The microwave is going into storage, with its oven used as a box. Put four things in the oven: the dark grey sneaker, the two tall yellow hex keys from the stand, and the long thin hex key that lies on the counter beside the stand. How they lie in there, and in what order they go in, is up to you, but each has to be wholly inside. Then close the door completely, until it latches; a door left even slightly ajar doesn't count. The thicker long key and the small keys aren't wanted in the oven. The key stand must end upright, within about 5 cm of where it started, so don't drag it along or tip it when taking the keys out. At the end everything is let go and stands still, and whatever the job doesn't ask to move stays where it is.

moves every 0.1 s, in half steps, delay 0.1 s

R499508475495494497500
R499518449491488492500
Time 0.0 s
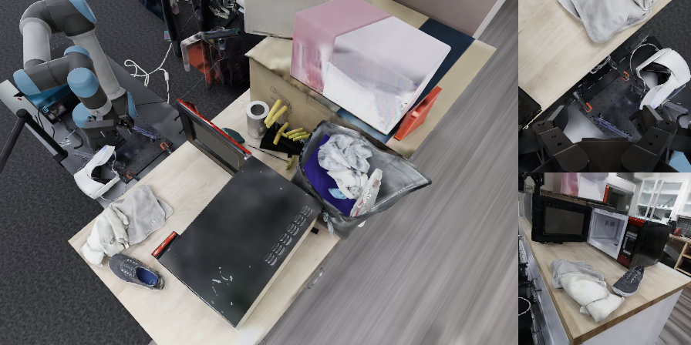C563 R368757420498600503401498486085

R498534405483476486500
R498550369476466480500
R498562338468458477500
R497568317465454474500
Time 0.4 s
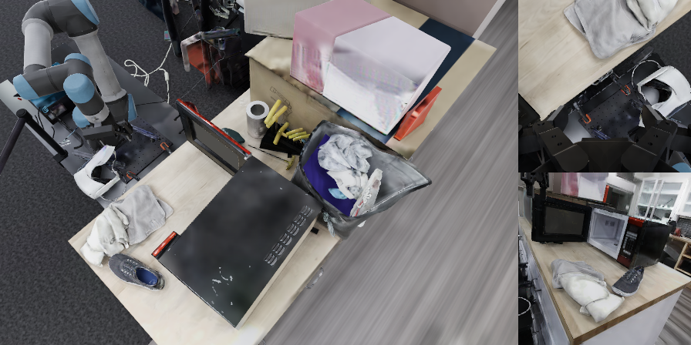C563 R368761407505600495403503476085

R497572307463450474500
R496574303461450471500
R494576300461448471500
R494576300461448471500
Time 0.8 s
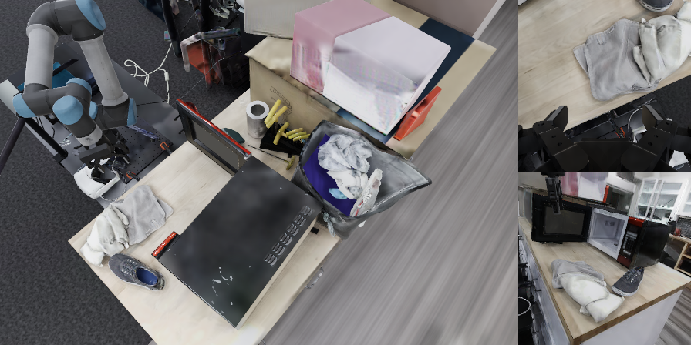C563 R368769384519597482411509456085

R494576300461448471500
R494576300461448471500
R494576300461448471500
R494576300461448471500
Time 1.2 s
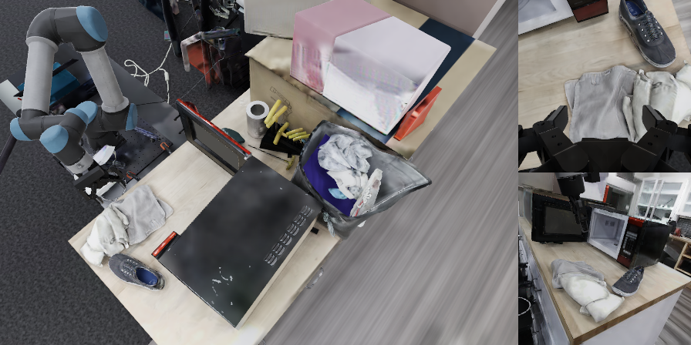C563 R368778359536589473424511436085

R496576301459448471500
R496576301459448471500
R495572307461450471500
R495570313463452472500
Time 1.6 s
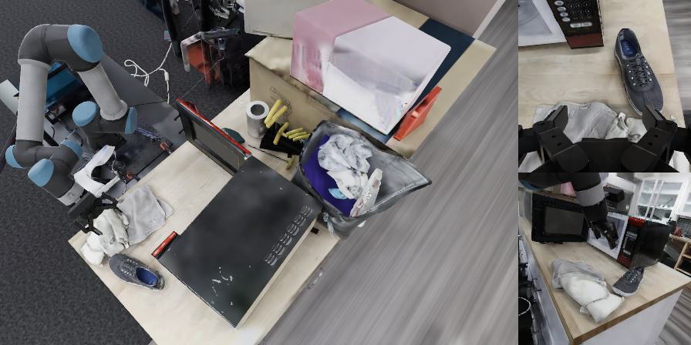C563 R368786335553579468441507420085

R495560341468460477500
R496550368474466480500
R497536411481478486500
R498524444488486491500
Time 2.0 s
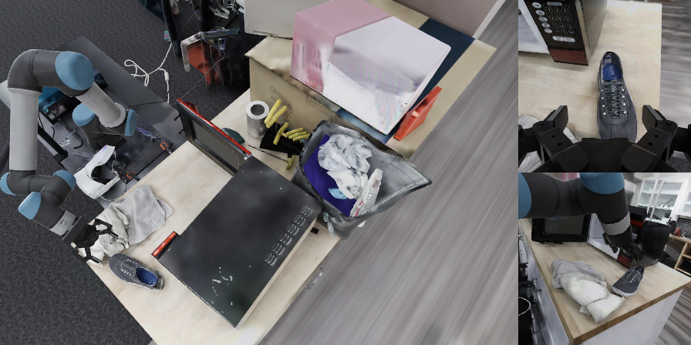C563 R367793316565569469455502411085

R498514471493492494500
R499508485
R499506494
R498504498
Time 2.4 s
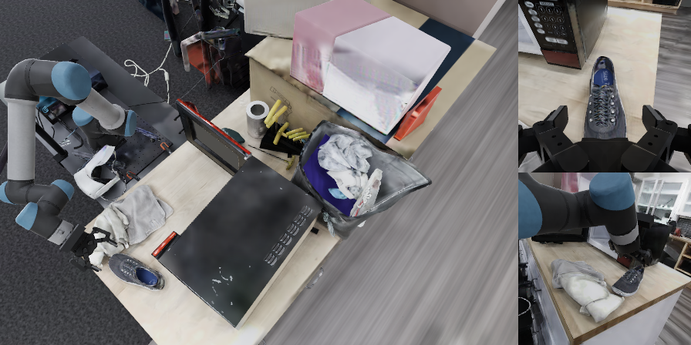C563 R367794313568567469458500409085

hold
hold
hold
hold
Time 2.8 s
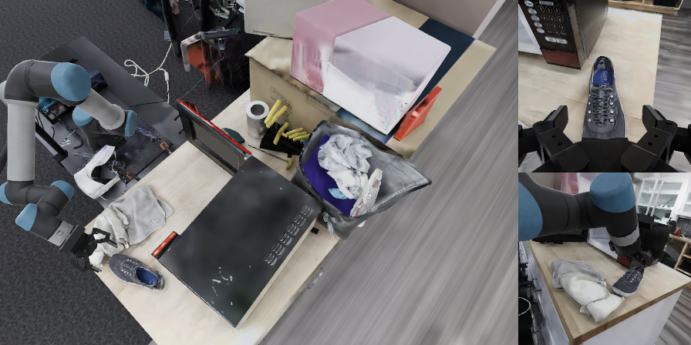C563 R367795312568566469458500409085

hold
R515520495
R531540490500500498500
R553570483499500496500
R568592478497502493500
R577602476498502491500
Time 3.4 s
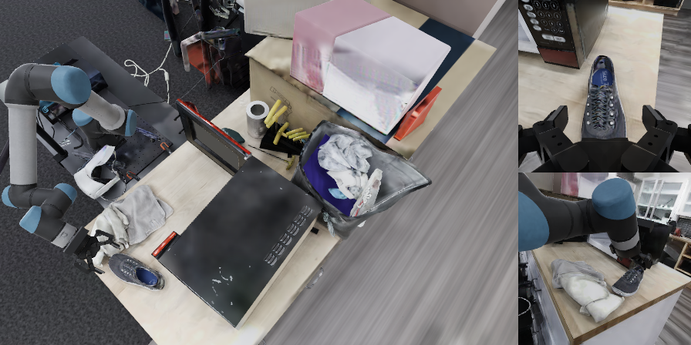C563 R371800311568566468459499409085

R579604474498502491500
R573596477499502494500
R566588477
R558574480
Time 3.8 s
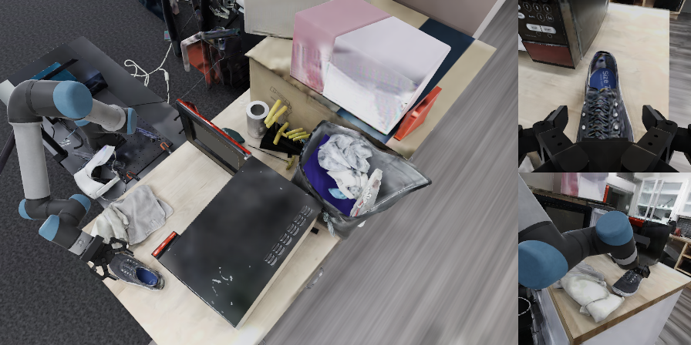C563 R380812307570563467458499409085

R551566480
R538546486
R526530491
R515516495500500500460
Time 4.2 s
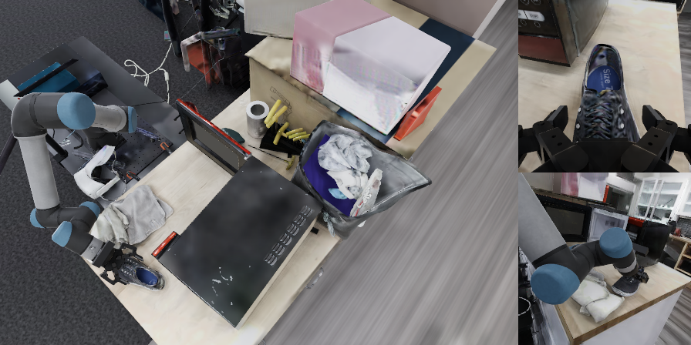C563 R385819305570563467458499409085

R509508498500500500460
R506504499502500500460
R504502499
R502500500502500500460
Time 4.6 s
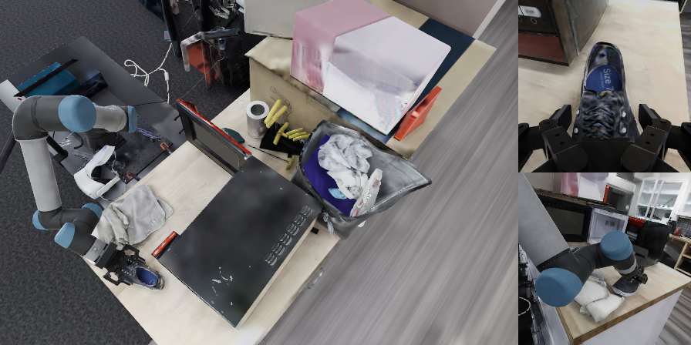C563 R386820305570563467458499409064

R502500500502500498460
R502502500500500498460
R502502502500500498460
R500502502
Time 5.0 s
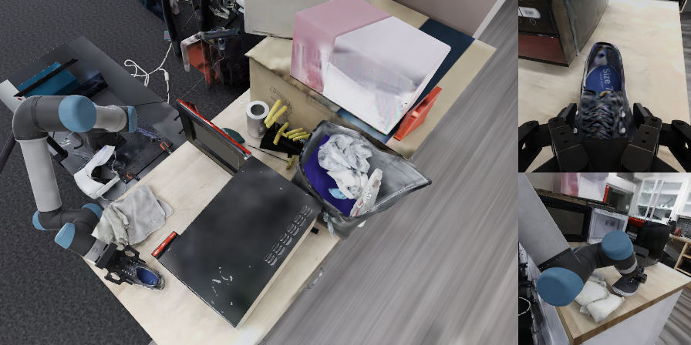C563 R386820305571563467458500409064

hold
hold
hold
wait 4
R489476506
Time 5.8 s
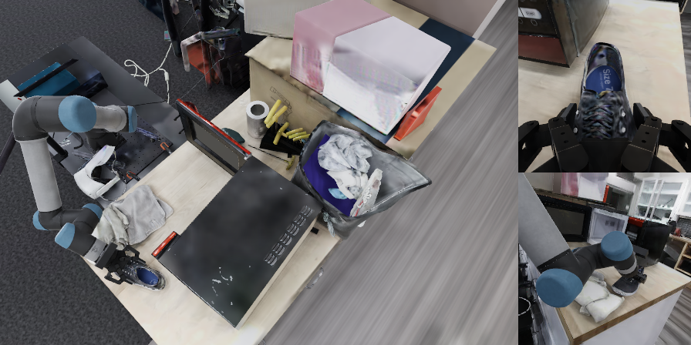C563 R386820305571562467458500409064

R477450509
R465414529500504502490
R455382546
R461370588498510500490
R469370624496516499490
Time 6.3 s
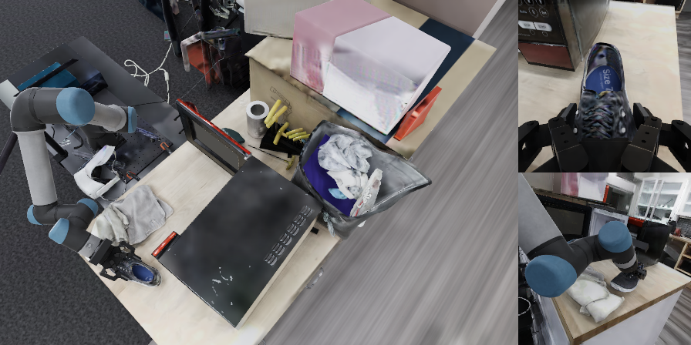C563 R382811309570563467457501410064

R503388656497516497490
R534408675495514497490
R577436676495506495490
R610460673495500495490
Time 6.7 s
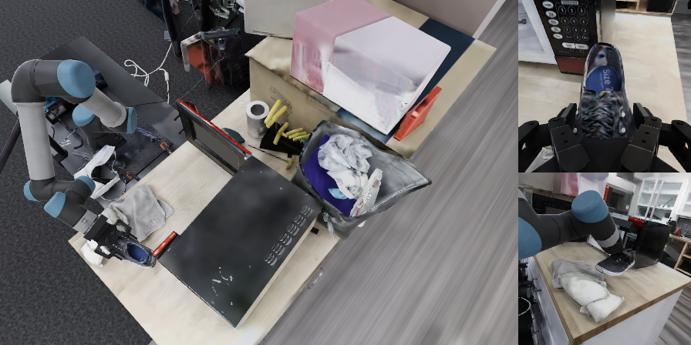C563 R383798328569562462451501413064

R634478666495494495490
R649488661495492495490
R656494659495490495490
R660496657495488495490
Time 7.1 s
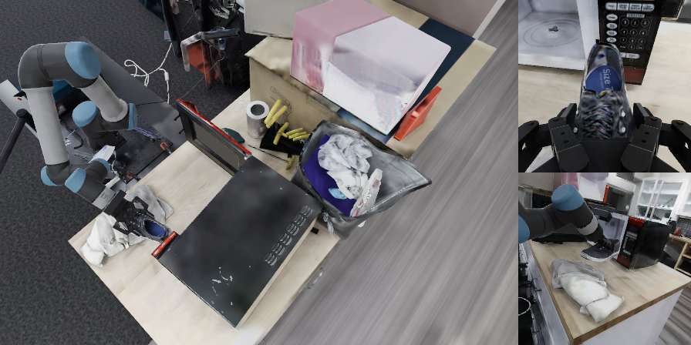C563 R400797348571560463453501412064

R663496656495488495490
R663498656495488495490
R659498653495488495490
R654500648495490495490
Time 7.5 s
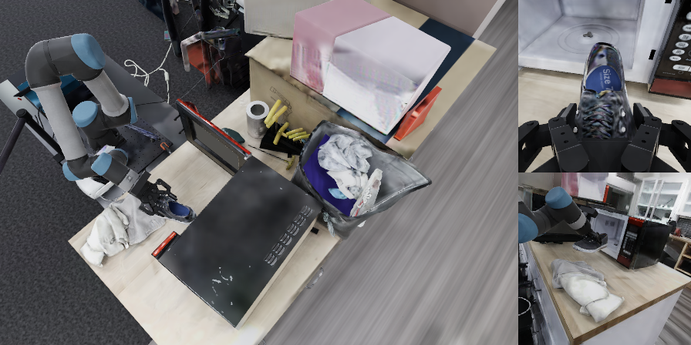C563 R419797367574558466458501409064

R630500626497492497490
R610500606497492497490
R575498571497494497490
R548494543
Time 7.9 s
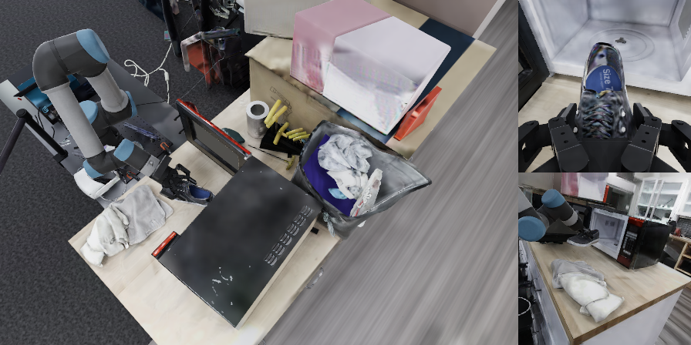C563 R434798382576557469461501408064

R526492522
R514492509
R508490502
R504492499
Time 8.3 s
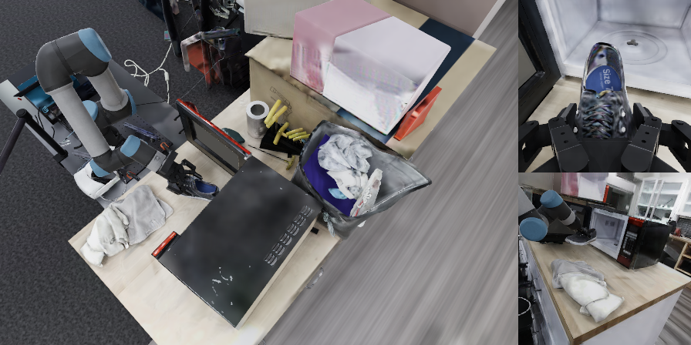C563 R437799385577556469462500407064

R503492497
R503494497
R501496496
hold
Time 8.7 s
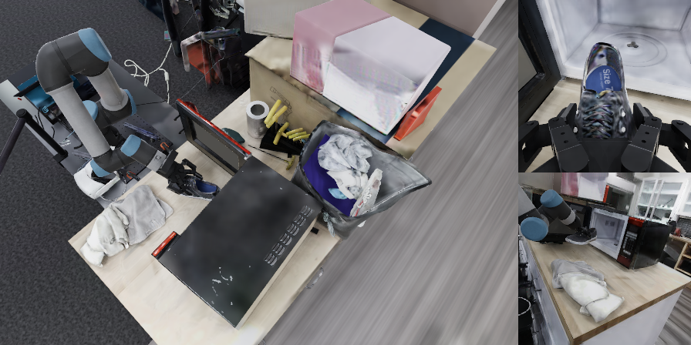C563 R438798384577556469462500407064

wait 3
R523502491500500498490
R545502481499500496490
R585504465496502491490
R616504454495502487490
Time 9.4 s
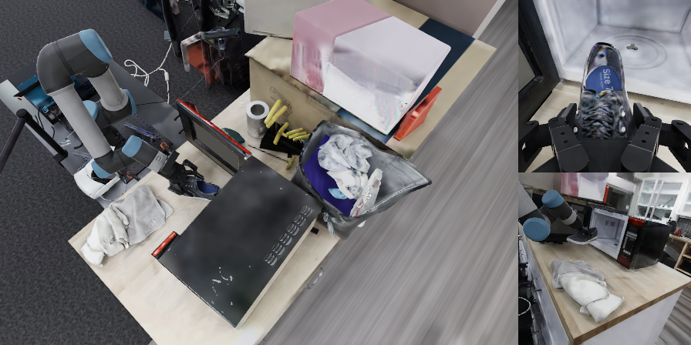C563 R441798383577555468462500407064

R641506444493502484490
R657506438494500482490
R665508435492500480490
R668508434492500480490
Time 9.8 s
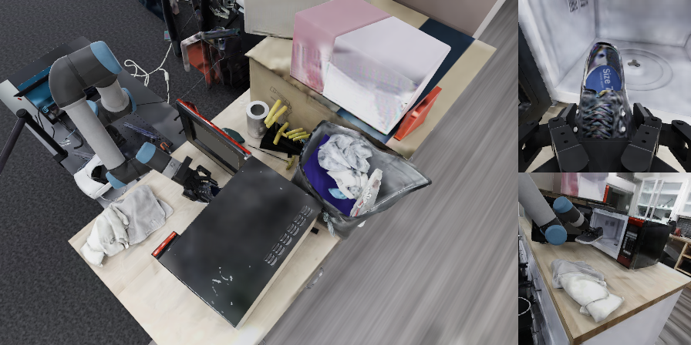C563 R458798375581548466462500408064

R670508434492500480490
R670510434492500480490
R661514437494500482490
R652518441495500485490
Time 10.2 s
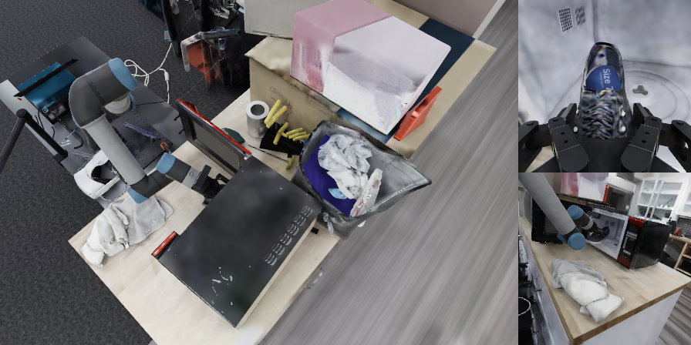C563 R478799367584540465462500408064

R634524449496500489490
R618530456497500493490
R602530463
R591530466
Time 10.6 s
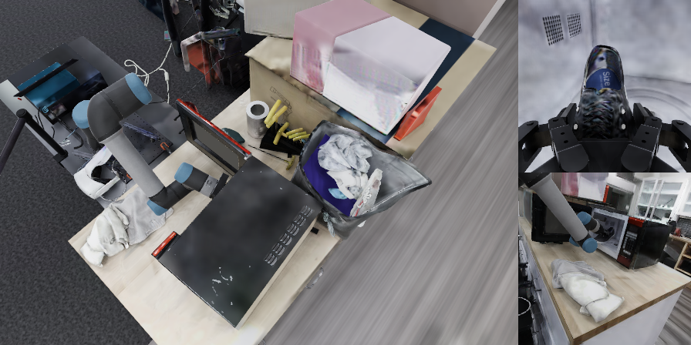C563 R494801361586536464462500408064

R582526469
R576524471
R571522472
R567520476
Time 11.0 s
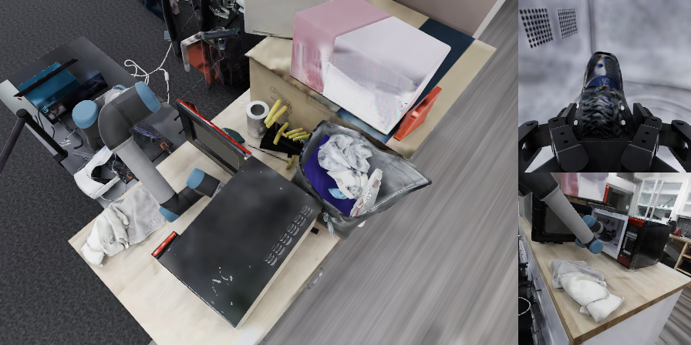C563 R504804357586535464462500408064

R549516482
R533512489
R520508494502500500521
R511506498502500500521
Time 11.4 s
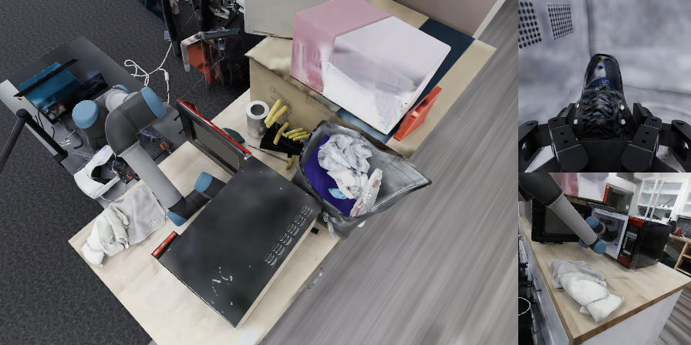C563 R510805354586535464462500408064

R504504501502500500521
R500504502500500500521
R497502503500500500521
R497502503500500500507
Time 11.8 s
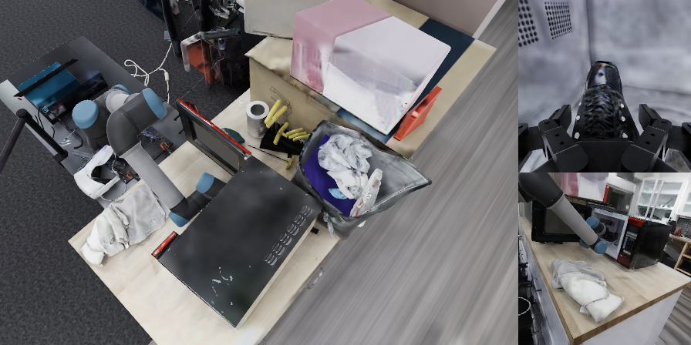C563 R511806354586536464462500408084

R498500502
hold
hold
hold
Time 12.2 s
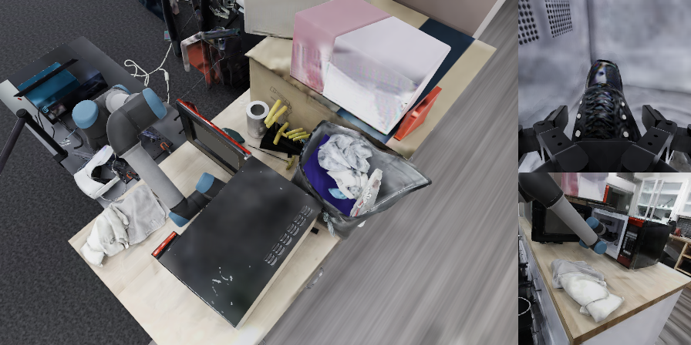C563 R510806354586536464462500408084

hold
R498496500
R498494500
R500496500
R500496498
hold
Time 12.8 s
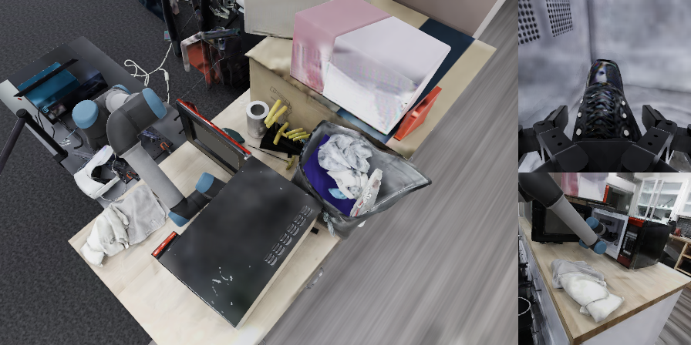C563 R510806354586536464462500408084

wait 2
R477492509
R455486519
R428480531
R408474539
R380460552501500504500
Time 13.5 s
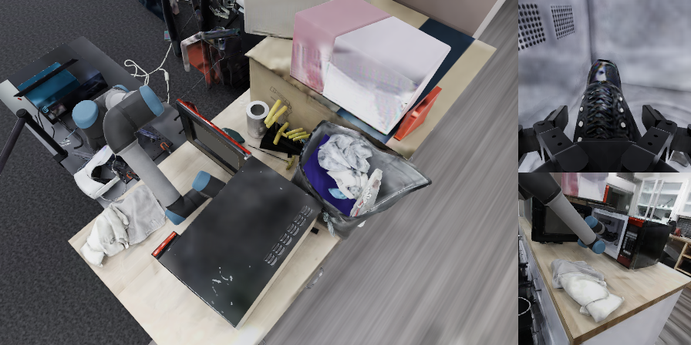C563 R504804357586536464461501408084

R360448560502500509500
R346426571510506512500
R338408578515510514500
R343390585528520514489
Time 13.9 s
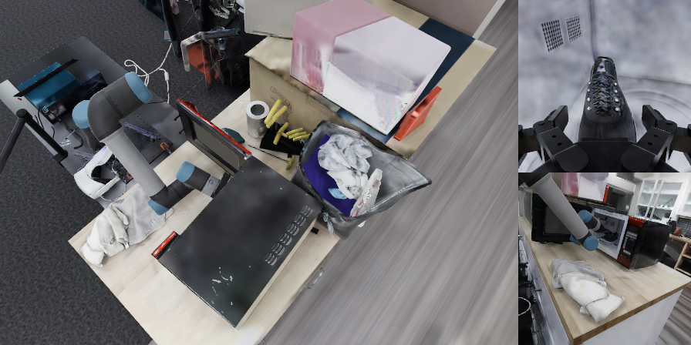C563 R488796364585539464460502408084

R350376590538528514489
R357366594546536516481
R360360597552540515481
R364356598554544516479
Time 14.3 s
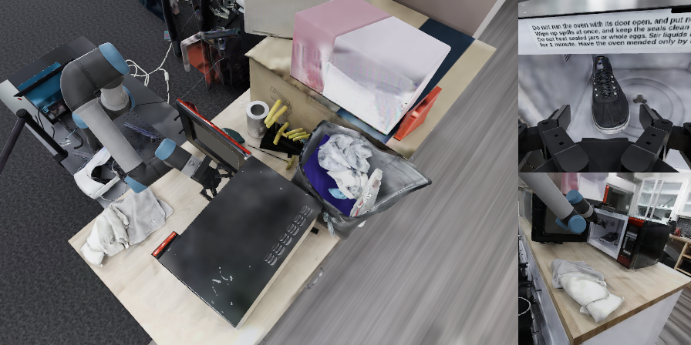C563 R470780374578550461449513415074

R366354600556544516484
R370356607556548514478
R375356612559552513482
R394366633561566509481
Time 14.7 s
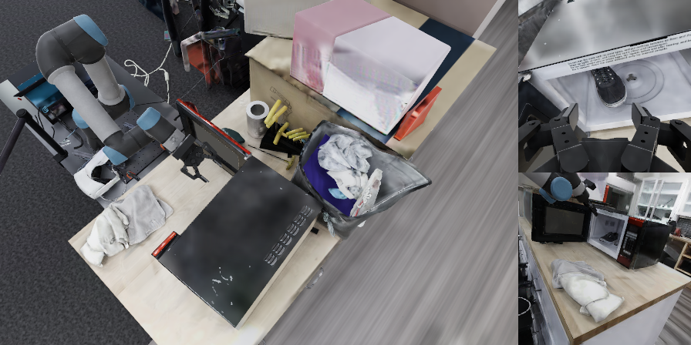C563 R455761386567563461433528431058

R411374648564576508484
R444396666561590503490
R470416678559600501495
R501444684554606497500
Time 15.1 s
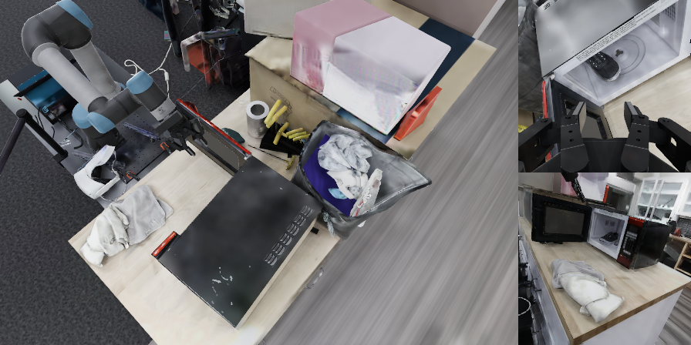C563 R445747403552576460415540466043

R527464690548612494500
R545482690544614493500
R557494692541616492500
R555538670534602493500
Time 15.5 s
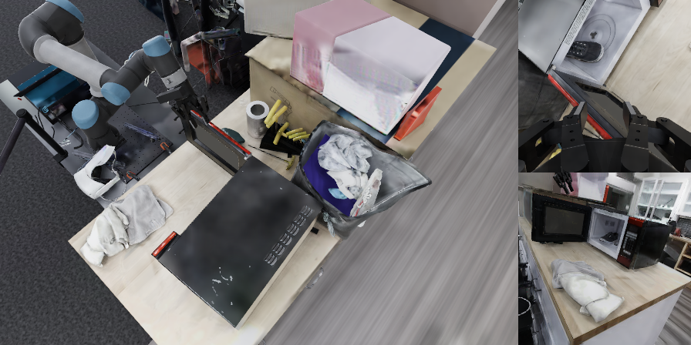C563 R448743426534584457412544516042

R550578648530588494500
R536620606519562496500
R524652567513540499500
R495640515506514501500
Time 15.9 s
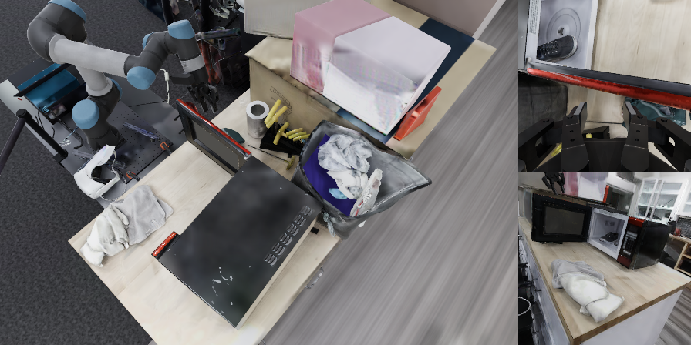C563 R454752442522588458424542549042

R466622476503494503500
R443586443502476502500
R427554421500462502500
R422532405500448502500
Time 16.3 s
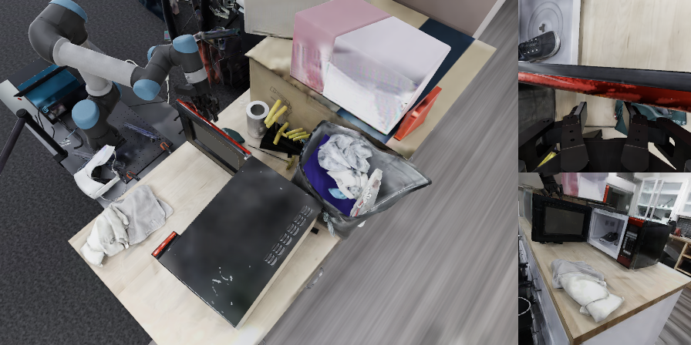C563 R451764440522589459424542549042

R500500500500500500500
R500500500
R508498512
R508500512
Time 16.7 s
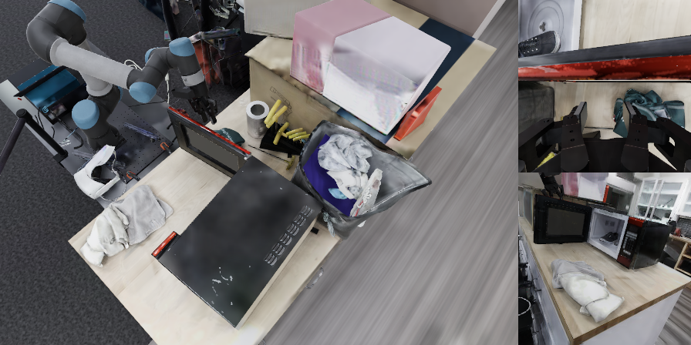C563 R451763439523589460423542549042

R507502508
R503504505
R503504503
R502504500
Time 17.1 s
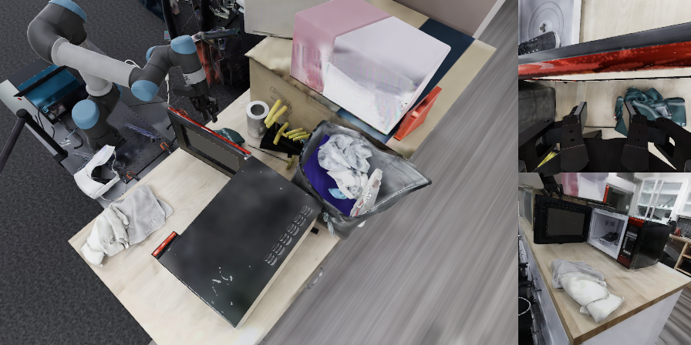C563 R451763440522589459424542550042

hold
hold
hold
hold
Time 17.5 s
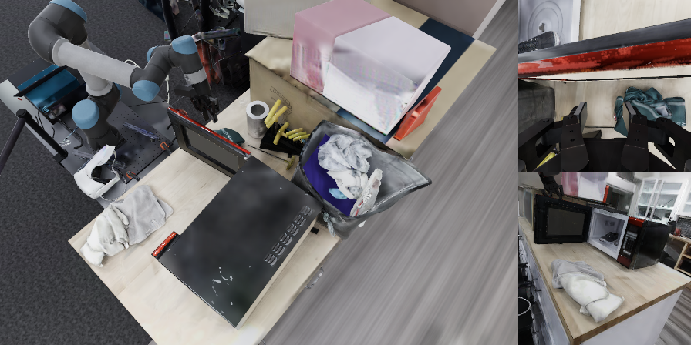C563 R452764440522589459424542550042

hold
R488510489500492500500
R476520480500484500500
R468522470500478502500
R461522465500478502500
R460516459500478502500
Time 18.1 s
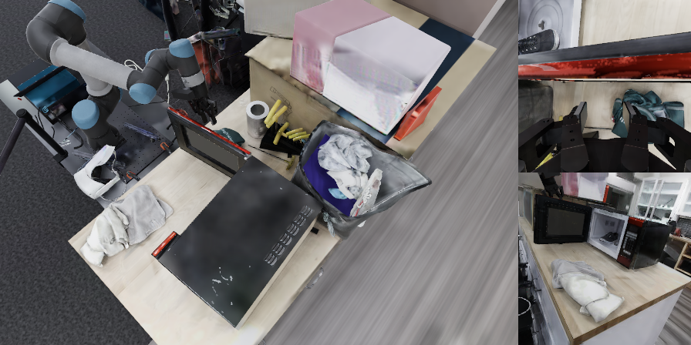C563 R449766438524589461421541545042

R459510452500480500500
R454504439500470500500
R448502427498460500500
R446500417498452500500
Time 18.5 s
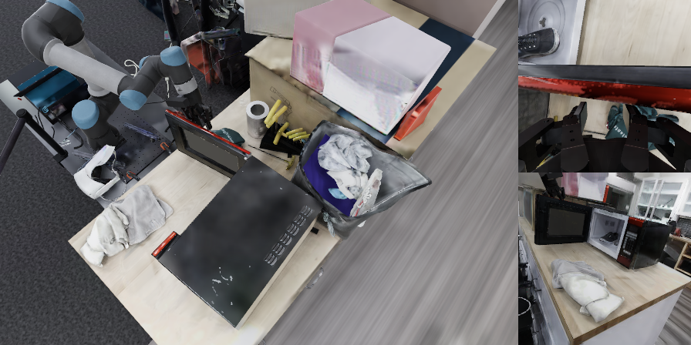C563 R444767431528589464416541537042

R446500411498446500500
R453500412498448500500
R459500415500450500500
R469498428500456500500
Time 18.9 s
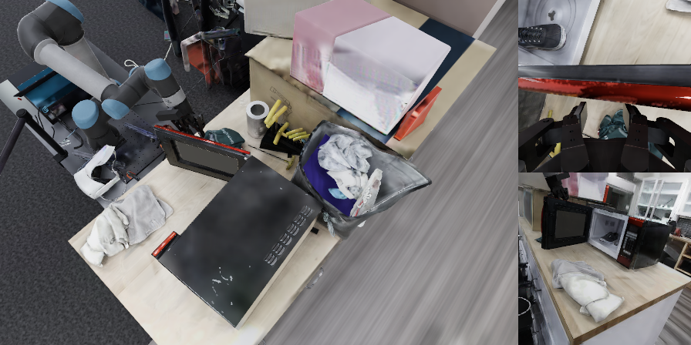C563 R438767420535589470410541518042

R475498437500462500500
R491488477500474500500
R505476513500482500500
R536466561501492496500
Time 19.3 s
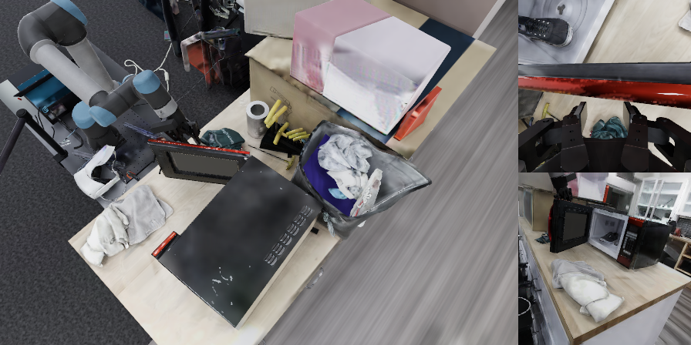C563 R436767415539589476409541505042

R563456597502498492500
R597464619504508482500
R624476629505516475500
R644490631509522469500
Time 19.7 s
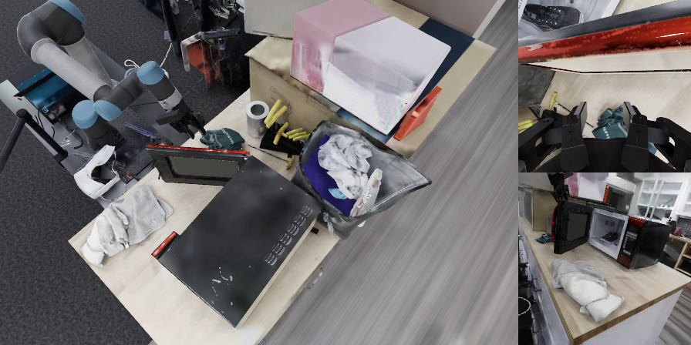C563 R445762426542587476411545505042

R656502630510526465500
R662508629510528461500
R665512628510530461500
R667512628511530459500
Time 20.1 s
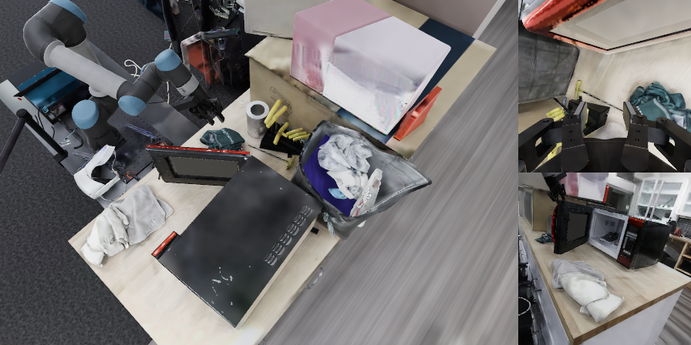C563 R463763441552581474419557516042

R667512628513530460500
R661512625512528462500
R656512622512528462500
R631512602509524467500
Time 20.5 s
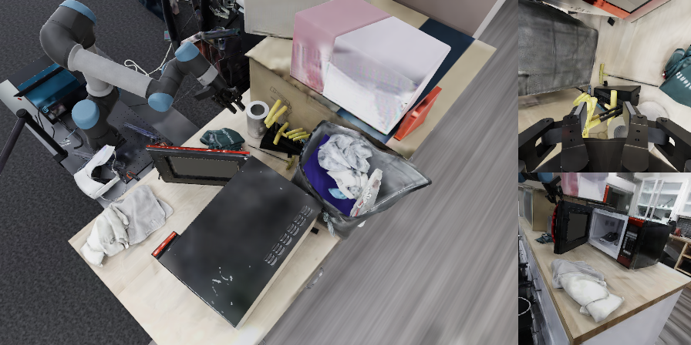C563 R483764456561573471432568528042

R609510585508520473500
R573506559506514481500
R545504538504508489500
R526502522503504495500
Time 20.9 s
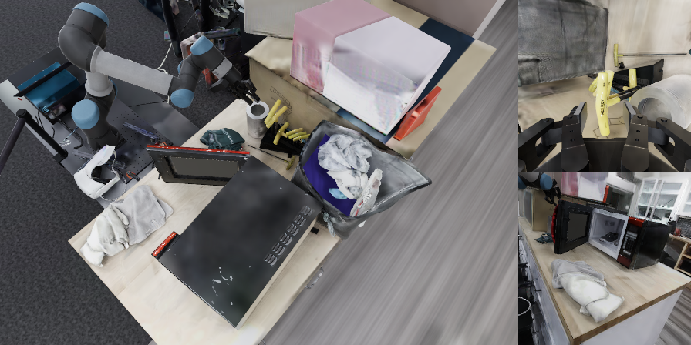C563 R495765465566568468442573535042

R512500511
R507500506
R503500505
hold
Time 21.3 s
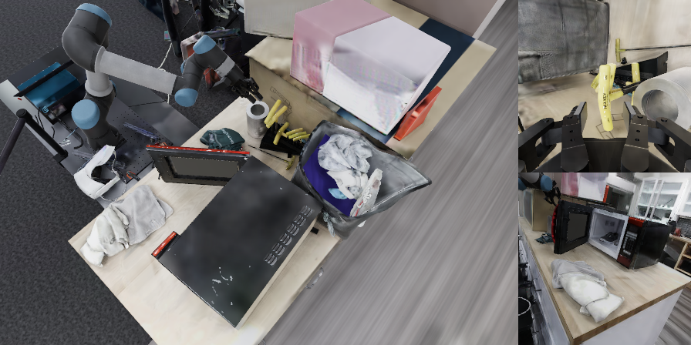C563 R497765466567567468443574536042

hold
hold
hold
hold
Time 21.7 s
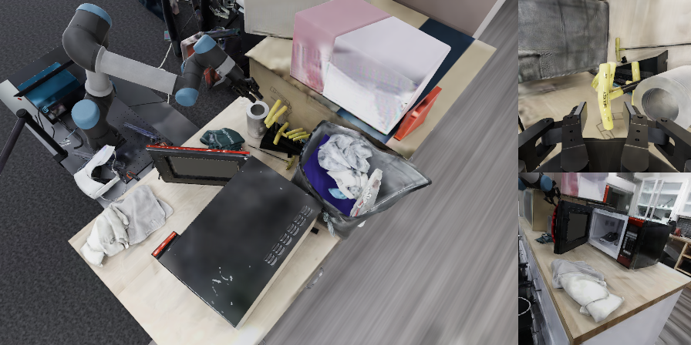C563 R497766467567567468443574536042

hold
R513516486498502500500
R528532475
R547552463498504500500
R562566452
R566568451
R565568453500502500500
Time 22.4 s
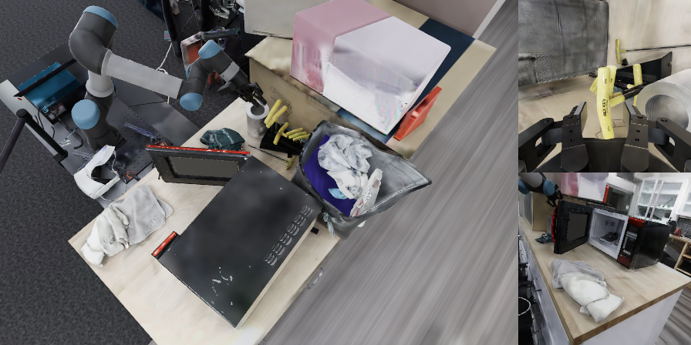C563 R503772462566567467444574537042

R560562460
R555556465
R540540476
R526524483
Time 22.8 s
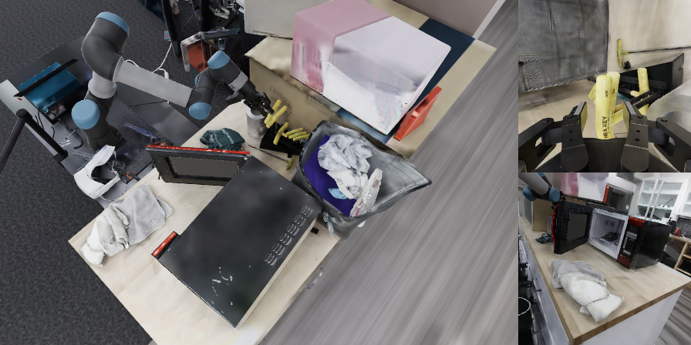C563 R510779458566567467444574538042

R515512489498500500460
R508506493498500500460
R503502495498500500460
R503500497
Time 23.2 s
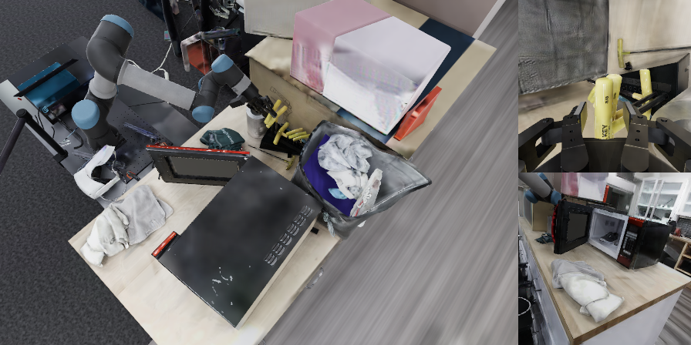C563 R511781457566567466444574538034

R500500498498500500466
R500500498500500500480
R500500498500500500481
R500500500500500500481
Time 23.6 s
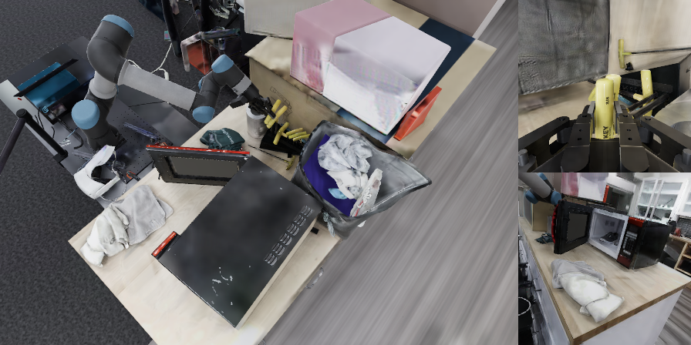C563 R512781457566567466444574537019

R500500500500500500481
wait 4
R500482500
R500464500
R500444500
R498426500
R498410500
R498400500
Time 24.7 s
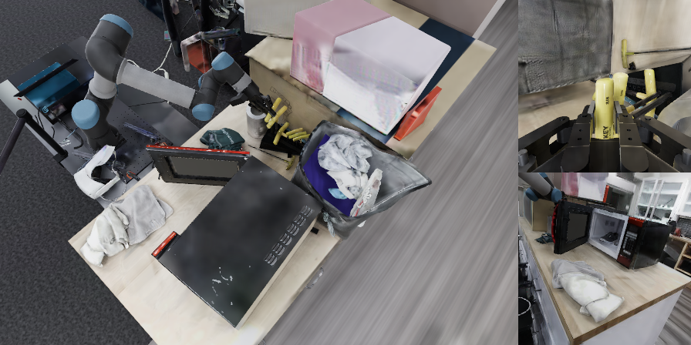C563 R512776457566567466444574537019

R498402500
R498406502
R498428502
R498448502
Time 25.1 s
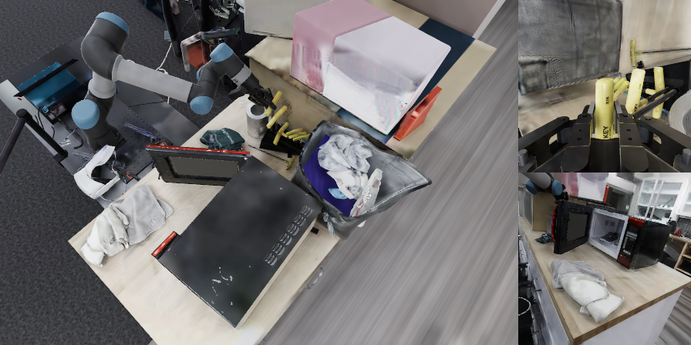C563 R512765456566567466444574537019

R498466502
R498478502
R498486502
R498492502
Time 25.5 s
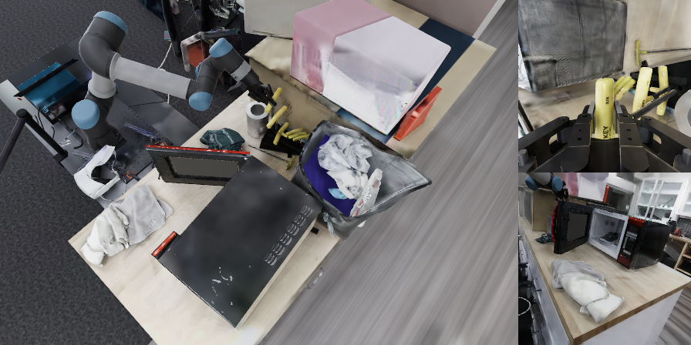C563 R512761456566567466444574537019

hold
hold
R502506500
R502506500
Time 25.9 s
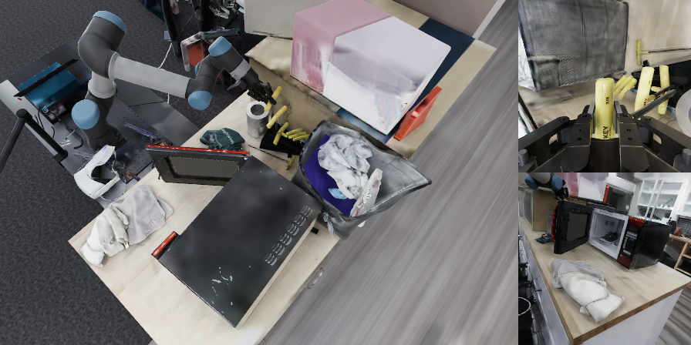C563 R511760457566567466444574537019

R502506500
R500508500
R500508500
R500508500
R500506500
R500506500
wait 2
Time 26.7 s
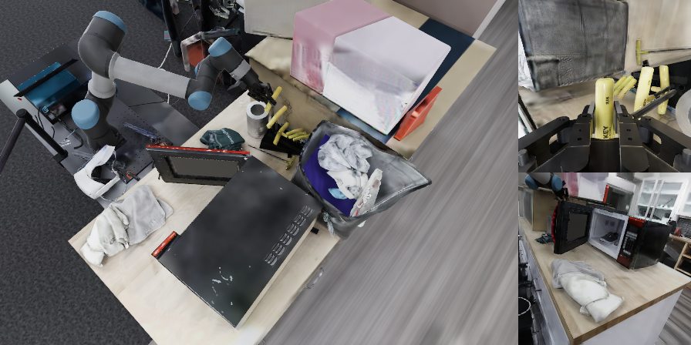C563 R511761457566567466444574537019

hold
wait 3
R496470499491492504490
R490442498482484506490
R478392497466468513490
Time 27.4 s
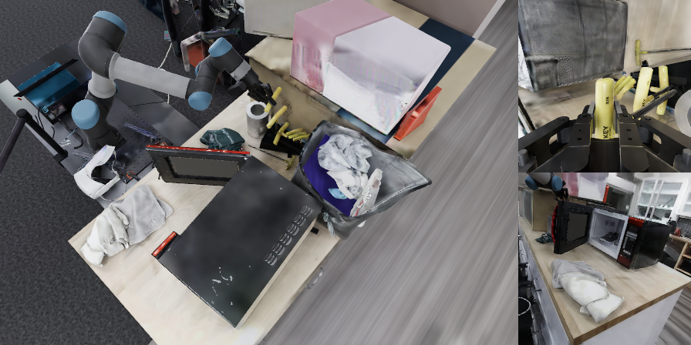C563 R511761457566567466443574535019

R470348496453456519490
R451320489440442524490
R434304482428432529490
R411318468421426532490
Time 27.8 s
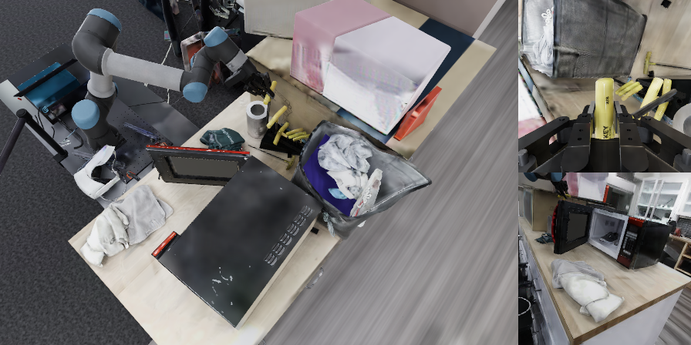C563 R507744456567566466432573508019

R393338456419420534490
R371370443419418534490
R357398434419414536490
R346422428419414536490
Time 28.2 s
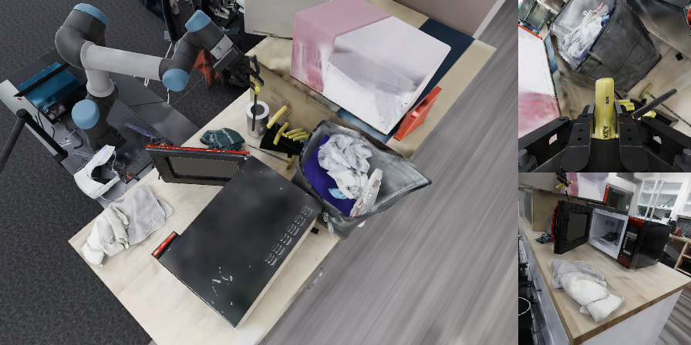C563 R495726450569565467428557462019

R338438424419412536490
R335450419419412536490
R334458417419412536490
R333468411421410536490
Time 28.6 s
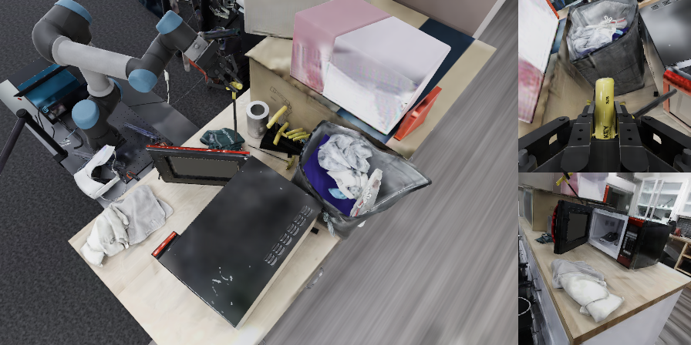C563 R476719440570565471443527423019

R334478405423408536490
R335492395425406537490
R336504387428406538490
R338522377432404539490
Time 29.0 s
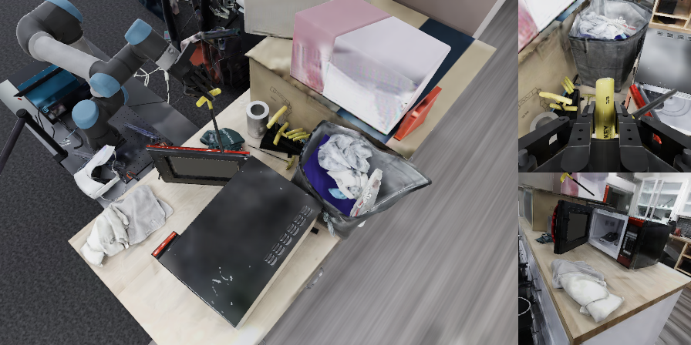C563 R456718428570568477476492403019

R340534367434402539490
R346550360441402538490
R348562353444402539490
R351574345448402540490
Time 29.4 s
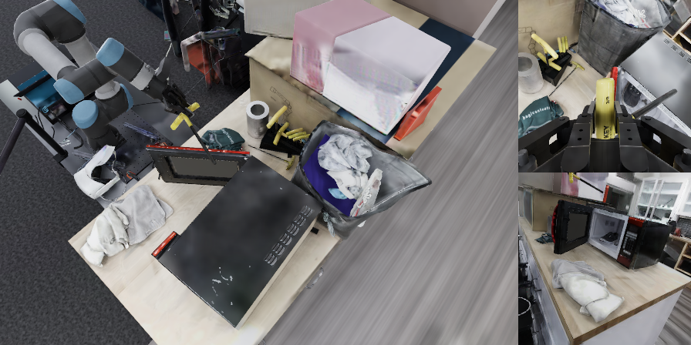C563 R439722413566574485516467407019

R353582339450402540490
R353586335450402540490
R354590331452400541490
R361600331454402541490
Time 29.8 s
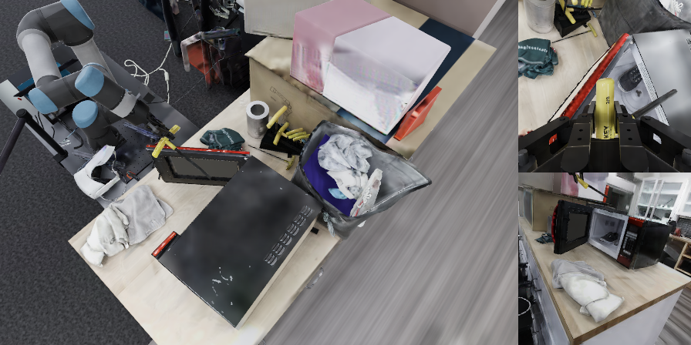C563 R423732394557582493554456428019

R366608334457406540490
R384630344459414536490
R404646358465424531490
R436668382472442525490
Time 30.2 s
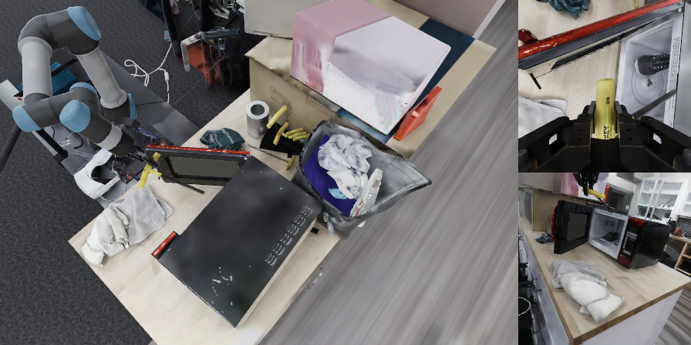C563 R408747375544590497583458463019

R462686402479456520490
R496698423487472514490
R519704441492484509490
R561690456495492505490
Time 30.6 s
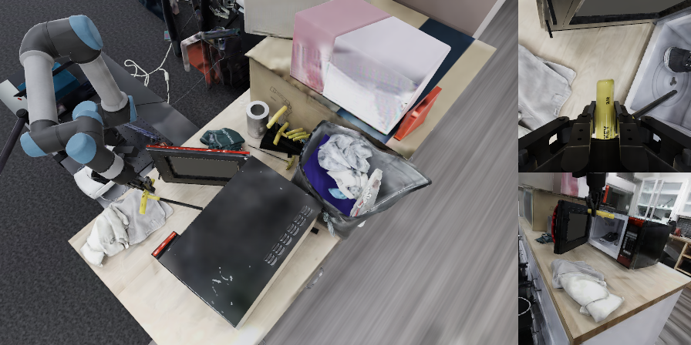C563 R404769363538592497591462481019

R593672467
R630638477498502500490
R655608482
R671584486500508498490
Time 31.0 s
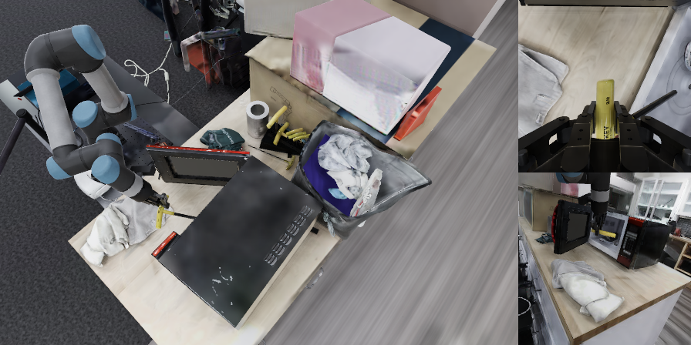C563 R416789359537593496591463482019

R677568487500510498490
R675556487499512494490
R670550488498514491490
R660546481497514485490
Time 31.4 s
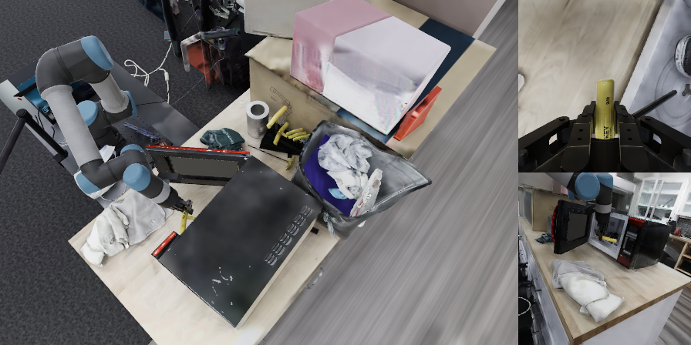C563 R437797357538592495590462479019

R649544475496512481490
R634542466495508474490
R621542459495504468490
R611542452493500464490
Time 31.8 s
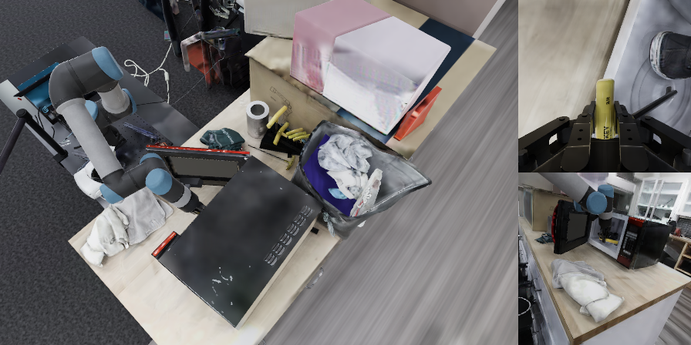C563 R454803354546589492585454476019

R603540449492498461490
R593536448493496464490
R585532449493494466490
R575526449496492471490
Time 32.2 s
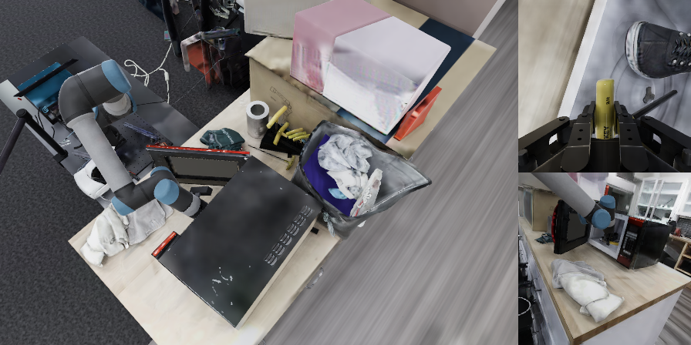C563 R466809349559580490578441478019

R568522451495490474490
R549514462498492481490
R532508474499494487490
R518502483497496493517
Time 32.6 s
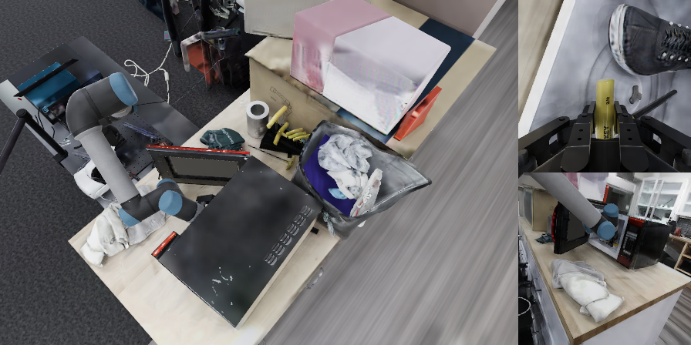C563 R473812344566574491572433482019

R508498490499498496517
R504496493498500498517
R503496495498500500517
R501496496498500500517
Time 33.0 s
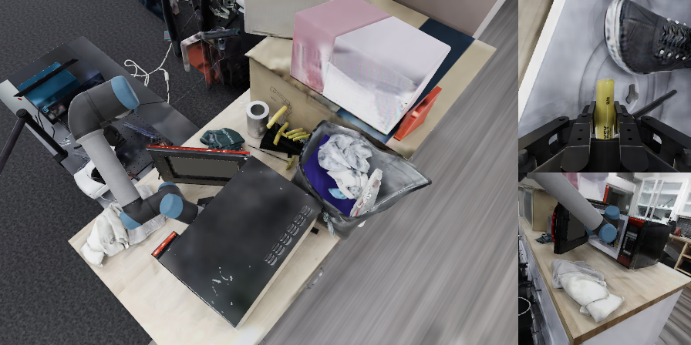C563 R474811343568573491571432483034

hold
hold
hold
hold
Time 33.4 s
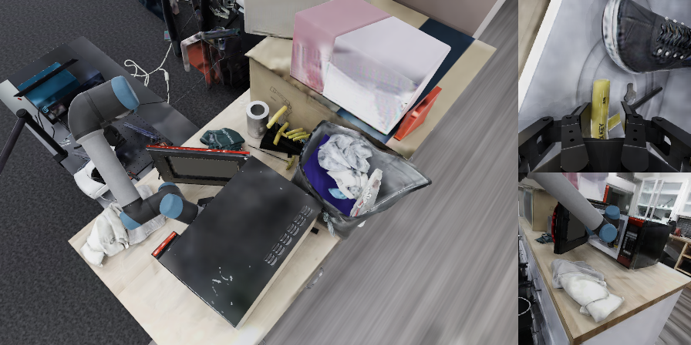C563 R474811342568573491571432483036

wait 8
R481484504
R462466506
R433440516502502500500
R409418525
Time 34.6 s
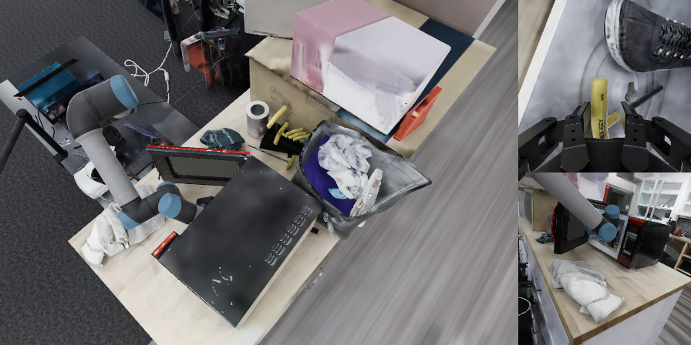C563 R471809343567573491571432483036

R383400540506508501500
R365390555508512502500
R353384566510514500500
R345380573510516500500
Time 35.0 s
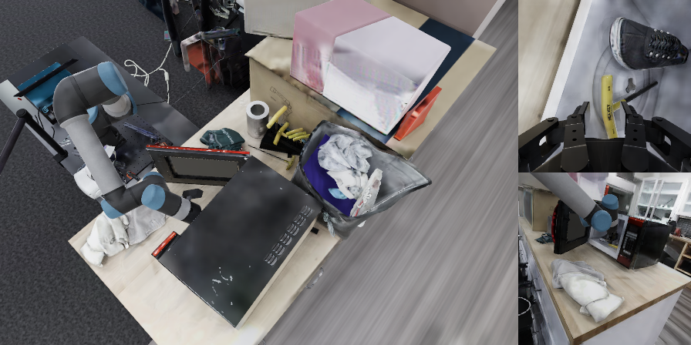C563 R457798348566574491571433478036

R349374582515524499506
R356370590519530498506
R382362601532546495507
R406356613545560491507
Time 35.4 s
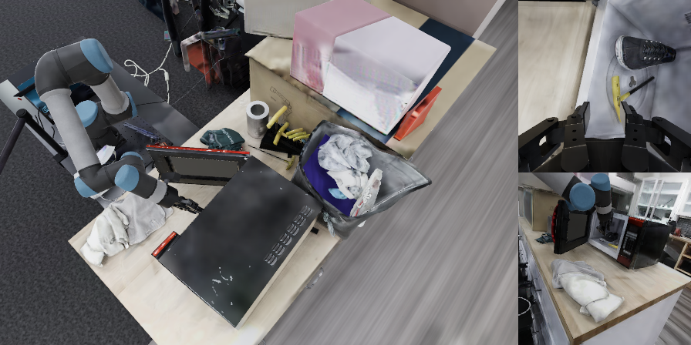C563 R439783357565575489569435467039

R446356617556574488500
R478360620563584483500
R503366619567590482500
R519370619570592480500
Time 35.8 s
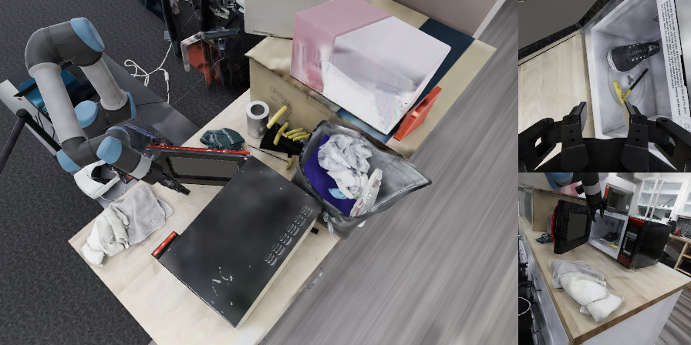C563 R432766371565574486550444434043

R530376619570594478500
R536378618570594478500
R546390618571594476500
R552400620571594474500
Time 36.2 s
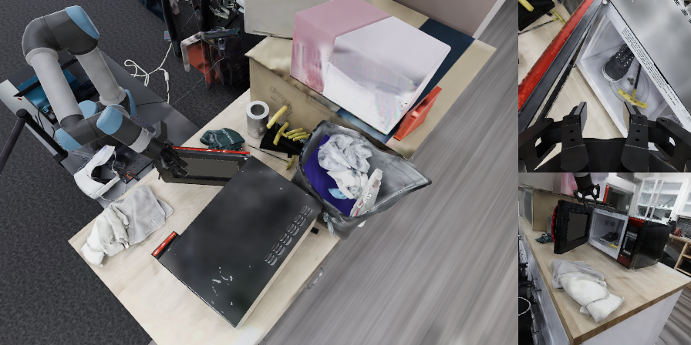C563 R436752385565574482514465408043

R561418624571594472500
R569434627572594471500
R580456630570594468500
R590472634571592466500
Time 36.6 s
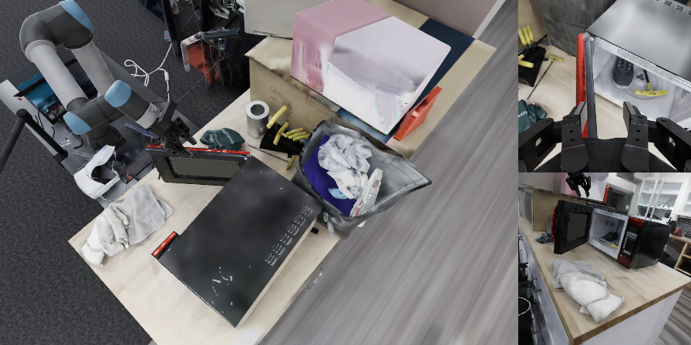C563 R443744400564573478474494404043

R600494636569592464500
R609512640570592462500
R619534642568592461500
R626552644568590459500
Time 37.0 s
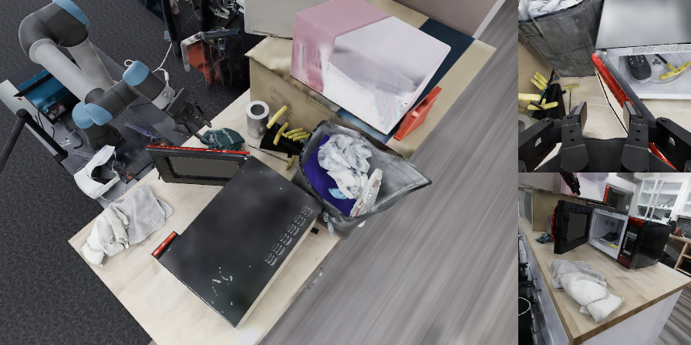C563 R455743416565571474441526423043

R630566647568590459500
R634576648567590457500
R636580648567590457500
R636580648567590457500
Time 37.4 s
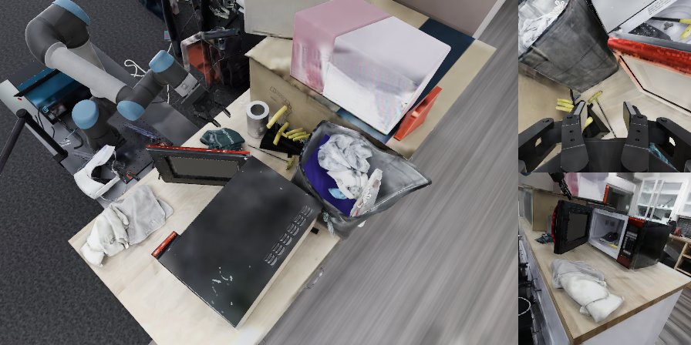C563 R470752433566568468425553460043

R638580648565590457500
R637580650565590457500
R632578645562586458500
R629576642562584460500
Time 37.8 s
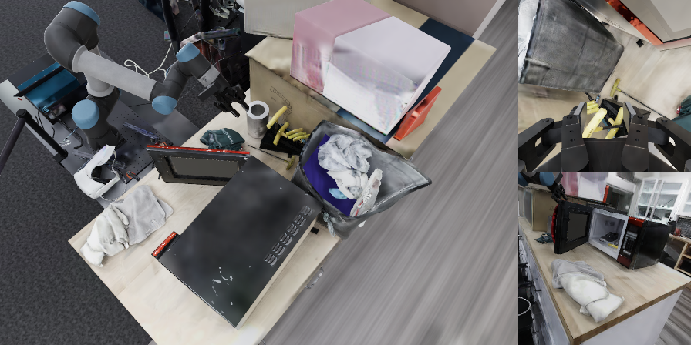C563 R487762451564567461429570505043

R609566622552570466500
R593554602543560470500
R564538571531540480500
R541522546519526488500
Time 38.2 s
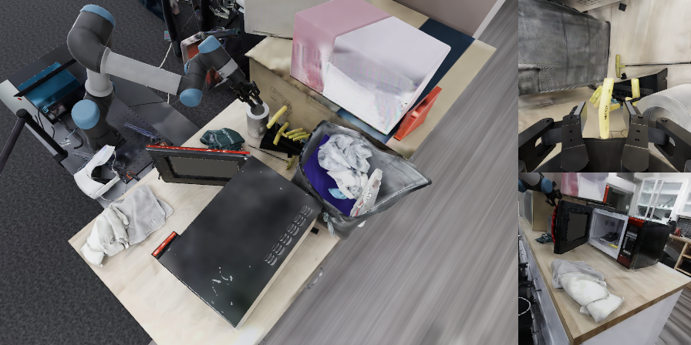C563 R499770464561567457445574539043

R525512526512514492500
R514506513505506495500
R509502508
R507500506
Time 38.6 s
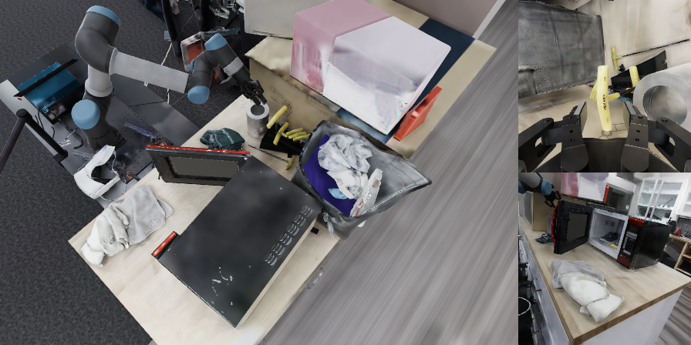C563 R501771467560567457449574544043

R505498505
R503498503
hold
hold
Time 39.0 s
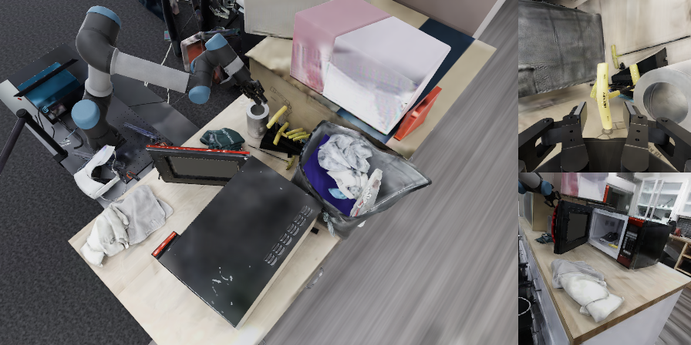C563 R502771468561567457450574545043

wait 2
R512516484
R525532471500502502500
R541552454
R554568440500504502500
R559572437
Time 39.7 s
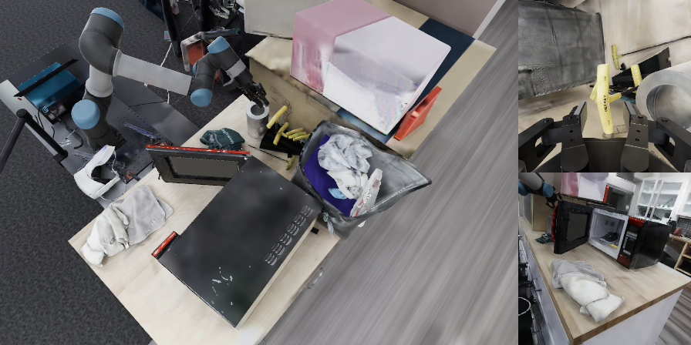C563 R505775464560567456451574546043

R560572439
R555566446
R549558455
R535542469
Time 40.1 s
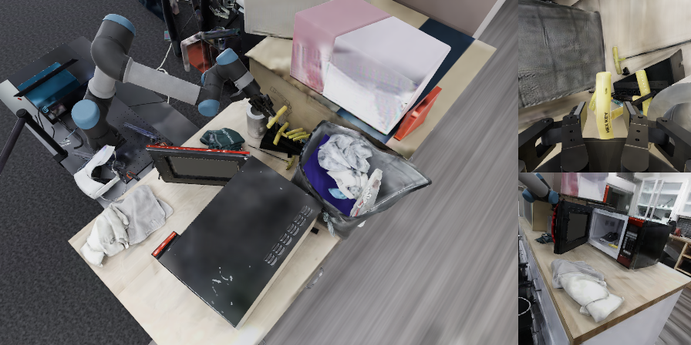C563 R512784457560567456451574546043

R523528478
R513516486500500500460
R506508491500500500460
R503504495500498500460
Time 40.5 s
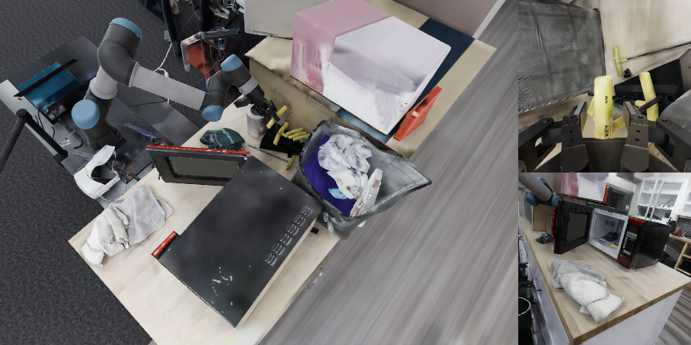C563 R515787455560567456451574547043

R501502496
R498500498500498502465
R498500500500500502479
R498500502500500502481
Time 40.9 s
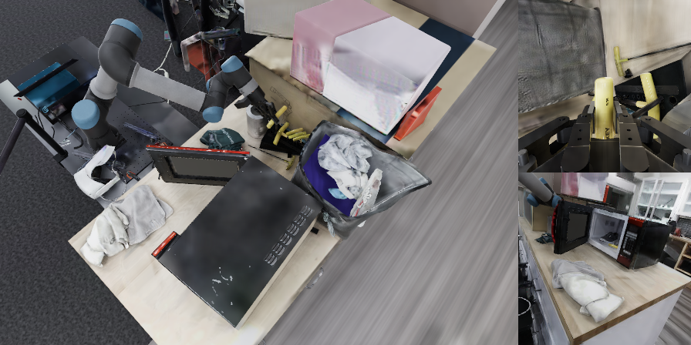C563 R515787455560567456451574546019

R498500502500500500481
R498500502500500500481
hold
hold
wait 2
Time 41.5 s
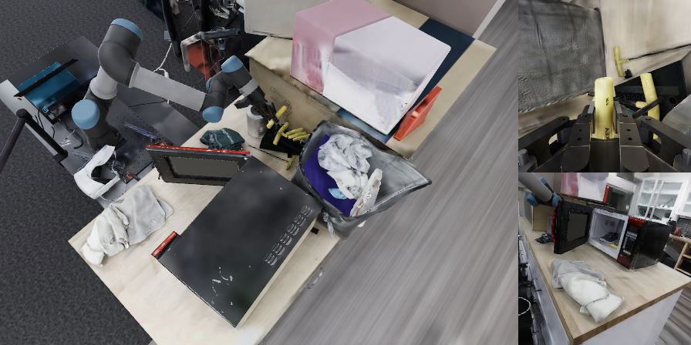C563 R515787455560567456451574546019

R500482502
R500464500
R500444500
R500426500
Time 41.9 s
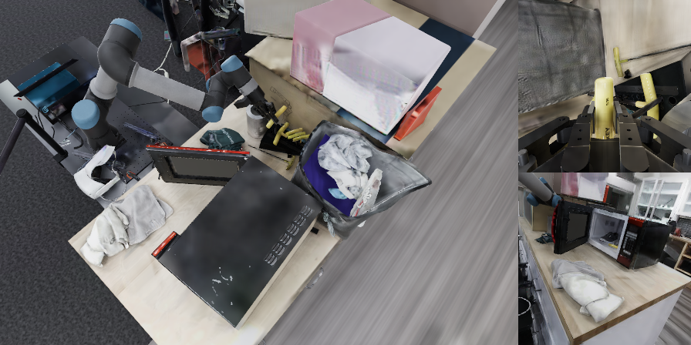C563 R515786455559568456450574546019

R502410500
R502400500
R502400500
R502404500
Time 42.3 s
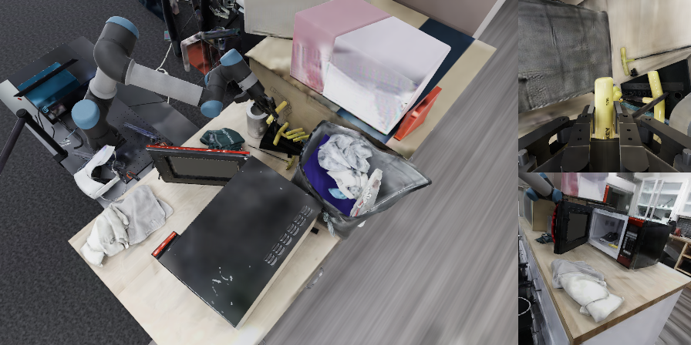C563 R515776455559568456450573546019

R502426500
R504446501
R504464501
R504476499
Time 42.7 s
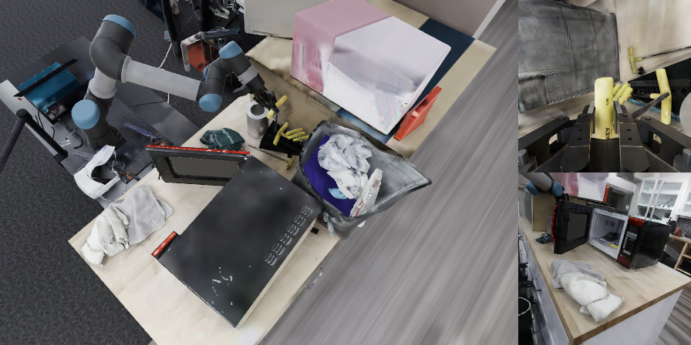C563 R515769455559568456450573546019

R504482499
R502486498
R502488500
R502490500
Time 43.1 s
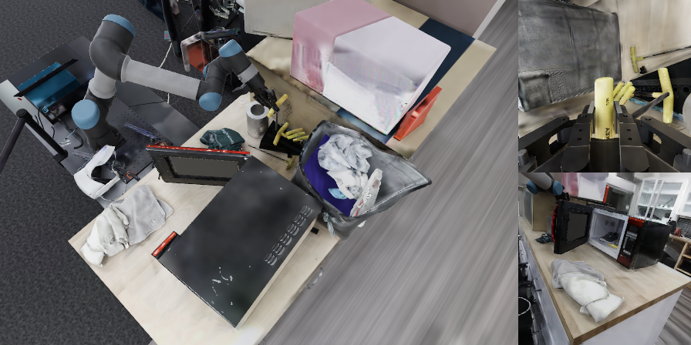C563 R515768455559567456451574546019

R500494500
hold
hold
hold
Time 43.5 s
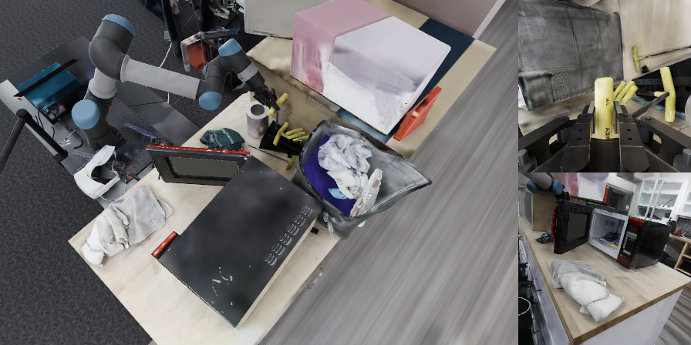C563 R515767455560567456451574546019

hold
R500504500
R500504500
R500504500
R500504500
R500504500
R496476499493490505490
R492448498484480509490
R484398497472462514490
R478354495461448520490
R467320491449434526490
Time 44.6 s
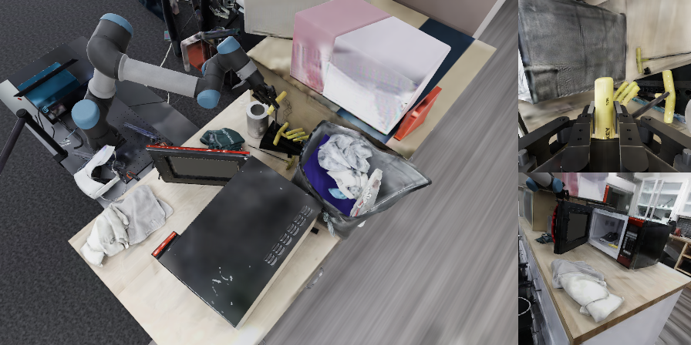C563 R514760455561566457444575535019

R459300489443424529490
R437306478436418531490
R418318470431414534490
R392350458427412535490
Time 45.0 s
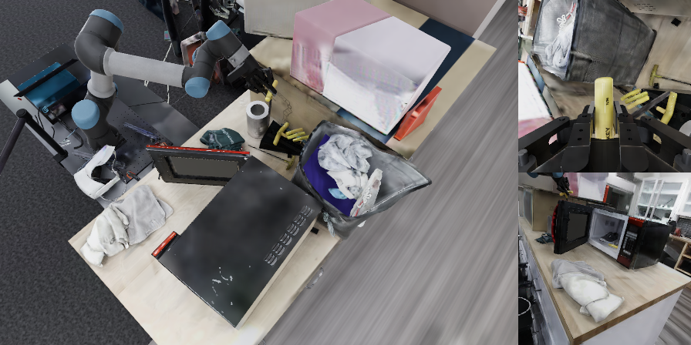C563 R509738453566565462429570497019

R372378448423412536490
R351408439423412536490
R339430432420412538490
R329446428420412538490
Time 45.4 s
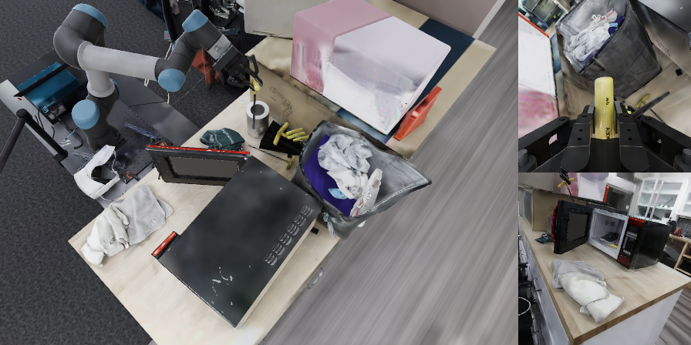C563 R493723446569564467430551450019

R325456427420412538490
R325466421420412538490
R326474417420410538490
R327486409425408537490
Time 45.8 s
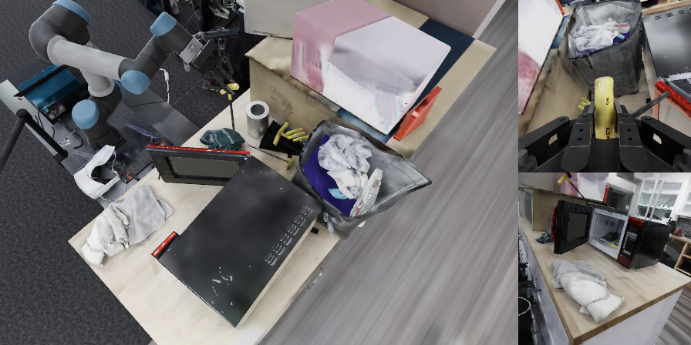C563 R472718437571565471449518416019

R329496402426408537490
R331512390428406538490
R334524380432404539490
R338540371437404537490
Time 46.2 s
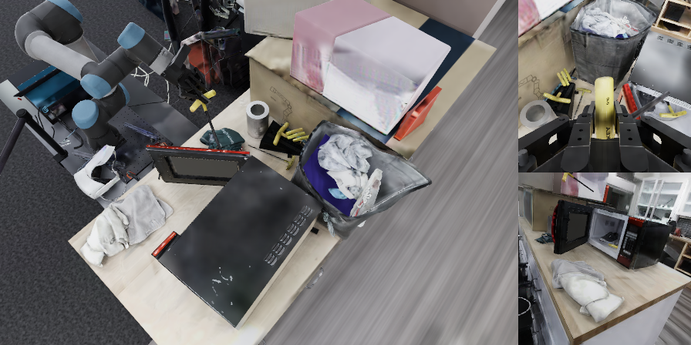C563 R452718424569569478486484402019

R342552361441402538490
R348566353444402539490
R353576346448402540490
R355586340450402540490
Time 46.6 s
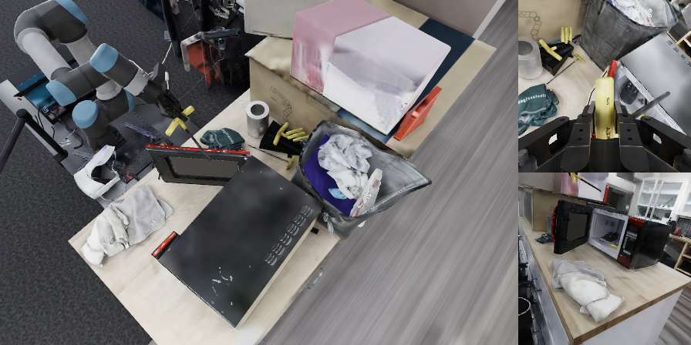C563 R435724409564575487526463411019

R356590334452402541490
R359596330454402541490
R359600328454402543490
R370614335457408540490
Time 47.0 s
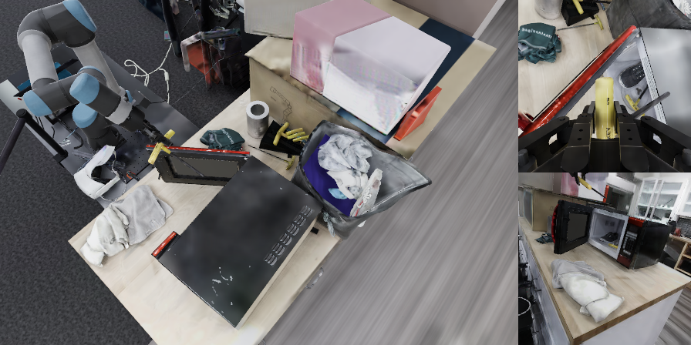C563 R419735390554584494562455436019

R381628341459414538490
R408650359467428532490
R431668375472440527490
R464686400479456520490
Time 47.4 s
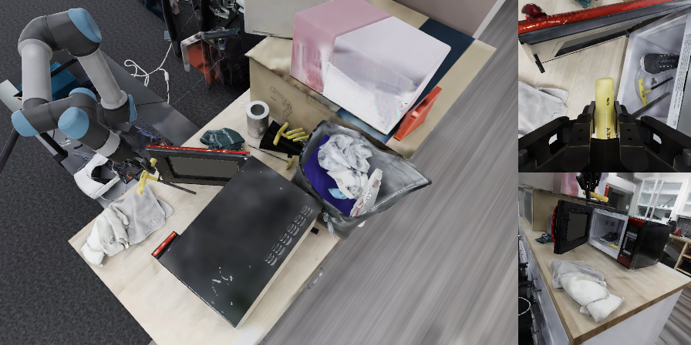C563 R406751371543590497586459469019

R489700420487470514490
R523702440492482509490
R551702454495490503490
R591674466498496500490
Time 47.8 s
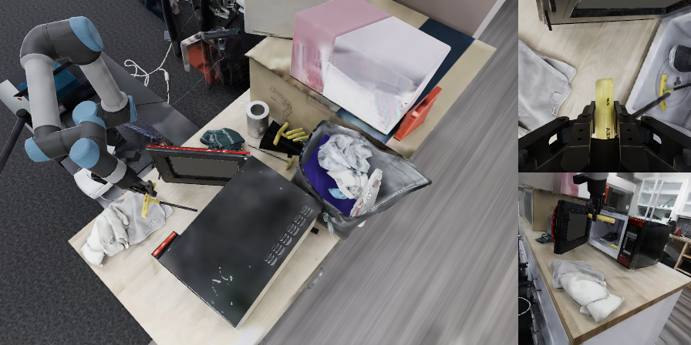C563 R405774362538592496591462482019

R624648474499500496490
R651616482499504494490
R669592483500506492490
R675574487500510490490
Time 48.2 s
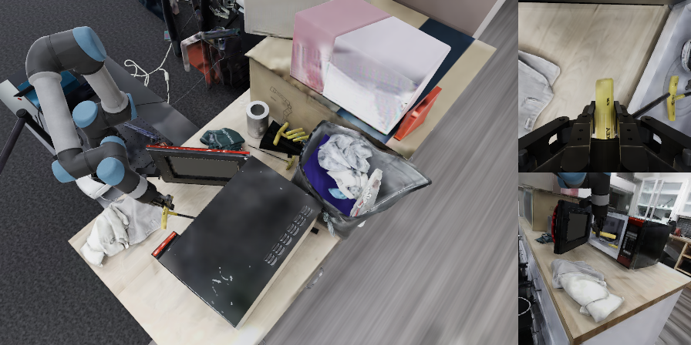C563 R420791359540592495590460482019

R676562489500512490490
R669554485499514487490
R661550484497514485490
R647552474498512481490
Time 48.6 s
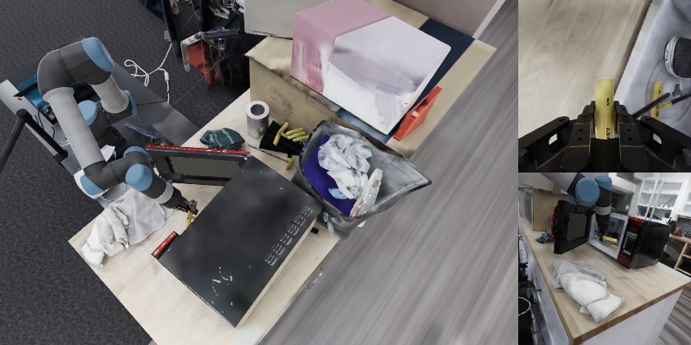C563 R441798357544590493587456478019

R634554468497508477490
R617558462495504474490
R601560456496502472490
R590554452496504472490
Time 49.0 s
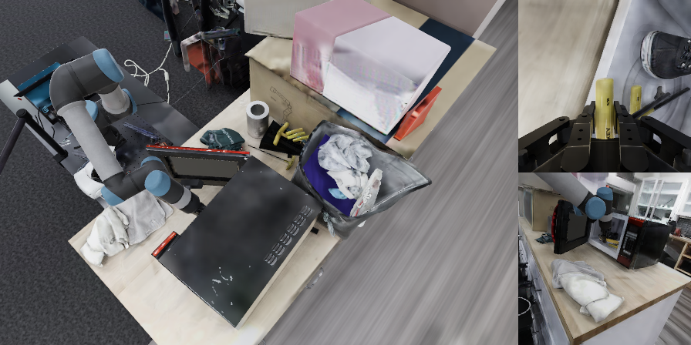C563 R456805353552585490582447477019

R580546450496506472490
R574536451495508474490
R567528453497510477490
R550518466498508483490
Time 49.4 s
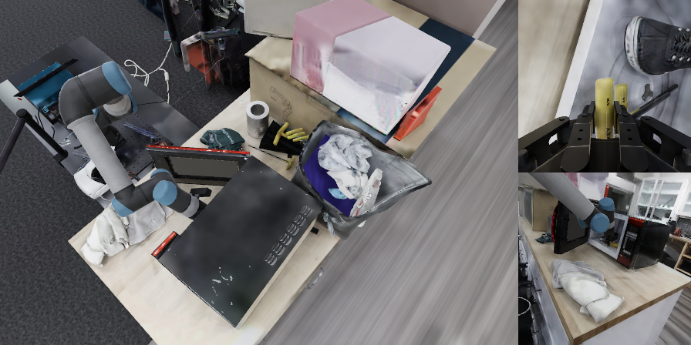C563 R465810347561578487575438476019

R534512477498506489490
R519506486499504494517
R512504492500502498517
R507502495500502500517
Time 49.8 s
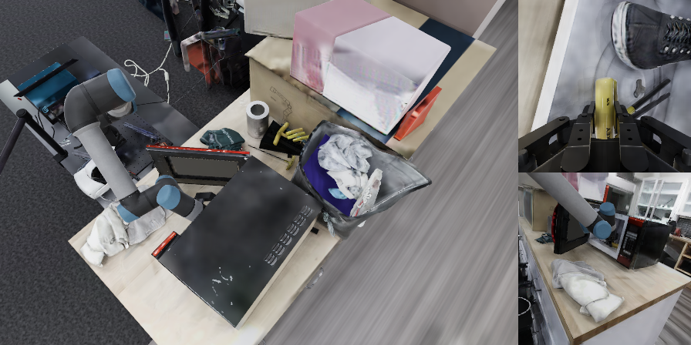C563 R469811345564576485572435475019

R505502497500500500517
R504502499500500500516
hold
hold
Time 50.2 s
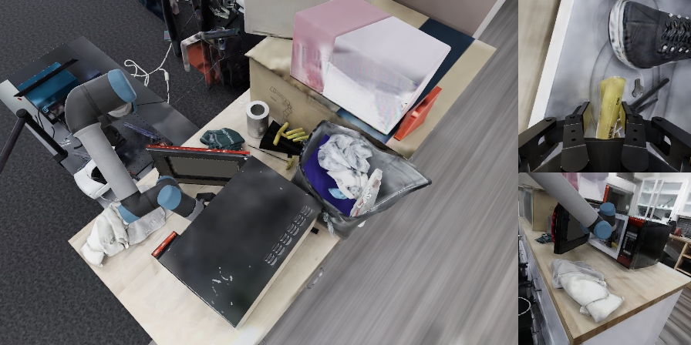C563 R470811344564575485571434475036

hold
hold
R498504502
R498504502
R498504502
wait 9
R481480504
R461460508
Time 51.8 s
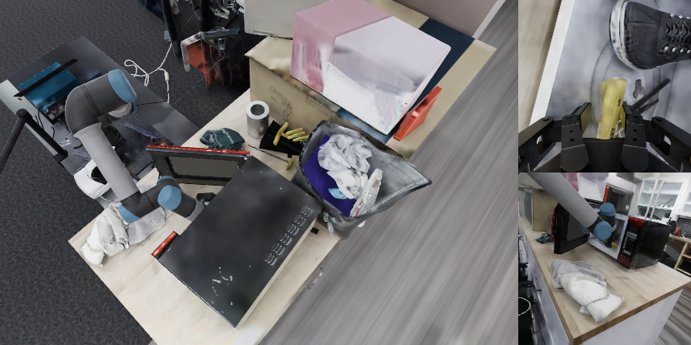C563 R470811345564575485571435475036

R430432520502502500500
R406406529
R382386544504504499491
R363374556507504497491
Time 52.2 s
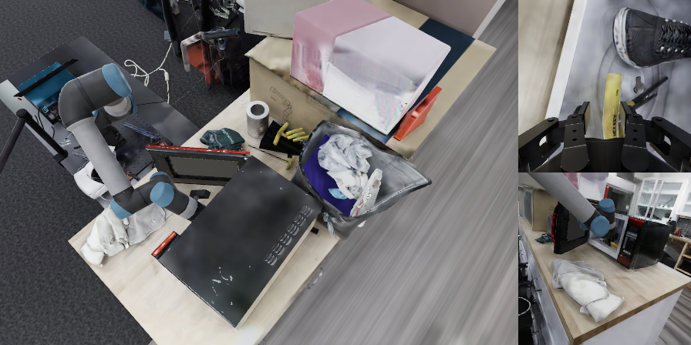C563 R461804347563576485572435474035

R353366566509506496486
R347360575511508496486
R364350589518520494484
R383342604524530495489
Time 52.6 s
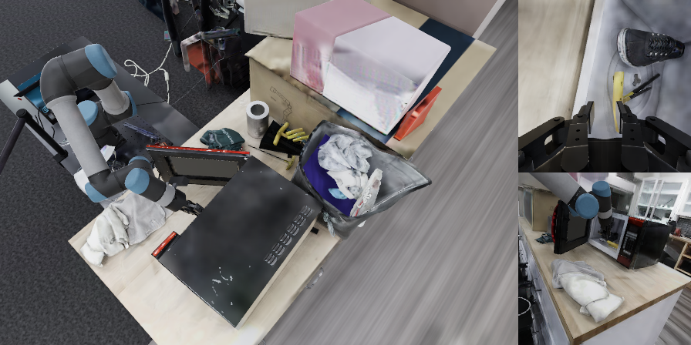C563 R443789355564576487570436468024

R427338619534550493491
R463334633544564493494
R502336642551578491500
R530338648557586492500
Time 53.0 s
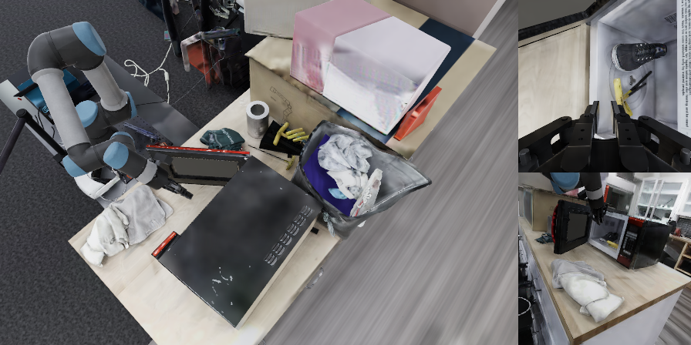C563 R435770369563577485559441445015

R551342650559592490500
R566344651559594490500
R583354655557594490500
R595364656555592489500
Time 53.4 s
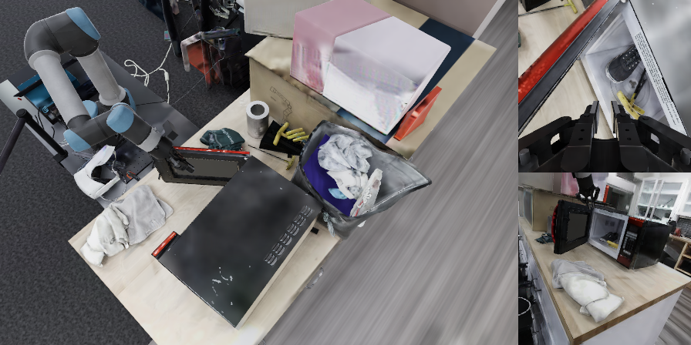C563 R441753387558579482531458415015

R615386658554586489500
R630404657550580488500
R647434652544570487500
R659456647539562488500
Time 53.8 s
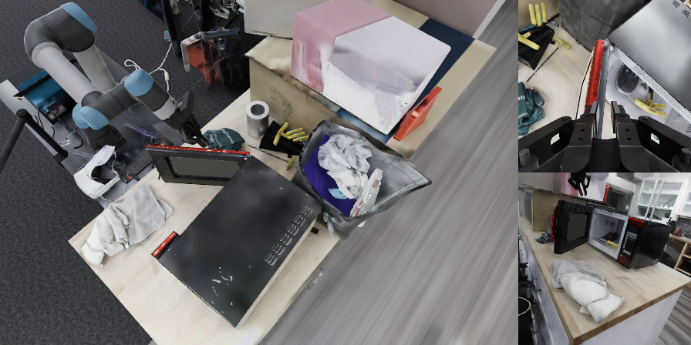C563 R456740405555581480497478403015

R668482641534554487500
R676500634529546488500
R681518629527542487500
R682530625525538487500
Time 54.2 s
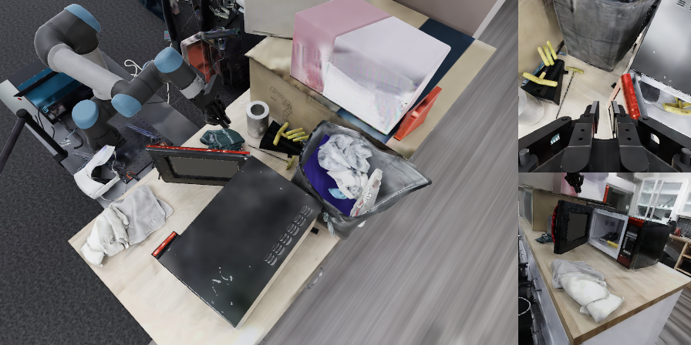C563 R476739421554582479475492404015

R675556620523534487500
R666580612521532488500
R637618593517526489500
R612650577512522490500
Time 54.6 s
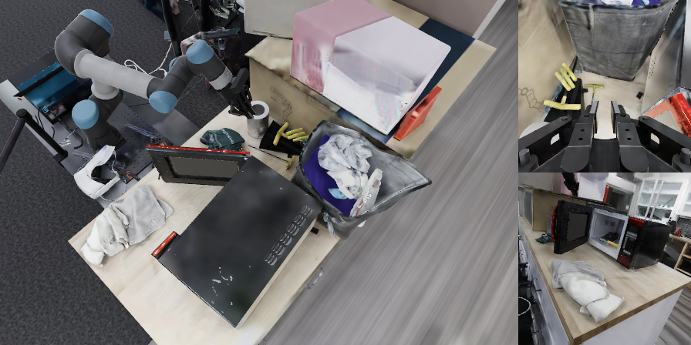C563 R496748435554582480461502408015

R576676553508516493500
R550694535505510495500
R526706522503506497500
R514712513
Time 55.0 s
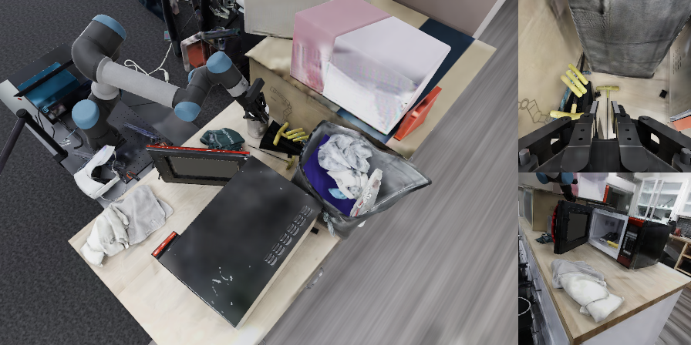C563 R506770441555581479456506410015

R507710508
R503706507
R501674504
R499646504
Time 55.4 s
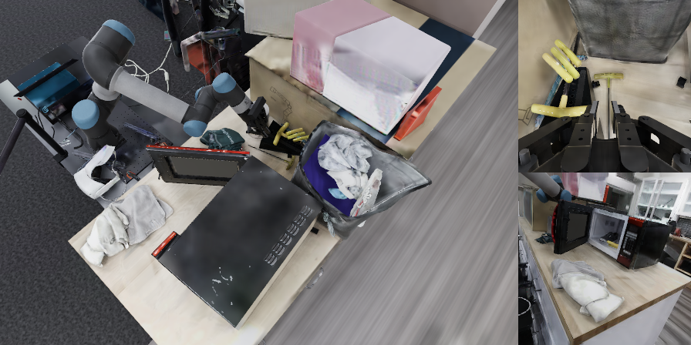C563 R506795441555581479456506410015

R499598504
R499560504
R501530504
R502512502
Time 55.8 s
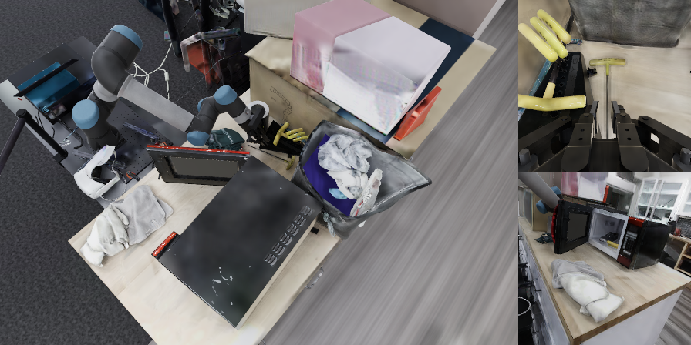C563 R506807442555581479456507410015

hold
R502496502
R500494500
R500494500
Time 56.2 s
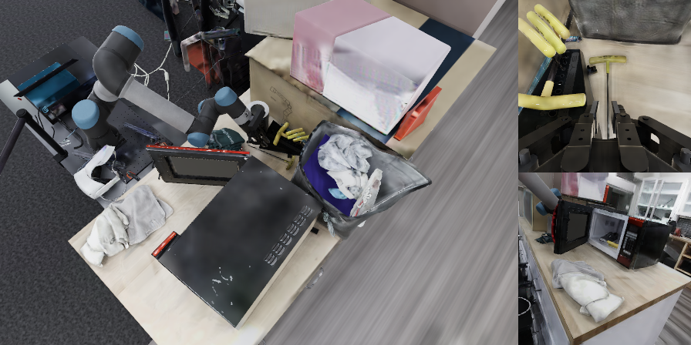C563 R506808442555581479455507411015

R500494500
R500494500
R500494500
R500492500
R500492498
R502494498
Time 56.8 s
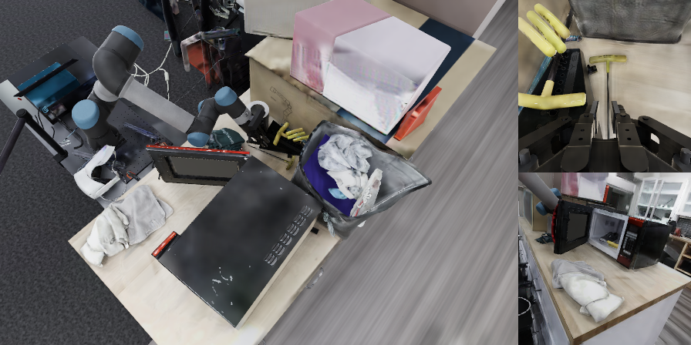C563 R506808442555581479455507411015

R502496498
hold
hold
hold
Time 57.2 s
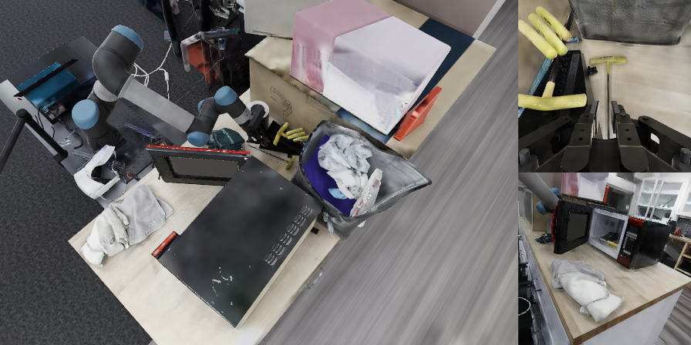C563 R506807442555581479455507411015

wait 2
R505522495502504498500
R510544492505506497500
R517568487507510497500
R522586482509514496500
R527590481509512498500
R529586482507510497500
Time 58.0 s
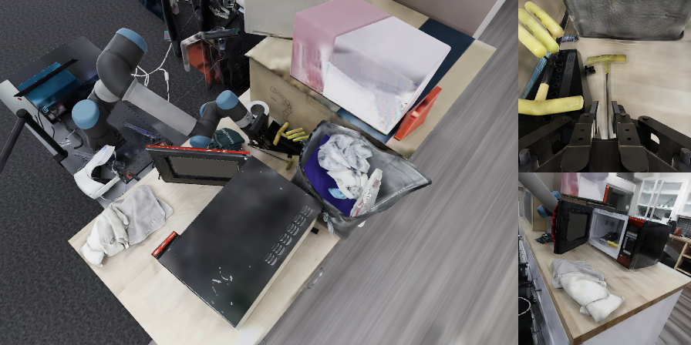C563 R509815440556580479452510413015

R530574484506508499500
R528564486504504499500
R523550489
R518540492
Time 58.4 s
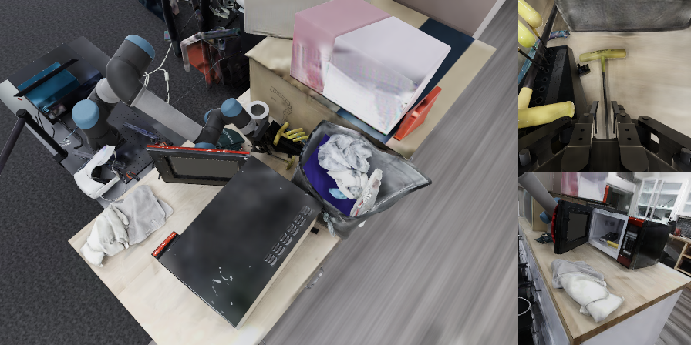C563 R512823438556580479450512414015

R513528495
R507520495
R504516499500502500485
R502512498500502500485
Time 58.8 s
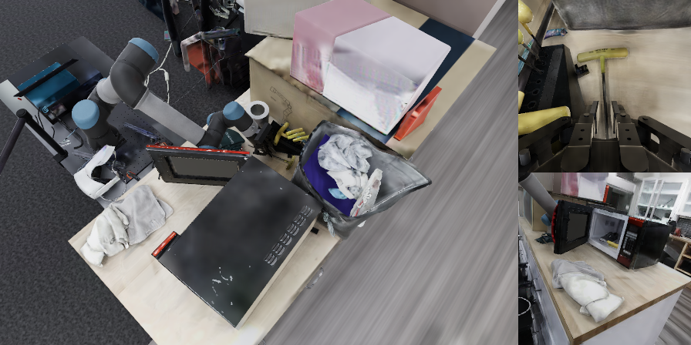C563 R514825438556580479450512414015

R500510500500502500485
R500510500
R500508500502500502492
R498506502
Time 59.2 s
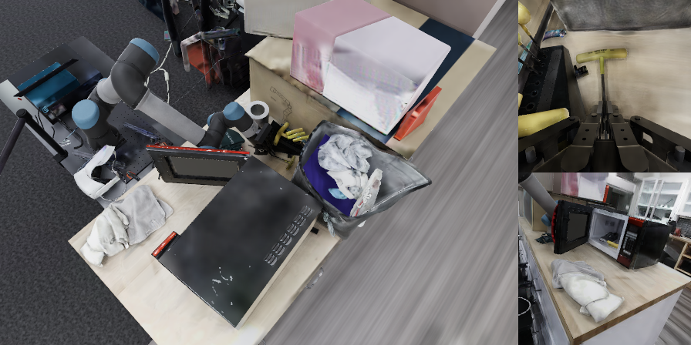C563 R514825438557580478450512414001

R498508502
R498508502
R496508501
R496508501
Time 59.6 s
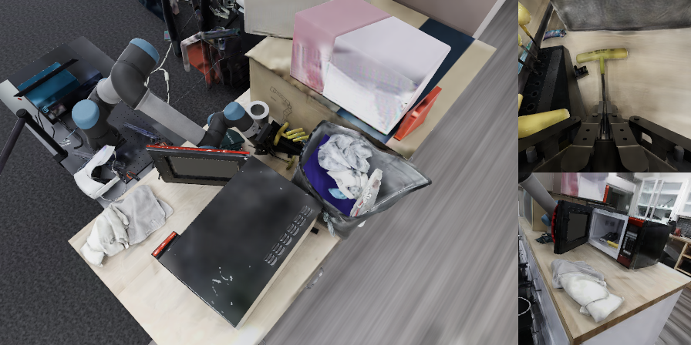C563 R514825438556580479450512414001

R496508501
R496508501
R496508501
R496484501
R494462499
R493426496
R493392494
R495384493
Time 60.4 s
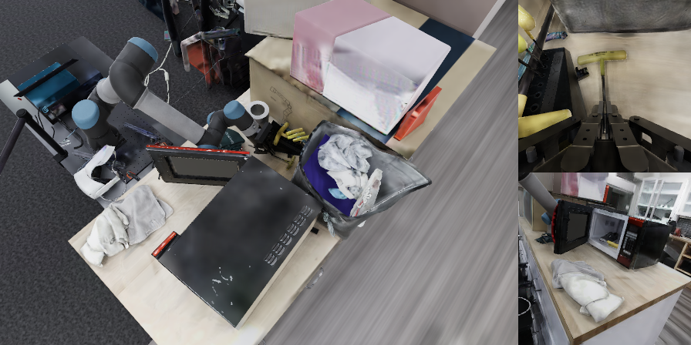C563 R514820437555581479450512415001

R495386493
R497414495
R497442497
R498464498
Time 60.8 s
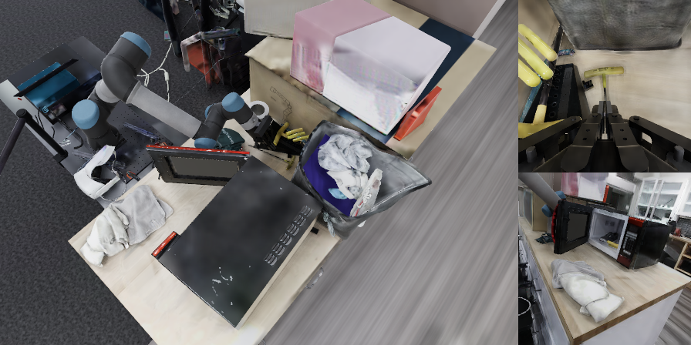C563 R513809437555581479449512415001

R498478500
R498486500
R498490500
R498492500
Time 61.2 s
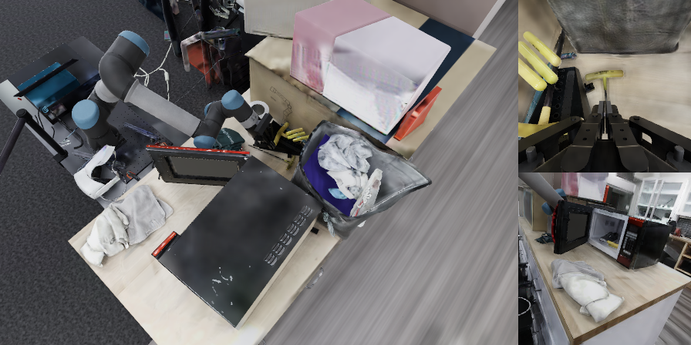C563 R513807437555581479449512415001

R500494500
hold
hold
hold
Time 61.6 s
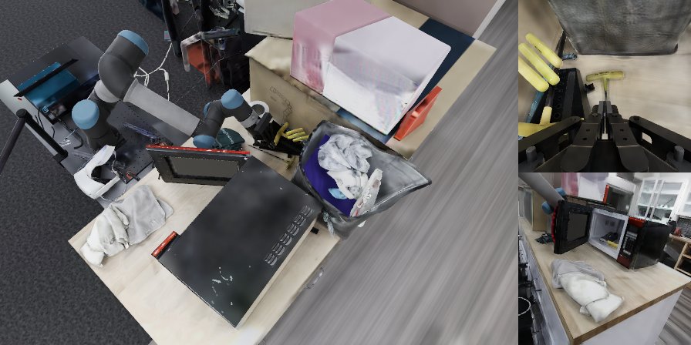C563 R513806437555581479450512414001

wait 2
R498526502502500502514
R495548505503500505505
R492574509505500507513
R490596510506500511513
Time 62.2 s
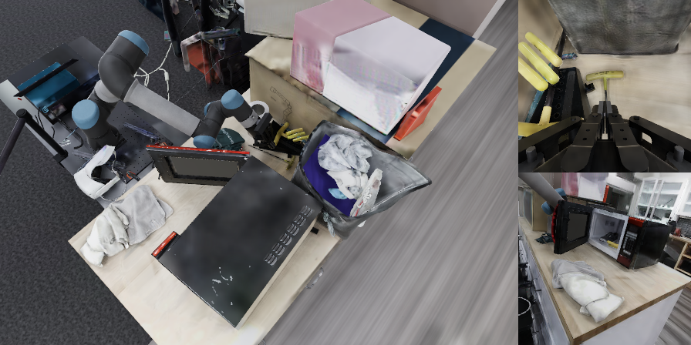C563 R513808437555581479450512414007

R494602511506500510507
R496600509506500510500
R498590508505500507500
R501580506
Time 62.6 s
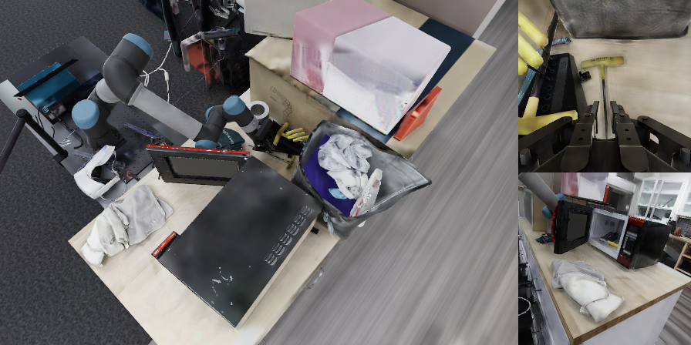C563 R513818438552583481450512414014

R501566506
R499554506
R499540506
R497528505
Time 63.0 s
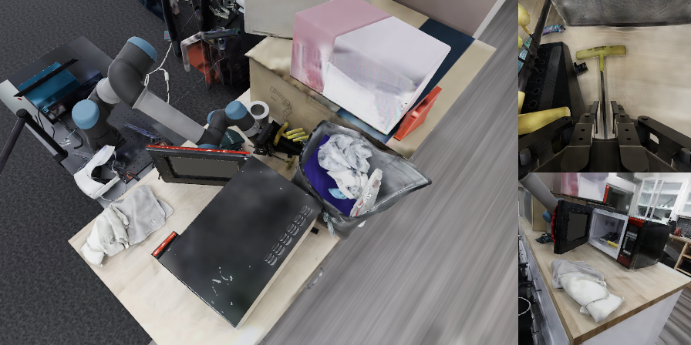C563 R513824438551584482450512414014

R497522505
R497518503
R497516503
R497514503
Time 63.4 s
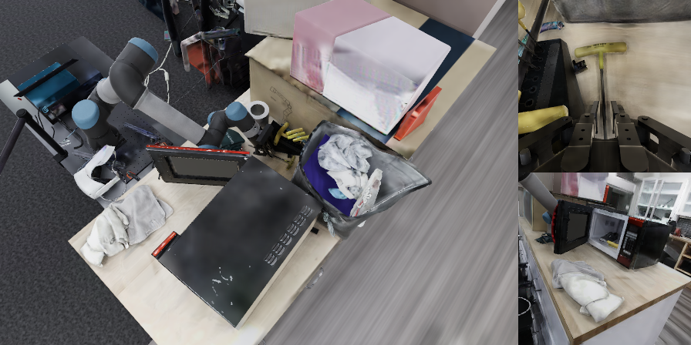C563 R513825438551584482450512414014

R497512503
R497510503
R500506502
R498506502
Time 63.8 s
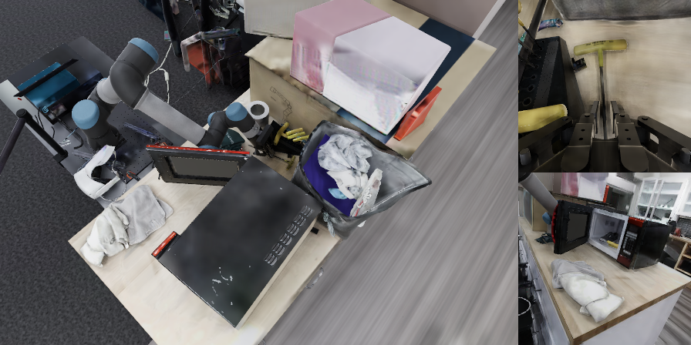C563 R513826438551584482449512415014

R498506502
R498506502
R498506502
R498506502
R498506502
R498506502
R498506502
R498506502
R498508502
R498510502
R498510502
R498510502
R498510502
R498510502
R498510502
R498510502
R498510502
R498510502
R498510502
R498510502
R498510502
R498510502
R498510502
R498504502497496503500
R498498502492492507500
R498500502488488508500
R498502502483486511500
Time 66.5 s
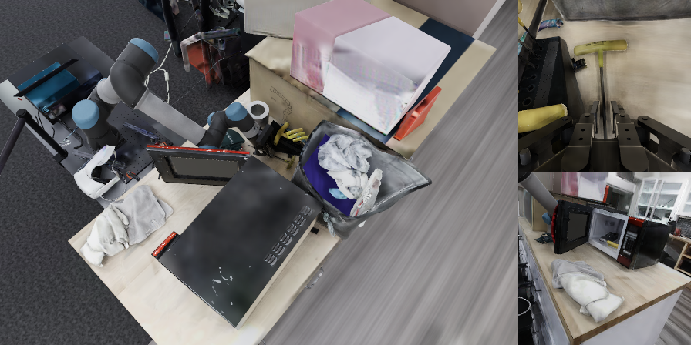C563 R513826438551584481450511414014

R500502502486488509500
R500502502490490506500
R500502502495494505486
R500502502497496503486
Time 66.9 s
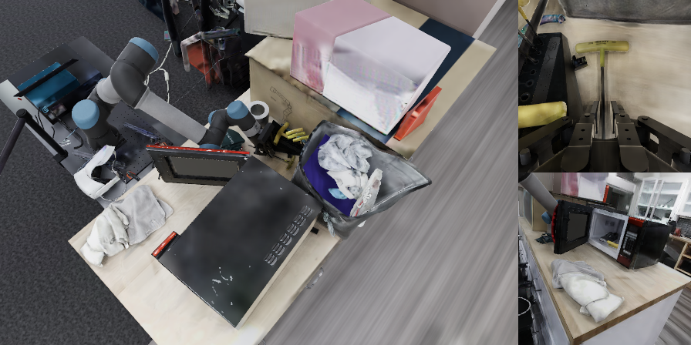C563 R513826438549584479454505412014

R500502502497496503486
hold
R500504500500498502493
R500500500
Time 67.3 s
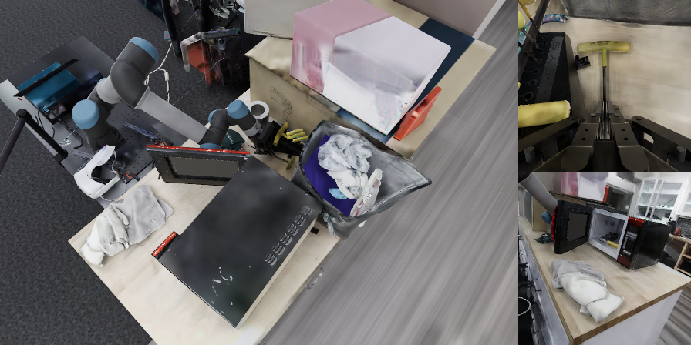C563 R513826438549584479454504411004

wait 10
R498478498
R497458495
R495422493
R496386491
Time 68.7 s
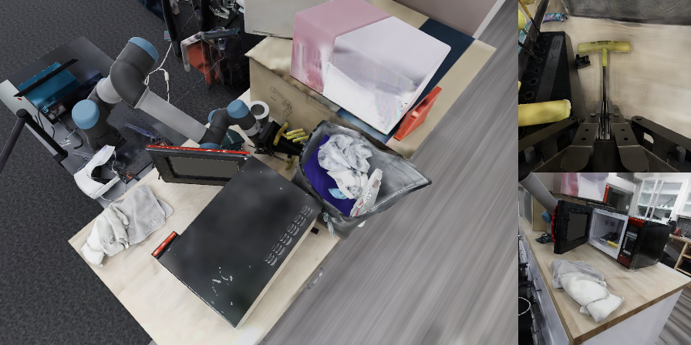C563 R512825439548585479454504411004

R496374489
R499374487
R498402489
R500428492
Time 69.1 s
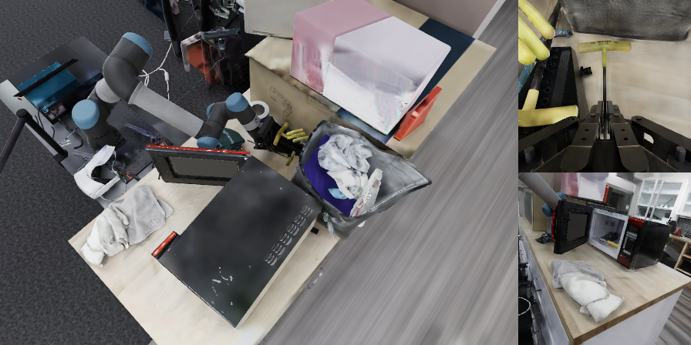C563 R512812438548585479454504411004

R501452494
R501466494
R503474495
R503478495
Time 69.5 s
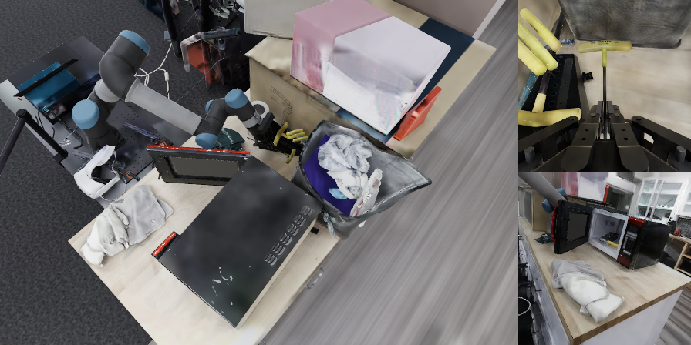C563 R512809438548585479454504411004

R503482495
R501486496
R500492498
hold
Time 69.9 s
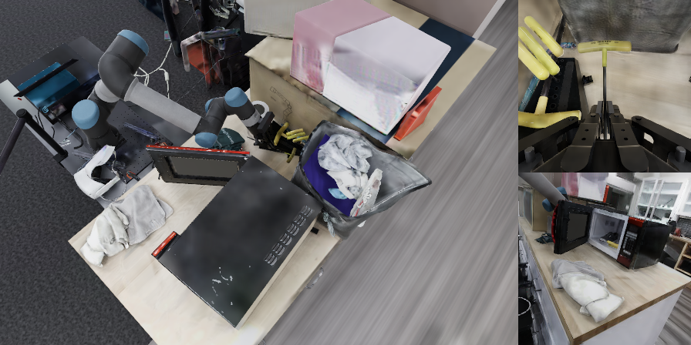C563 R512806437549585479455504411004

hold
R500504500
R500504500
R500504500
R500504500
R500504500
R500504502
R500504500
R500504500
R500478500
R500450500
R498400500
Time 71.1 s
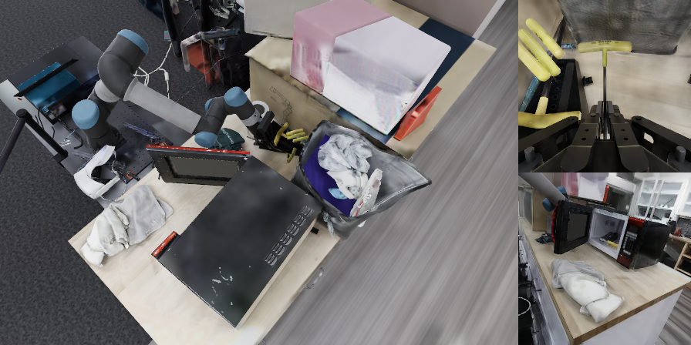C563 R512805437549585479455504411004

R498354498
R498318498
R497294497
R497282497
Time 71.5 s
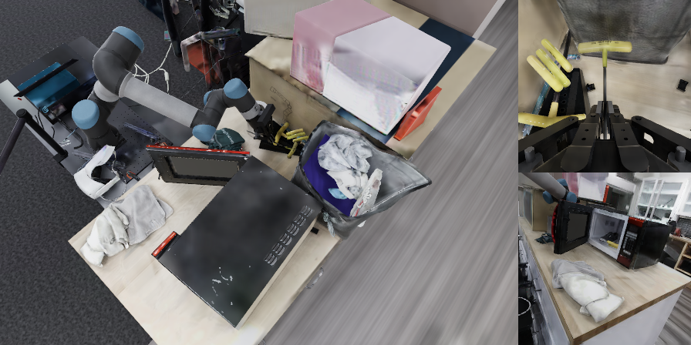C563 R512788437548585479455504411004

R495274497
R488272491498498500496
R481272486496494499496
R457286464493486496496
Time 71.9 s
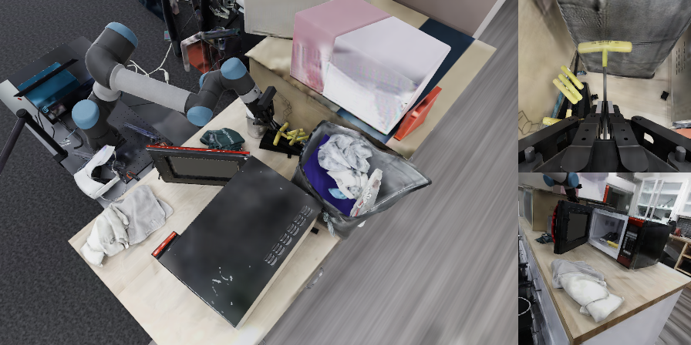C563 R512763436548585479455504411004

R434298445489478496496
R403334418483468494496
R379364398479460493496
R358402381475452491496
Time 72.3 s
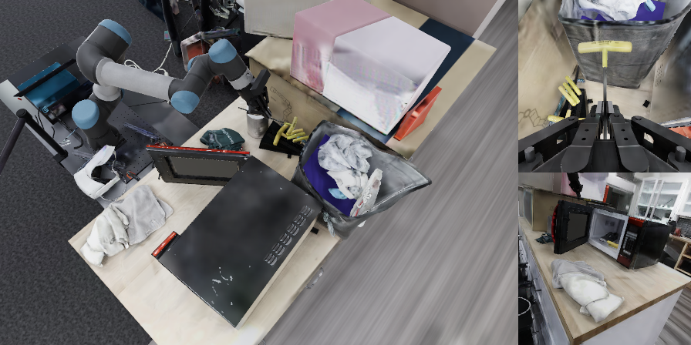C563 R504740428552583480464500407004

R346434371473448490496
R339454365472446490496
R335466364470444489496
R333472362470444489496
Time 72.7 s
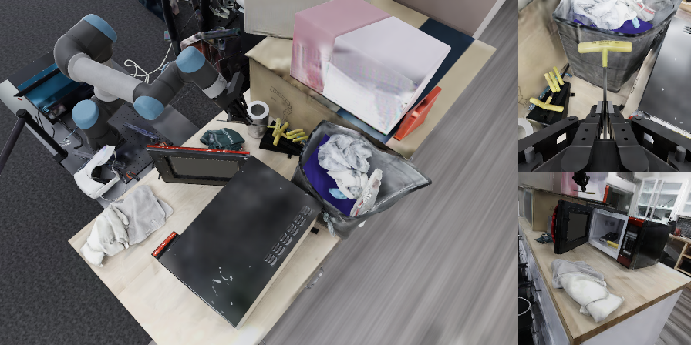C563 R486733412559579483485491402004

R333476362469444491496
R333478362469444491496
R333478362470444489496
R333480364470442489496
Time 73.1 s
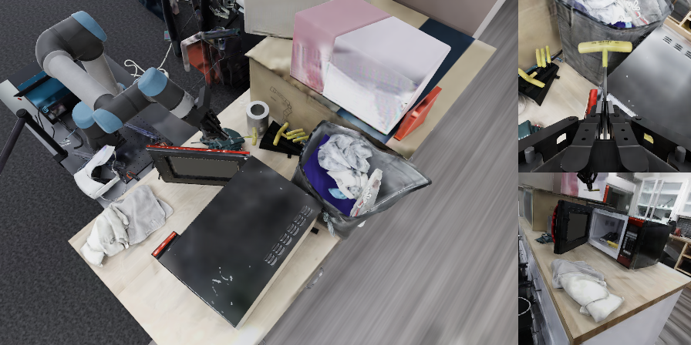C563 R466730394565575489507479403004

R333482364470442489496
R337506365472442490496
R340528367473440490496
R364574383479444491496
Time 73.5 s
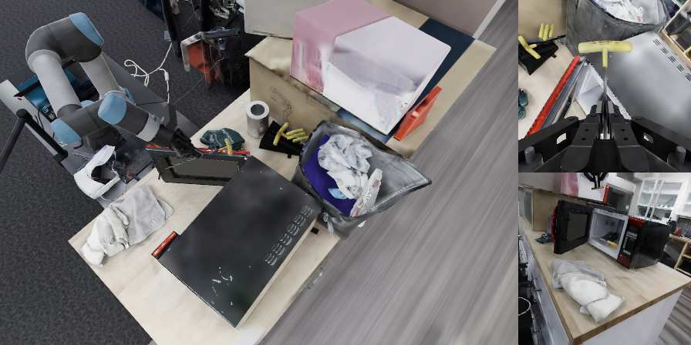C563 R446730377570572496529467410004

R385614399484448490496
R420654427491456492496
R449684450497462495496
R474702468503468497496
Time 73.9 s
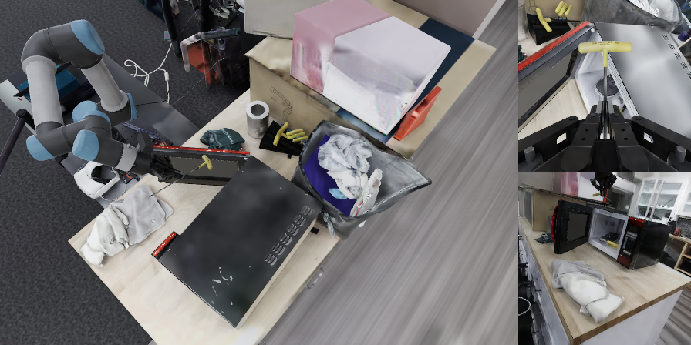C563 R433744366572569507546461420004

R490712479504472499496
R517708485503476497496
R543698491499480496496
R577672492491486492496
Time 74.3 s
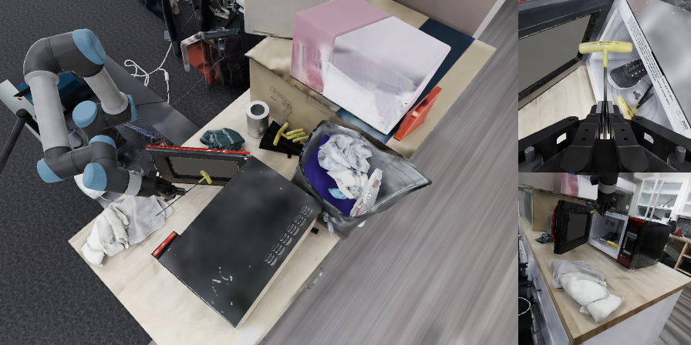C563 R433768363571569516554461425004

R606650494486492489496
R626626494483496486496
R641608494479498483496
R641586483476502480496
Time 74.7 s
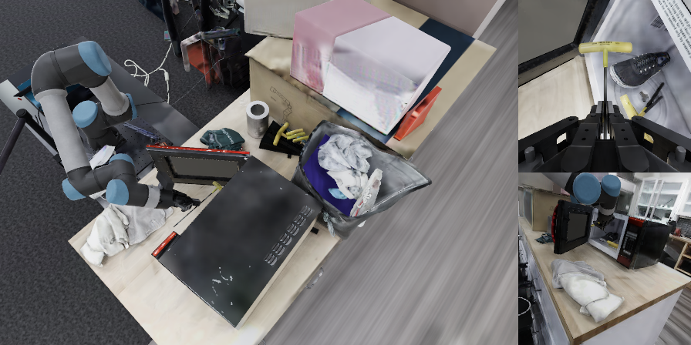C563 R446786361574566514555454430004

R637570474472504478496
R629552462469508473496
R625540453467508472496
R609536452473508476496
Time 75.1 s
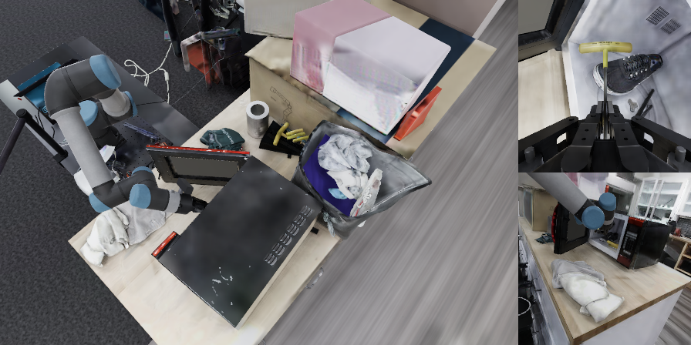C563 R462794357580560505548441436004

R594534455478504479496
R574534461485502484496
R561534464490500490496
R542526474493500494496
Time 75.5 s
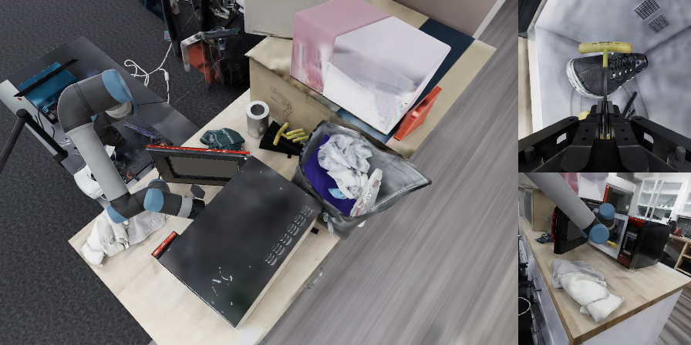C563 R473798352585553498542431441004

R528516484
R516508491498500500514
R511500494500500500511
R507498495500500500511
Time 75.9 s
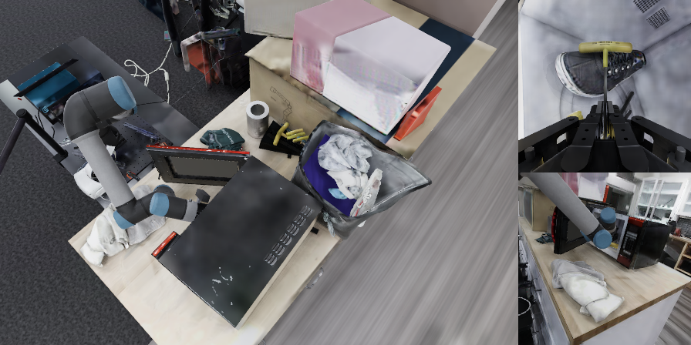C563 R476800350585552497541430442004

R505498497500500500511
R504498499500500500507
R502500500
hold
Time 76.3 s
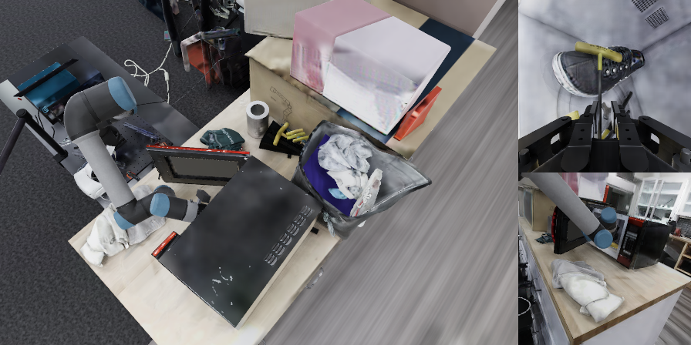C563 R477800349585552497541429442015

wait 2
R484490501
R465478501
R433462508505504503500
R405448514511508506500
R371436527522518513500
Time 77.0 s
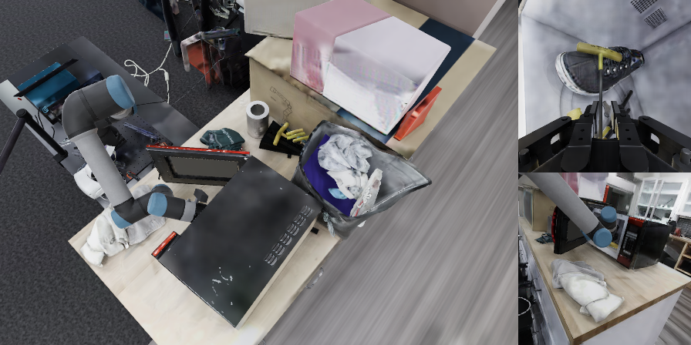C563 R472797350585553498541431440015

R346430538531526517500
R330424547539536521500
R321420553546542524500
R334408556552556526500
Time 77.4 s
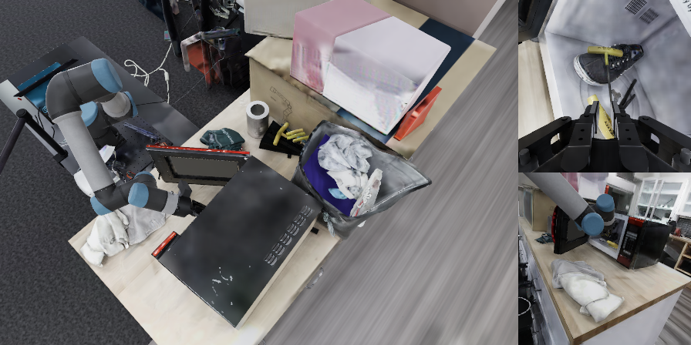C563 R454789354580559496538443427015

R350396558556568526500
R386384555558582527493
R415378551558590525493
R438374548556596524489
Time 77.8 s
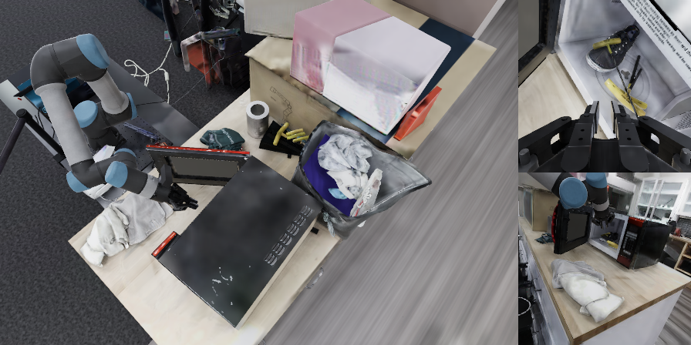C563 R438776360571570489519466408015

R455370546554600524489
R464370543551598521489
R471372541549594521493
R476390536539580517493
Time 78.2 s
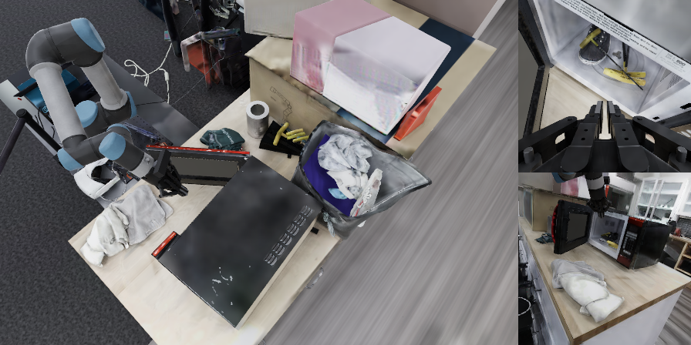C563 R433762365556580480482489402005

R482408529532566513495
R487434522521544509500
R491456514513528505500
R494474509507514504500
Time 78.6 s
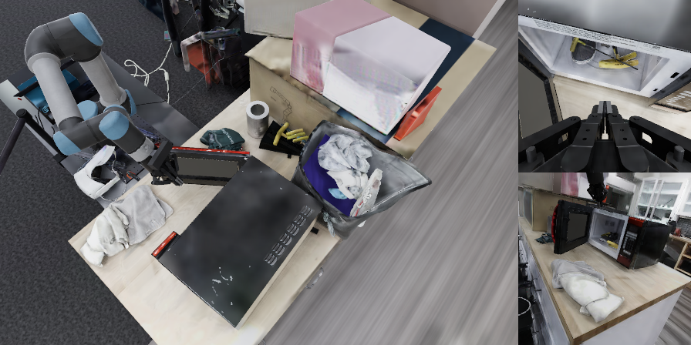C563 R431752368546586478458499409001

R497484505504508501500
R497490503
R498492502
R498494502
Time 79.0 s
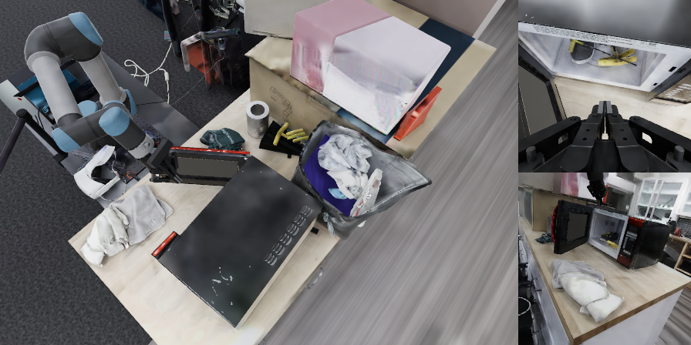C563 R431751369545587478455501411001

R498496502
R500496500
hold
hold
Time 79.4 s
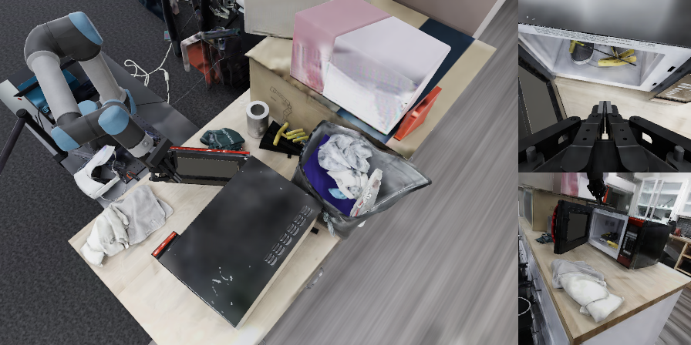C563 R430750369545587478455501411001

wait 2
R495494523502512502499
R491488549503526505499
R484474593508548510499
R478464630511568515499
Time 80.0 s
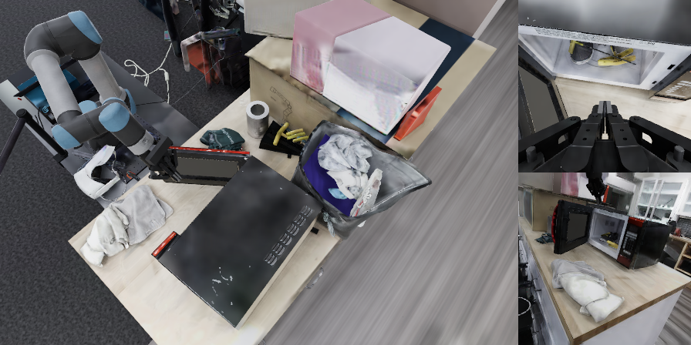C563 R430749372543587476449501414001

R475462664513578515499
R472462684513582515499
R480474698510566512499
R484488705508552510499
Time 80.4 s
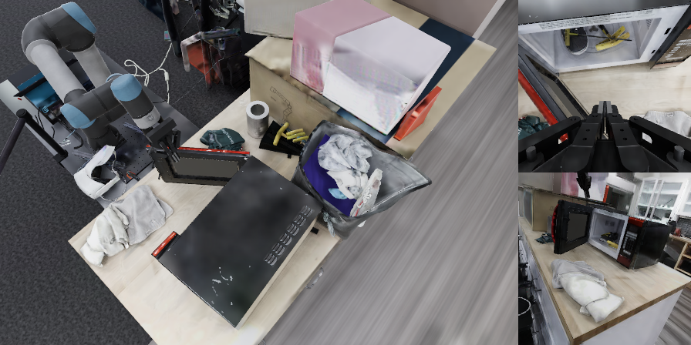C563 R427744392528591470425501434001

R493530685505532507499
R496572661503518505499
R498614612502510502499
R499644571
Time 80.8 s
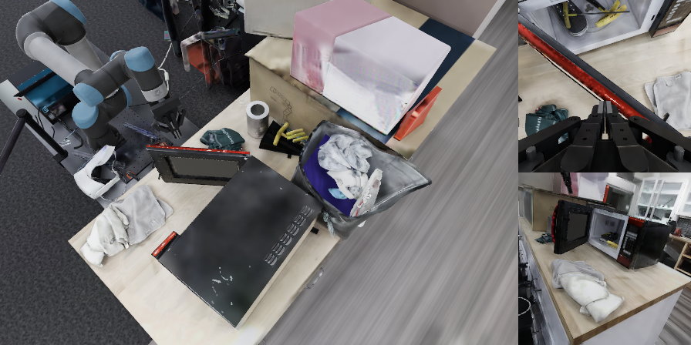C563 R427748413522592468417500445001

R498652530
R496654499
R494622470498498500499
R493594447
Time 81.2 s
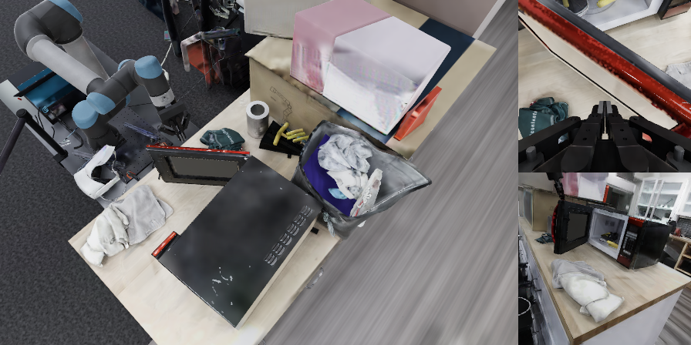C563 R427765416522592468416501446001

R492562425495494497499
R491540408493490496499
R493524390489486494499
R494516378488482491499
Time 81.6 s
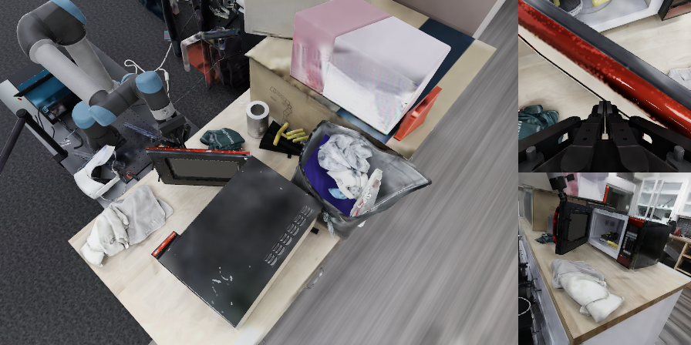C563 R426771407524591466417501444001

R502512365484478490499
R508510357482476488499
R520508353482474488499
R528508351483474486499
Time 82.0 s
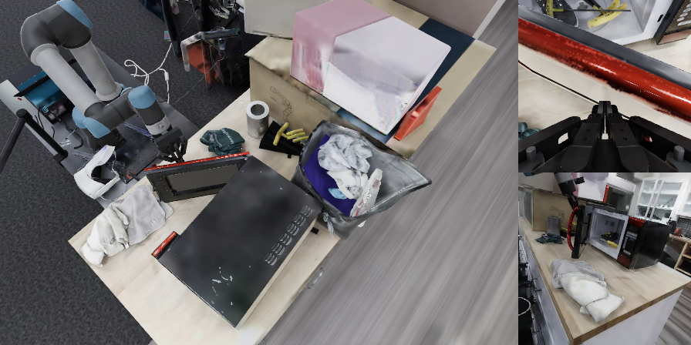C563 R427772391532587462423501437001

R537506359483476486499
R543506366483476486499
R546504383485480486499
R545504397486482489499
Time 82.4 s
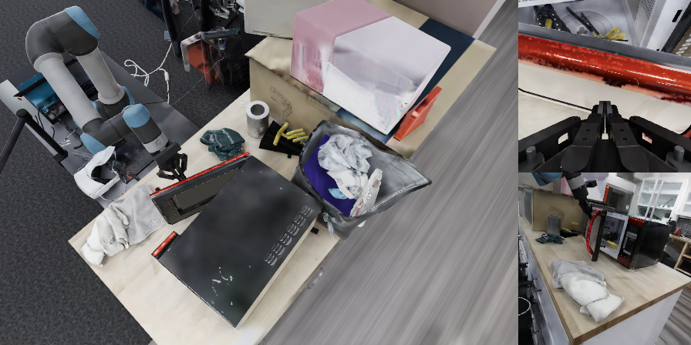C563 R432772374541582460429501429001

R541504417490484492499
R537504432491486492499
R529504449493490494499
R525504460495492495499
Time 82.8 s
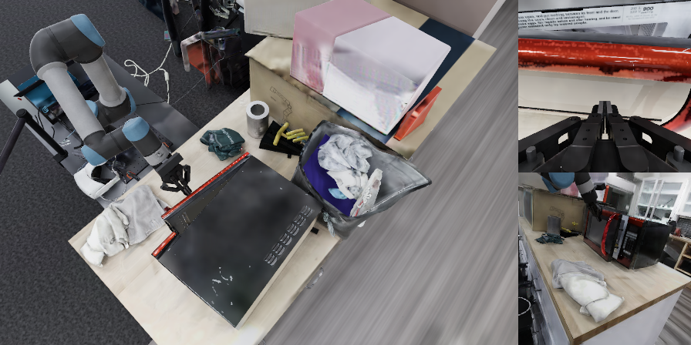C563 R436772365547578459434501425001

R521504470497494497499
R518504473497494497499
R517504477497494497499
R515504479497494497499
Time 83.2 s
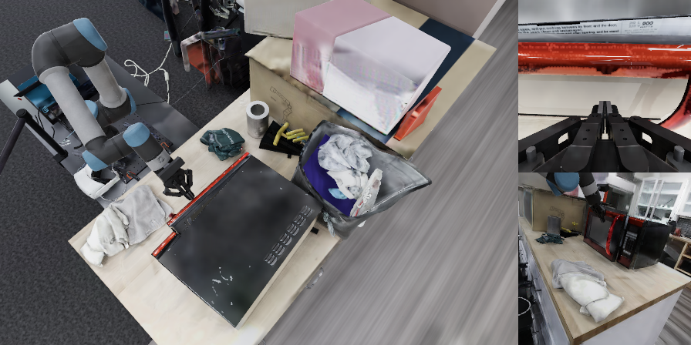C563 R439772361549577459435501424001

R515504479497494497499
R515504479497494497499
R515506479498494500499
R515506479498494500499
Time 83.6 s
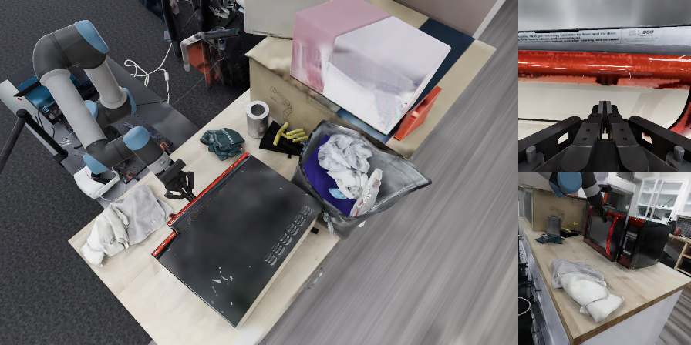C563 R441772359551575459437501422001

R515504479496496499499
R515504477497496497499
R512504482
R507504485
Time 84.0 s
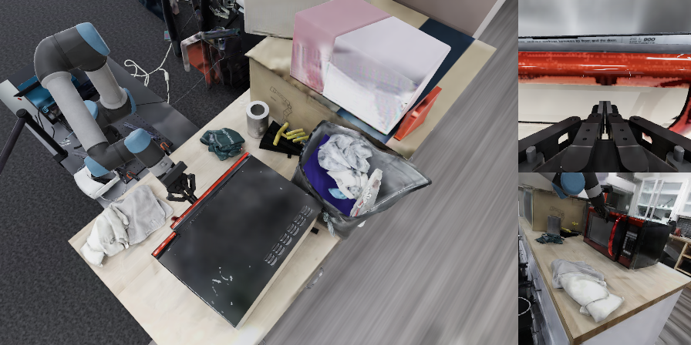C563 R442772357553575459438501422001

R504504491
R501504494
R501504496
R501506496
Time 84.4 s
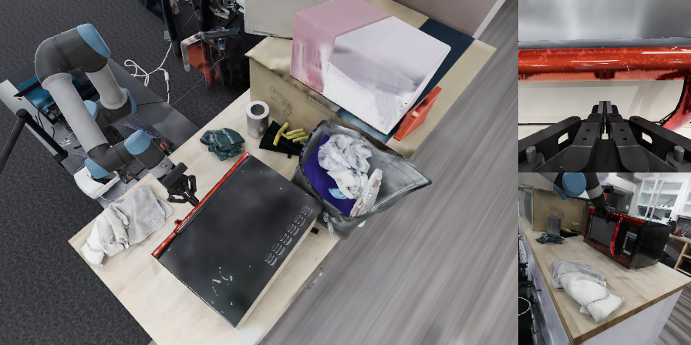C563 R443772356553574459438501421001

R500504498
R500504498
hold
hold
hold
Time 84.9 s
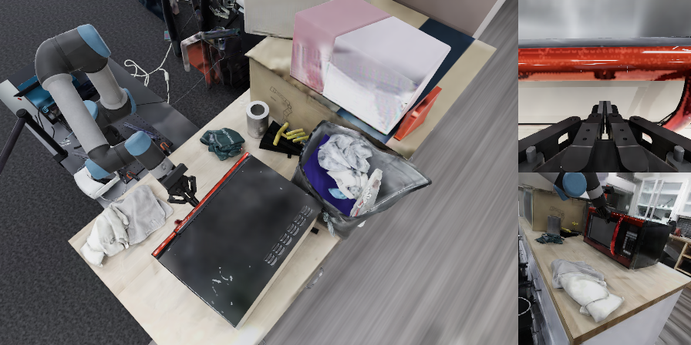C563 R443773355553574459439500421001

R480484516500500500524
R458470534500500500524
R424448559500500500540
R397430580500500500540
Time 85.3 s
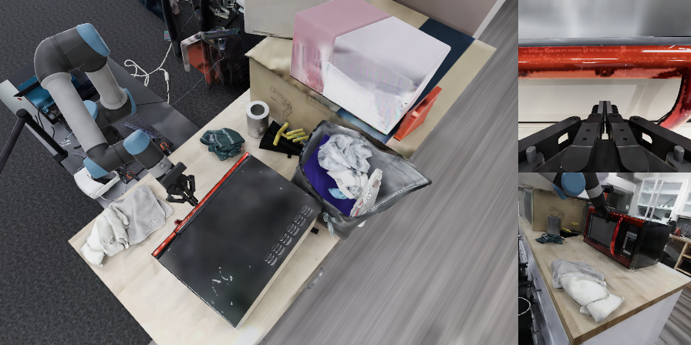C563 R440770357553574459439500421008

R396428582500500500540
R401434579502500500540
R430454559502500500540
R455472539502500500540
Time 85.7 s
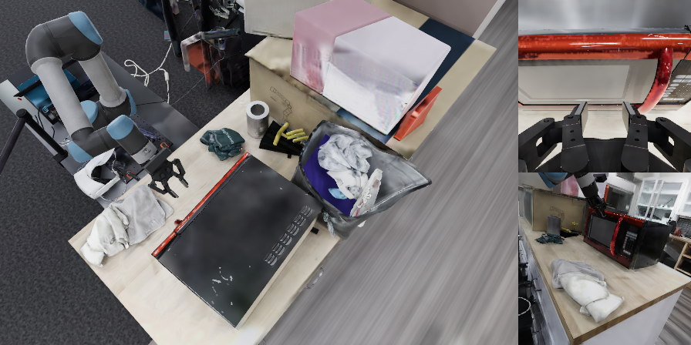C563 R428762366553574459439500421045

R475486523500500500540
R487494514500500500530
R492498509500500500517
R495500505500500500508
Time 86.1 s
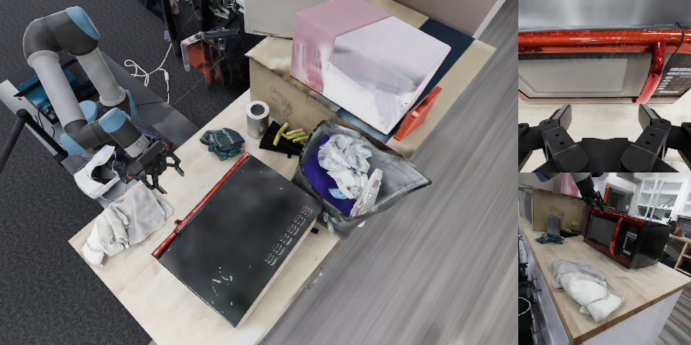C563 R425760369553574459439500421083

hold
hold
hold
hold
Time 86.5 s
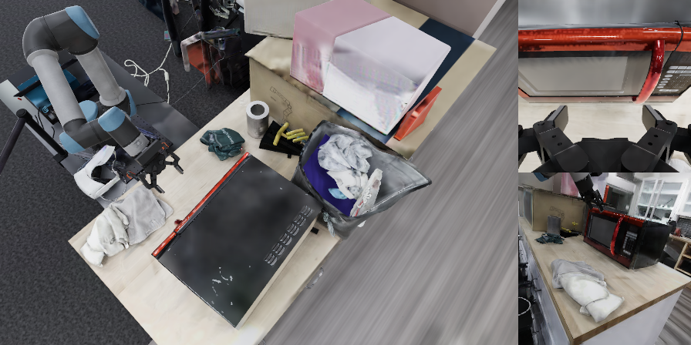C563 R425760370553574459439500421085

hold
hold
hold
hold
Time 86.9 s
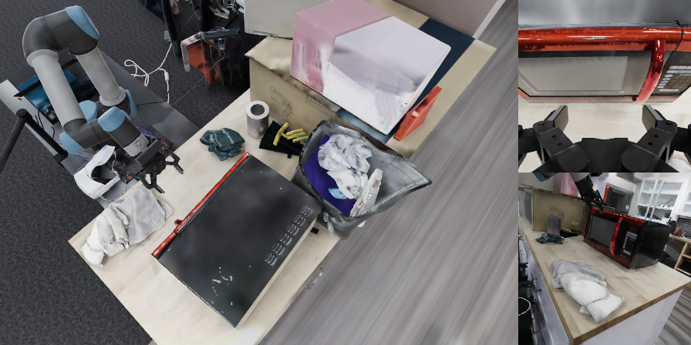C563 R425760369553574459439500421085

hold
hold
hold
hold
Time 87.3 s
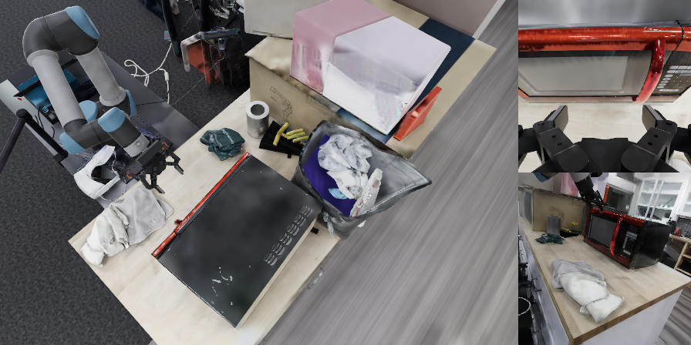C563 R425760369553574459439500421085

hold
hold
hold
hold
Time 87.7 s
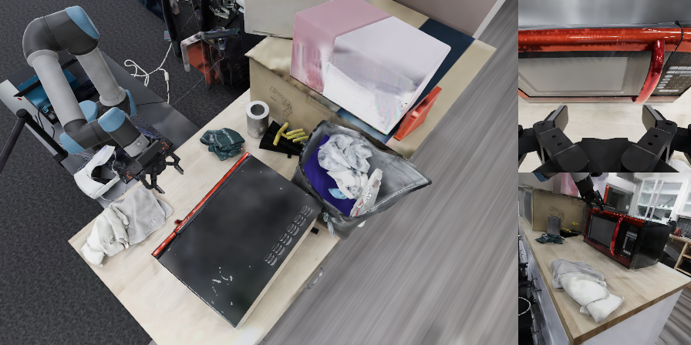C563 R425760369553574459439500421085

done
